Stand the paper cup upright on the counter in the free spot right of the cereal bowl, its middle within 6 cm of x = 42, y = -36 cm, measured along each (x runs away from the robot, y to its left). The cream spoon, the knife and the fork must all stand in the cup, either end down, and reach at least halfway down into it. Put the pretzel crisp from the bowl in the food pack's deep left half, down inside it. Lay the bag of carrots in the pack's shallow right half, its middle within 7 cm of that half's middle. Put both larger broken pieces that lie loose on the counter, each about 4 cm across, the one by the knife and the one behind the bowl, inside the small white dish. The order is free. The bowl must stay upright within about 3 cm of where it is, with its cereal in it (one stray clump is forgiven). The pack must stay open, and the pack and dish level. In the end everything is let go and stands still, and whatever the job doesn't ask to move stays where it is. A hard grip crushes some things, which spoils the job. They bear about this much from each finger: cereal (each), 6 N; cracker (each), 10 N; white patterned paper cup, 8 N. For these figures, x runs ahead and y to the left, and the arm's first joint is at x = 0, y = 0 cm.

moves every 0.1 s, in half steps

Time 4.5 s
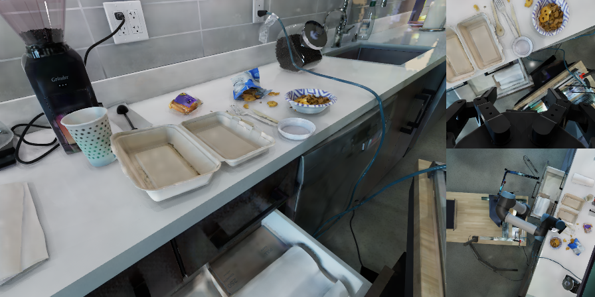C534 R547498355499600499597501523085

R500500500500500500482
R500500500500500500482
R500500500500500500482
hold
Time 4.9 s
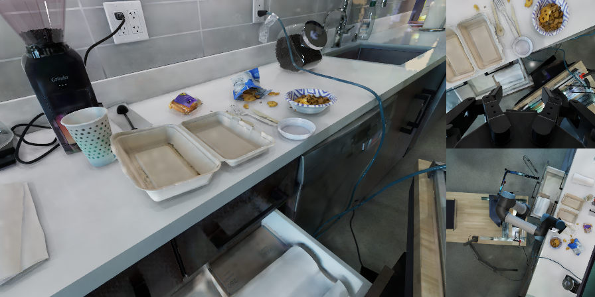C534 R547498355499600499597501523067

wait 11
R499502502
R498508508499496502500
R494516517499492504500
R492526525496488505500
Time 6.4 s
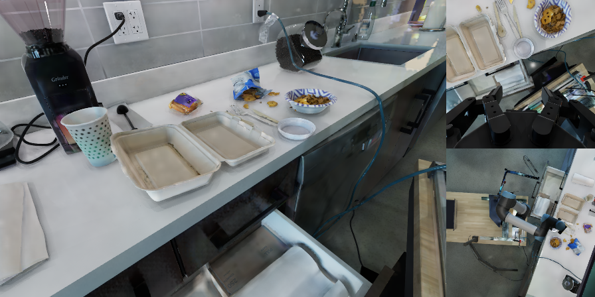C534 R546499357498600499596503526067

R489534534496486507500
R487542540495482509500
R487548548496478513500
R489556553496474513500
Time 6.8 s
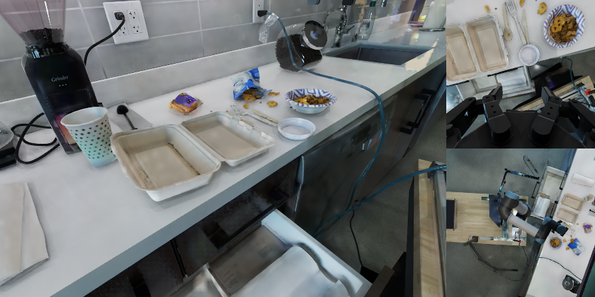C534 R544506365491600496592510538067

R491560560497472516500
R492564563499470516500
R496568566500468521500
R499572569501468521500
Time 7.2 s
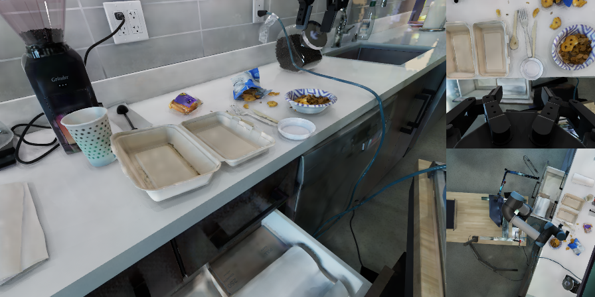C534 R542517377481598494581520555067

R505572571503466522500
R509572570508466521500
R514572568512466523500
R518572567514468523500
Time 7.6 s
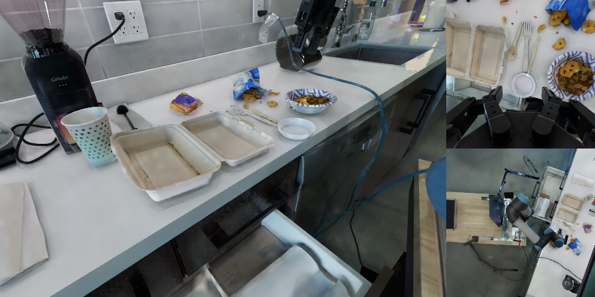C534 R544529390468595494564526572067

R522570564515468524500
R525570560516468522500
R527566555520468523500
R530562552520470521500
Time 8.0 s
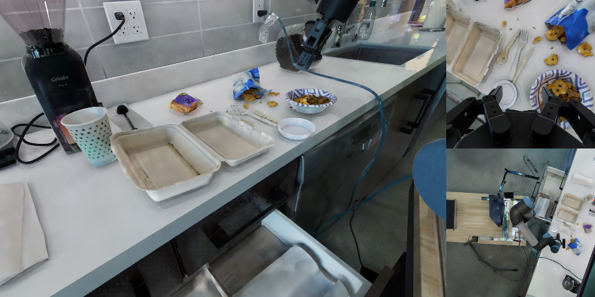C534 R548541401455589497544525586067

R531558546523474520500
R533554542524476516500
R531548535524478516500
R530544531523478514500
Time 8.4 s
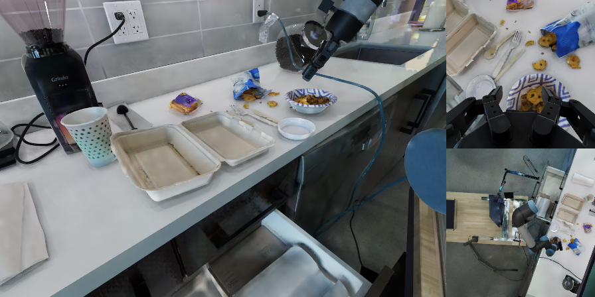C534 R554550409446584503528514595067

R527540526521482513500
R525534521520484511500
R522528516517488507500
R517522512513490506500
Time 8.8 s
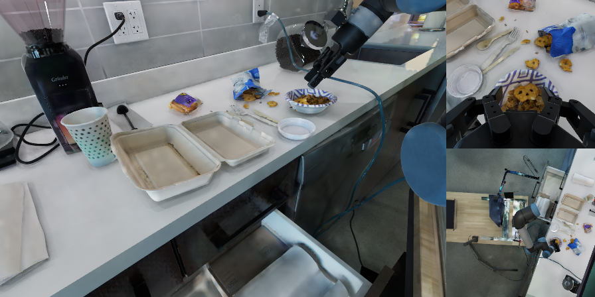C534 R559555413440580508518503598067

R512518508509494505500
R508512502505496504500
R503508499
R501506498
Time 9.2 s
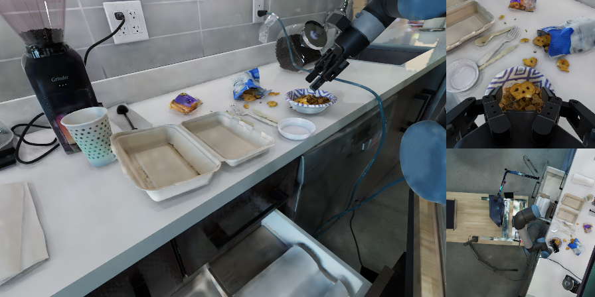C534 R560556414439578510516500599067

R499504497
R499504497
R499504496
hold
hold
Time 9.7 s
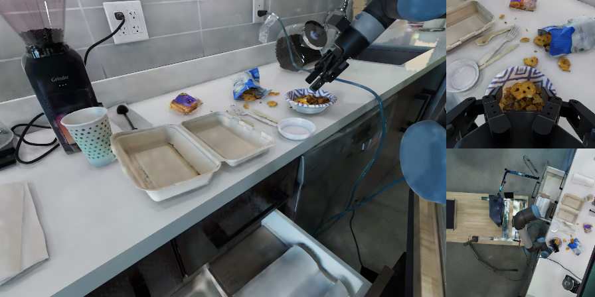C534 R560557414439578510516500599067

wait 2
R497508501503500499500
R490528505506500496500
R480552508511500493500
R472566508511502493500
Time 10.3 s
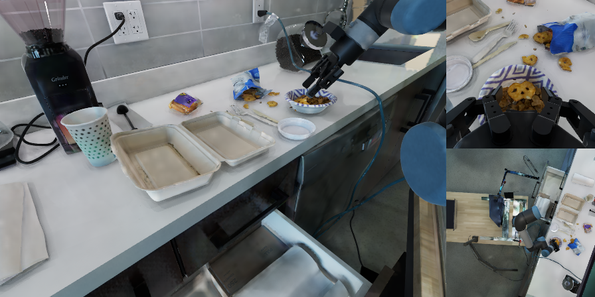C534 R558563415441580513516495599067

R472562503513502494500
R479544500508502496500
R490520499
R496506499
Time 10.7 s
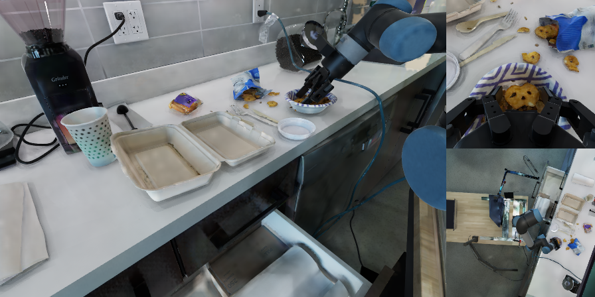C534 R554570415443580517517490598067

hold
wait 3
R500500500501500498494
R500500500501500498494
R500500500500500500494
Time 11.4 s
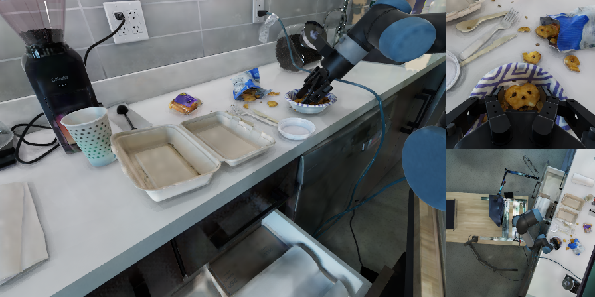C534 R554570415443580517516490598061

hold
hold
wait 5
R500496500
R500494500
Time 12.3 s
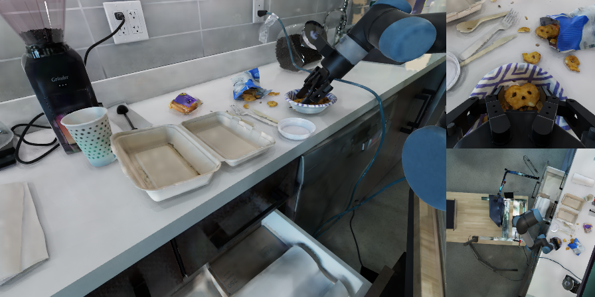C534 R554570415443580517517491598061

R502482501
R501472503
R501464503
R499470502
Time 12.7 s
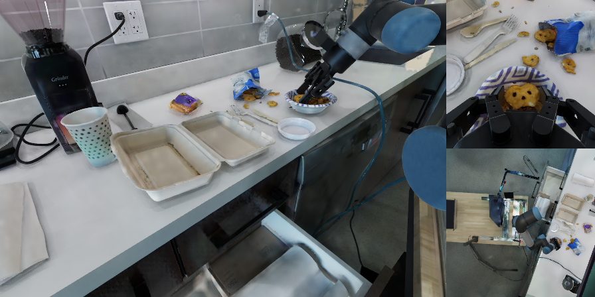C534 R554565415443580517517491598061

R499470502
R499468502
R499462502
R499462502
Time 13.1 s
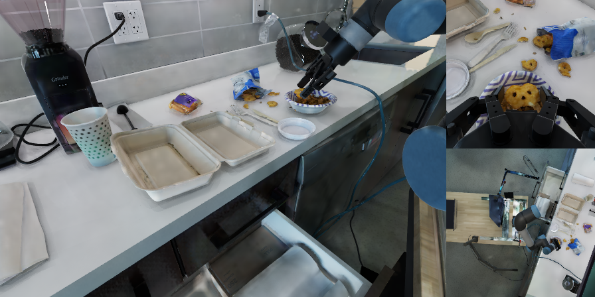C534 R554560415443580517517491598061

R499462502
R499464502
R499464502
R499474502
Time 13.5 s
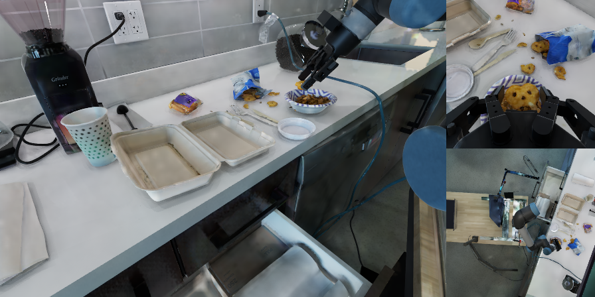C534 R554554415443580517517491598061

R499472502
R499470502
R499462502
R499464502
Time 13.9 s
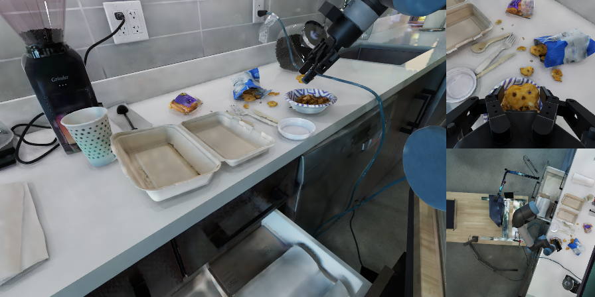C534 R554549415443580517517491598061

R499462502
R499462502
R500462500
R500474500
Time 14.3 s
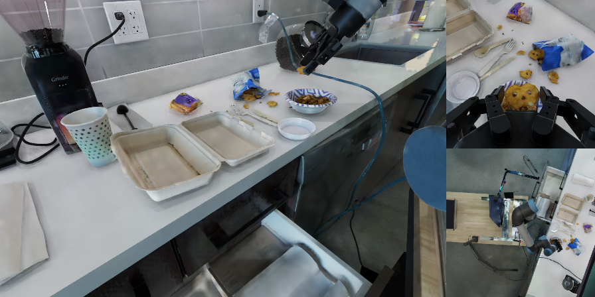C534 R554543415443580517517491598061

R499486502
R499494502
R499496502
R499496502
R499496502
hold
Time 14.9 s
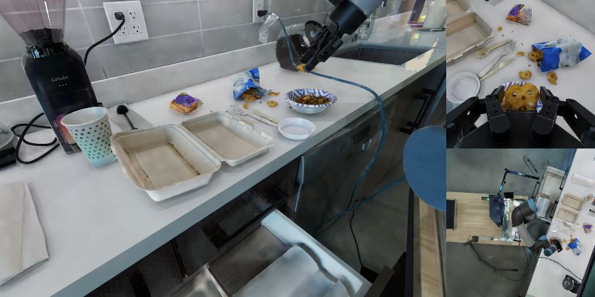C534 R554542415443580517517491598061

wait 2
R492500498
R466500493500494500500
R427502485501486498500
R387504472501476498500
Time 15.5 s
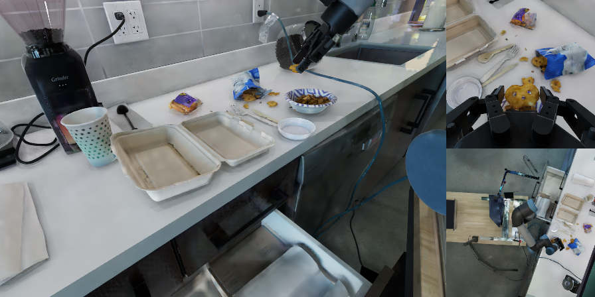C534 R546542414442580514511490599061

R356508458501472498500
R330510439500466500500
R311514416498464499500
R298518391498460499500
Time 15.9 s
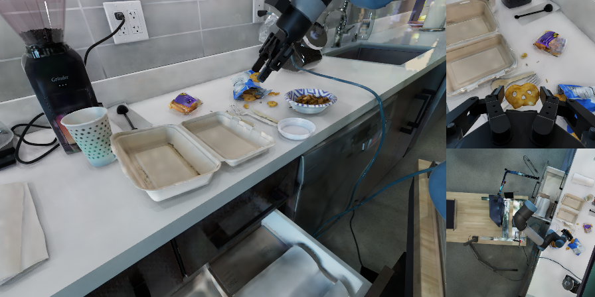C534 R514544401441581502489490599061

R297522367501460498500
R304524346500460500500
R319524332500462500500
R339524326500466500500
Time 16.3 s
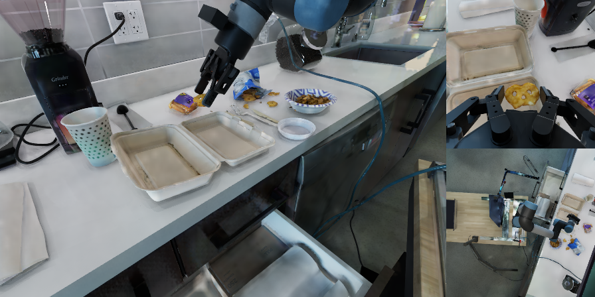C534 R479547373442581487465490593061

R365524333500470500500
R395522351500474500500
R425518381500480500500
R455514425500488500500
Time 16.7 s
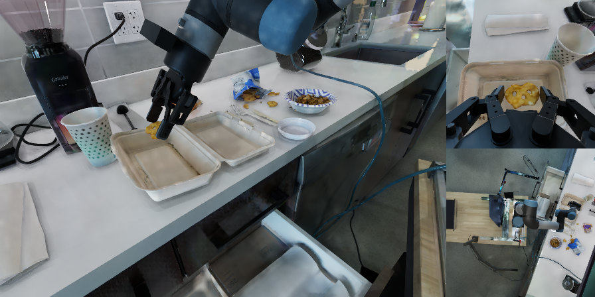C534 R461550347445580478451490587061

R481508469
R496504494
hold
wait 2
R499534502
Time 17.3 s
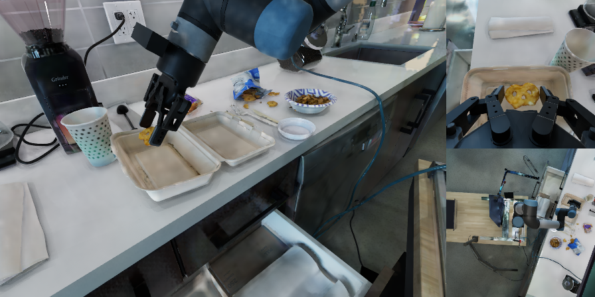C534 R459551344445580477450490586061

R499592502
R502614501
R504576499
R504524499
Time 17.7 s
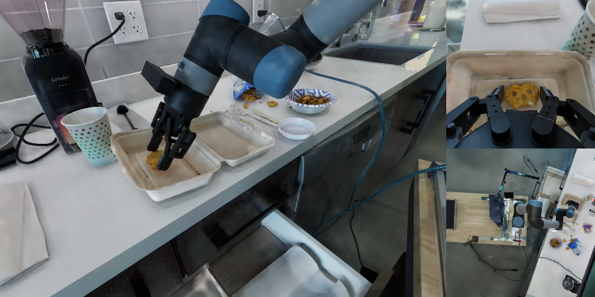C534 R459566345445580477450490586061

R502504501
R502504501
R502504501
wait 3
R502500501500500500506
R502500501500500500506
R500500500500500500506
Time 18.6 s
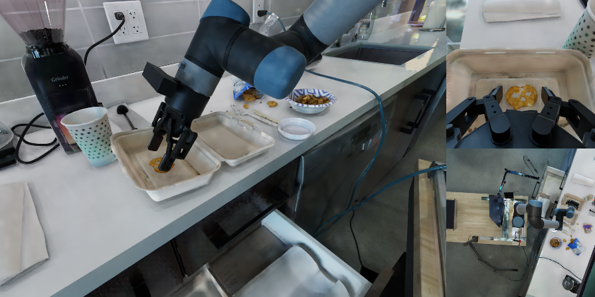C534 R459566345445580477450490586066

hold
hold
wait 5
R500488500
R500476500
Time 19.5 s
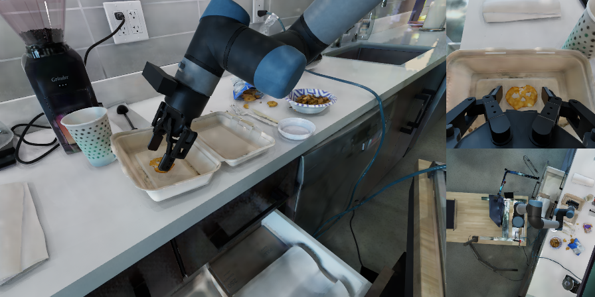C534 R459565345445580477450490586066

R500478500
R500476500500500500518
R500472500500500500518
R500462500500500500518
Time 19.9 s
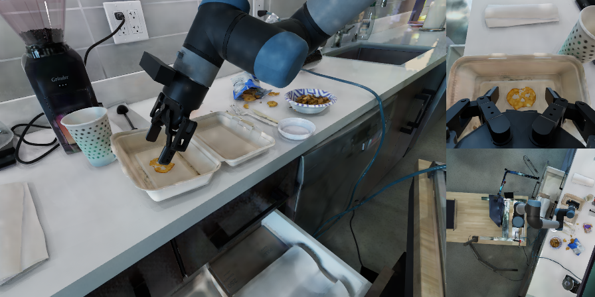C534 R459561345445581477450491586081

R498462499500500500506
R498464499
R500464500
R500472500
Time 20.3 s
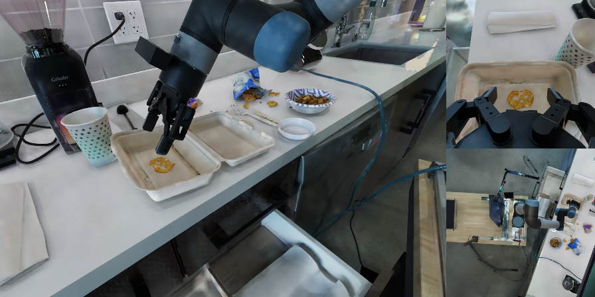C534 R459555344446581477450491586084

R500482500
R499492502
R499494502
R499496502
R500496500
hold
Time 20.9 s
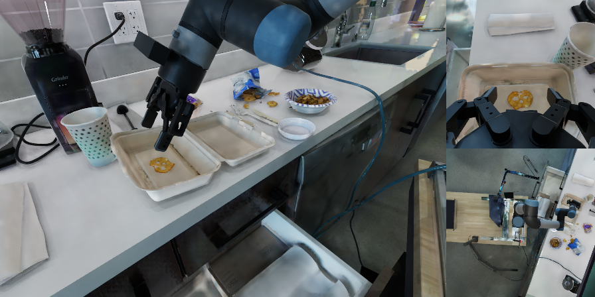C534 R459554345445581477450491586084

hold
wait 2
R497500510501502498500
R488502536498510493500
R480506575495522484500
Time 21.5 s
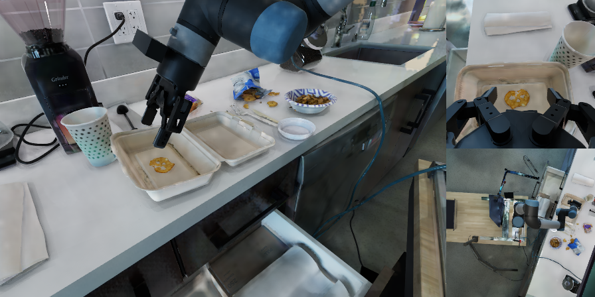C534 R458554348447582479453492588084

R472512613492536474500
R471514642490546465500
R475514662489556461500
R485514676490560459500
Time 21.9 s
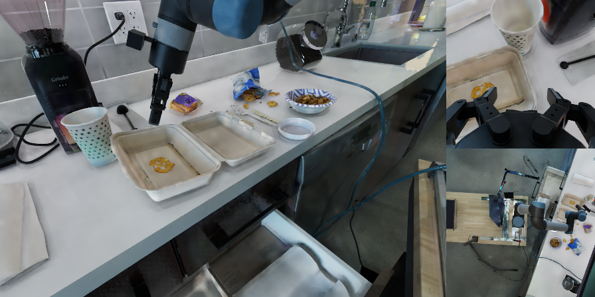C534 R453555374460591488481505598084

R497514680491564457500
R510514678493564458500
R519512668496562459500
R528510654500558462500
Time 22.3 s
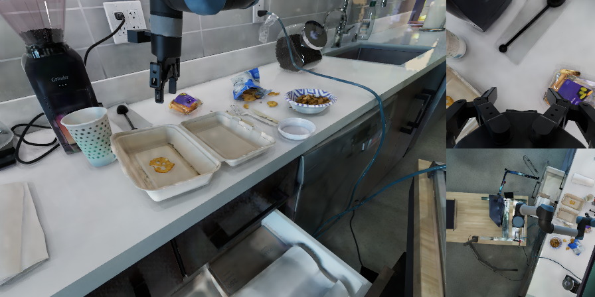C534 R455556406482598496523508597084

R532508634500552466500
R534506610500544473500
R531506581500532479500
R522508549502520486500
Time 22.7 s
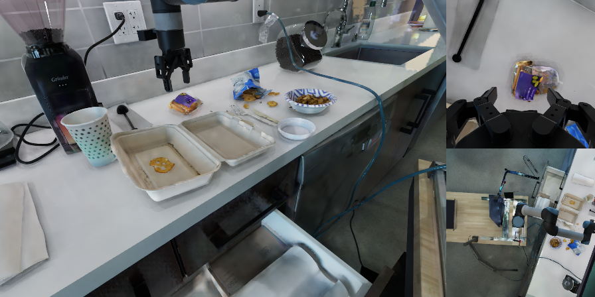C534 R460555424497600500546502589084

R510510522500510494500
R502510507
R499508502
R501508503
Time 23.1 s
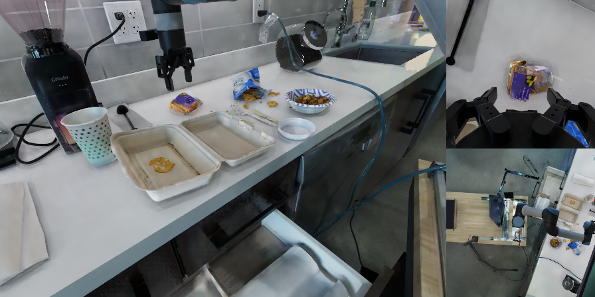C534 R461555426499600500550500587084

R502508501
R502508501
R500506500
hold
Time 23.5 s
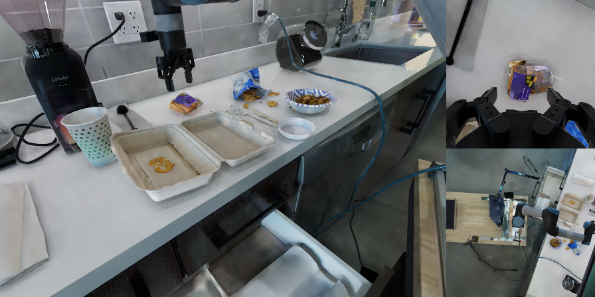C534 R461556426499600500550501587084

hold
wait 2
R499532502
R497590501500498500500
R500612500
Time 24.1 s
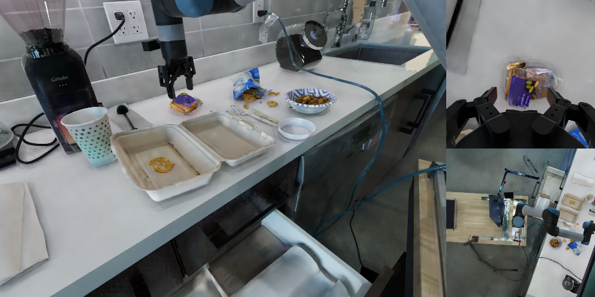C534 R461565427499600500550501587084

R501574498
R501522498
hold
hold
hold
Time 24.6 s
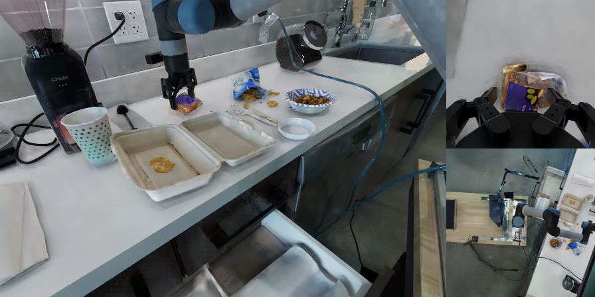C534 R461571427499600500549501587084

R501502498500500500470
R501500498500500500470
R500500500500500500470
R498498499500500500485
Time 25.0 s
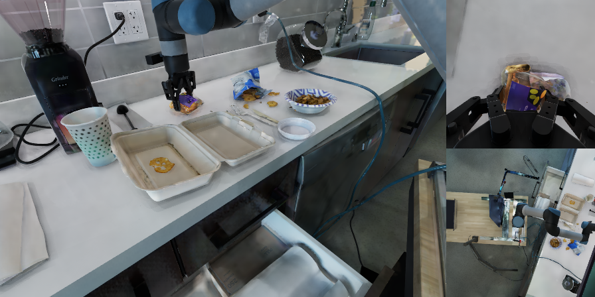C534 R461571427499600500549501587057

hold
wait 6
R500488500
R500476500
R500466500
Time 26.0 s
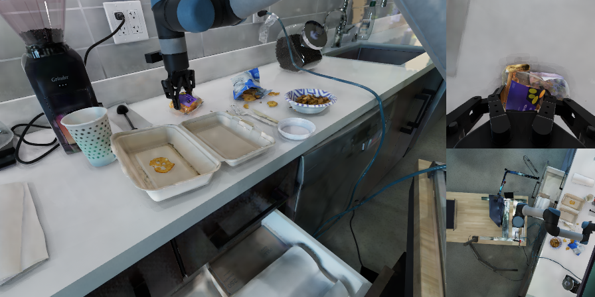C534 R461570426500600499549501587055

R499462502
R499458502
R499456502
R499456502
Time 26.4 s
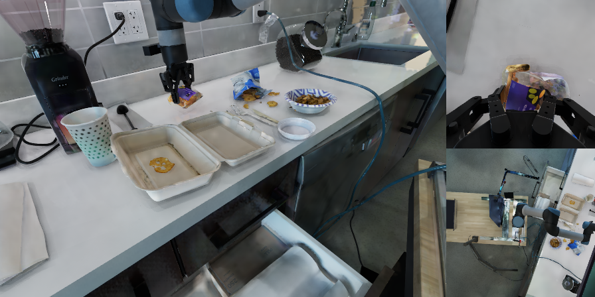C534 R461564426500600499549501587055

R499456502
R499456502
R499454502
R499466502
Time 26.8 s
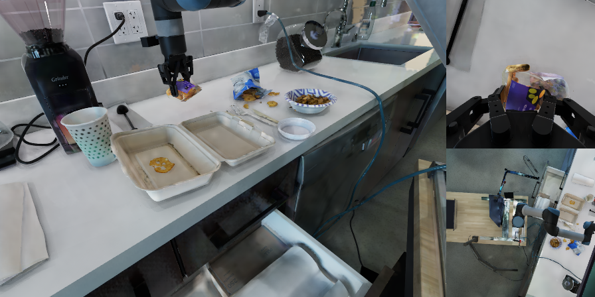C534 R461559426500600499549501587055

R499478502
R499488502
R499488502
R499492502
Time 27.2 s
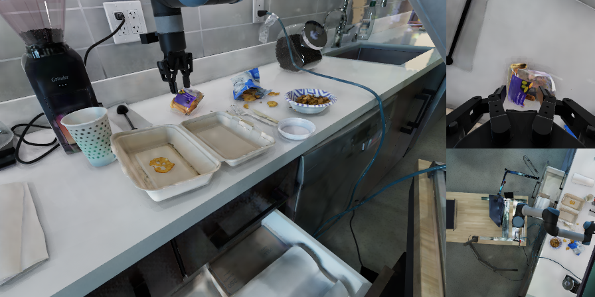C534 R461557426500600499549501587054

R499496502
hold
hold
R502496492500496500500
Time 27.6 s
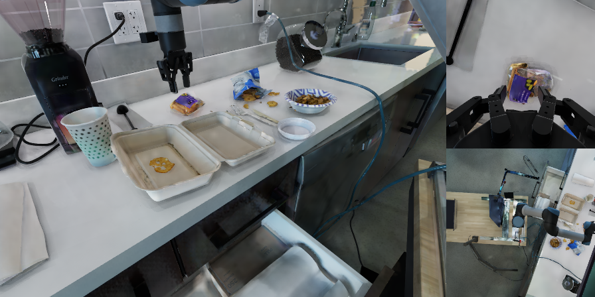C534 R461557426500600500549501587054

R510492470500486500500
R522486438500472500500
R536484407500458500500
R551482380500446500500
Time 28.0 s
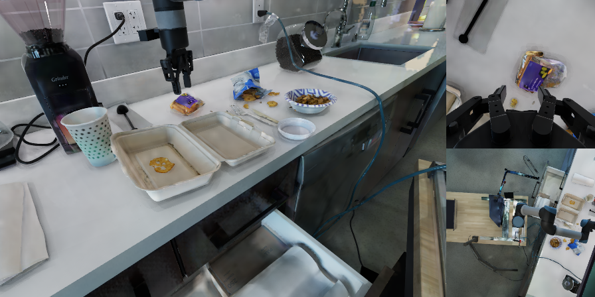C534 R466554415499600500532501595054

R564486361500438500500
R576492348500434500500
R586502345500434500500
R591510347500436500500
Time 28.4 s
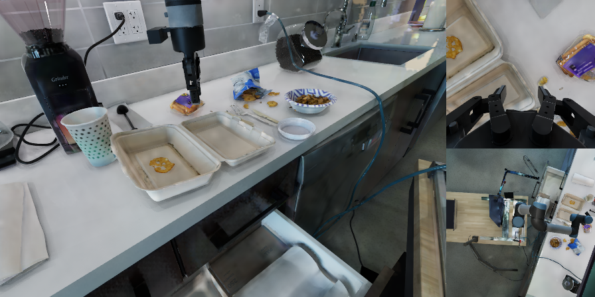C534 R480552387499600500491500600054

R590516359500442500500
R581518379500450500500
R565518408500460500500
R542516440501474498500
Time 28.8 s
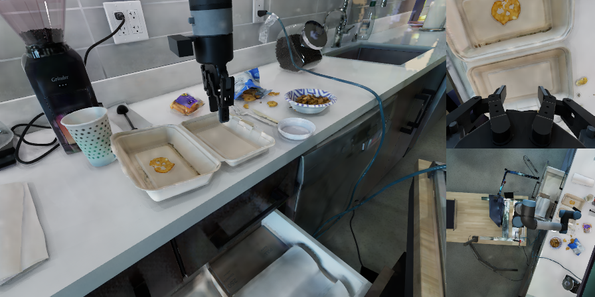C534 R493555367499600500462500592054

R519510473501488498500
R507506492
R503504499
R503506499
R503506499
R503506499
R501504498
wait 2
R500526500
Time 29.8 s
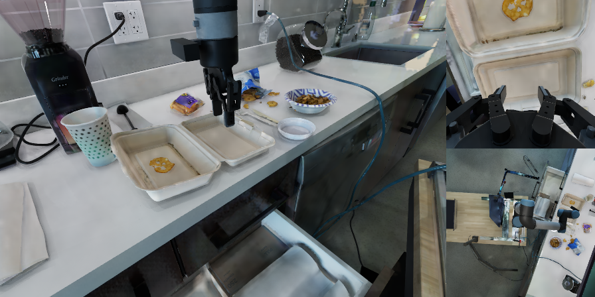C534 R495556365500600500459500591054

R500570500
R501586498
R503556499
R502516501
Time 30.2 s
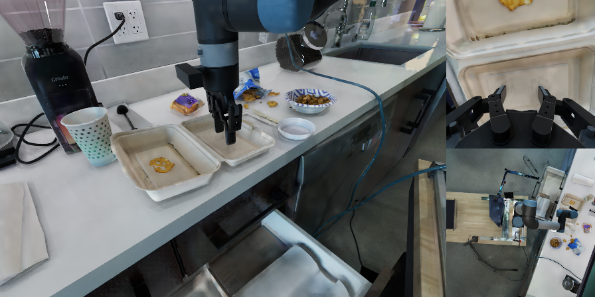C534 R495567365500600500459500591054

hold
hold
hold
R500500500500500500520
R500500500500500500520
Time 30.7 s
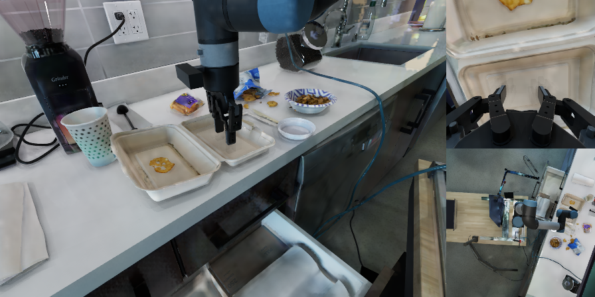C534 R495567365500600500459500591054

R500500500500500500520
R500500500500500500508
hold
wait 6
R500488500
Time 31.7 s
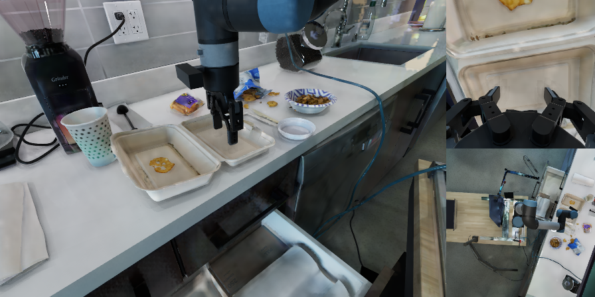C534 R495567365500600500459500591074

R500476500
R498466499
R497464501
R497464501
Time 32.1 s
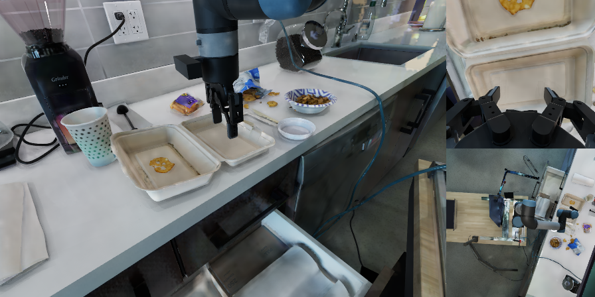C534 R495563365500600500459500591074

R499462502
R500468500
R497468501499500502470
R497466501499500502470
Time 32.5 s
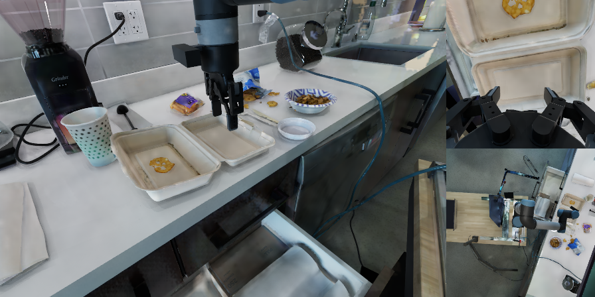C534 R495557365500600499459501591067

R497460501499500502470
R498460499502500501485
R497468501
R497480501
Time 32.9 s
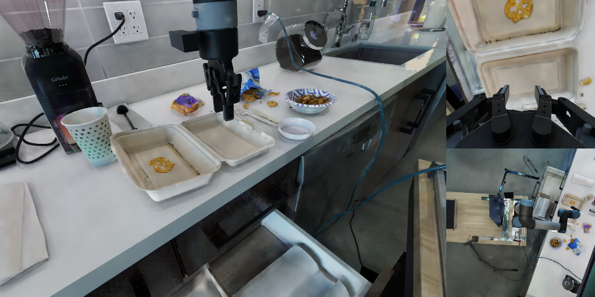C534 R495552365500600499459501591044

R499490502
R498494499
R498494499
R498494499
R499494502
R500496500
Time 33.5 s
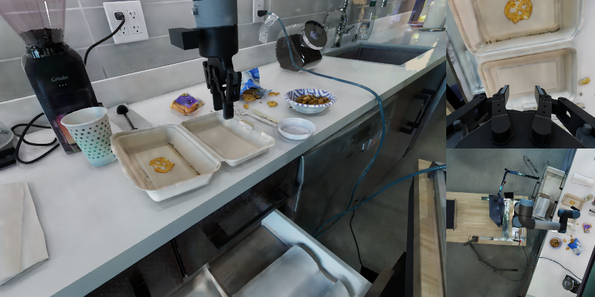C534 R495551365500600500459500591044

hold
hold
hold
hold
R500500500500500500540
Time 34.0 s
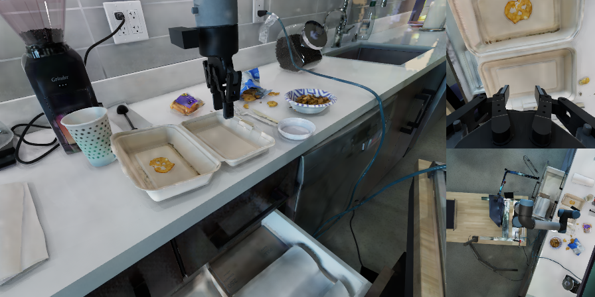C534 R495551365500600500459500591044

R500500500500500500540
R500500500500500500540
R500500500500500500528
R500500500500500500516
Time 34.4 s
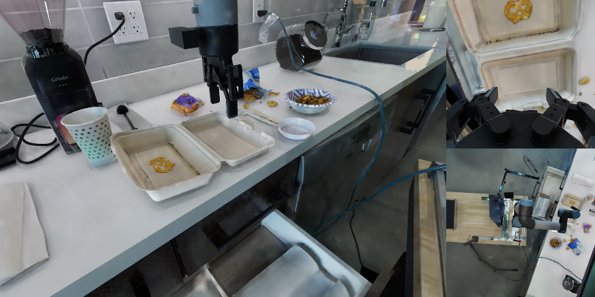C534 R495551365500600500459500591083

hold
hold
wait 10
R493498508500504500500
R478496531500514500500
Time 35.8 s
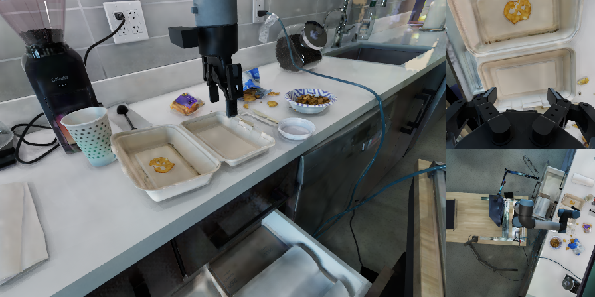C534 R494550366500600500460500592085

R454492563500530500500
R433494596498544499500
R418496623498556499500
R413504640498562499500
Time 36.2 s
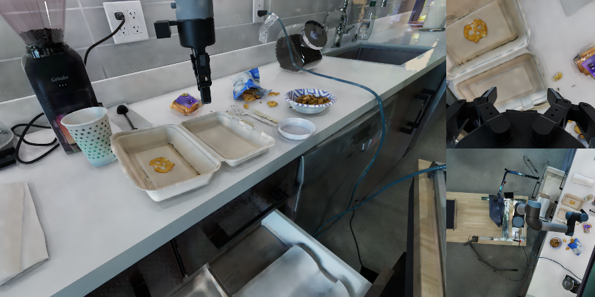C534 R484548380499600500483500598085

R414512651500566500500
R421524653500568500500
R431532648499566497500
R444538633499562497500
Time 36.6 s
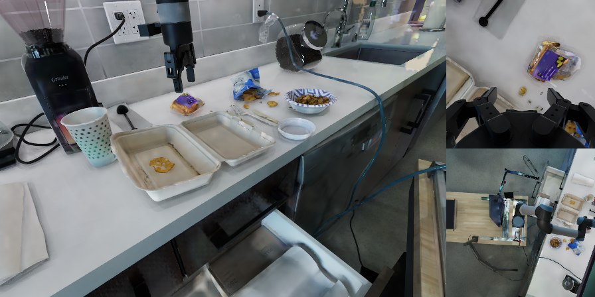C534 R469550408499600500525500597085

R455538614499552497500
R470534587500542500500
R482526555498526499500
R496518524498512499500
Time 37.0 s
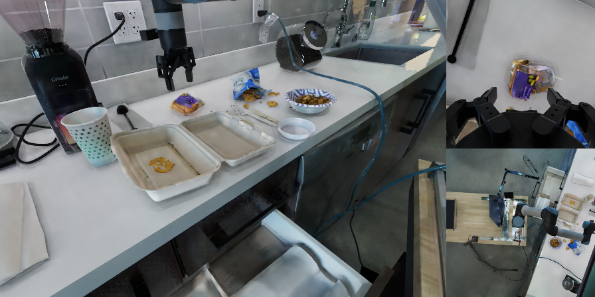C534 R462555425499600501551500586085

R499512508
R501508503
R501506503
R502508501
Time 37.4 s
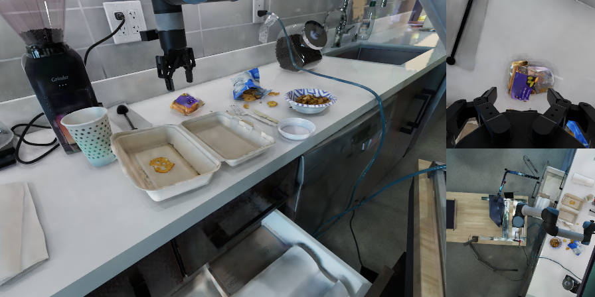C534 R462555425499600500552500586085

R502508501
R502506501
R502504501
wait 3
R499532502
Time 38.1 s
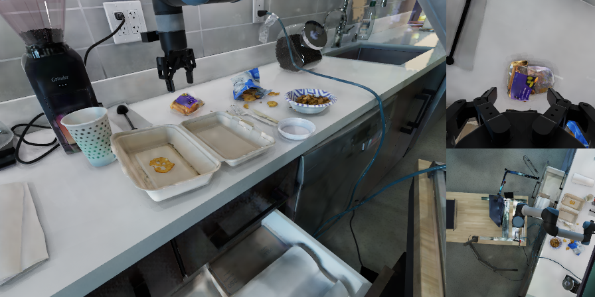C534 R462557425499600500552500586085

R501590504500506500500
R501612503500508500500
R502574501
R500522500
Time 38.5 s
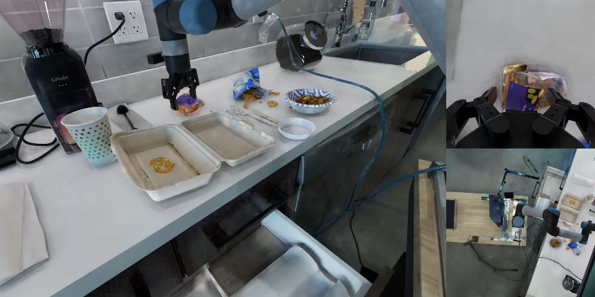C534 R462571426499600500555500584085

hold
hold
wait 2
R500500500500500500461
R500500500500500500460
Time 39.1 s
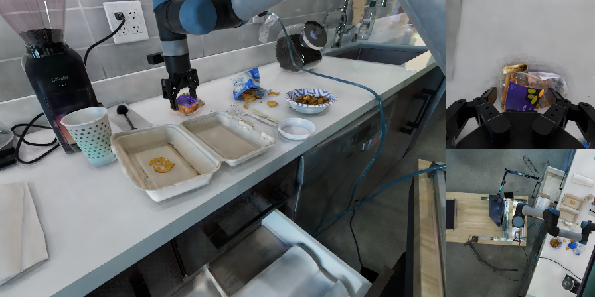C534 R462571426499600500555500584077

R500500500500500500461
R500500500500500500476
R500500500500500500488
R500500500500500500489
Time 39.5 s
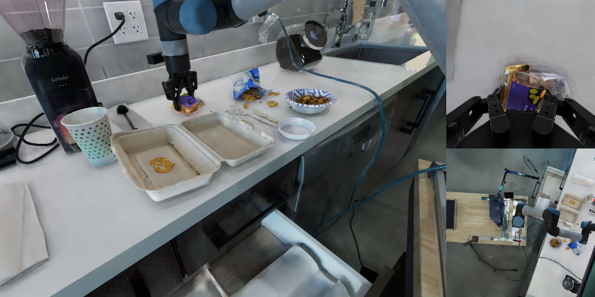C534 R462571426499600500555500584056

R500500500500500500489
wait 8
R500488500
R500476500
R500466500
R500460500502500501491
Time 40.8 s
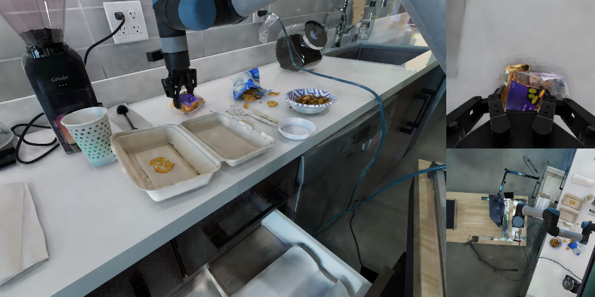C534 R462569426500600499555501584054

R500458500502500501491
R499456502502500501491
R497456501
R497454501
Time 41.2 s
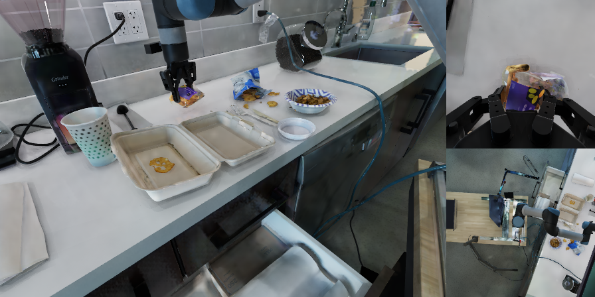C534 R463563426500600499555500584054

R498454499
R498452499
R498464499
R498476499
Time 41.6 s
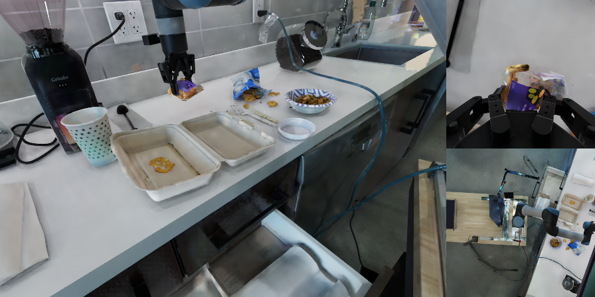C534 R463558426500600499555500584054

R498486499
R498486499
R498492499
R500496500
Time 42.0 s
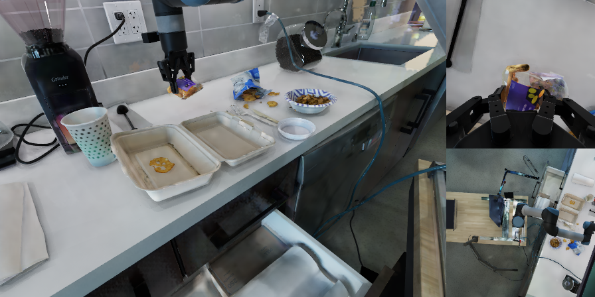C534 R462557426500600500555500584054

hold
hold
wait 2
R502498492500496500490
R510494470500484500490
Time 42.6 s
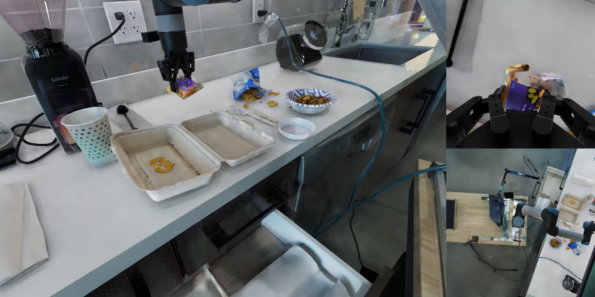C534 R462556426500600500554500584054

R520488437500470500490
R534484406500454500490
R549482381500444500490
R563484363500434500490
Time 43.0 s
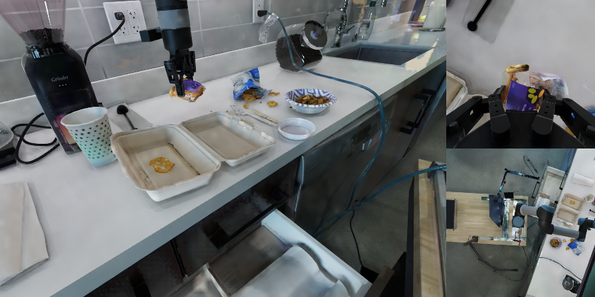C534 R470553408500600500527500596054

R573490351500430500490
R583498348500430500490
R586508351500432500490
R586514362500438500490
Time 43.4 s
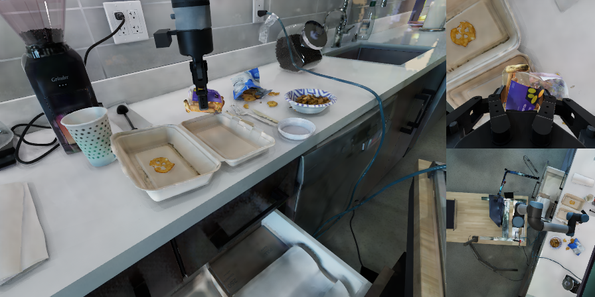C534 R483553383499600500488500599054

R578518382500446500490
R563516409500458500490
R541512444498472499490
R519506475498488499490
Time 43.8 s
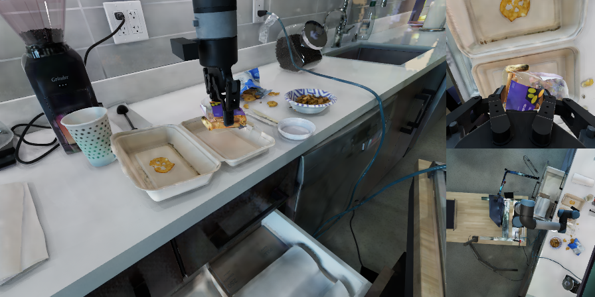C534 R495555365499600500460500591054

R504504493
R501504498
R501504498
R501504498
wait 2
R500526500
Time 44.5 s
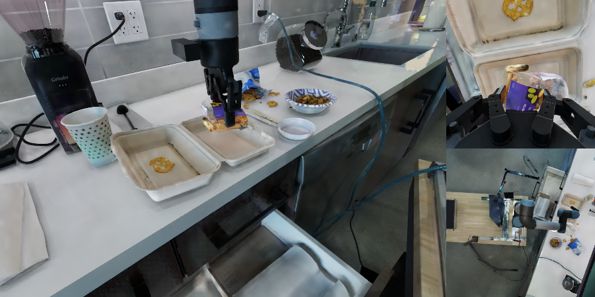C534 R495555365500600499459500591054

R500570500
R500586500
R500556500
R500518500
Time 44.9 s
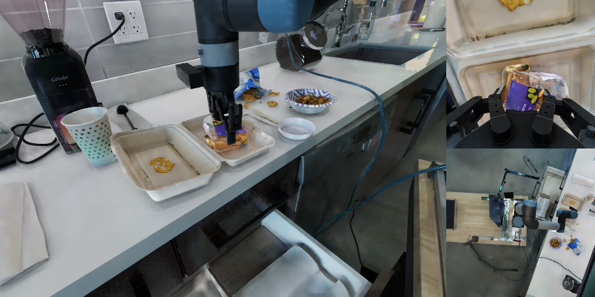C534 R495567365500600499459500591054

hold
hold
hold
R500502500500500500521
R500500500500500500521
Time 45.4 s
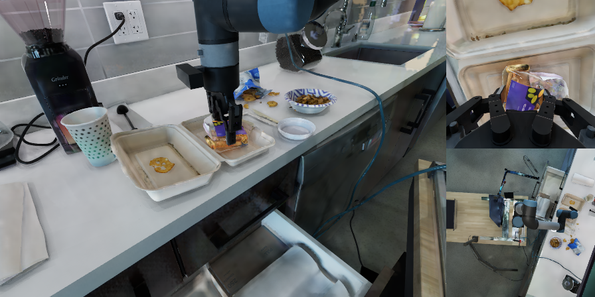C534 R495567365500600499459500591058

R500500500500500500521
R500500500500500500512
hold
hold
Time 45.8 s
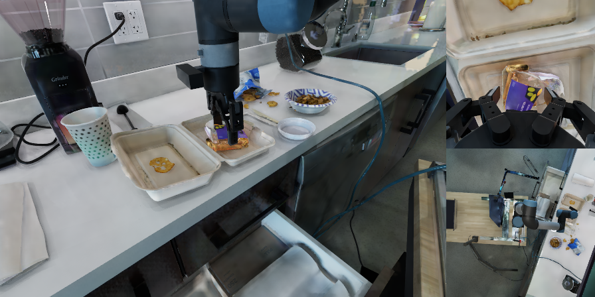C534 R495567365500600499459500591074

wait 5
R500488500
R500476500
R500466500
R500464500
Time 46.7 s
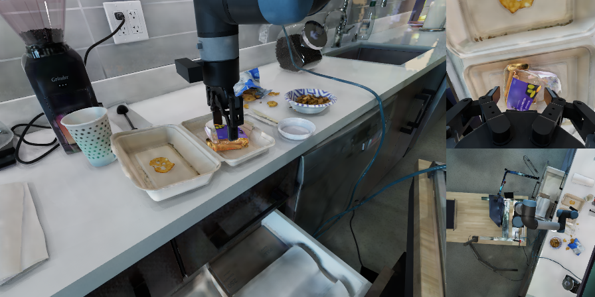C534 R495563364500600499459501591074

R499462502
R499462502
R497468501
R500468500502500501470
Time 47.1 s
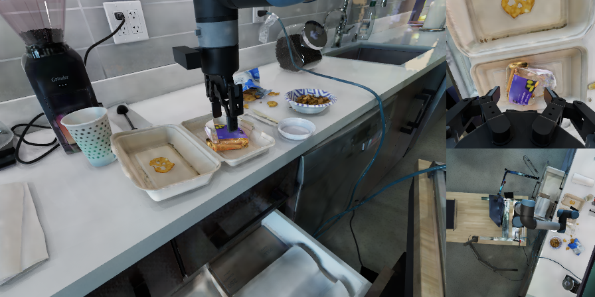C534 R495558364500600499459501591074

R499466502502500501470
R499460502502500501470
R499460502500500500485
R500468500
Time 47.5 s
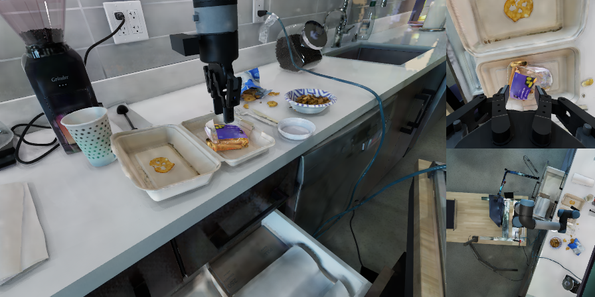C534 R495553365500600499459501591044

R500480500
R499490502
R499492502
R499494502
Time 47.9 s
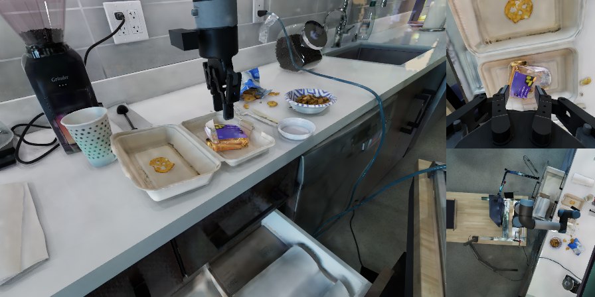C534 R495551365500600499459501591044

R500496500
hold
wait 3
R503500509500506500500
R514504540500520500500
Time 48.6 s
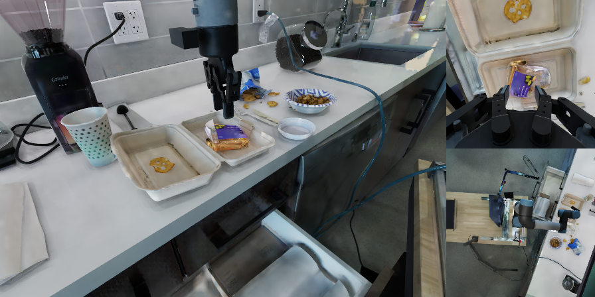C534 R496551366500600499461501592044

R531510581500542500500
R550516619500562500500
R567520644500578500500
R586522658500588500500
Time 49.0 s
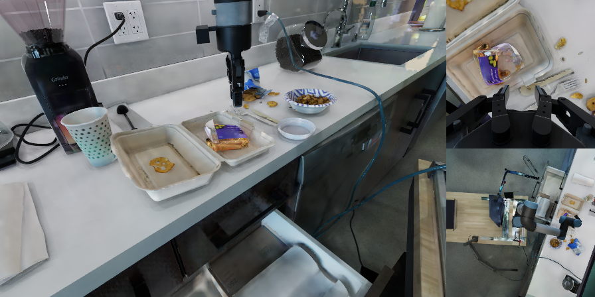C534 R505553387500600500500500600044

R601526663500594500500
R614526656500592500500
R615526640500586500500
R607522617500574500500
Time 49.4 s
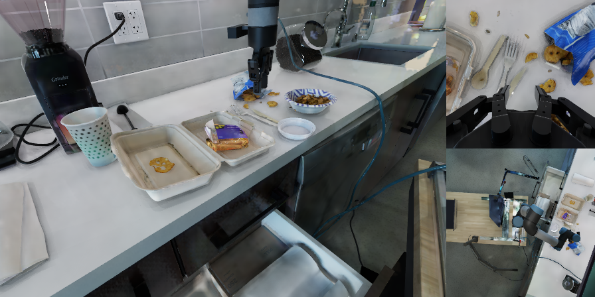C534 R525556414499600501554500584044

R588518587500558500500
R558514554498536499500
R526510525498516499500
R506508508
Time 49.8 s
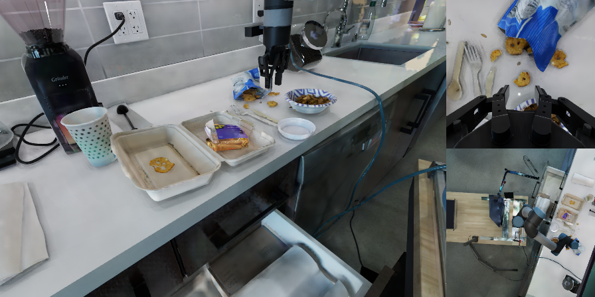C534 R535558424500600500571500570044

R500506500
R500506500
R500504500
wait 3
R499530502500502500500
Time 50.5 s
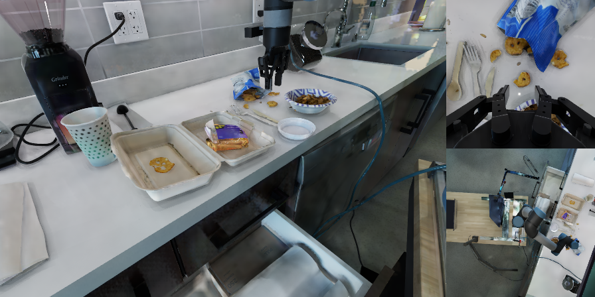C534 R535559424500600500571500570044

R497584501500506500500
R498604499500508500500
R501568498500506500500
R501522498
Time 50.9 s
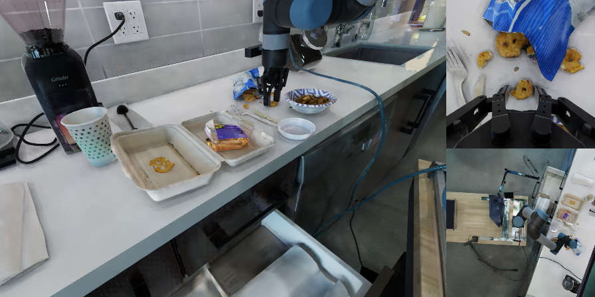C534 R535572424500600500574500568044

hold
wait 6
R501500498500500500494
R501500498500500500494
R500500500500500500494
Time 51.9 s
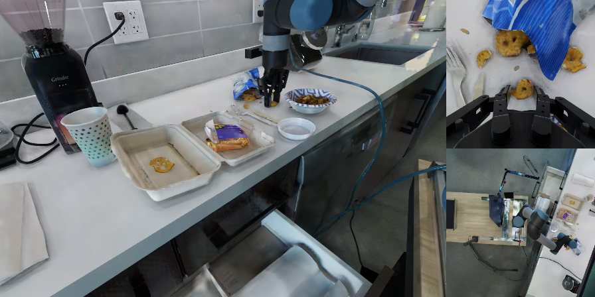C534 R535573424500600500574500567039

hold
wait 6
R500486500
R500474500
R500464500
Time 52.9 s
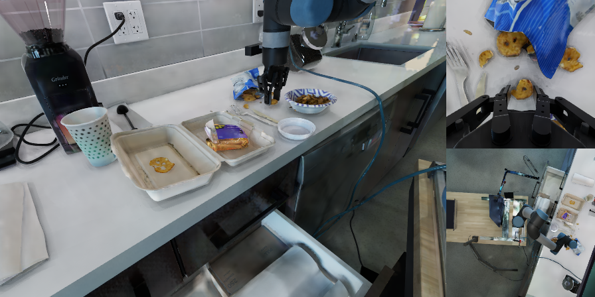C534 R535570424500600500574500567038

R500466500
R500464500
R500464500
R499464502
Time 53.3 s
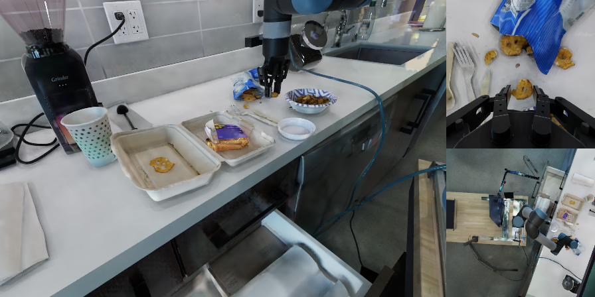C534 R535565424500600500574500567038

R499464502
R500464500
R500462500
R500476500
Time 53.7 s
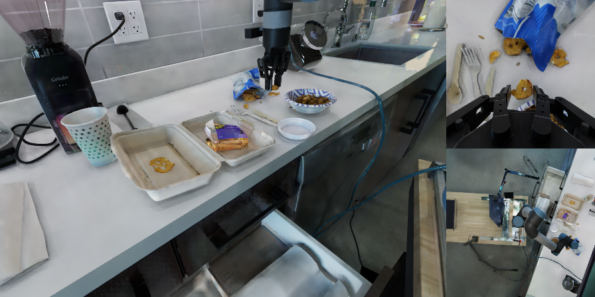C534 R535558424500600500574500567038

R500488500
hold
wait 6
R501496477500498500500
R506488422500490500500
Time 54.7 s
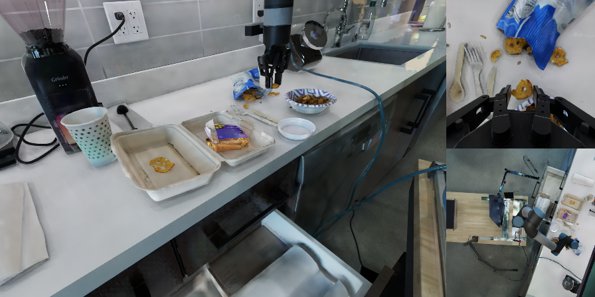C534 R535557423500600500574500568038

R515484349500480500500
R527488299500474500500
R535500286500472500500
R537512312500476500500
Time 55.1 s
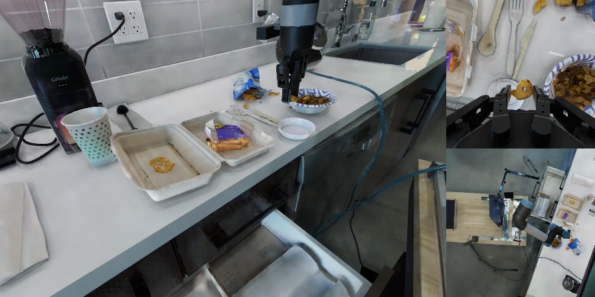C534 R540556387500600500562500578038

R528514373500482500500
R515508442502492501500
R504502487
hold
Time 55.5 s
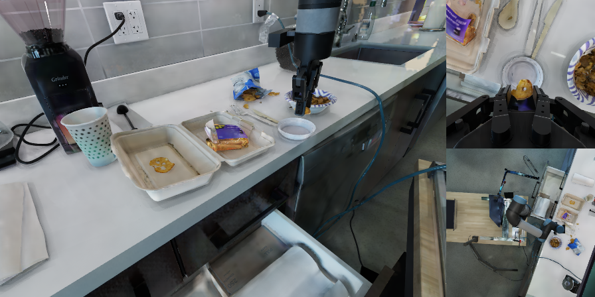C534 R543557375499600501558500582038

hold
hold
R499526502
R499568504
R499584502
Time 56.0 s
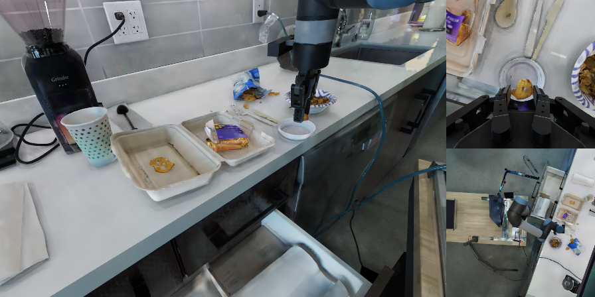C534 R543564375499600501558500582038

R501556498
R501518498
hold
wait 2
R500500500498500499509
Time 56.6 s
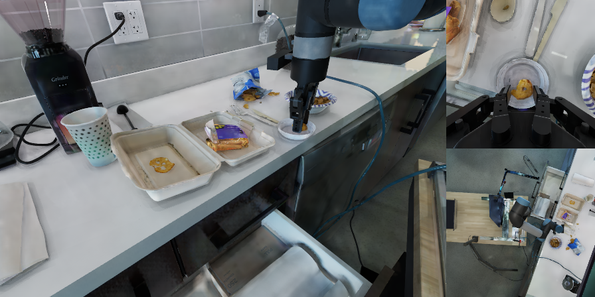C534 R543569375500600501558500582038

R500500500498500499509
R500500500500500500509
hold
hold
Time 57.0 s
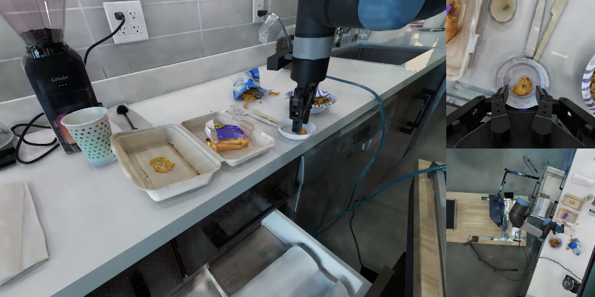C534 R543569375500600500558500582047

hold
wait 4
R499488502
R499476502
R500466500500500500494
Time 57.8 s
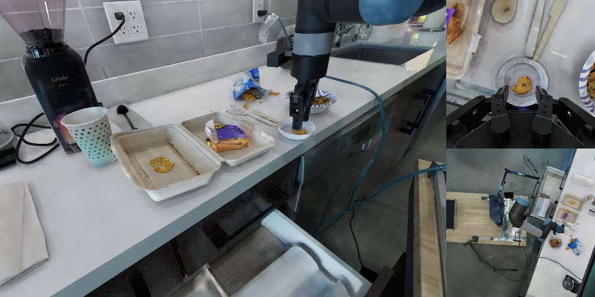C534 R543566375500600500558500582047

R500466500500500500494
R500466500500500500494
R499466502
R499464502
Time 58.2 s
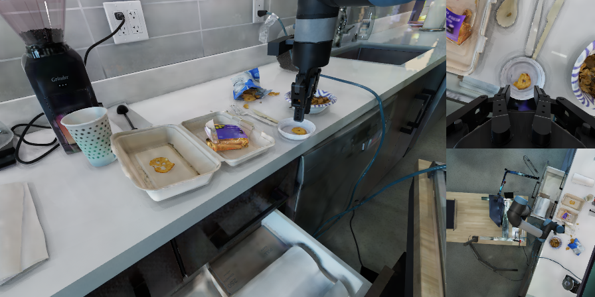C534 R543561375500600500558500582041

R499464502
R500474500
R500486500
R500496500
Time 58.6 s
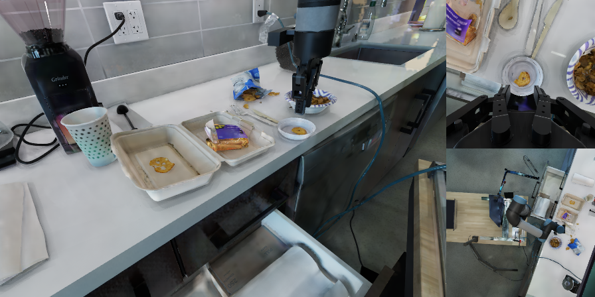C534 R543557375500600500558500582041

hold
hold
R498496512500498500500
R493490542500490500500
R487484586500480500500
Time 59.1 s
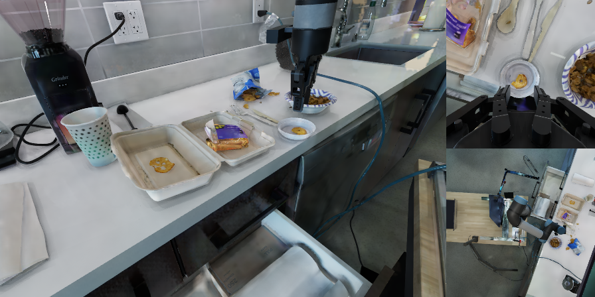C534 R542555380500600500554500584041

R482484629500472500500
R484488661500464500500
R490496682498460499500
R499506693498458499500
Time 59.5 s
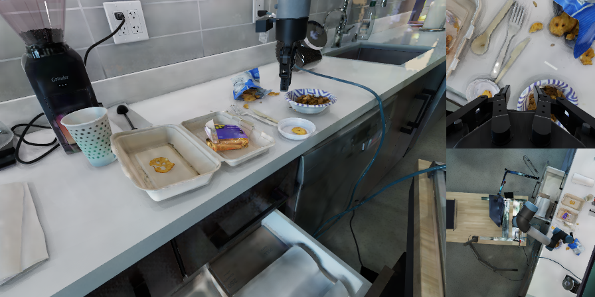C534 R539553409500600500534500594041

R505518693498458499500
R514526679500460500500
R517530655500466500500
R518530619500474500500
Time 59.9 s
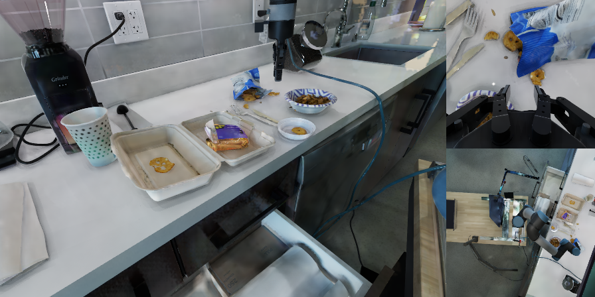C534 R541556438500600501513500599041

R513524576498484499500
R509514532498492499500
R504506508
R502504501
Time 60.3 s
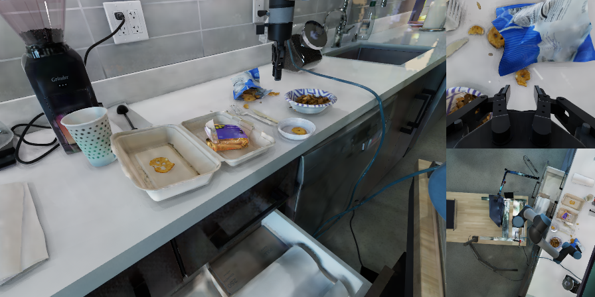C534 R543558447500600500506500600041

R502504501
R502504501
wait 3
R499532502
R499584502500496500500
R500604500
R501568496
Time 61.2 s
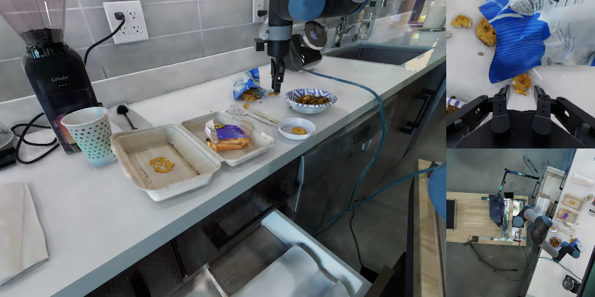C534 R543570448500600500504500600041

R501520498
hold
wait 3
R500500500500500500494
R500500500500500500494
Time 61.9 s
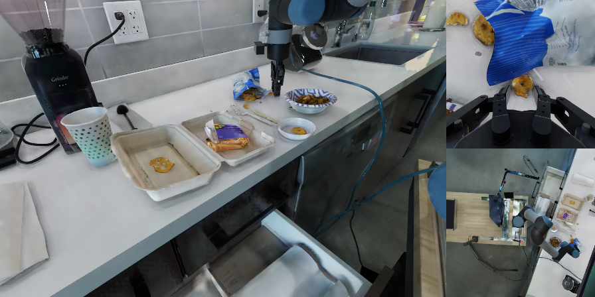C534 R543572447500600500504500600041

R500500500500500500494
hold
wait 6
R500488500
R500476500
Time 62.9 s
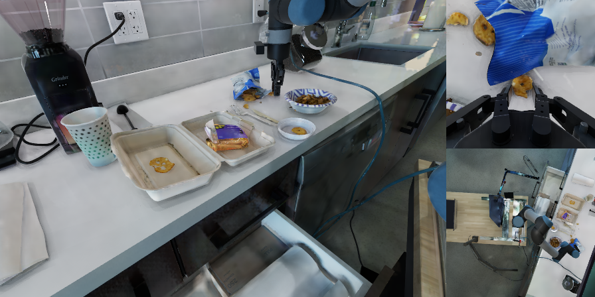C534 R543572447500600500504500600035

R500466500
R500464500
R499462502
R499460502
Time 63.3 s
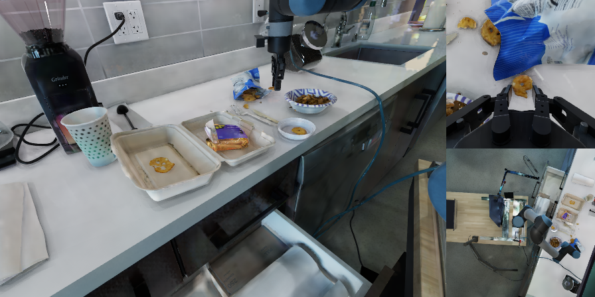C534 R543566447500600499504501600035

R499458504
R499458502
R499458502
R499460502
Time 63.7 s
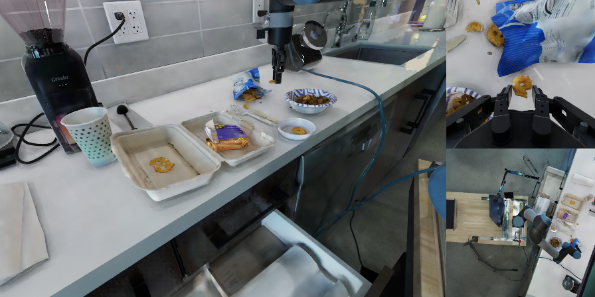C534 R543560447500600499504501600035

R499470502
R499482502
R499490502
R499492502
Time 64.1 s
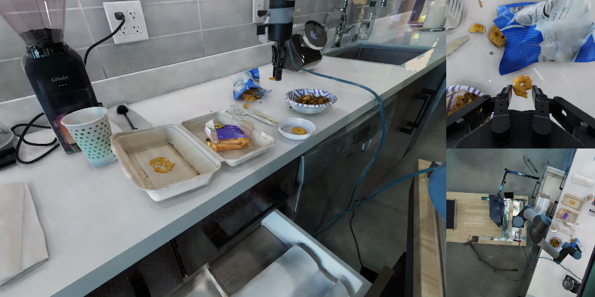C534 R543558447500600499504501600035

R499492502
R499494502
hold
hold
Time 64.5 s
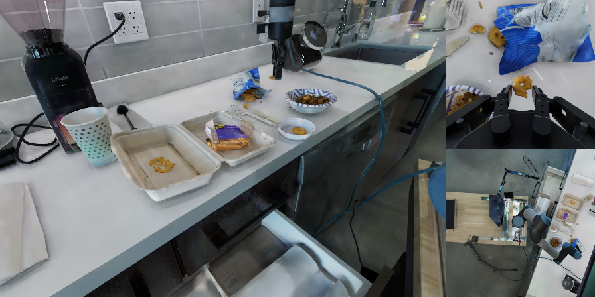C534 R543557447500600500504500600035

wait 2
R495496482500496500500
R483490429500490500500
R470482358500480500500
R465482295500472500500
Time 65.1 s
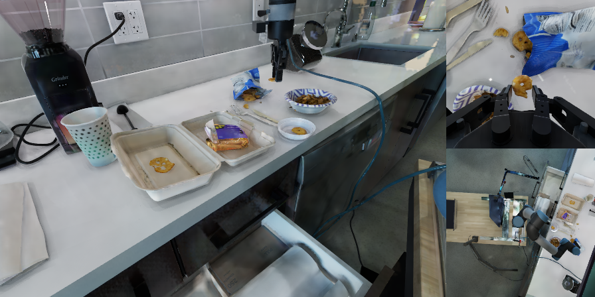C534 R540555431500600500496500600035

R474490261500466500500
R489506248500466500500
R504518266500468500500
R513526309500472500500
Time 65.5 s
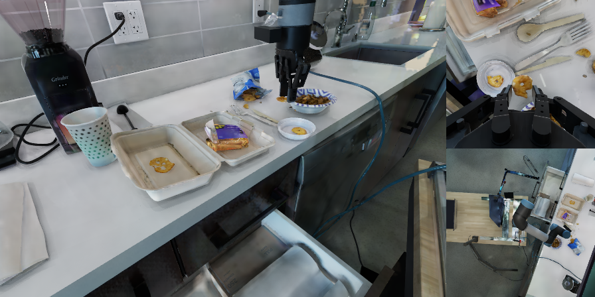C534 R538556388500600500476500597035

R514522378500482500500
R508512444500492500500
R500506485
R499504497
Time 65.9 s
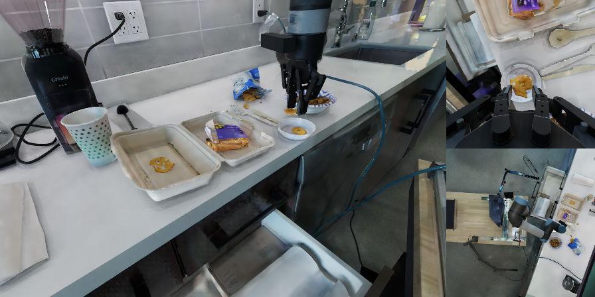C534 R539558377500600500470500595035

R499504497
R501504496
R501504498
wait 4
R500524500
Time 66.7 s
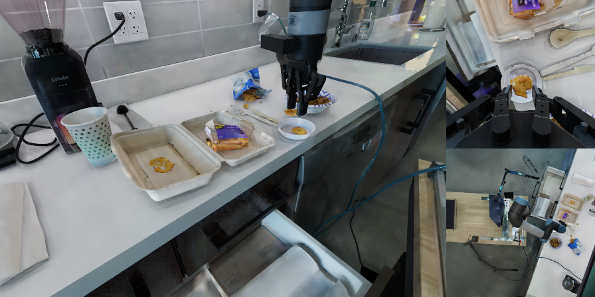C534 R539558377500600500470500595035

R500568500
R501586498
R501556498
R501518498
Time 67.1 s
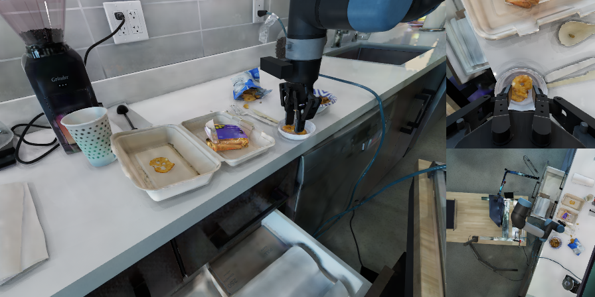C534 R539569377500600500470500595035

hold
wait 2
R500500500500500500506
R500500500500500500506
R500500500500500500506
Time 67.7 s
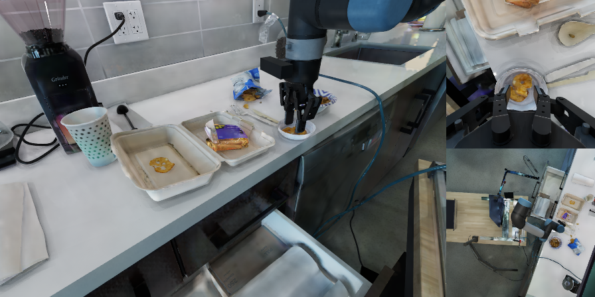C534 R539569377500600500470500595041

hold
hold
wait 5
R500488500
R500476500
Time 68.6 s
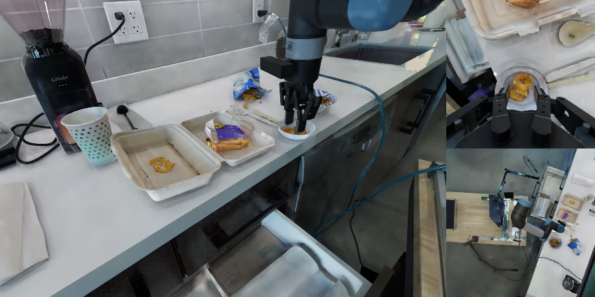C534 R540568376500600500470500595041

R500466500500500500480
R500464500500500500480
R499464502500500500480
R499464502502500501494
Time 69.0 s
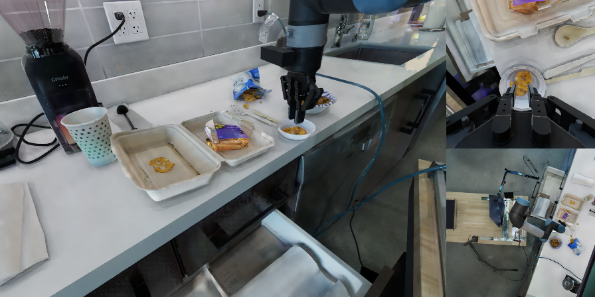C534 R540563376500600499470501595021

R499462502
R499462502
R497470503
R497482503
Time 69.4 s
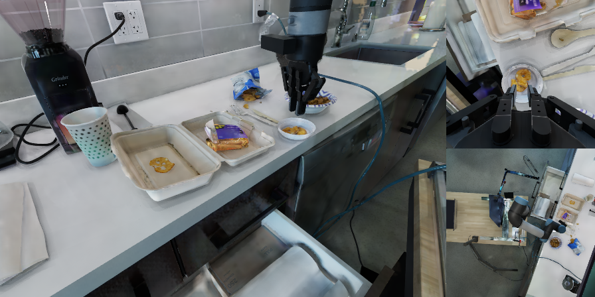C534 R540558376500600500470500595021

R499490502
R499494502
R499494502
R499496502
R499496502
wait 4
R492494504500498500500
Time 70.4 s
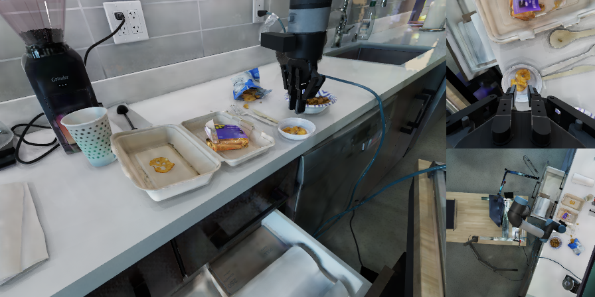C534 R539557376500600500470500595021

R469484513499490502500
R433470525501482503500
R393458533503472503500
R357450532504464501500
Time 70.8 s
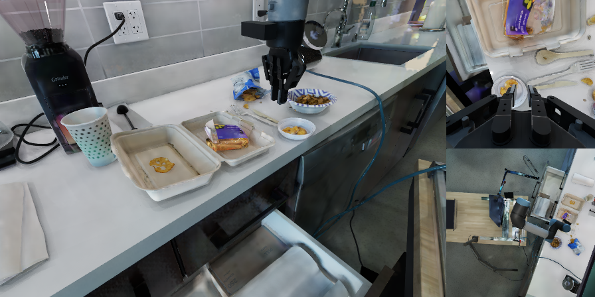C534 R526550381498600502458498591021

R326448526504456501500
R301452512503452503500
R282456493503450503500
R271464468503448503500
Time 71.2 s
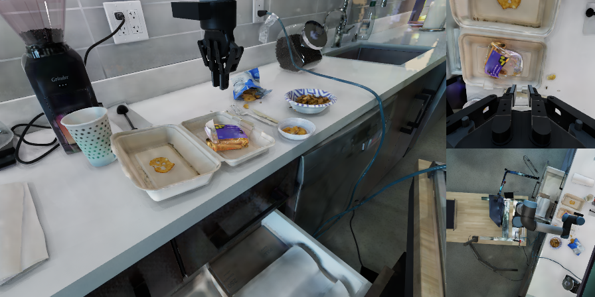C534 R489540383495600504433494574021

R268474444505448504500
R279486423504450506500
R299494408503454503500
R326502402501460503500
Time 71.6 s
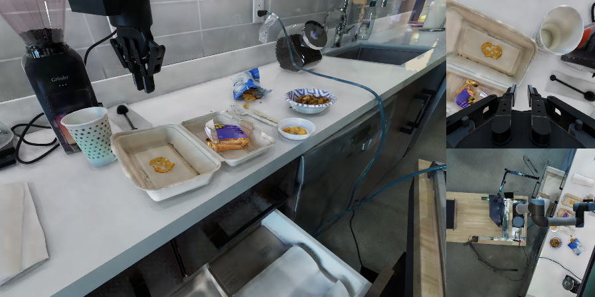C534 R449536369490599505414489550021

R356506405501466503500
R393510421501474503500
R435510448500484500500
R474512477501492498500
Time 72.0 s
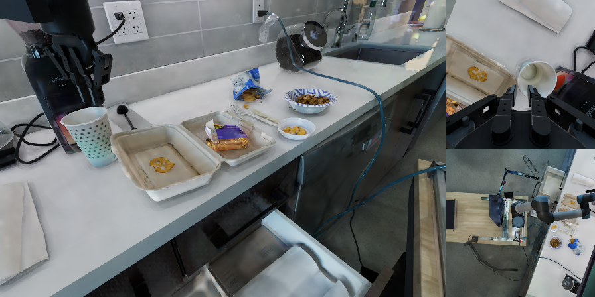C534 R431536357488599504408487537021

R494510492
R501508498
R499508497
R501508498
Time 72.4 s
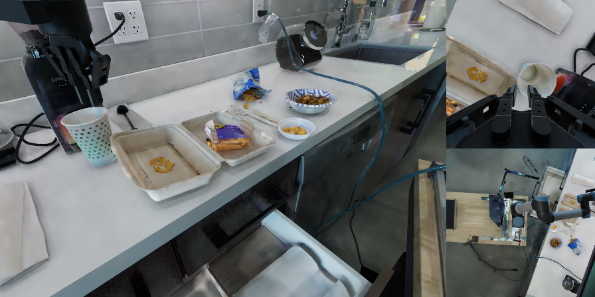C534 R431537356488599504408488536021

R501508498
R501504498
hold
hold
R500530500
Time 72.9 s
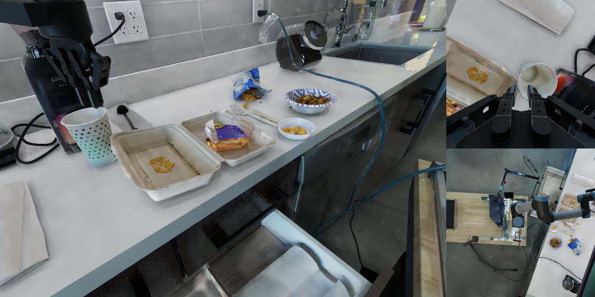C534 R431538356489599504408488536021

R501578503
R504596501
R504562501
R502520501
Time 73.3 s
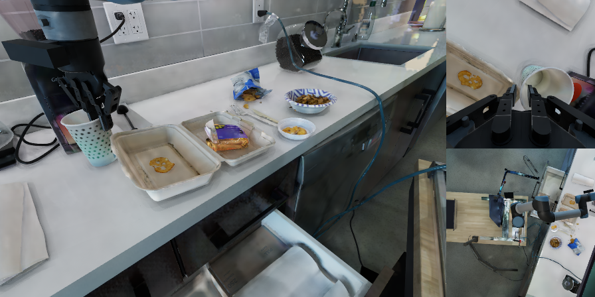C534 R431550356489599504408488536021

hold
hold
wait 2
R501500503500500500487
R501500503500500500487
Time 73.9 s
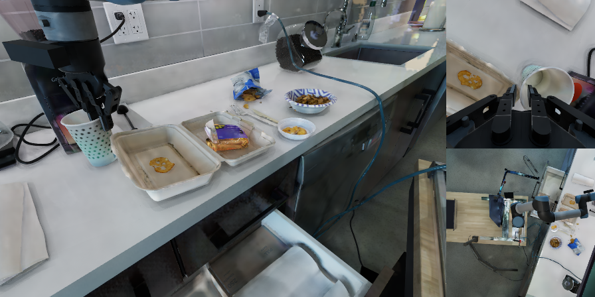C534 R431550356489599504408488536015

R500500500500500500487
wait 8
R500498500
R500494500
R500482500
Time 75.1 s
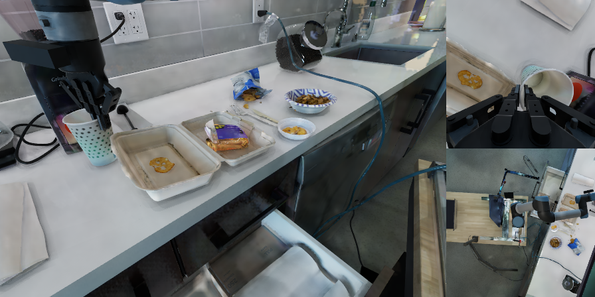C534 R431550357489599504408488536008

R500470500
R500462500
R500466500
R500464500
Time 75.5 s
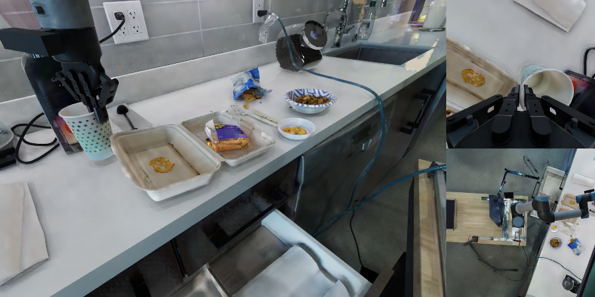C534 R431546356490599504407489536008

R500460500
R500456500
R500456500
R500456500
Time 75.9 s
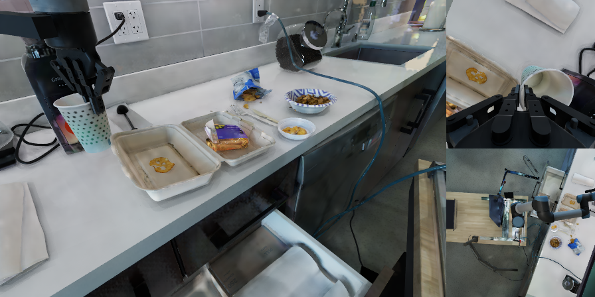C534 R432541356490599504407489536008

R500460500
R500460500
R500460500
R500454500
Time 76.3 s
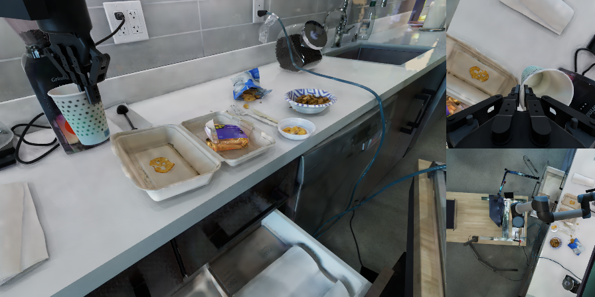C534 R431535356490599504407489536008

R500454500
R500454500
R500462500
R500474500
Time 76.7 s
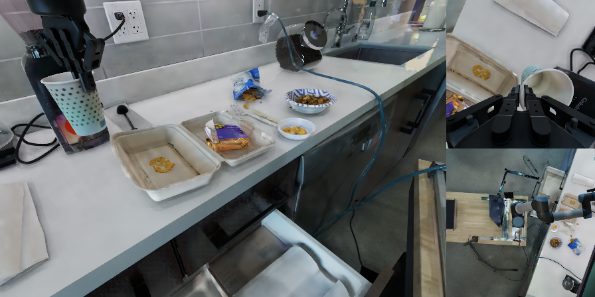C534 R431529357490599504407489536008

R500484500
R500488500
R500488500
R500492500
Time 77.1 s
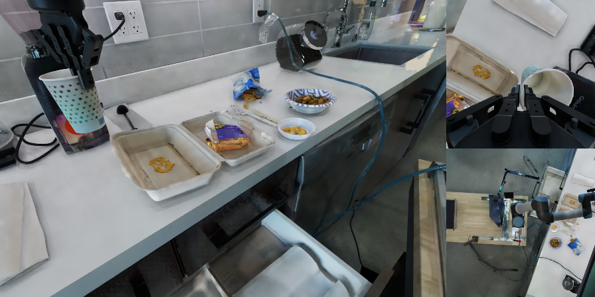C534 R431528357489599504408488536008

R500494500
hold
hold
hold
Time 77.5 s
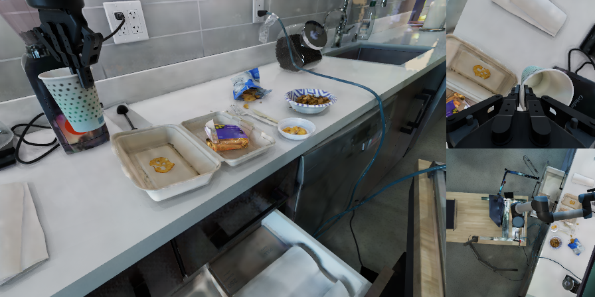C534 R431528357489599504408488536008

hold
R508500513500502500500
R530498550500508500500
R564496601500518500500
R603494651500528500500
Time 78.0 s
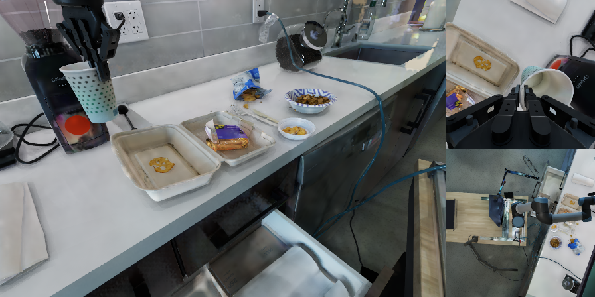C534 R439527368489599505410488543008

R642494686500536500500
R682496706500542500500
R718498709500546500500
R751502699500550500500
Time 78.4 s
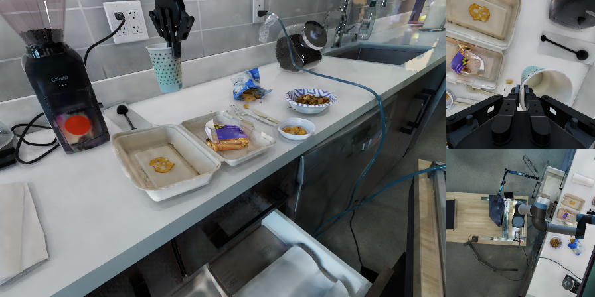C534 R473526405491599508425488565008

R667502621500532500500
R681506604499534502500
R714512600500538500500
R689512586500534500500
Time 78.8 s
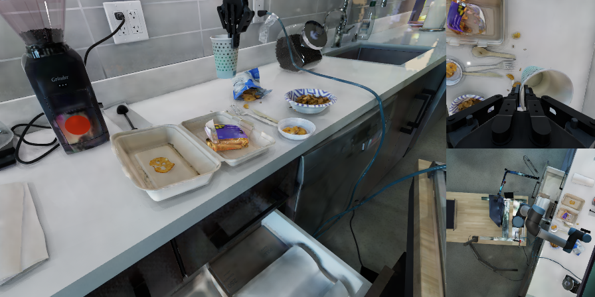C534 R505526424492599510440488579008

R683512563500534500500
R705518549498538499500
R770524549498550499500
R739526522500544500500
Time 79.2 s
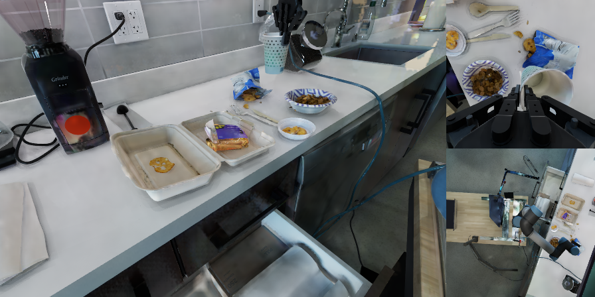C534 R549529434495599511465488593008

R705526503500540500500
R665524490500532500500
R622520487500524500500
R573514488500514500500
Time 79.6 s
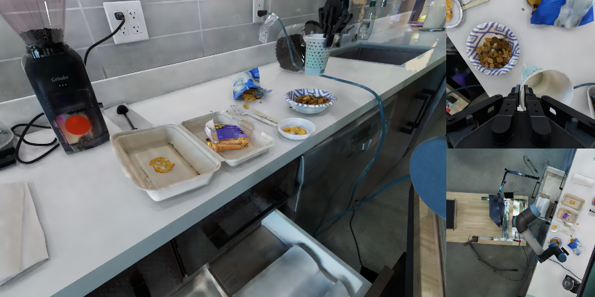C534 R577533433498599512483488598008

R533510496500508500500
R509506499
R503506499
R503506499
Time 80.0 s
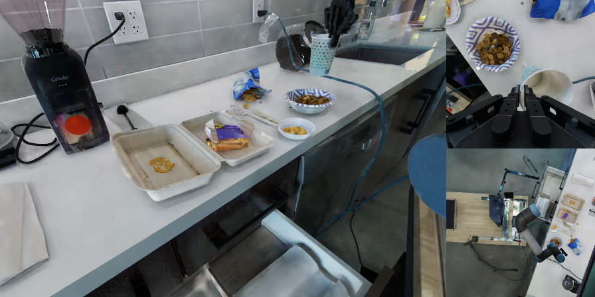C534 R579533433498599512486487598008

R503506499
R503506499
R502504501
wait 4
R499536502
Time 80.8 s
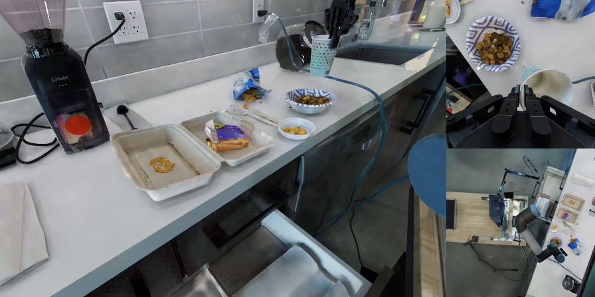C534 R580534433498599512486488598008

R499598502
R501622498
R499578496
R499524497
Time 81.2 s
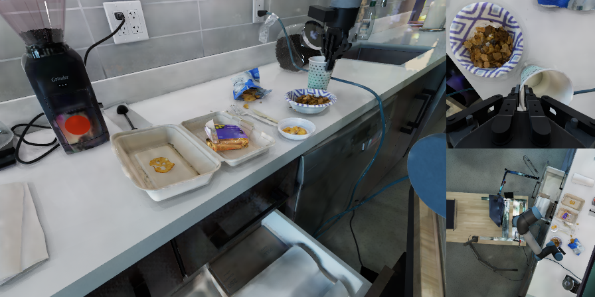C534 R580550433498599512486488598008

hold
hold
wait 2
R500500500500500500511
R500500500500500500511
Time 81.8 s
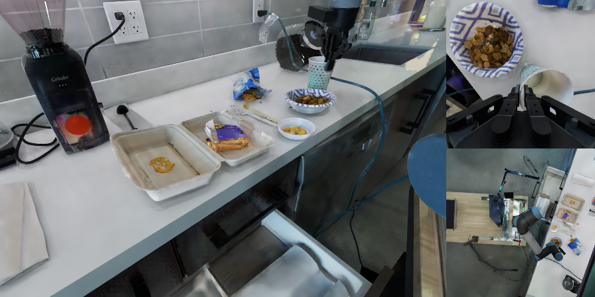C534 R580550433498599512486488598013

R500500500500500500511
hold
hold
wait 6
R500488500
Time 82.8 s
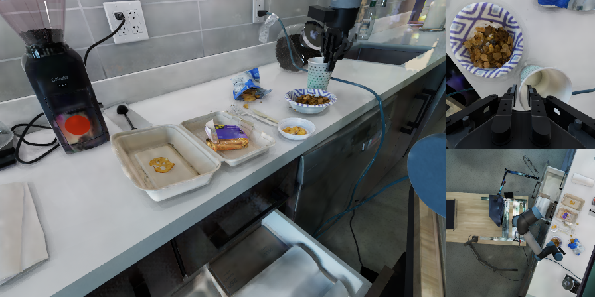C534 R580550433498599512486488598019

R500476500
R500466500
R500464500
R499462502
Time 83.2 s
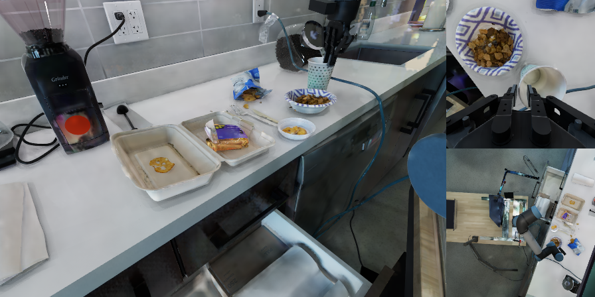C534 R580545433498599512486488598019

R499462502
R499462502
R500462500
R500460500
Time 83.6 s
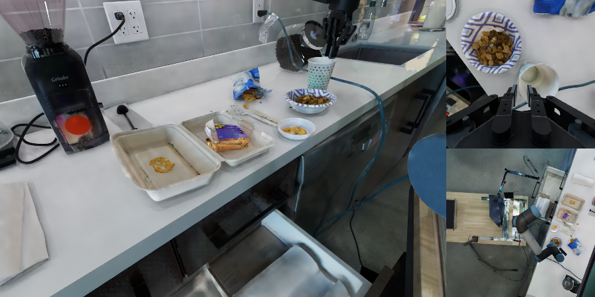C534 R580539433498599511486488598019

R500460500
R500472500
R500484500
R500494500
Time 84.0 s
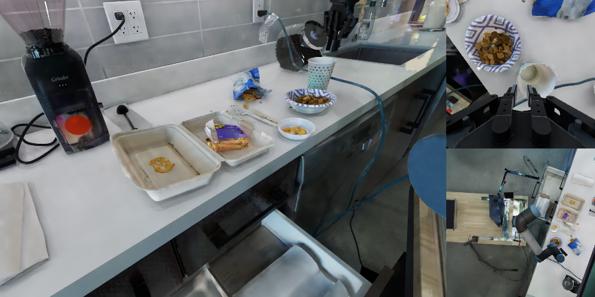C534 R580535433498599512486488598019

R500494500
hold
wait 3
R496500499
R488504498499504502500
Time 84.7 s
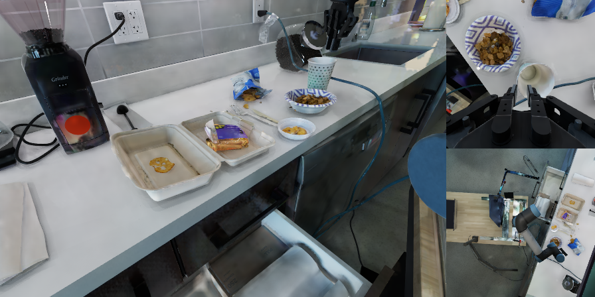C534 R579535433498599512486488598019

R474510496501510503500
R458516493503518505500
R445524489504522508500
R434528483503526509500
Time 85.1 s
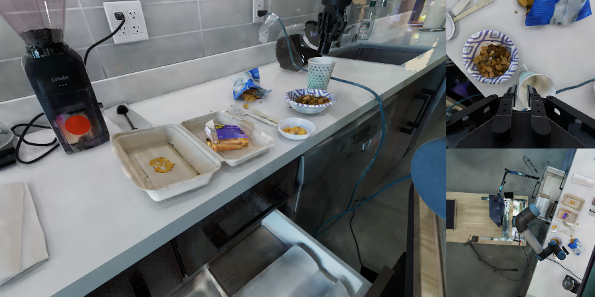C534 R571537431496599515498485599019

R425534478503530509500
R418536474503532511500
R412538467504536514500
R410540460503536516500
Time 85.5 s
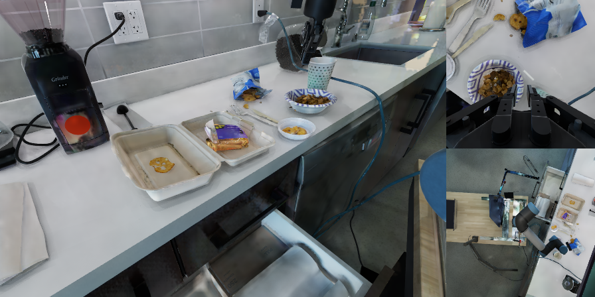C534 R557542427492598519520483597019

R408540454501538517500
R409540450501538517500
R408538445498538518500
R413538443498536518500
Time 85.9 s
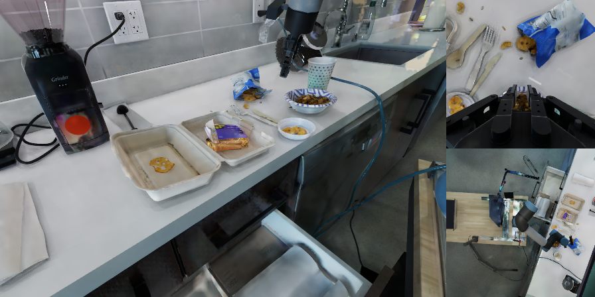C534 R540548418486596523544485589019

R420536441496534520500
R427534441496534518500
R433532441494532517500
R442528444495528515500
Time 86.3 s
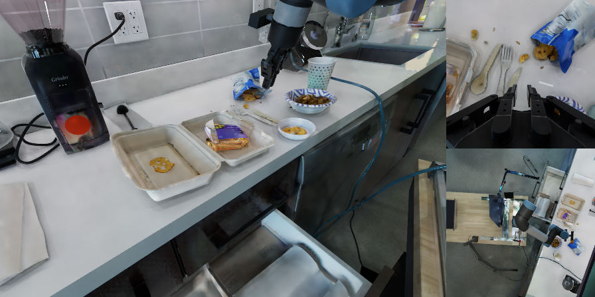C534 R527552407480595525563493577019

R453526449496522513500
R461522458494518511500
R472518468495514509500
R483514480496508505500
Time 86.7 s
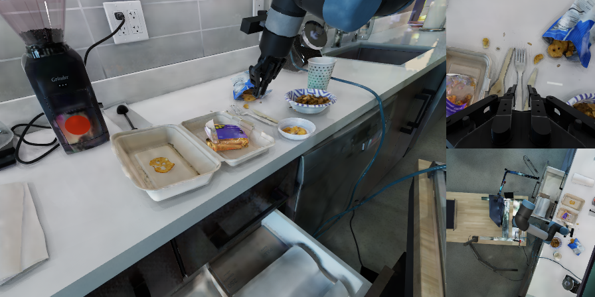C534 R520555401476594525571500570019

R493510489
R497508495
R501506496
R501506496
R501506498
R501506498
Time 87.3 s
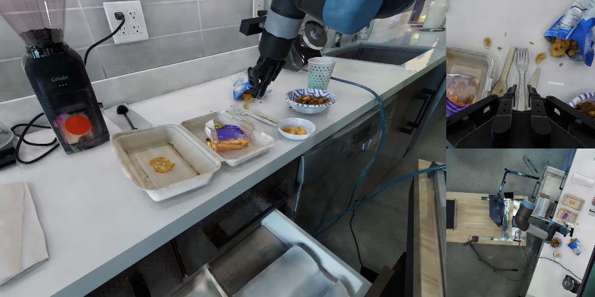C534 R519555400476594525572500570019

R501506498
hold
hold
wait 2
R500532500
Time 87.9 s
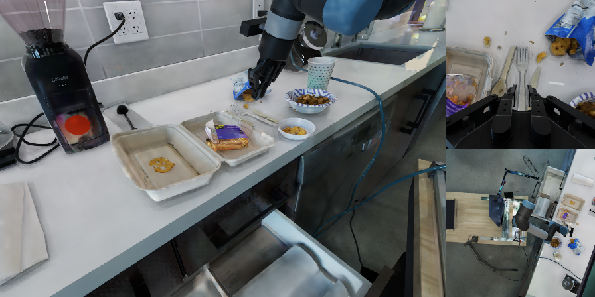C534 R519556400476594525572500570019

R501590498
R504612495
R504572495
R501520498
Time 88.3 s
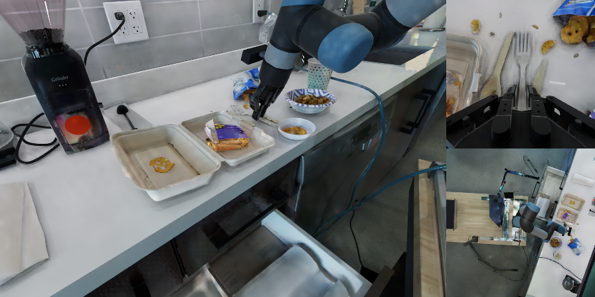C534 R520571399476594525572500570019

hold
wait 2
R499498502500500500492
R499500502500500500492
R499500502500500500492
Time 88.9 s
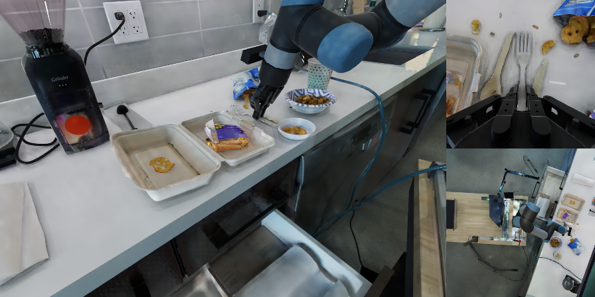C534 R520571399476594525572500570012

hold
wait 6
R497488501
R497476503
R494472504
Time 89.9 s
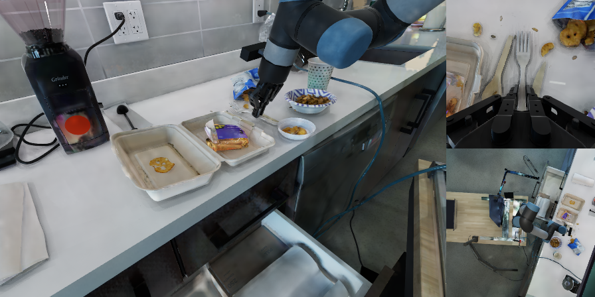C534 R519569400476594524572500570011

R497470503
R497468501
R500462500
R500462500
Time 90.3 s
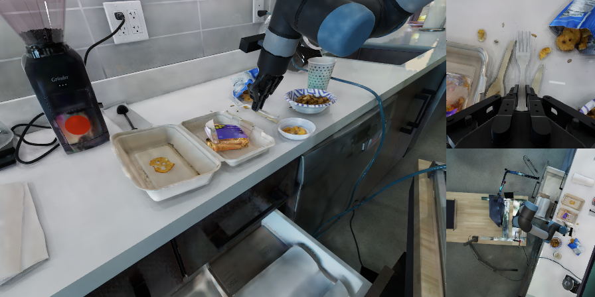C534 R519564400476594524572501570011

R500462500
R500462500
R500462500
R500472500
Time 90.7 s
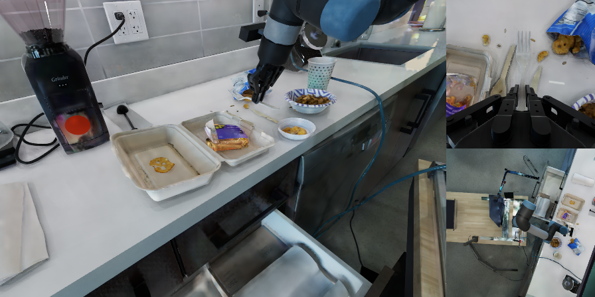C534 R519558400476594524572501570011

R499472502
R500470500
R500460500
R500462500
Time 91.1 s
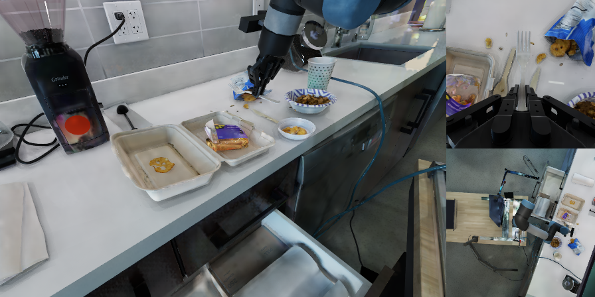C534 R519553400476594524572501570011

R499460502
R500462500
R500460500
R500472500
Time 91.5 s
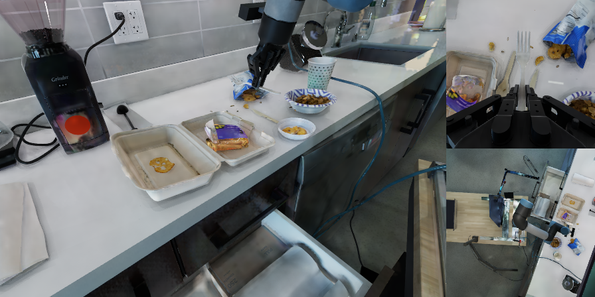C534 R519547400476594524572501570011

R500484500
R500494500
R500494500
R500496500
R500496500
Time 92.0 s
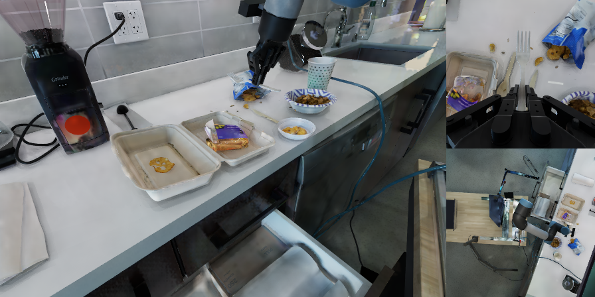C534 R519546400476594524572500570011

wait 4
R503500503501500498500
R516502516501498490500
R538502533499494477500
R559502551498490461500
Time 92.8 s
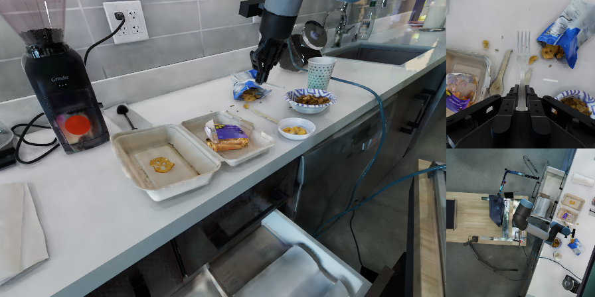C534 R523546403484596524570494571011

R579496561497484451500
R594490568493480443500
R609478573489476438500
R617464573484472432500
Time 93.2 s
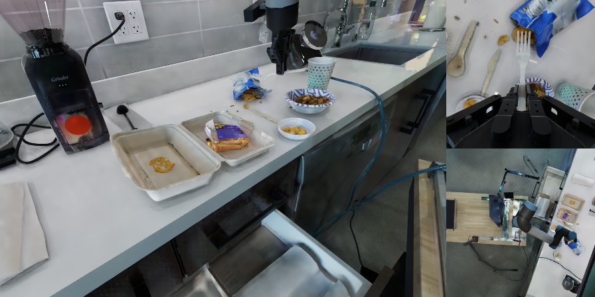C534 R541543416517597520554474580011

R623450573479468428500
R624436571473466428500
R620426570466464428500
R611416567463464431500
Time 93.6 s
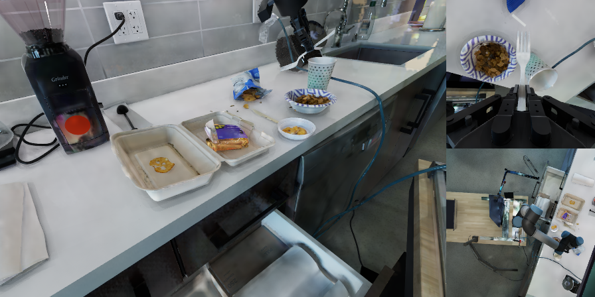C534 R563530428555583512521472594011

R599412565461466437500
R585414561463468444500
R570422556463472452500
R554434547469476460500
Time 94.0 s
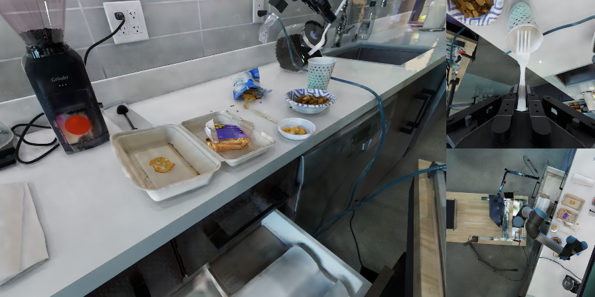C534 R578514439578561509495492600011

R540450538474484471500
R524472524485490481500
R510490514492496491500
R503502505
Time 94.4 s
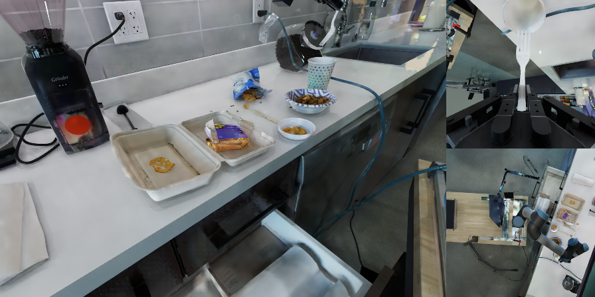C534 R583508443584553509488501599011

R499504502
R499504502
R499504502
R499504502
hold
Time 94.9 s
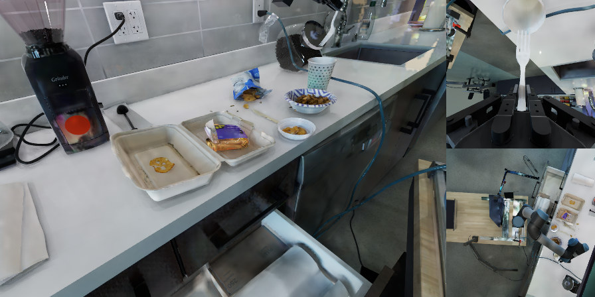C534 R583509443584553509488502599011

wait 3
R499522502
R498572508
R498632508
R499668502
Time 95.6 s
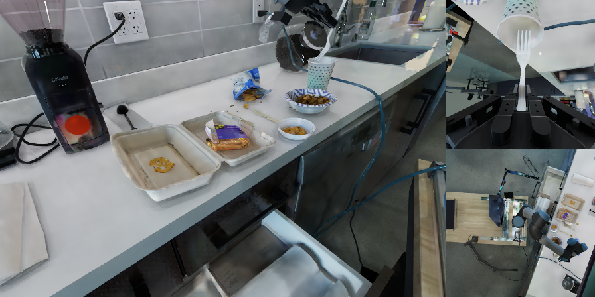C534 R582524444584553509488502599011

R504662493
R505616491
R502556492
R501516496
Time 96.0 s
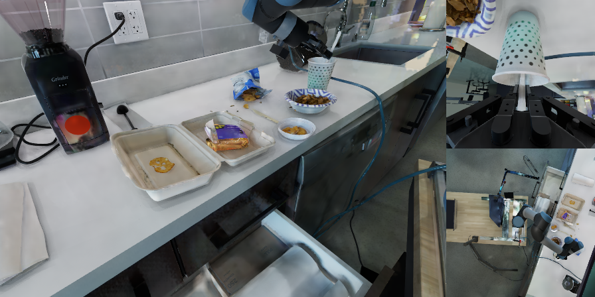C534 R583542443584553509488502599011

hold
hold
hold
R501502498500500500511
R500502500500500500511
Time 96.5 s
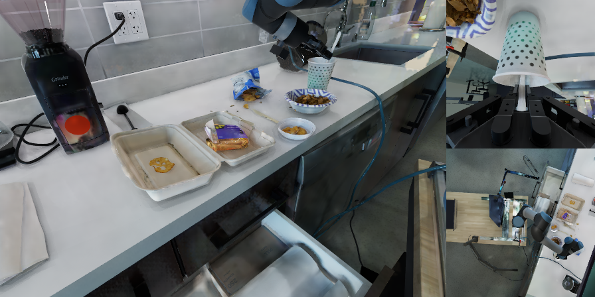C534 R583542443584553509489502599016

R500500500500500500510
hold
hold
hold
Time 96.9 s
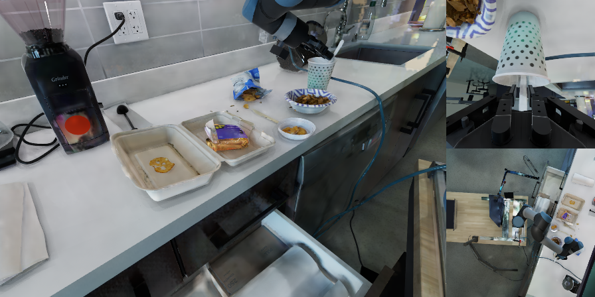C534 R583543443584553509489502599022

hold
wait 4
R498488499
R496476499
R498478499
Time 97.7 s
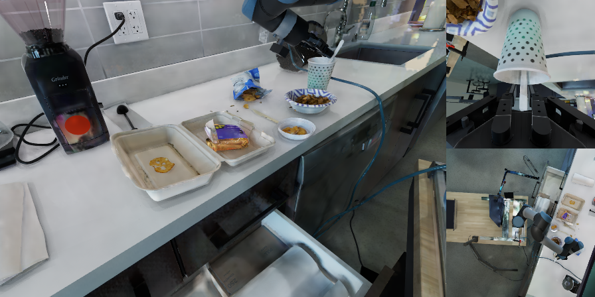C534 R582541443584553509489502599022

R496476501
R496472501
R494464500
R496464501
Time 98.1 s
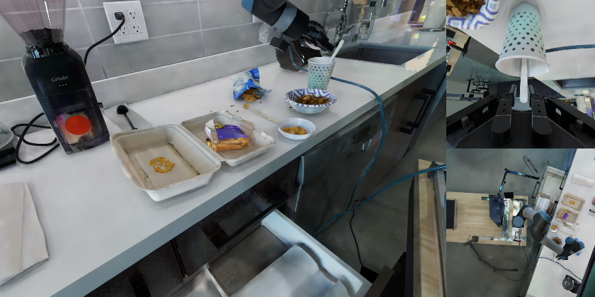C534 R582536443584553508489502599022

R494464500
R496470501
R494470500502500501494
R494468500502500501494
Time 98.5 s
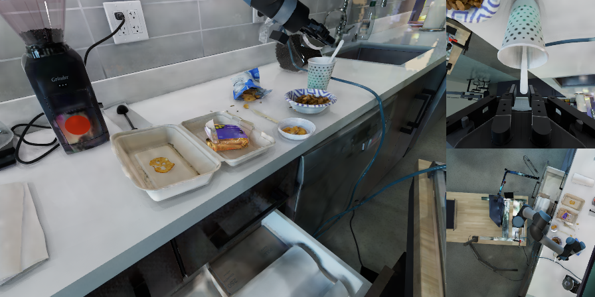C534 R581532443584553508489502599022

R494462500502500501494
R494462500
R494462500
R494472500
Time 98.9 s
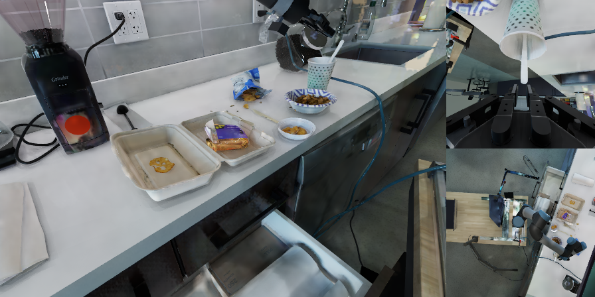C534 R581525443584553508489502599016

R496484501
R497492501
R498494499
R498494499
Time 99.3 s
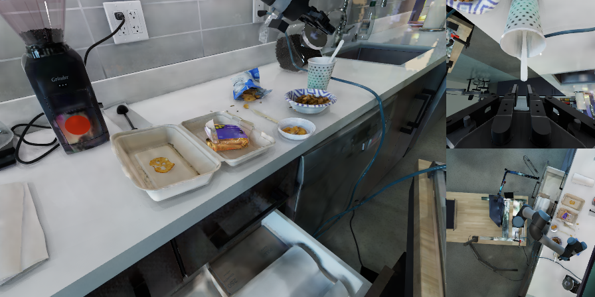C534 R580524443584553509489502599016

hold
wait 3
R497504495503502503500
R489518482511508512500
R476538463520518523500
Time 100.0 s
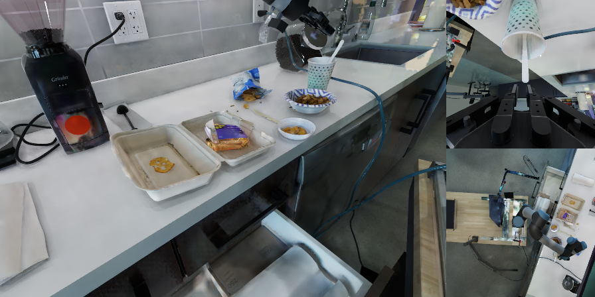C534 R579526441582557508492497600016

R461558443531528535500
R447572430538536546500
R431582419542544553500
R417584412542550560500
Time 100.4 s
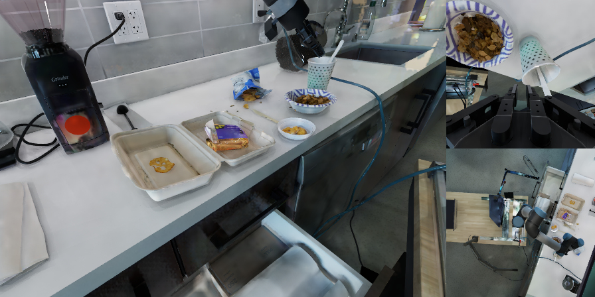C534 R568539428564577507520475595016

R405582409541554563500
R397576408537556567500
R393566409531554567500
R394554411523552566500
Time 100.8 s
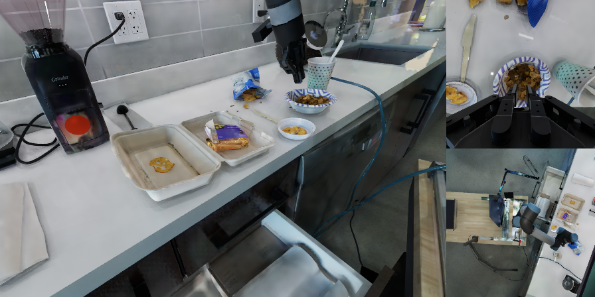C534 R549552411529595510562473574016

R401540416516548562500
R412528421509542556500
R425518432504534545500
R446512447502524534500
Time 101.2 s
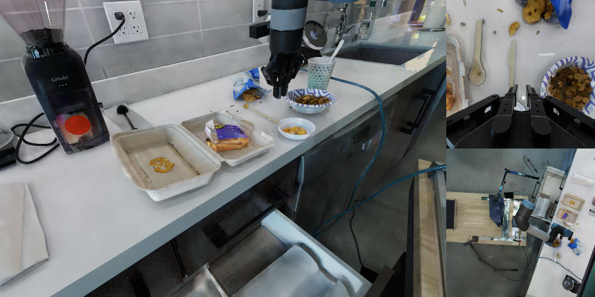C534 R533556398499599512584495554016

R467508466500514521500
R486504485499506508500
R497504495
R503504499
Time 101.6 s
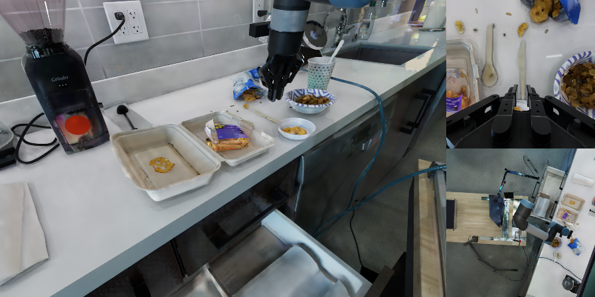C534 R530556395493599512587500550016

R503504499
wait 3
R499534502
R499592502
R503614499500498500500
R503576497
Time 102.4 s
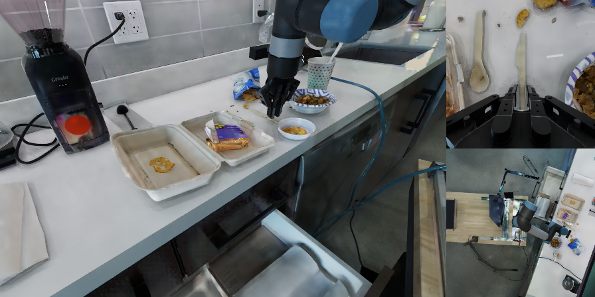C534 R530570395493599513586500551016

R503524499
hold
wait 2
R500502500500500500492
R500502500500500500492
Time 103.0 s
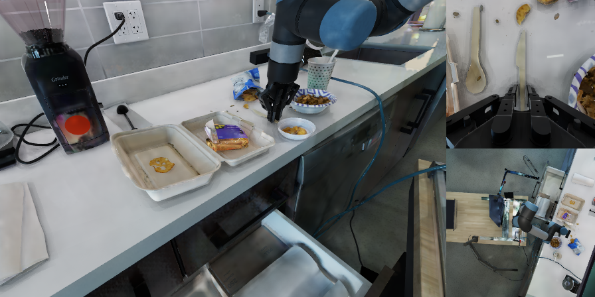C534 R531572395493599513586500551012

R500500500500500500492
hold
hold
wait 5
R493494508
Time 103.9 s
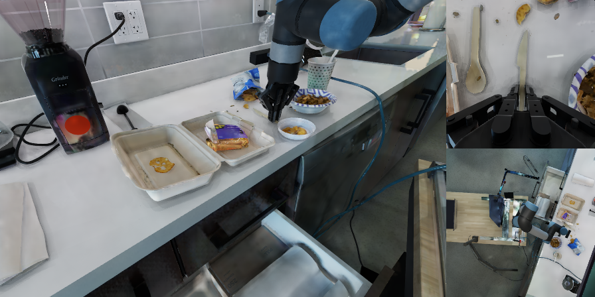C534 R531572395493599512586500551009

R488488517
R484484524
R489490515
R493484508
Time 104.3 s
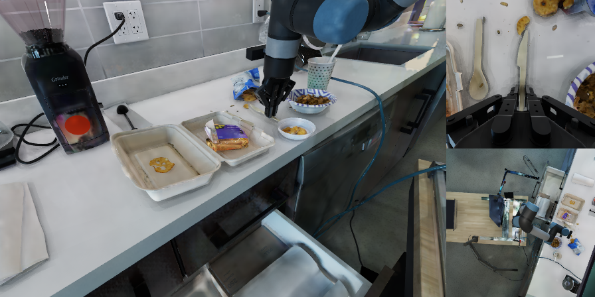C534 R529570398493599512586500551009

R497474501
R497464501
R497462501
R497464501
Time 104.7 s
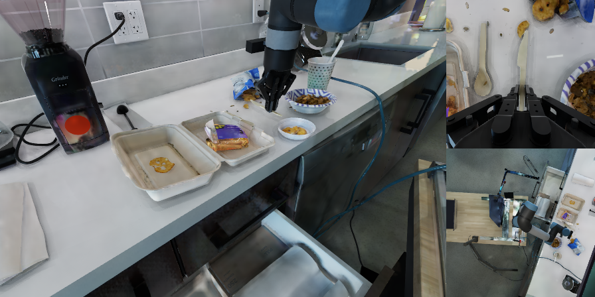C534 R529565398493599512586500551009

R497462501
R497462501
R497466503
R497466501
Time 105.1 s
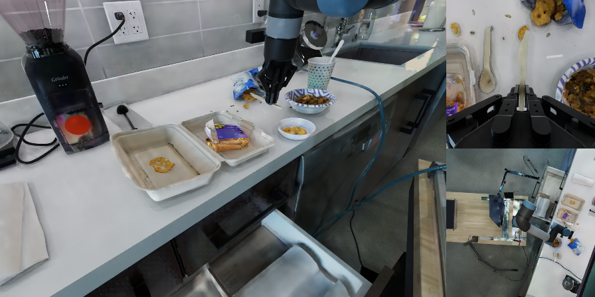C534 R529559398493599512586500551009

R497464501
R497460501
R497460503
R497460501
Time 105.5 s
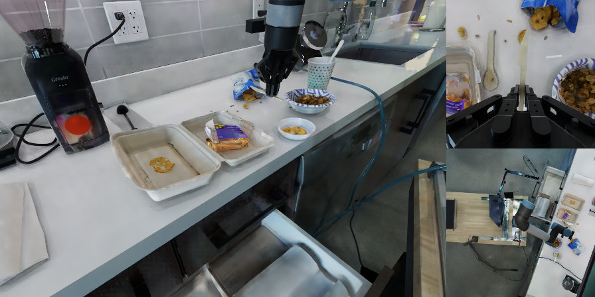C534 R529553398493599512586500551009

R497460501
R497462501
R497466501
R497478501
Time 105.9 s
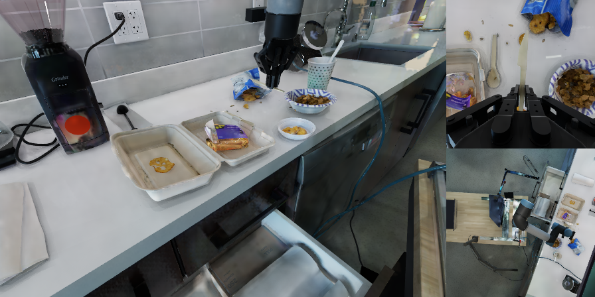C534 R529548398493599512586500551009

R497488501
R497494501
R497494501
R497496501
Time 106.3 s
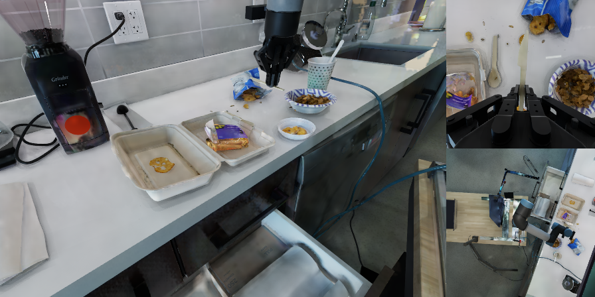C534 R528547398493599512586500551009

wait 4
R503498503
R509498511497498495500
R520496521494498486500
R531494533490496478500
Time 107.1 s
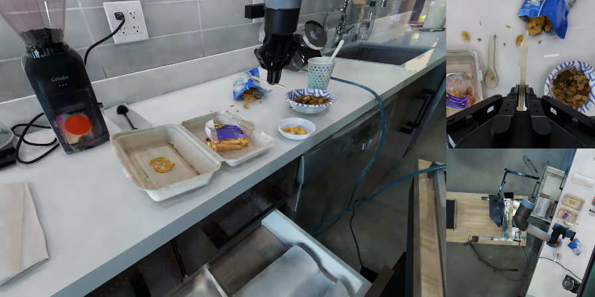C534 R530546401498599510586497552009

R543490541486494470500
R554486549481492467500
R563482554479490462500
R570476556476486459500
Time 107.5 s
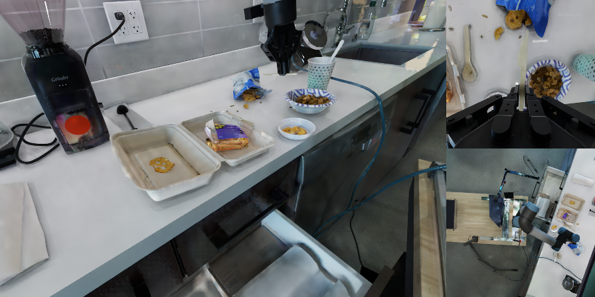C534 R540542409519598500580484557009

R576468558472484455500
R580460559469482454500
R582452560466480455500
R582446560463478457500
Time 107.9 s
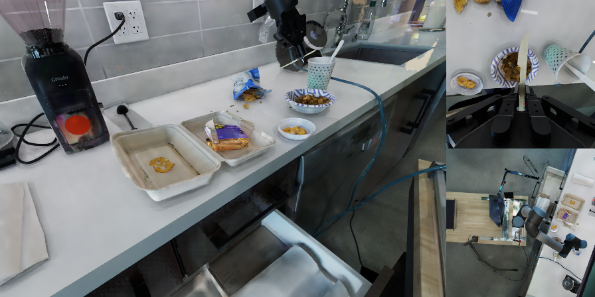C534 R554534420547587486567476570009

R582442560461476458500
R578440559460476460500
R574438557460476462500
R568440556460476466500
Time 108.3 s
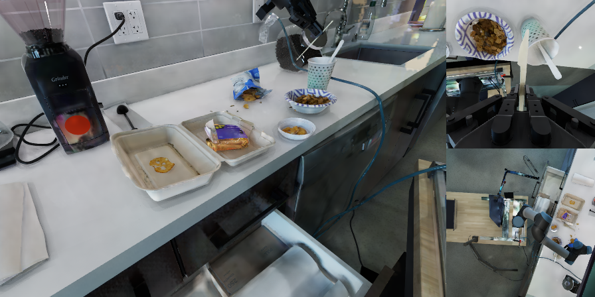C534 R568521430570568476549480585009

R561444553461478471500
R554450549464480474500
R545458544469482479500
R536468537474486483500
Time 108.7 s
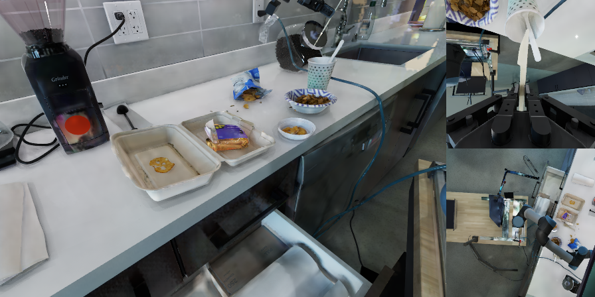C534 R577511439582551474535492593009

R527478528480490489500
R517490518488494492500
R508498509493496496500
R503504503
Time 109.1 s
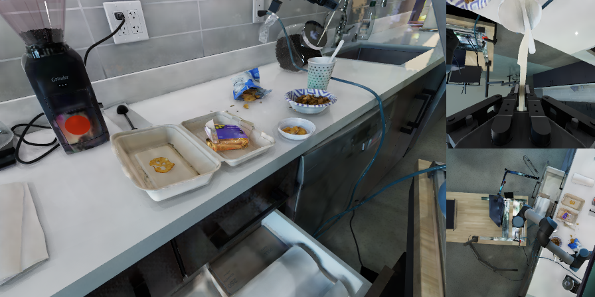C534 R580508442585545474531497595009

R502506501
R502506501
R502506501
R502506501
R502504501
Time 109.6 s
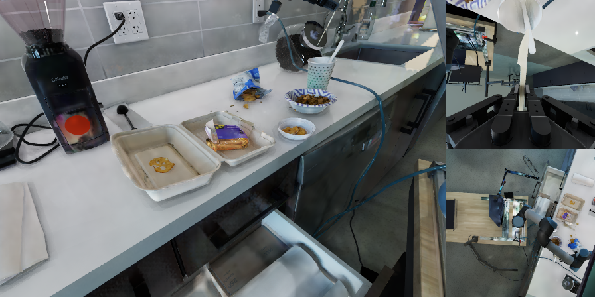C534 R580509442585545474531497595009

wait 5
R499520502
R498568508
R497626510
R499660504
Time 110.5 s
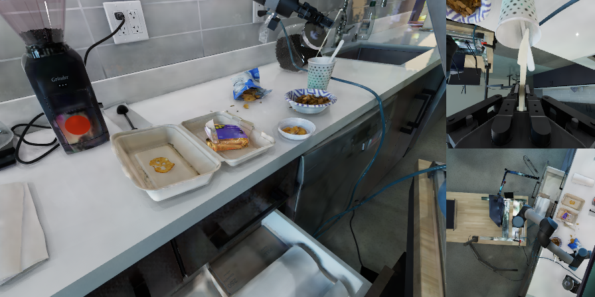C534 R580524443586544473531497595009

R502654494
R503610490
R502552494
R500512500
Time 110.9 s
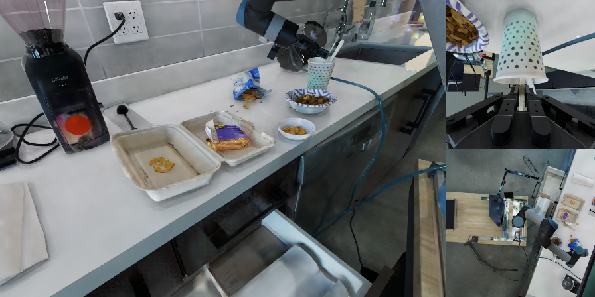C534 R580541442586544473531497595009

hold
hold
hold
R500500500500500500513
R500500500500500500513
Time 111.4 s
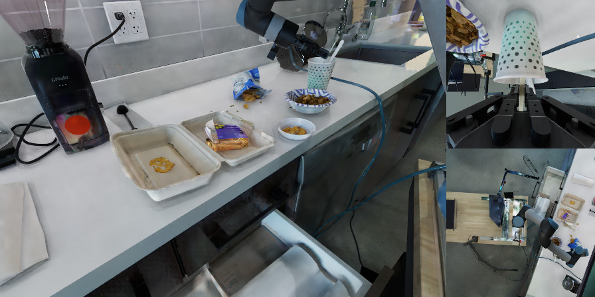C534 R580541442586544473531498595014

R500500500500500500513
hold
hold
hold
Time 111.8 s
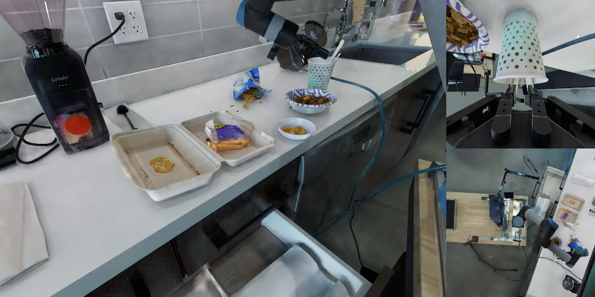C534 R580541442586544473531498595022

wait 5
R497488501
R496476501
R493466502
R494466500
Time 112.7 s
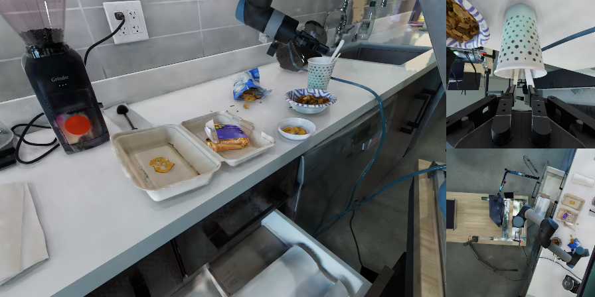C534 R580538442586544473531498595022

R494464500
R494464500
R494472500
R494472500502500501494
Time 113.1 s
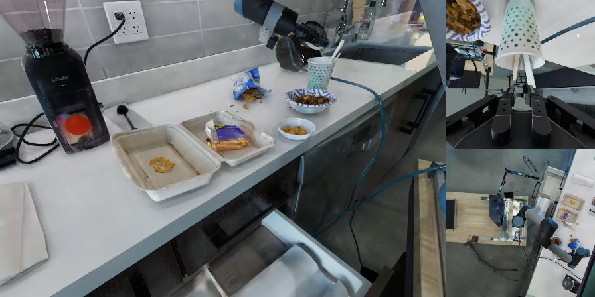C534 R579533443586544473531498595022

R492470498502500501494
R492462499502500501494
R492462499
R494472500
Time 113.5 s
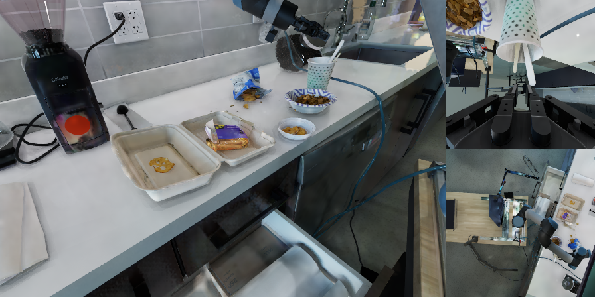C534 R578528443586544473531498595016

R496484499
R497494497
R497494497
R497494497
R499496497
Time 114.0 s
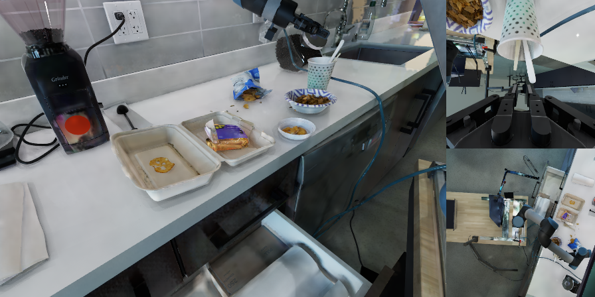C534 R578527443586544473531498595016

hold
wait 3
R497504495501502503500
R490514484506508506500
R477528467515514513500
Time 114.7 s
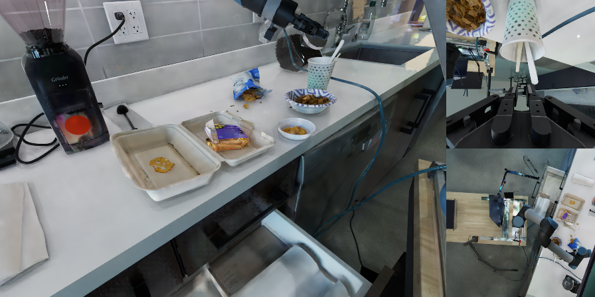C534 R577528441584547472534496594016

R463542450521522519500
R449556435527528528500
R437566427531534533500
R424574423534536538500
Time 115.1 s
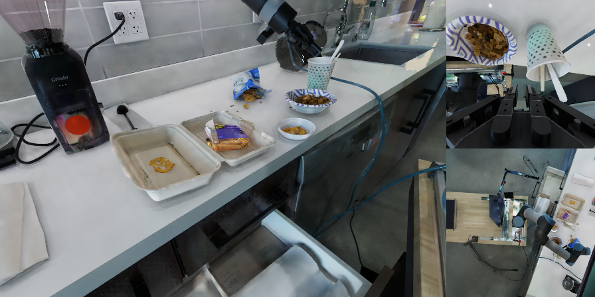C534 R567538429568566468552488585016

R410576421535538543500
R400574419533538548500
R392568419530538552500
R389560420527538553500
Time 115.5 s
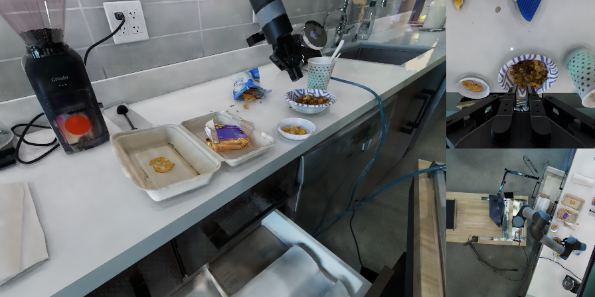C534 R548552415536589471574492567016

R388550424525534554500
R392536425522530555500
R399522430518526554500
R410510433514522549500
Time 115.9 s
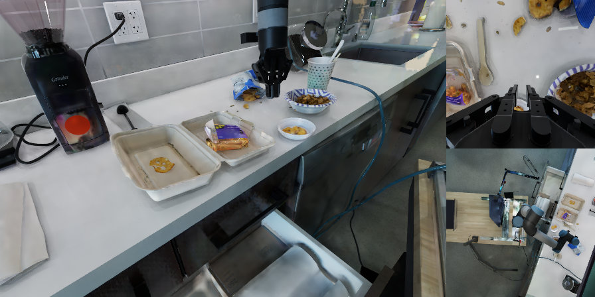C534 R529558401498598481585512551016

R423504439509518543500
R437498448507512536500
R455496458504508527500
R474496475503504516500
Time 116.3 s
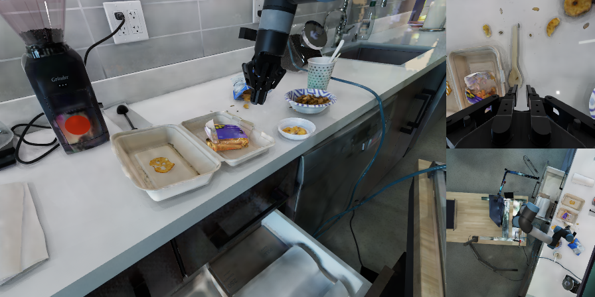C534 R518557392475596486584528545016

R491500489500502506500
hold
hold
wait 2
R494532500
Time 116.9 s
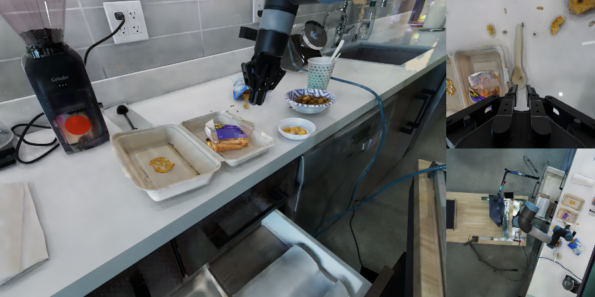C534 R517558391474595486584530545016

R482584492
R479604487
R487568489
R497522497
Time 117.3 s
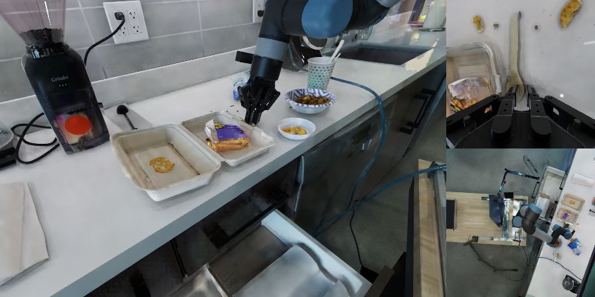C534 R514571390474596487584530545016

R499504497
R499504497
hold
hold
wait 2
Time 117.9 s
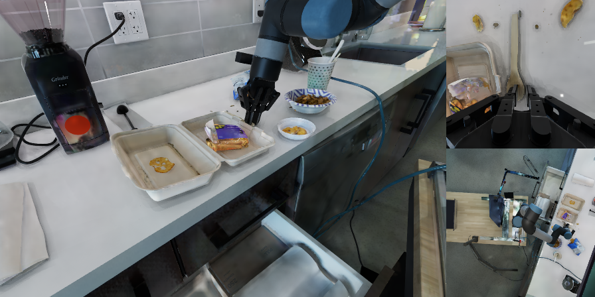C534 R514571390474596486584530545016

R500500500500500500485
R500500500500500500485
R500500500500500500485
R500500500500500500495
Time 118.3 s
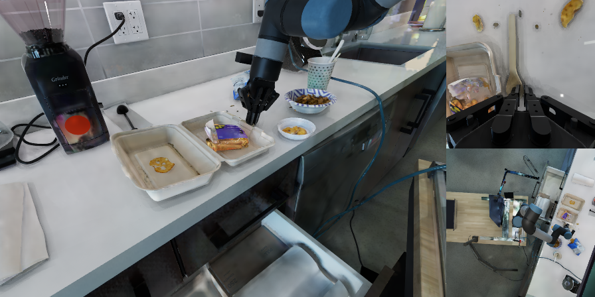C534 R514571390474595486584530545007

R500500500500500500494
R500500500500500500494
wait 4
R507492498
R516482497
R521474494
R516478497
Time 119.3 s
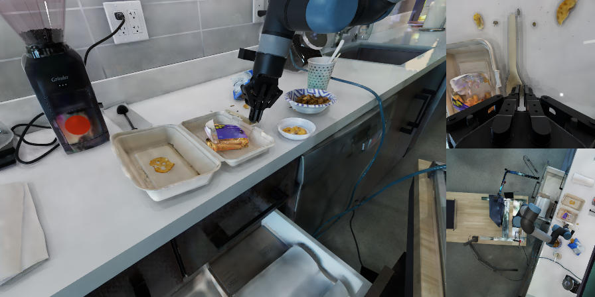C534 R516569389474595486584530545007

R507476498
R502472501
R501464503
R501462503
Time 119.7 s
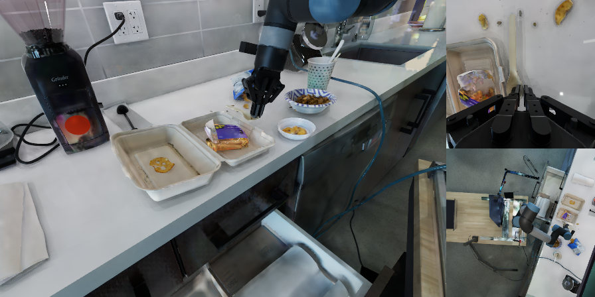C534 R517564389474595486584530545007

R501460504
R501460504
R499460504
R499472504
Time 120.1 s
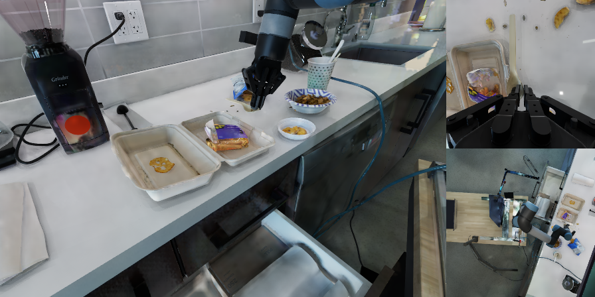C534 R517559389474595486584530545007

R501470504
R501468504
R501458503
R499460504
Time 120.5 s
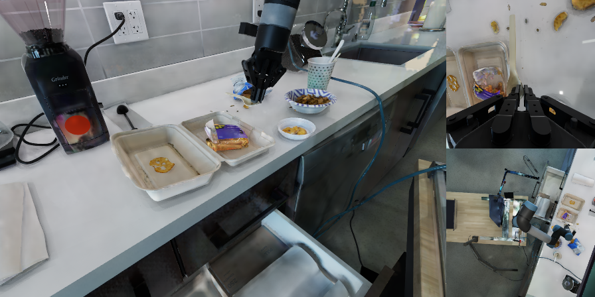C534 R517554389474595485584530545007

R499460502
R499460504
R501460503
R499470504
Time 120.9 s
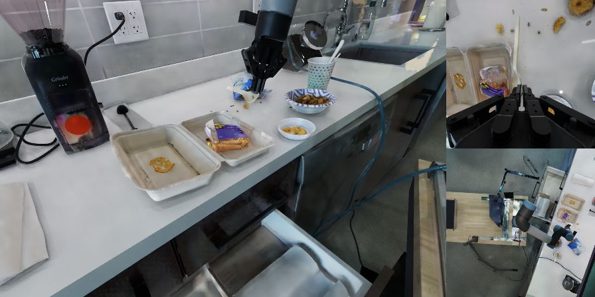C534 R517548389474595486584530545004

R499482502
R499492502
R501494503
R501494503
R501494503
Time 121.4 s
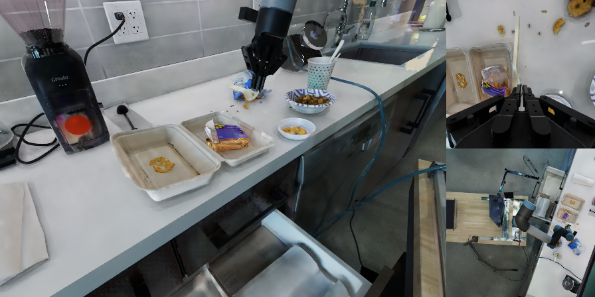C534 R517547389474595486584530545004

R499496502
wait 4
R503500503501500498496
R516502509499498491496
R531504521498496480496
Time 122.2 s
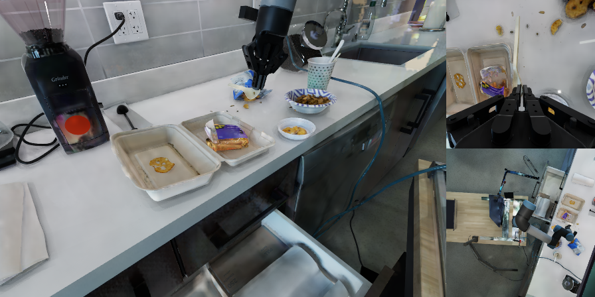C534 R518546390475596486585528545004

R551506531495492469496
R567504539493488462496
R583498543489484455496
R593488549487480450496
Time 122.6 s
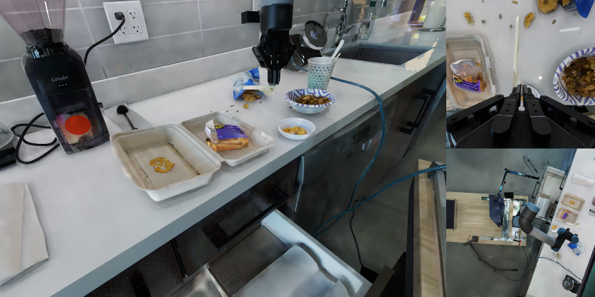C534 R531546397503598481585508552004

R604476555483476442496
R612462557479472441496
R614446562478466438496
R613432568475462441496
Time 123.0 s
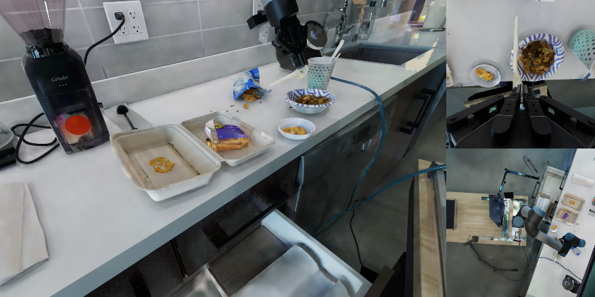C534 R552537408543586474572485567004

R608422575471460440496
R598414580468460443496
R586410584467458447496
R573412587467458454496
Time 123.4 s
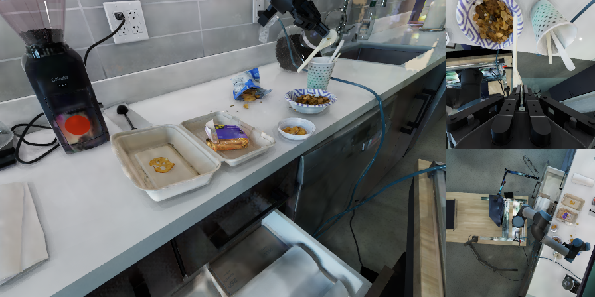C534 R569520422576560475545479587004

R560418587467460458496
R546426584470462463496
R536438577472468468496
R525452565477474474496
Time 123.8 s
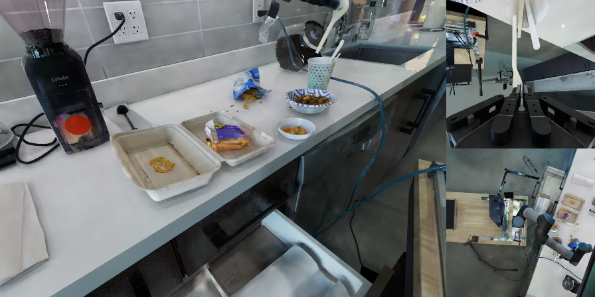C534 R577507435591539485522487597004

R518468550481480481496
R509484532489488490496
R503496516493494496496
R500504506
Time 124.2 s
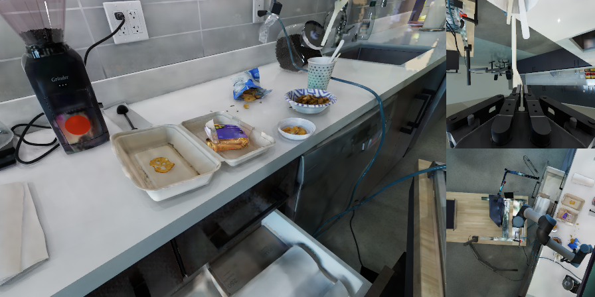C534 R580502442595530491512493599004

R499506502
R497506501
R497506501
R499506502
R500504500
hold
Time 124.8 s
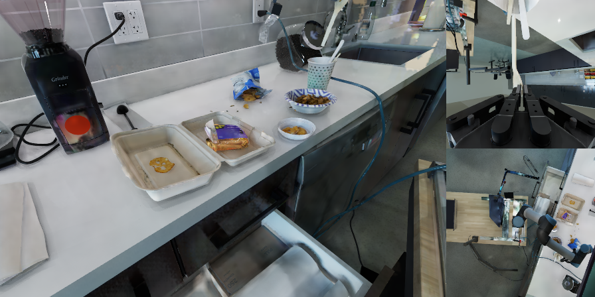C534 R580503442595530491511494599004

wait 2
R497522501
R496570507
R496630507
R499664502
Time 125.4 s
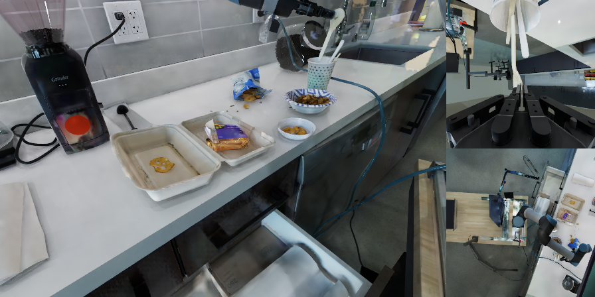C534 R579518443595530491511494599004

R502658494
R502612492
R502552494
R501514498
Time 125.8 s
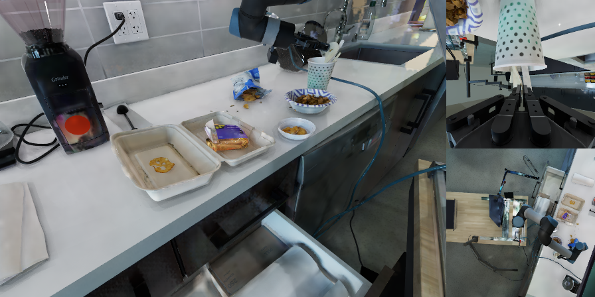C534 R580536442595530491511494599004

hold
hold
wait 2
R500500500500500500514
R500500500500500500508
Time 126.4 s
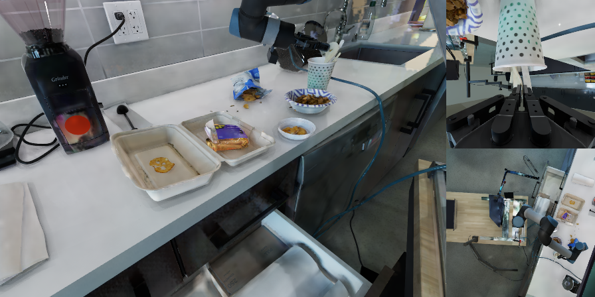C534 R580536442595530491511494599008

R500500500500500500508
hold
hold
hold
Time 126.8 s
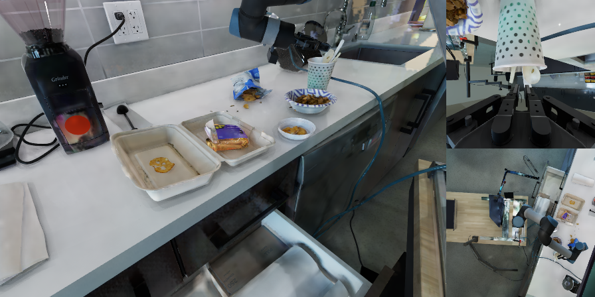C534 R580536442595530491511494599012

hold
hold
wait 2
R500488500
R498476499
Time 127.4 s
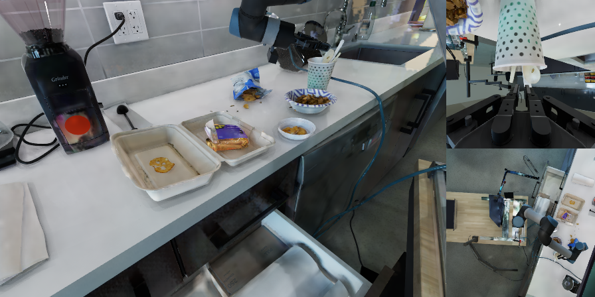C534 R580535442595529491511495599012

R498478499
R497474501
R497470501
R496460501
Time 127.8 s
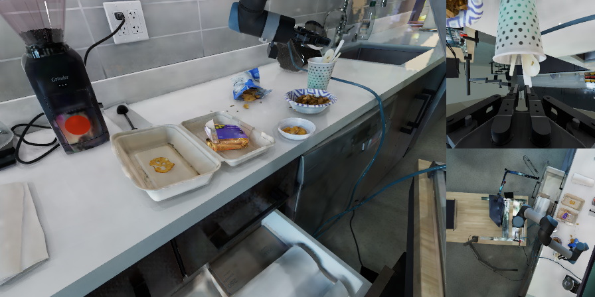C534 R579531442595529491511495599012

R496460499
R496458501
R496458501
R496458501
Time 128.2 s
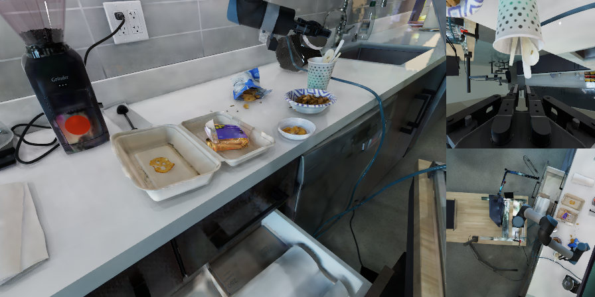C534 R579525443595529491511495599012

R496466499
R498466499504500501540
R496464499504500501540
R496458499502500501540
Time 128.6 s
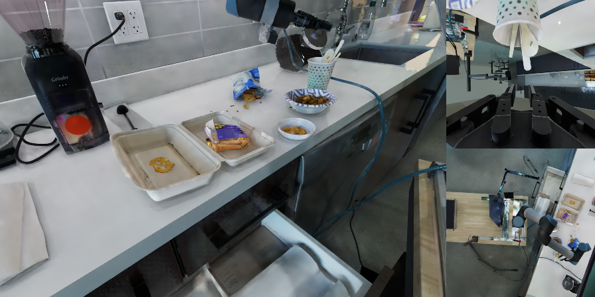C534 R578520443595529491511494599030

R496458501502500501540
R497458501502500501540
R497460501502500501536
R496458499502500501524
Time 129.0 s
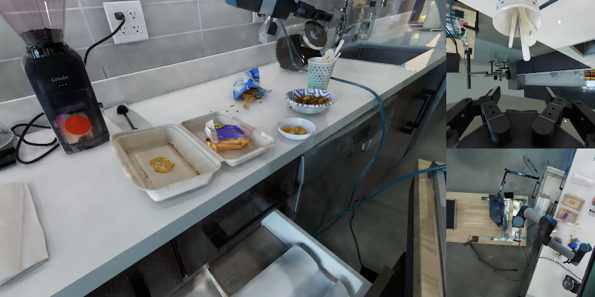C534 R578515443595529491511495599074

R496466499502500501511
R499478497
R501488498
R501492498
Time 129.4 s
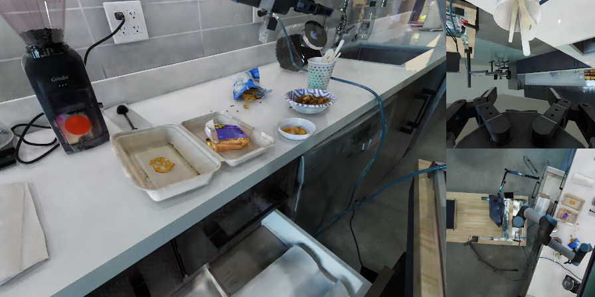C534 R577512443595529491511494599085

R500492500
R500492500
R500494500
hold
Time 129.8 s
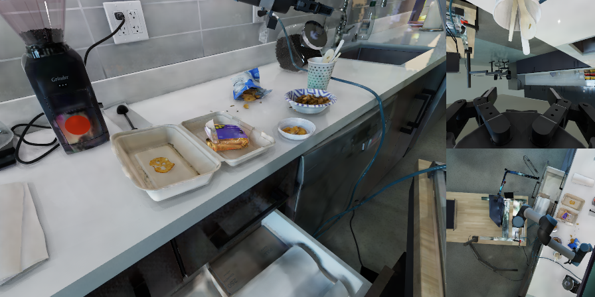C534 R577511443595529491511494599085

hold
hold
hold
hold
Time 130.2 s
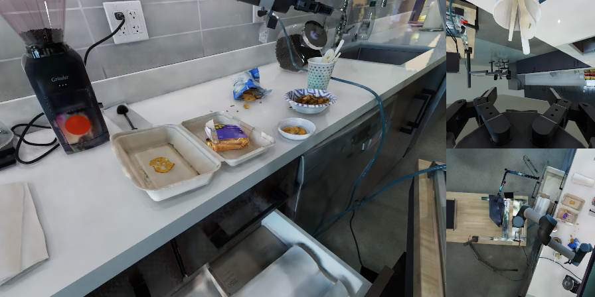C534 R577511443595529491511494599085

hold
hold
hold
hold
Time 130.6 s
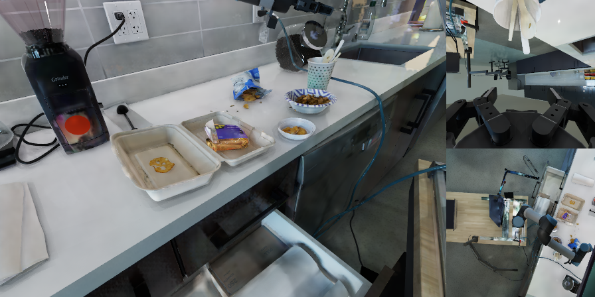C534 R577511443595530491511494599085

hold
hold
hold
hold
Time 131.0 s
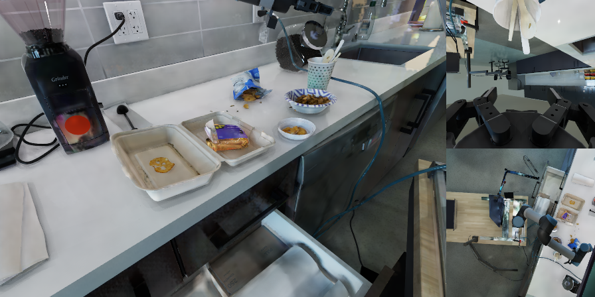C534 R577511443595530491511494599085

done
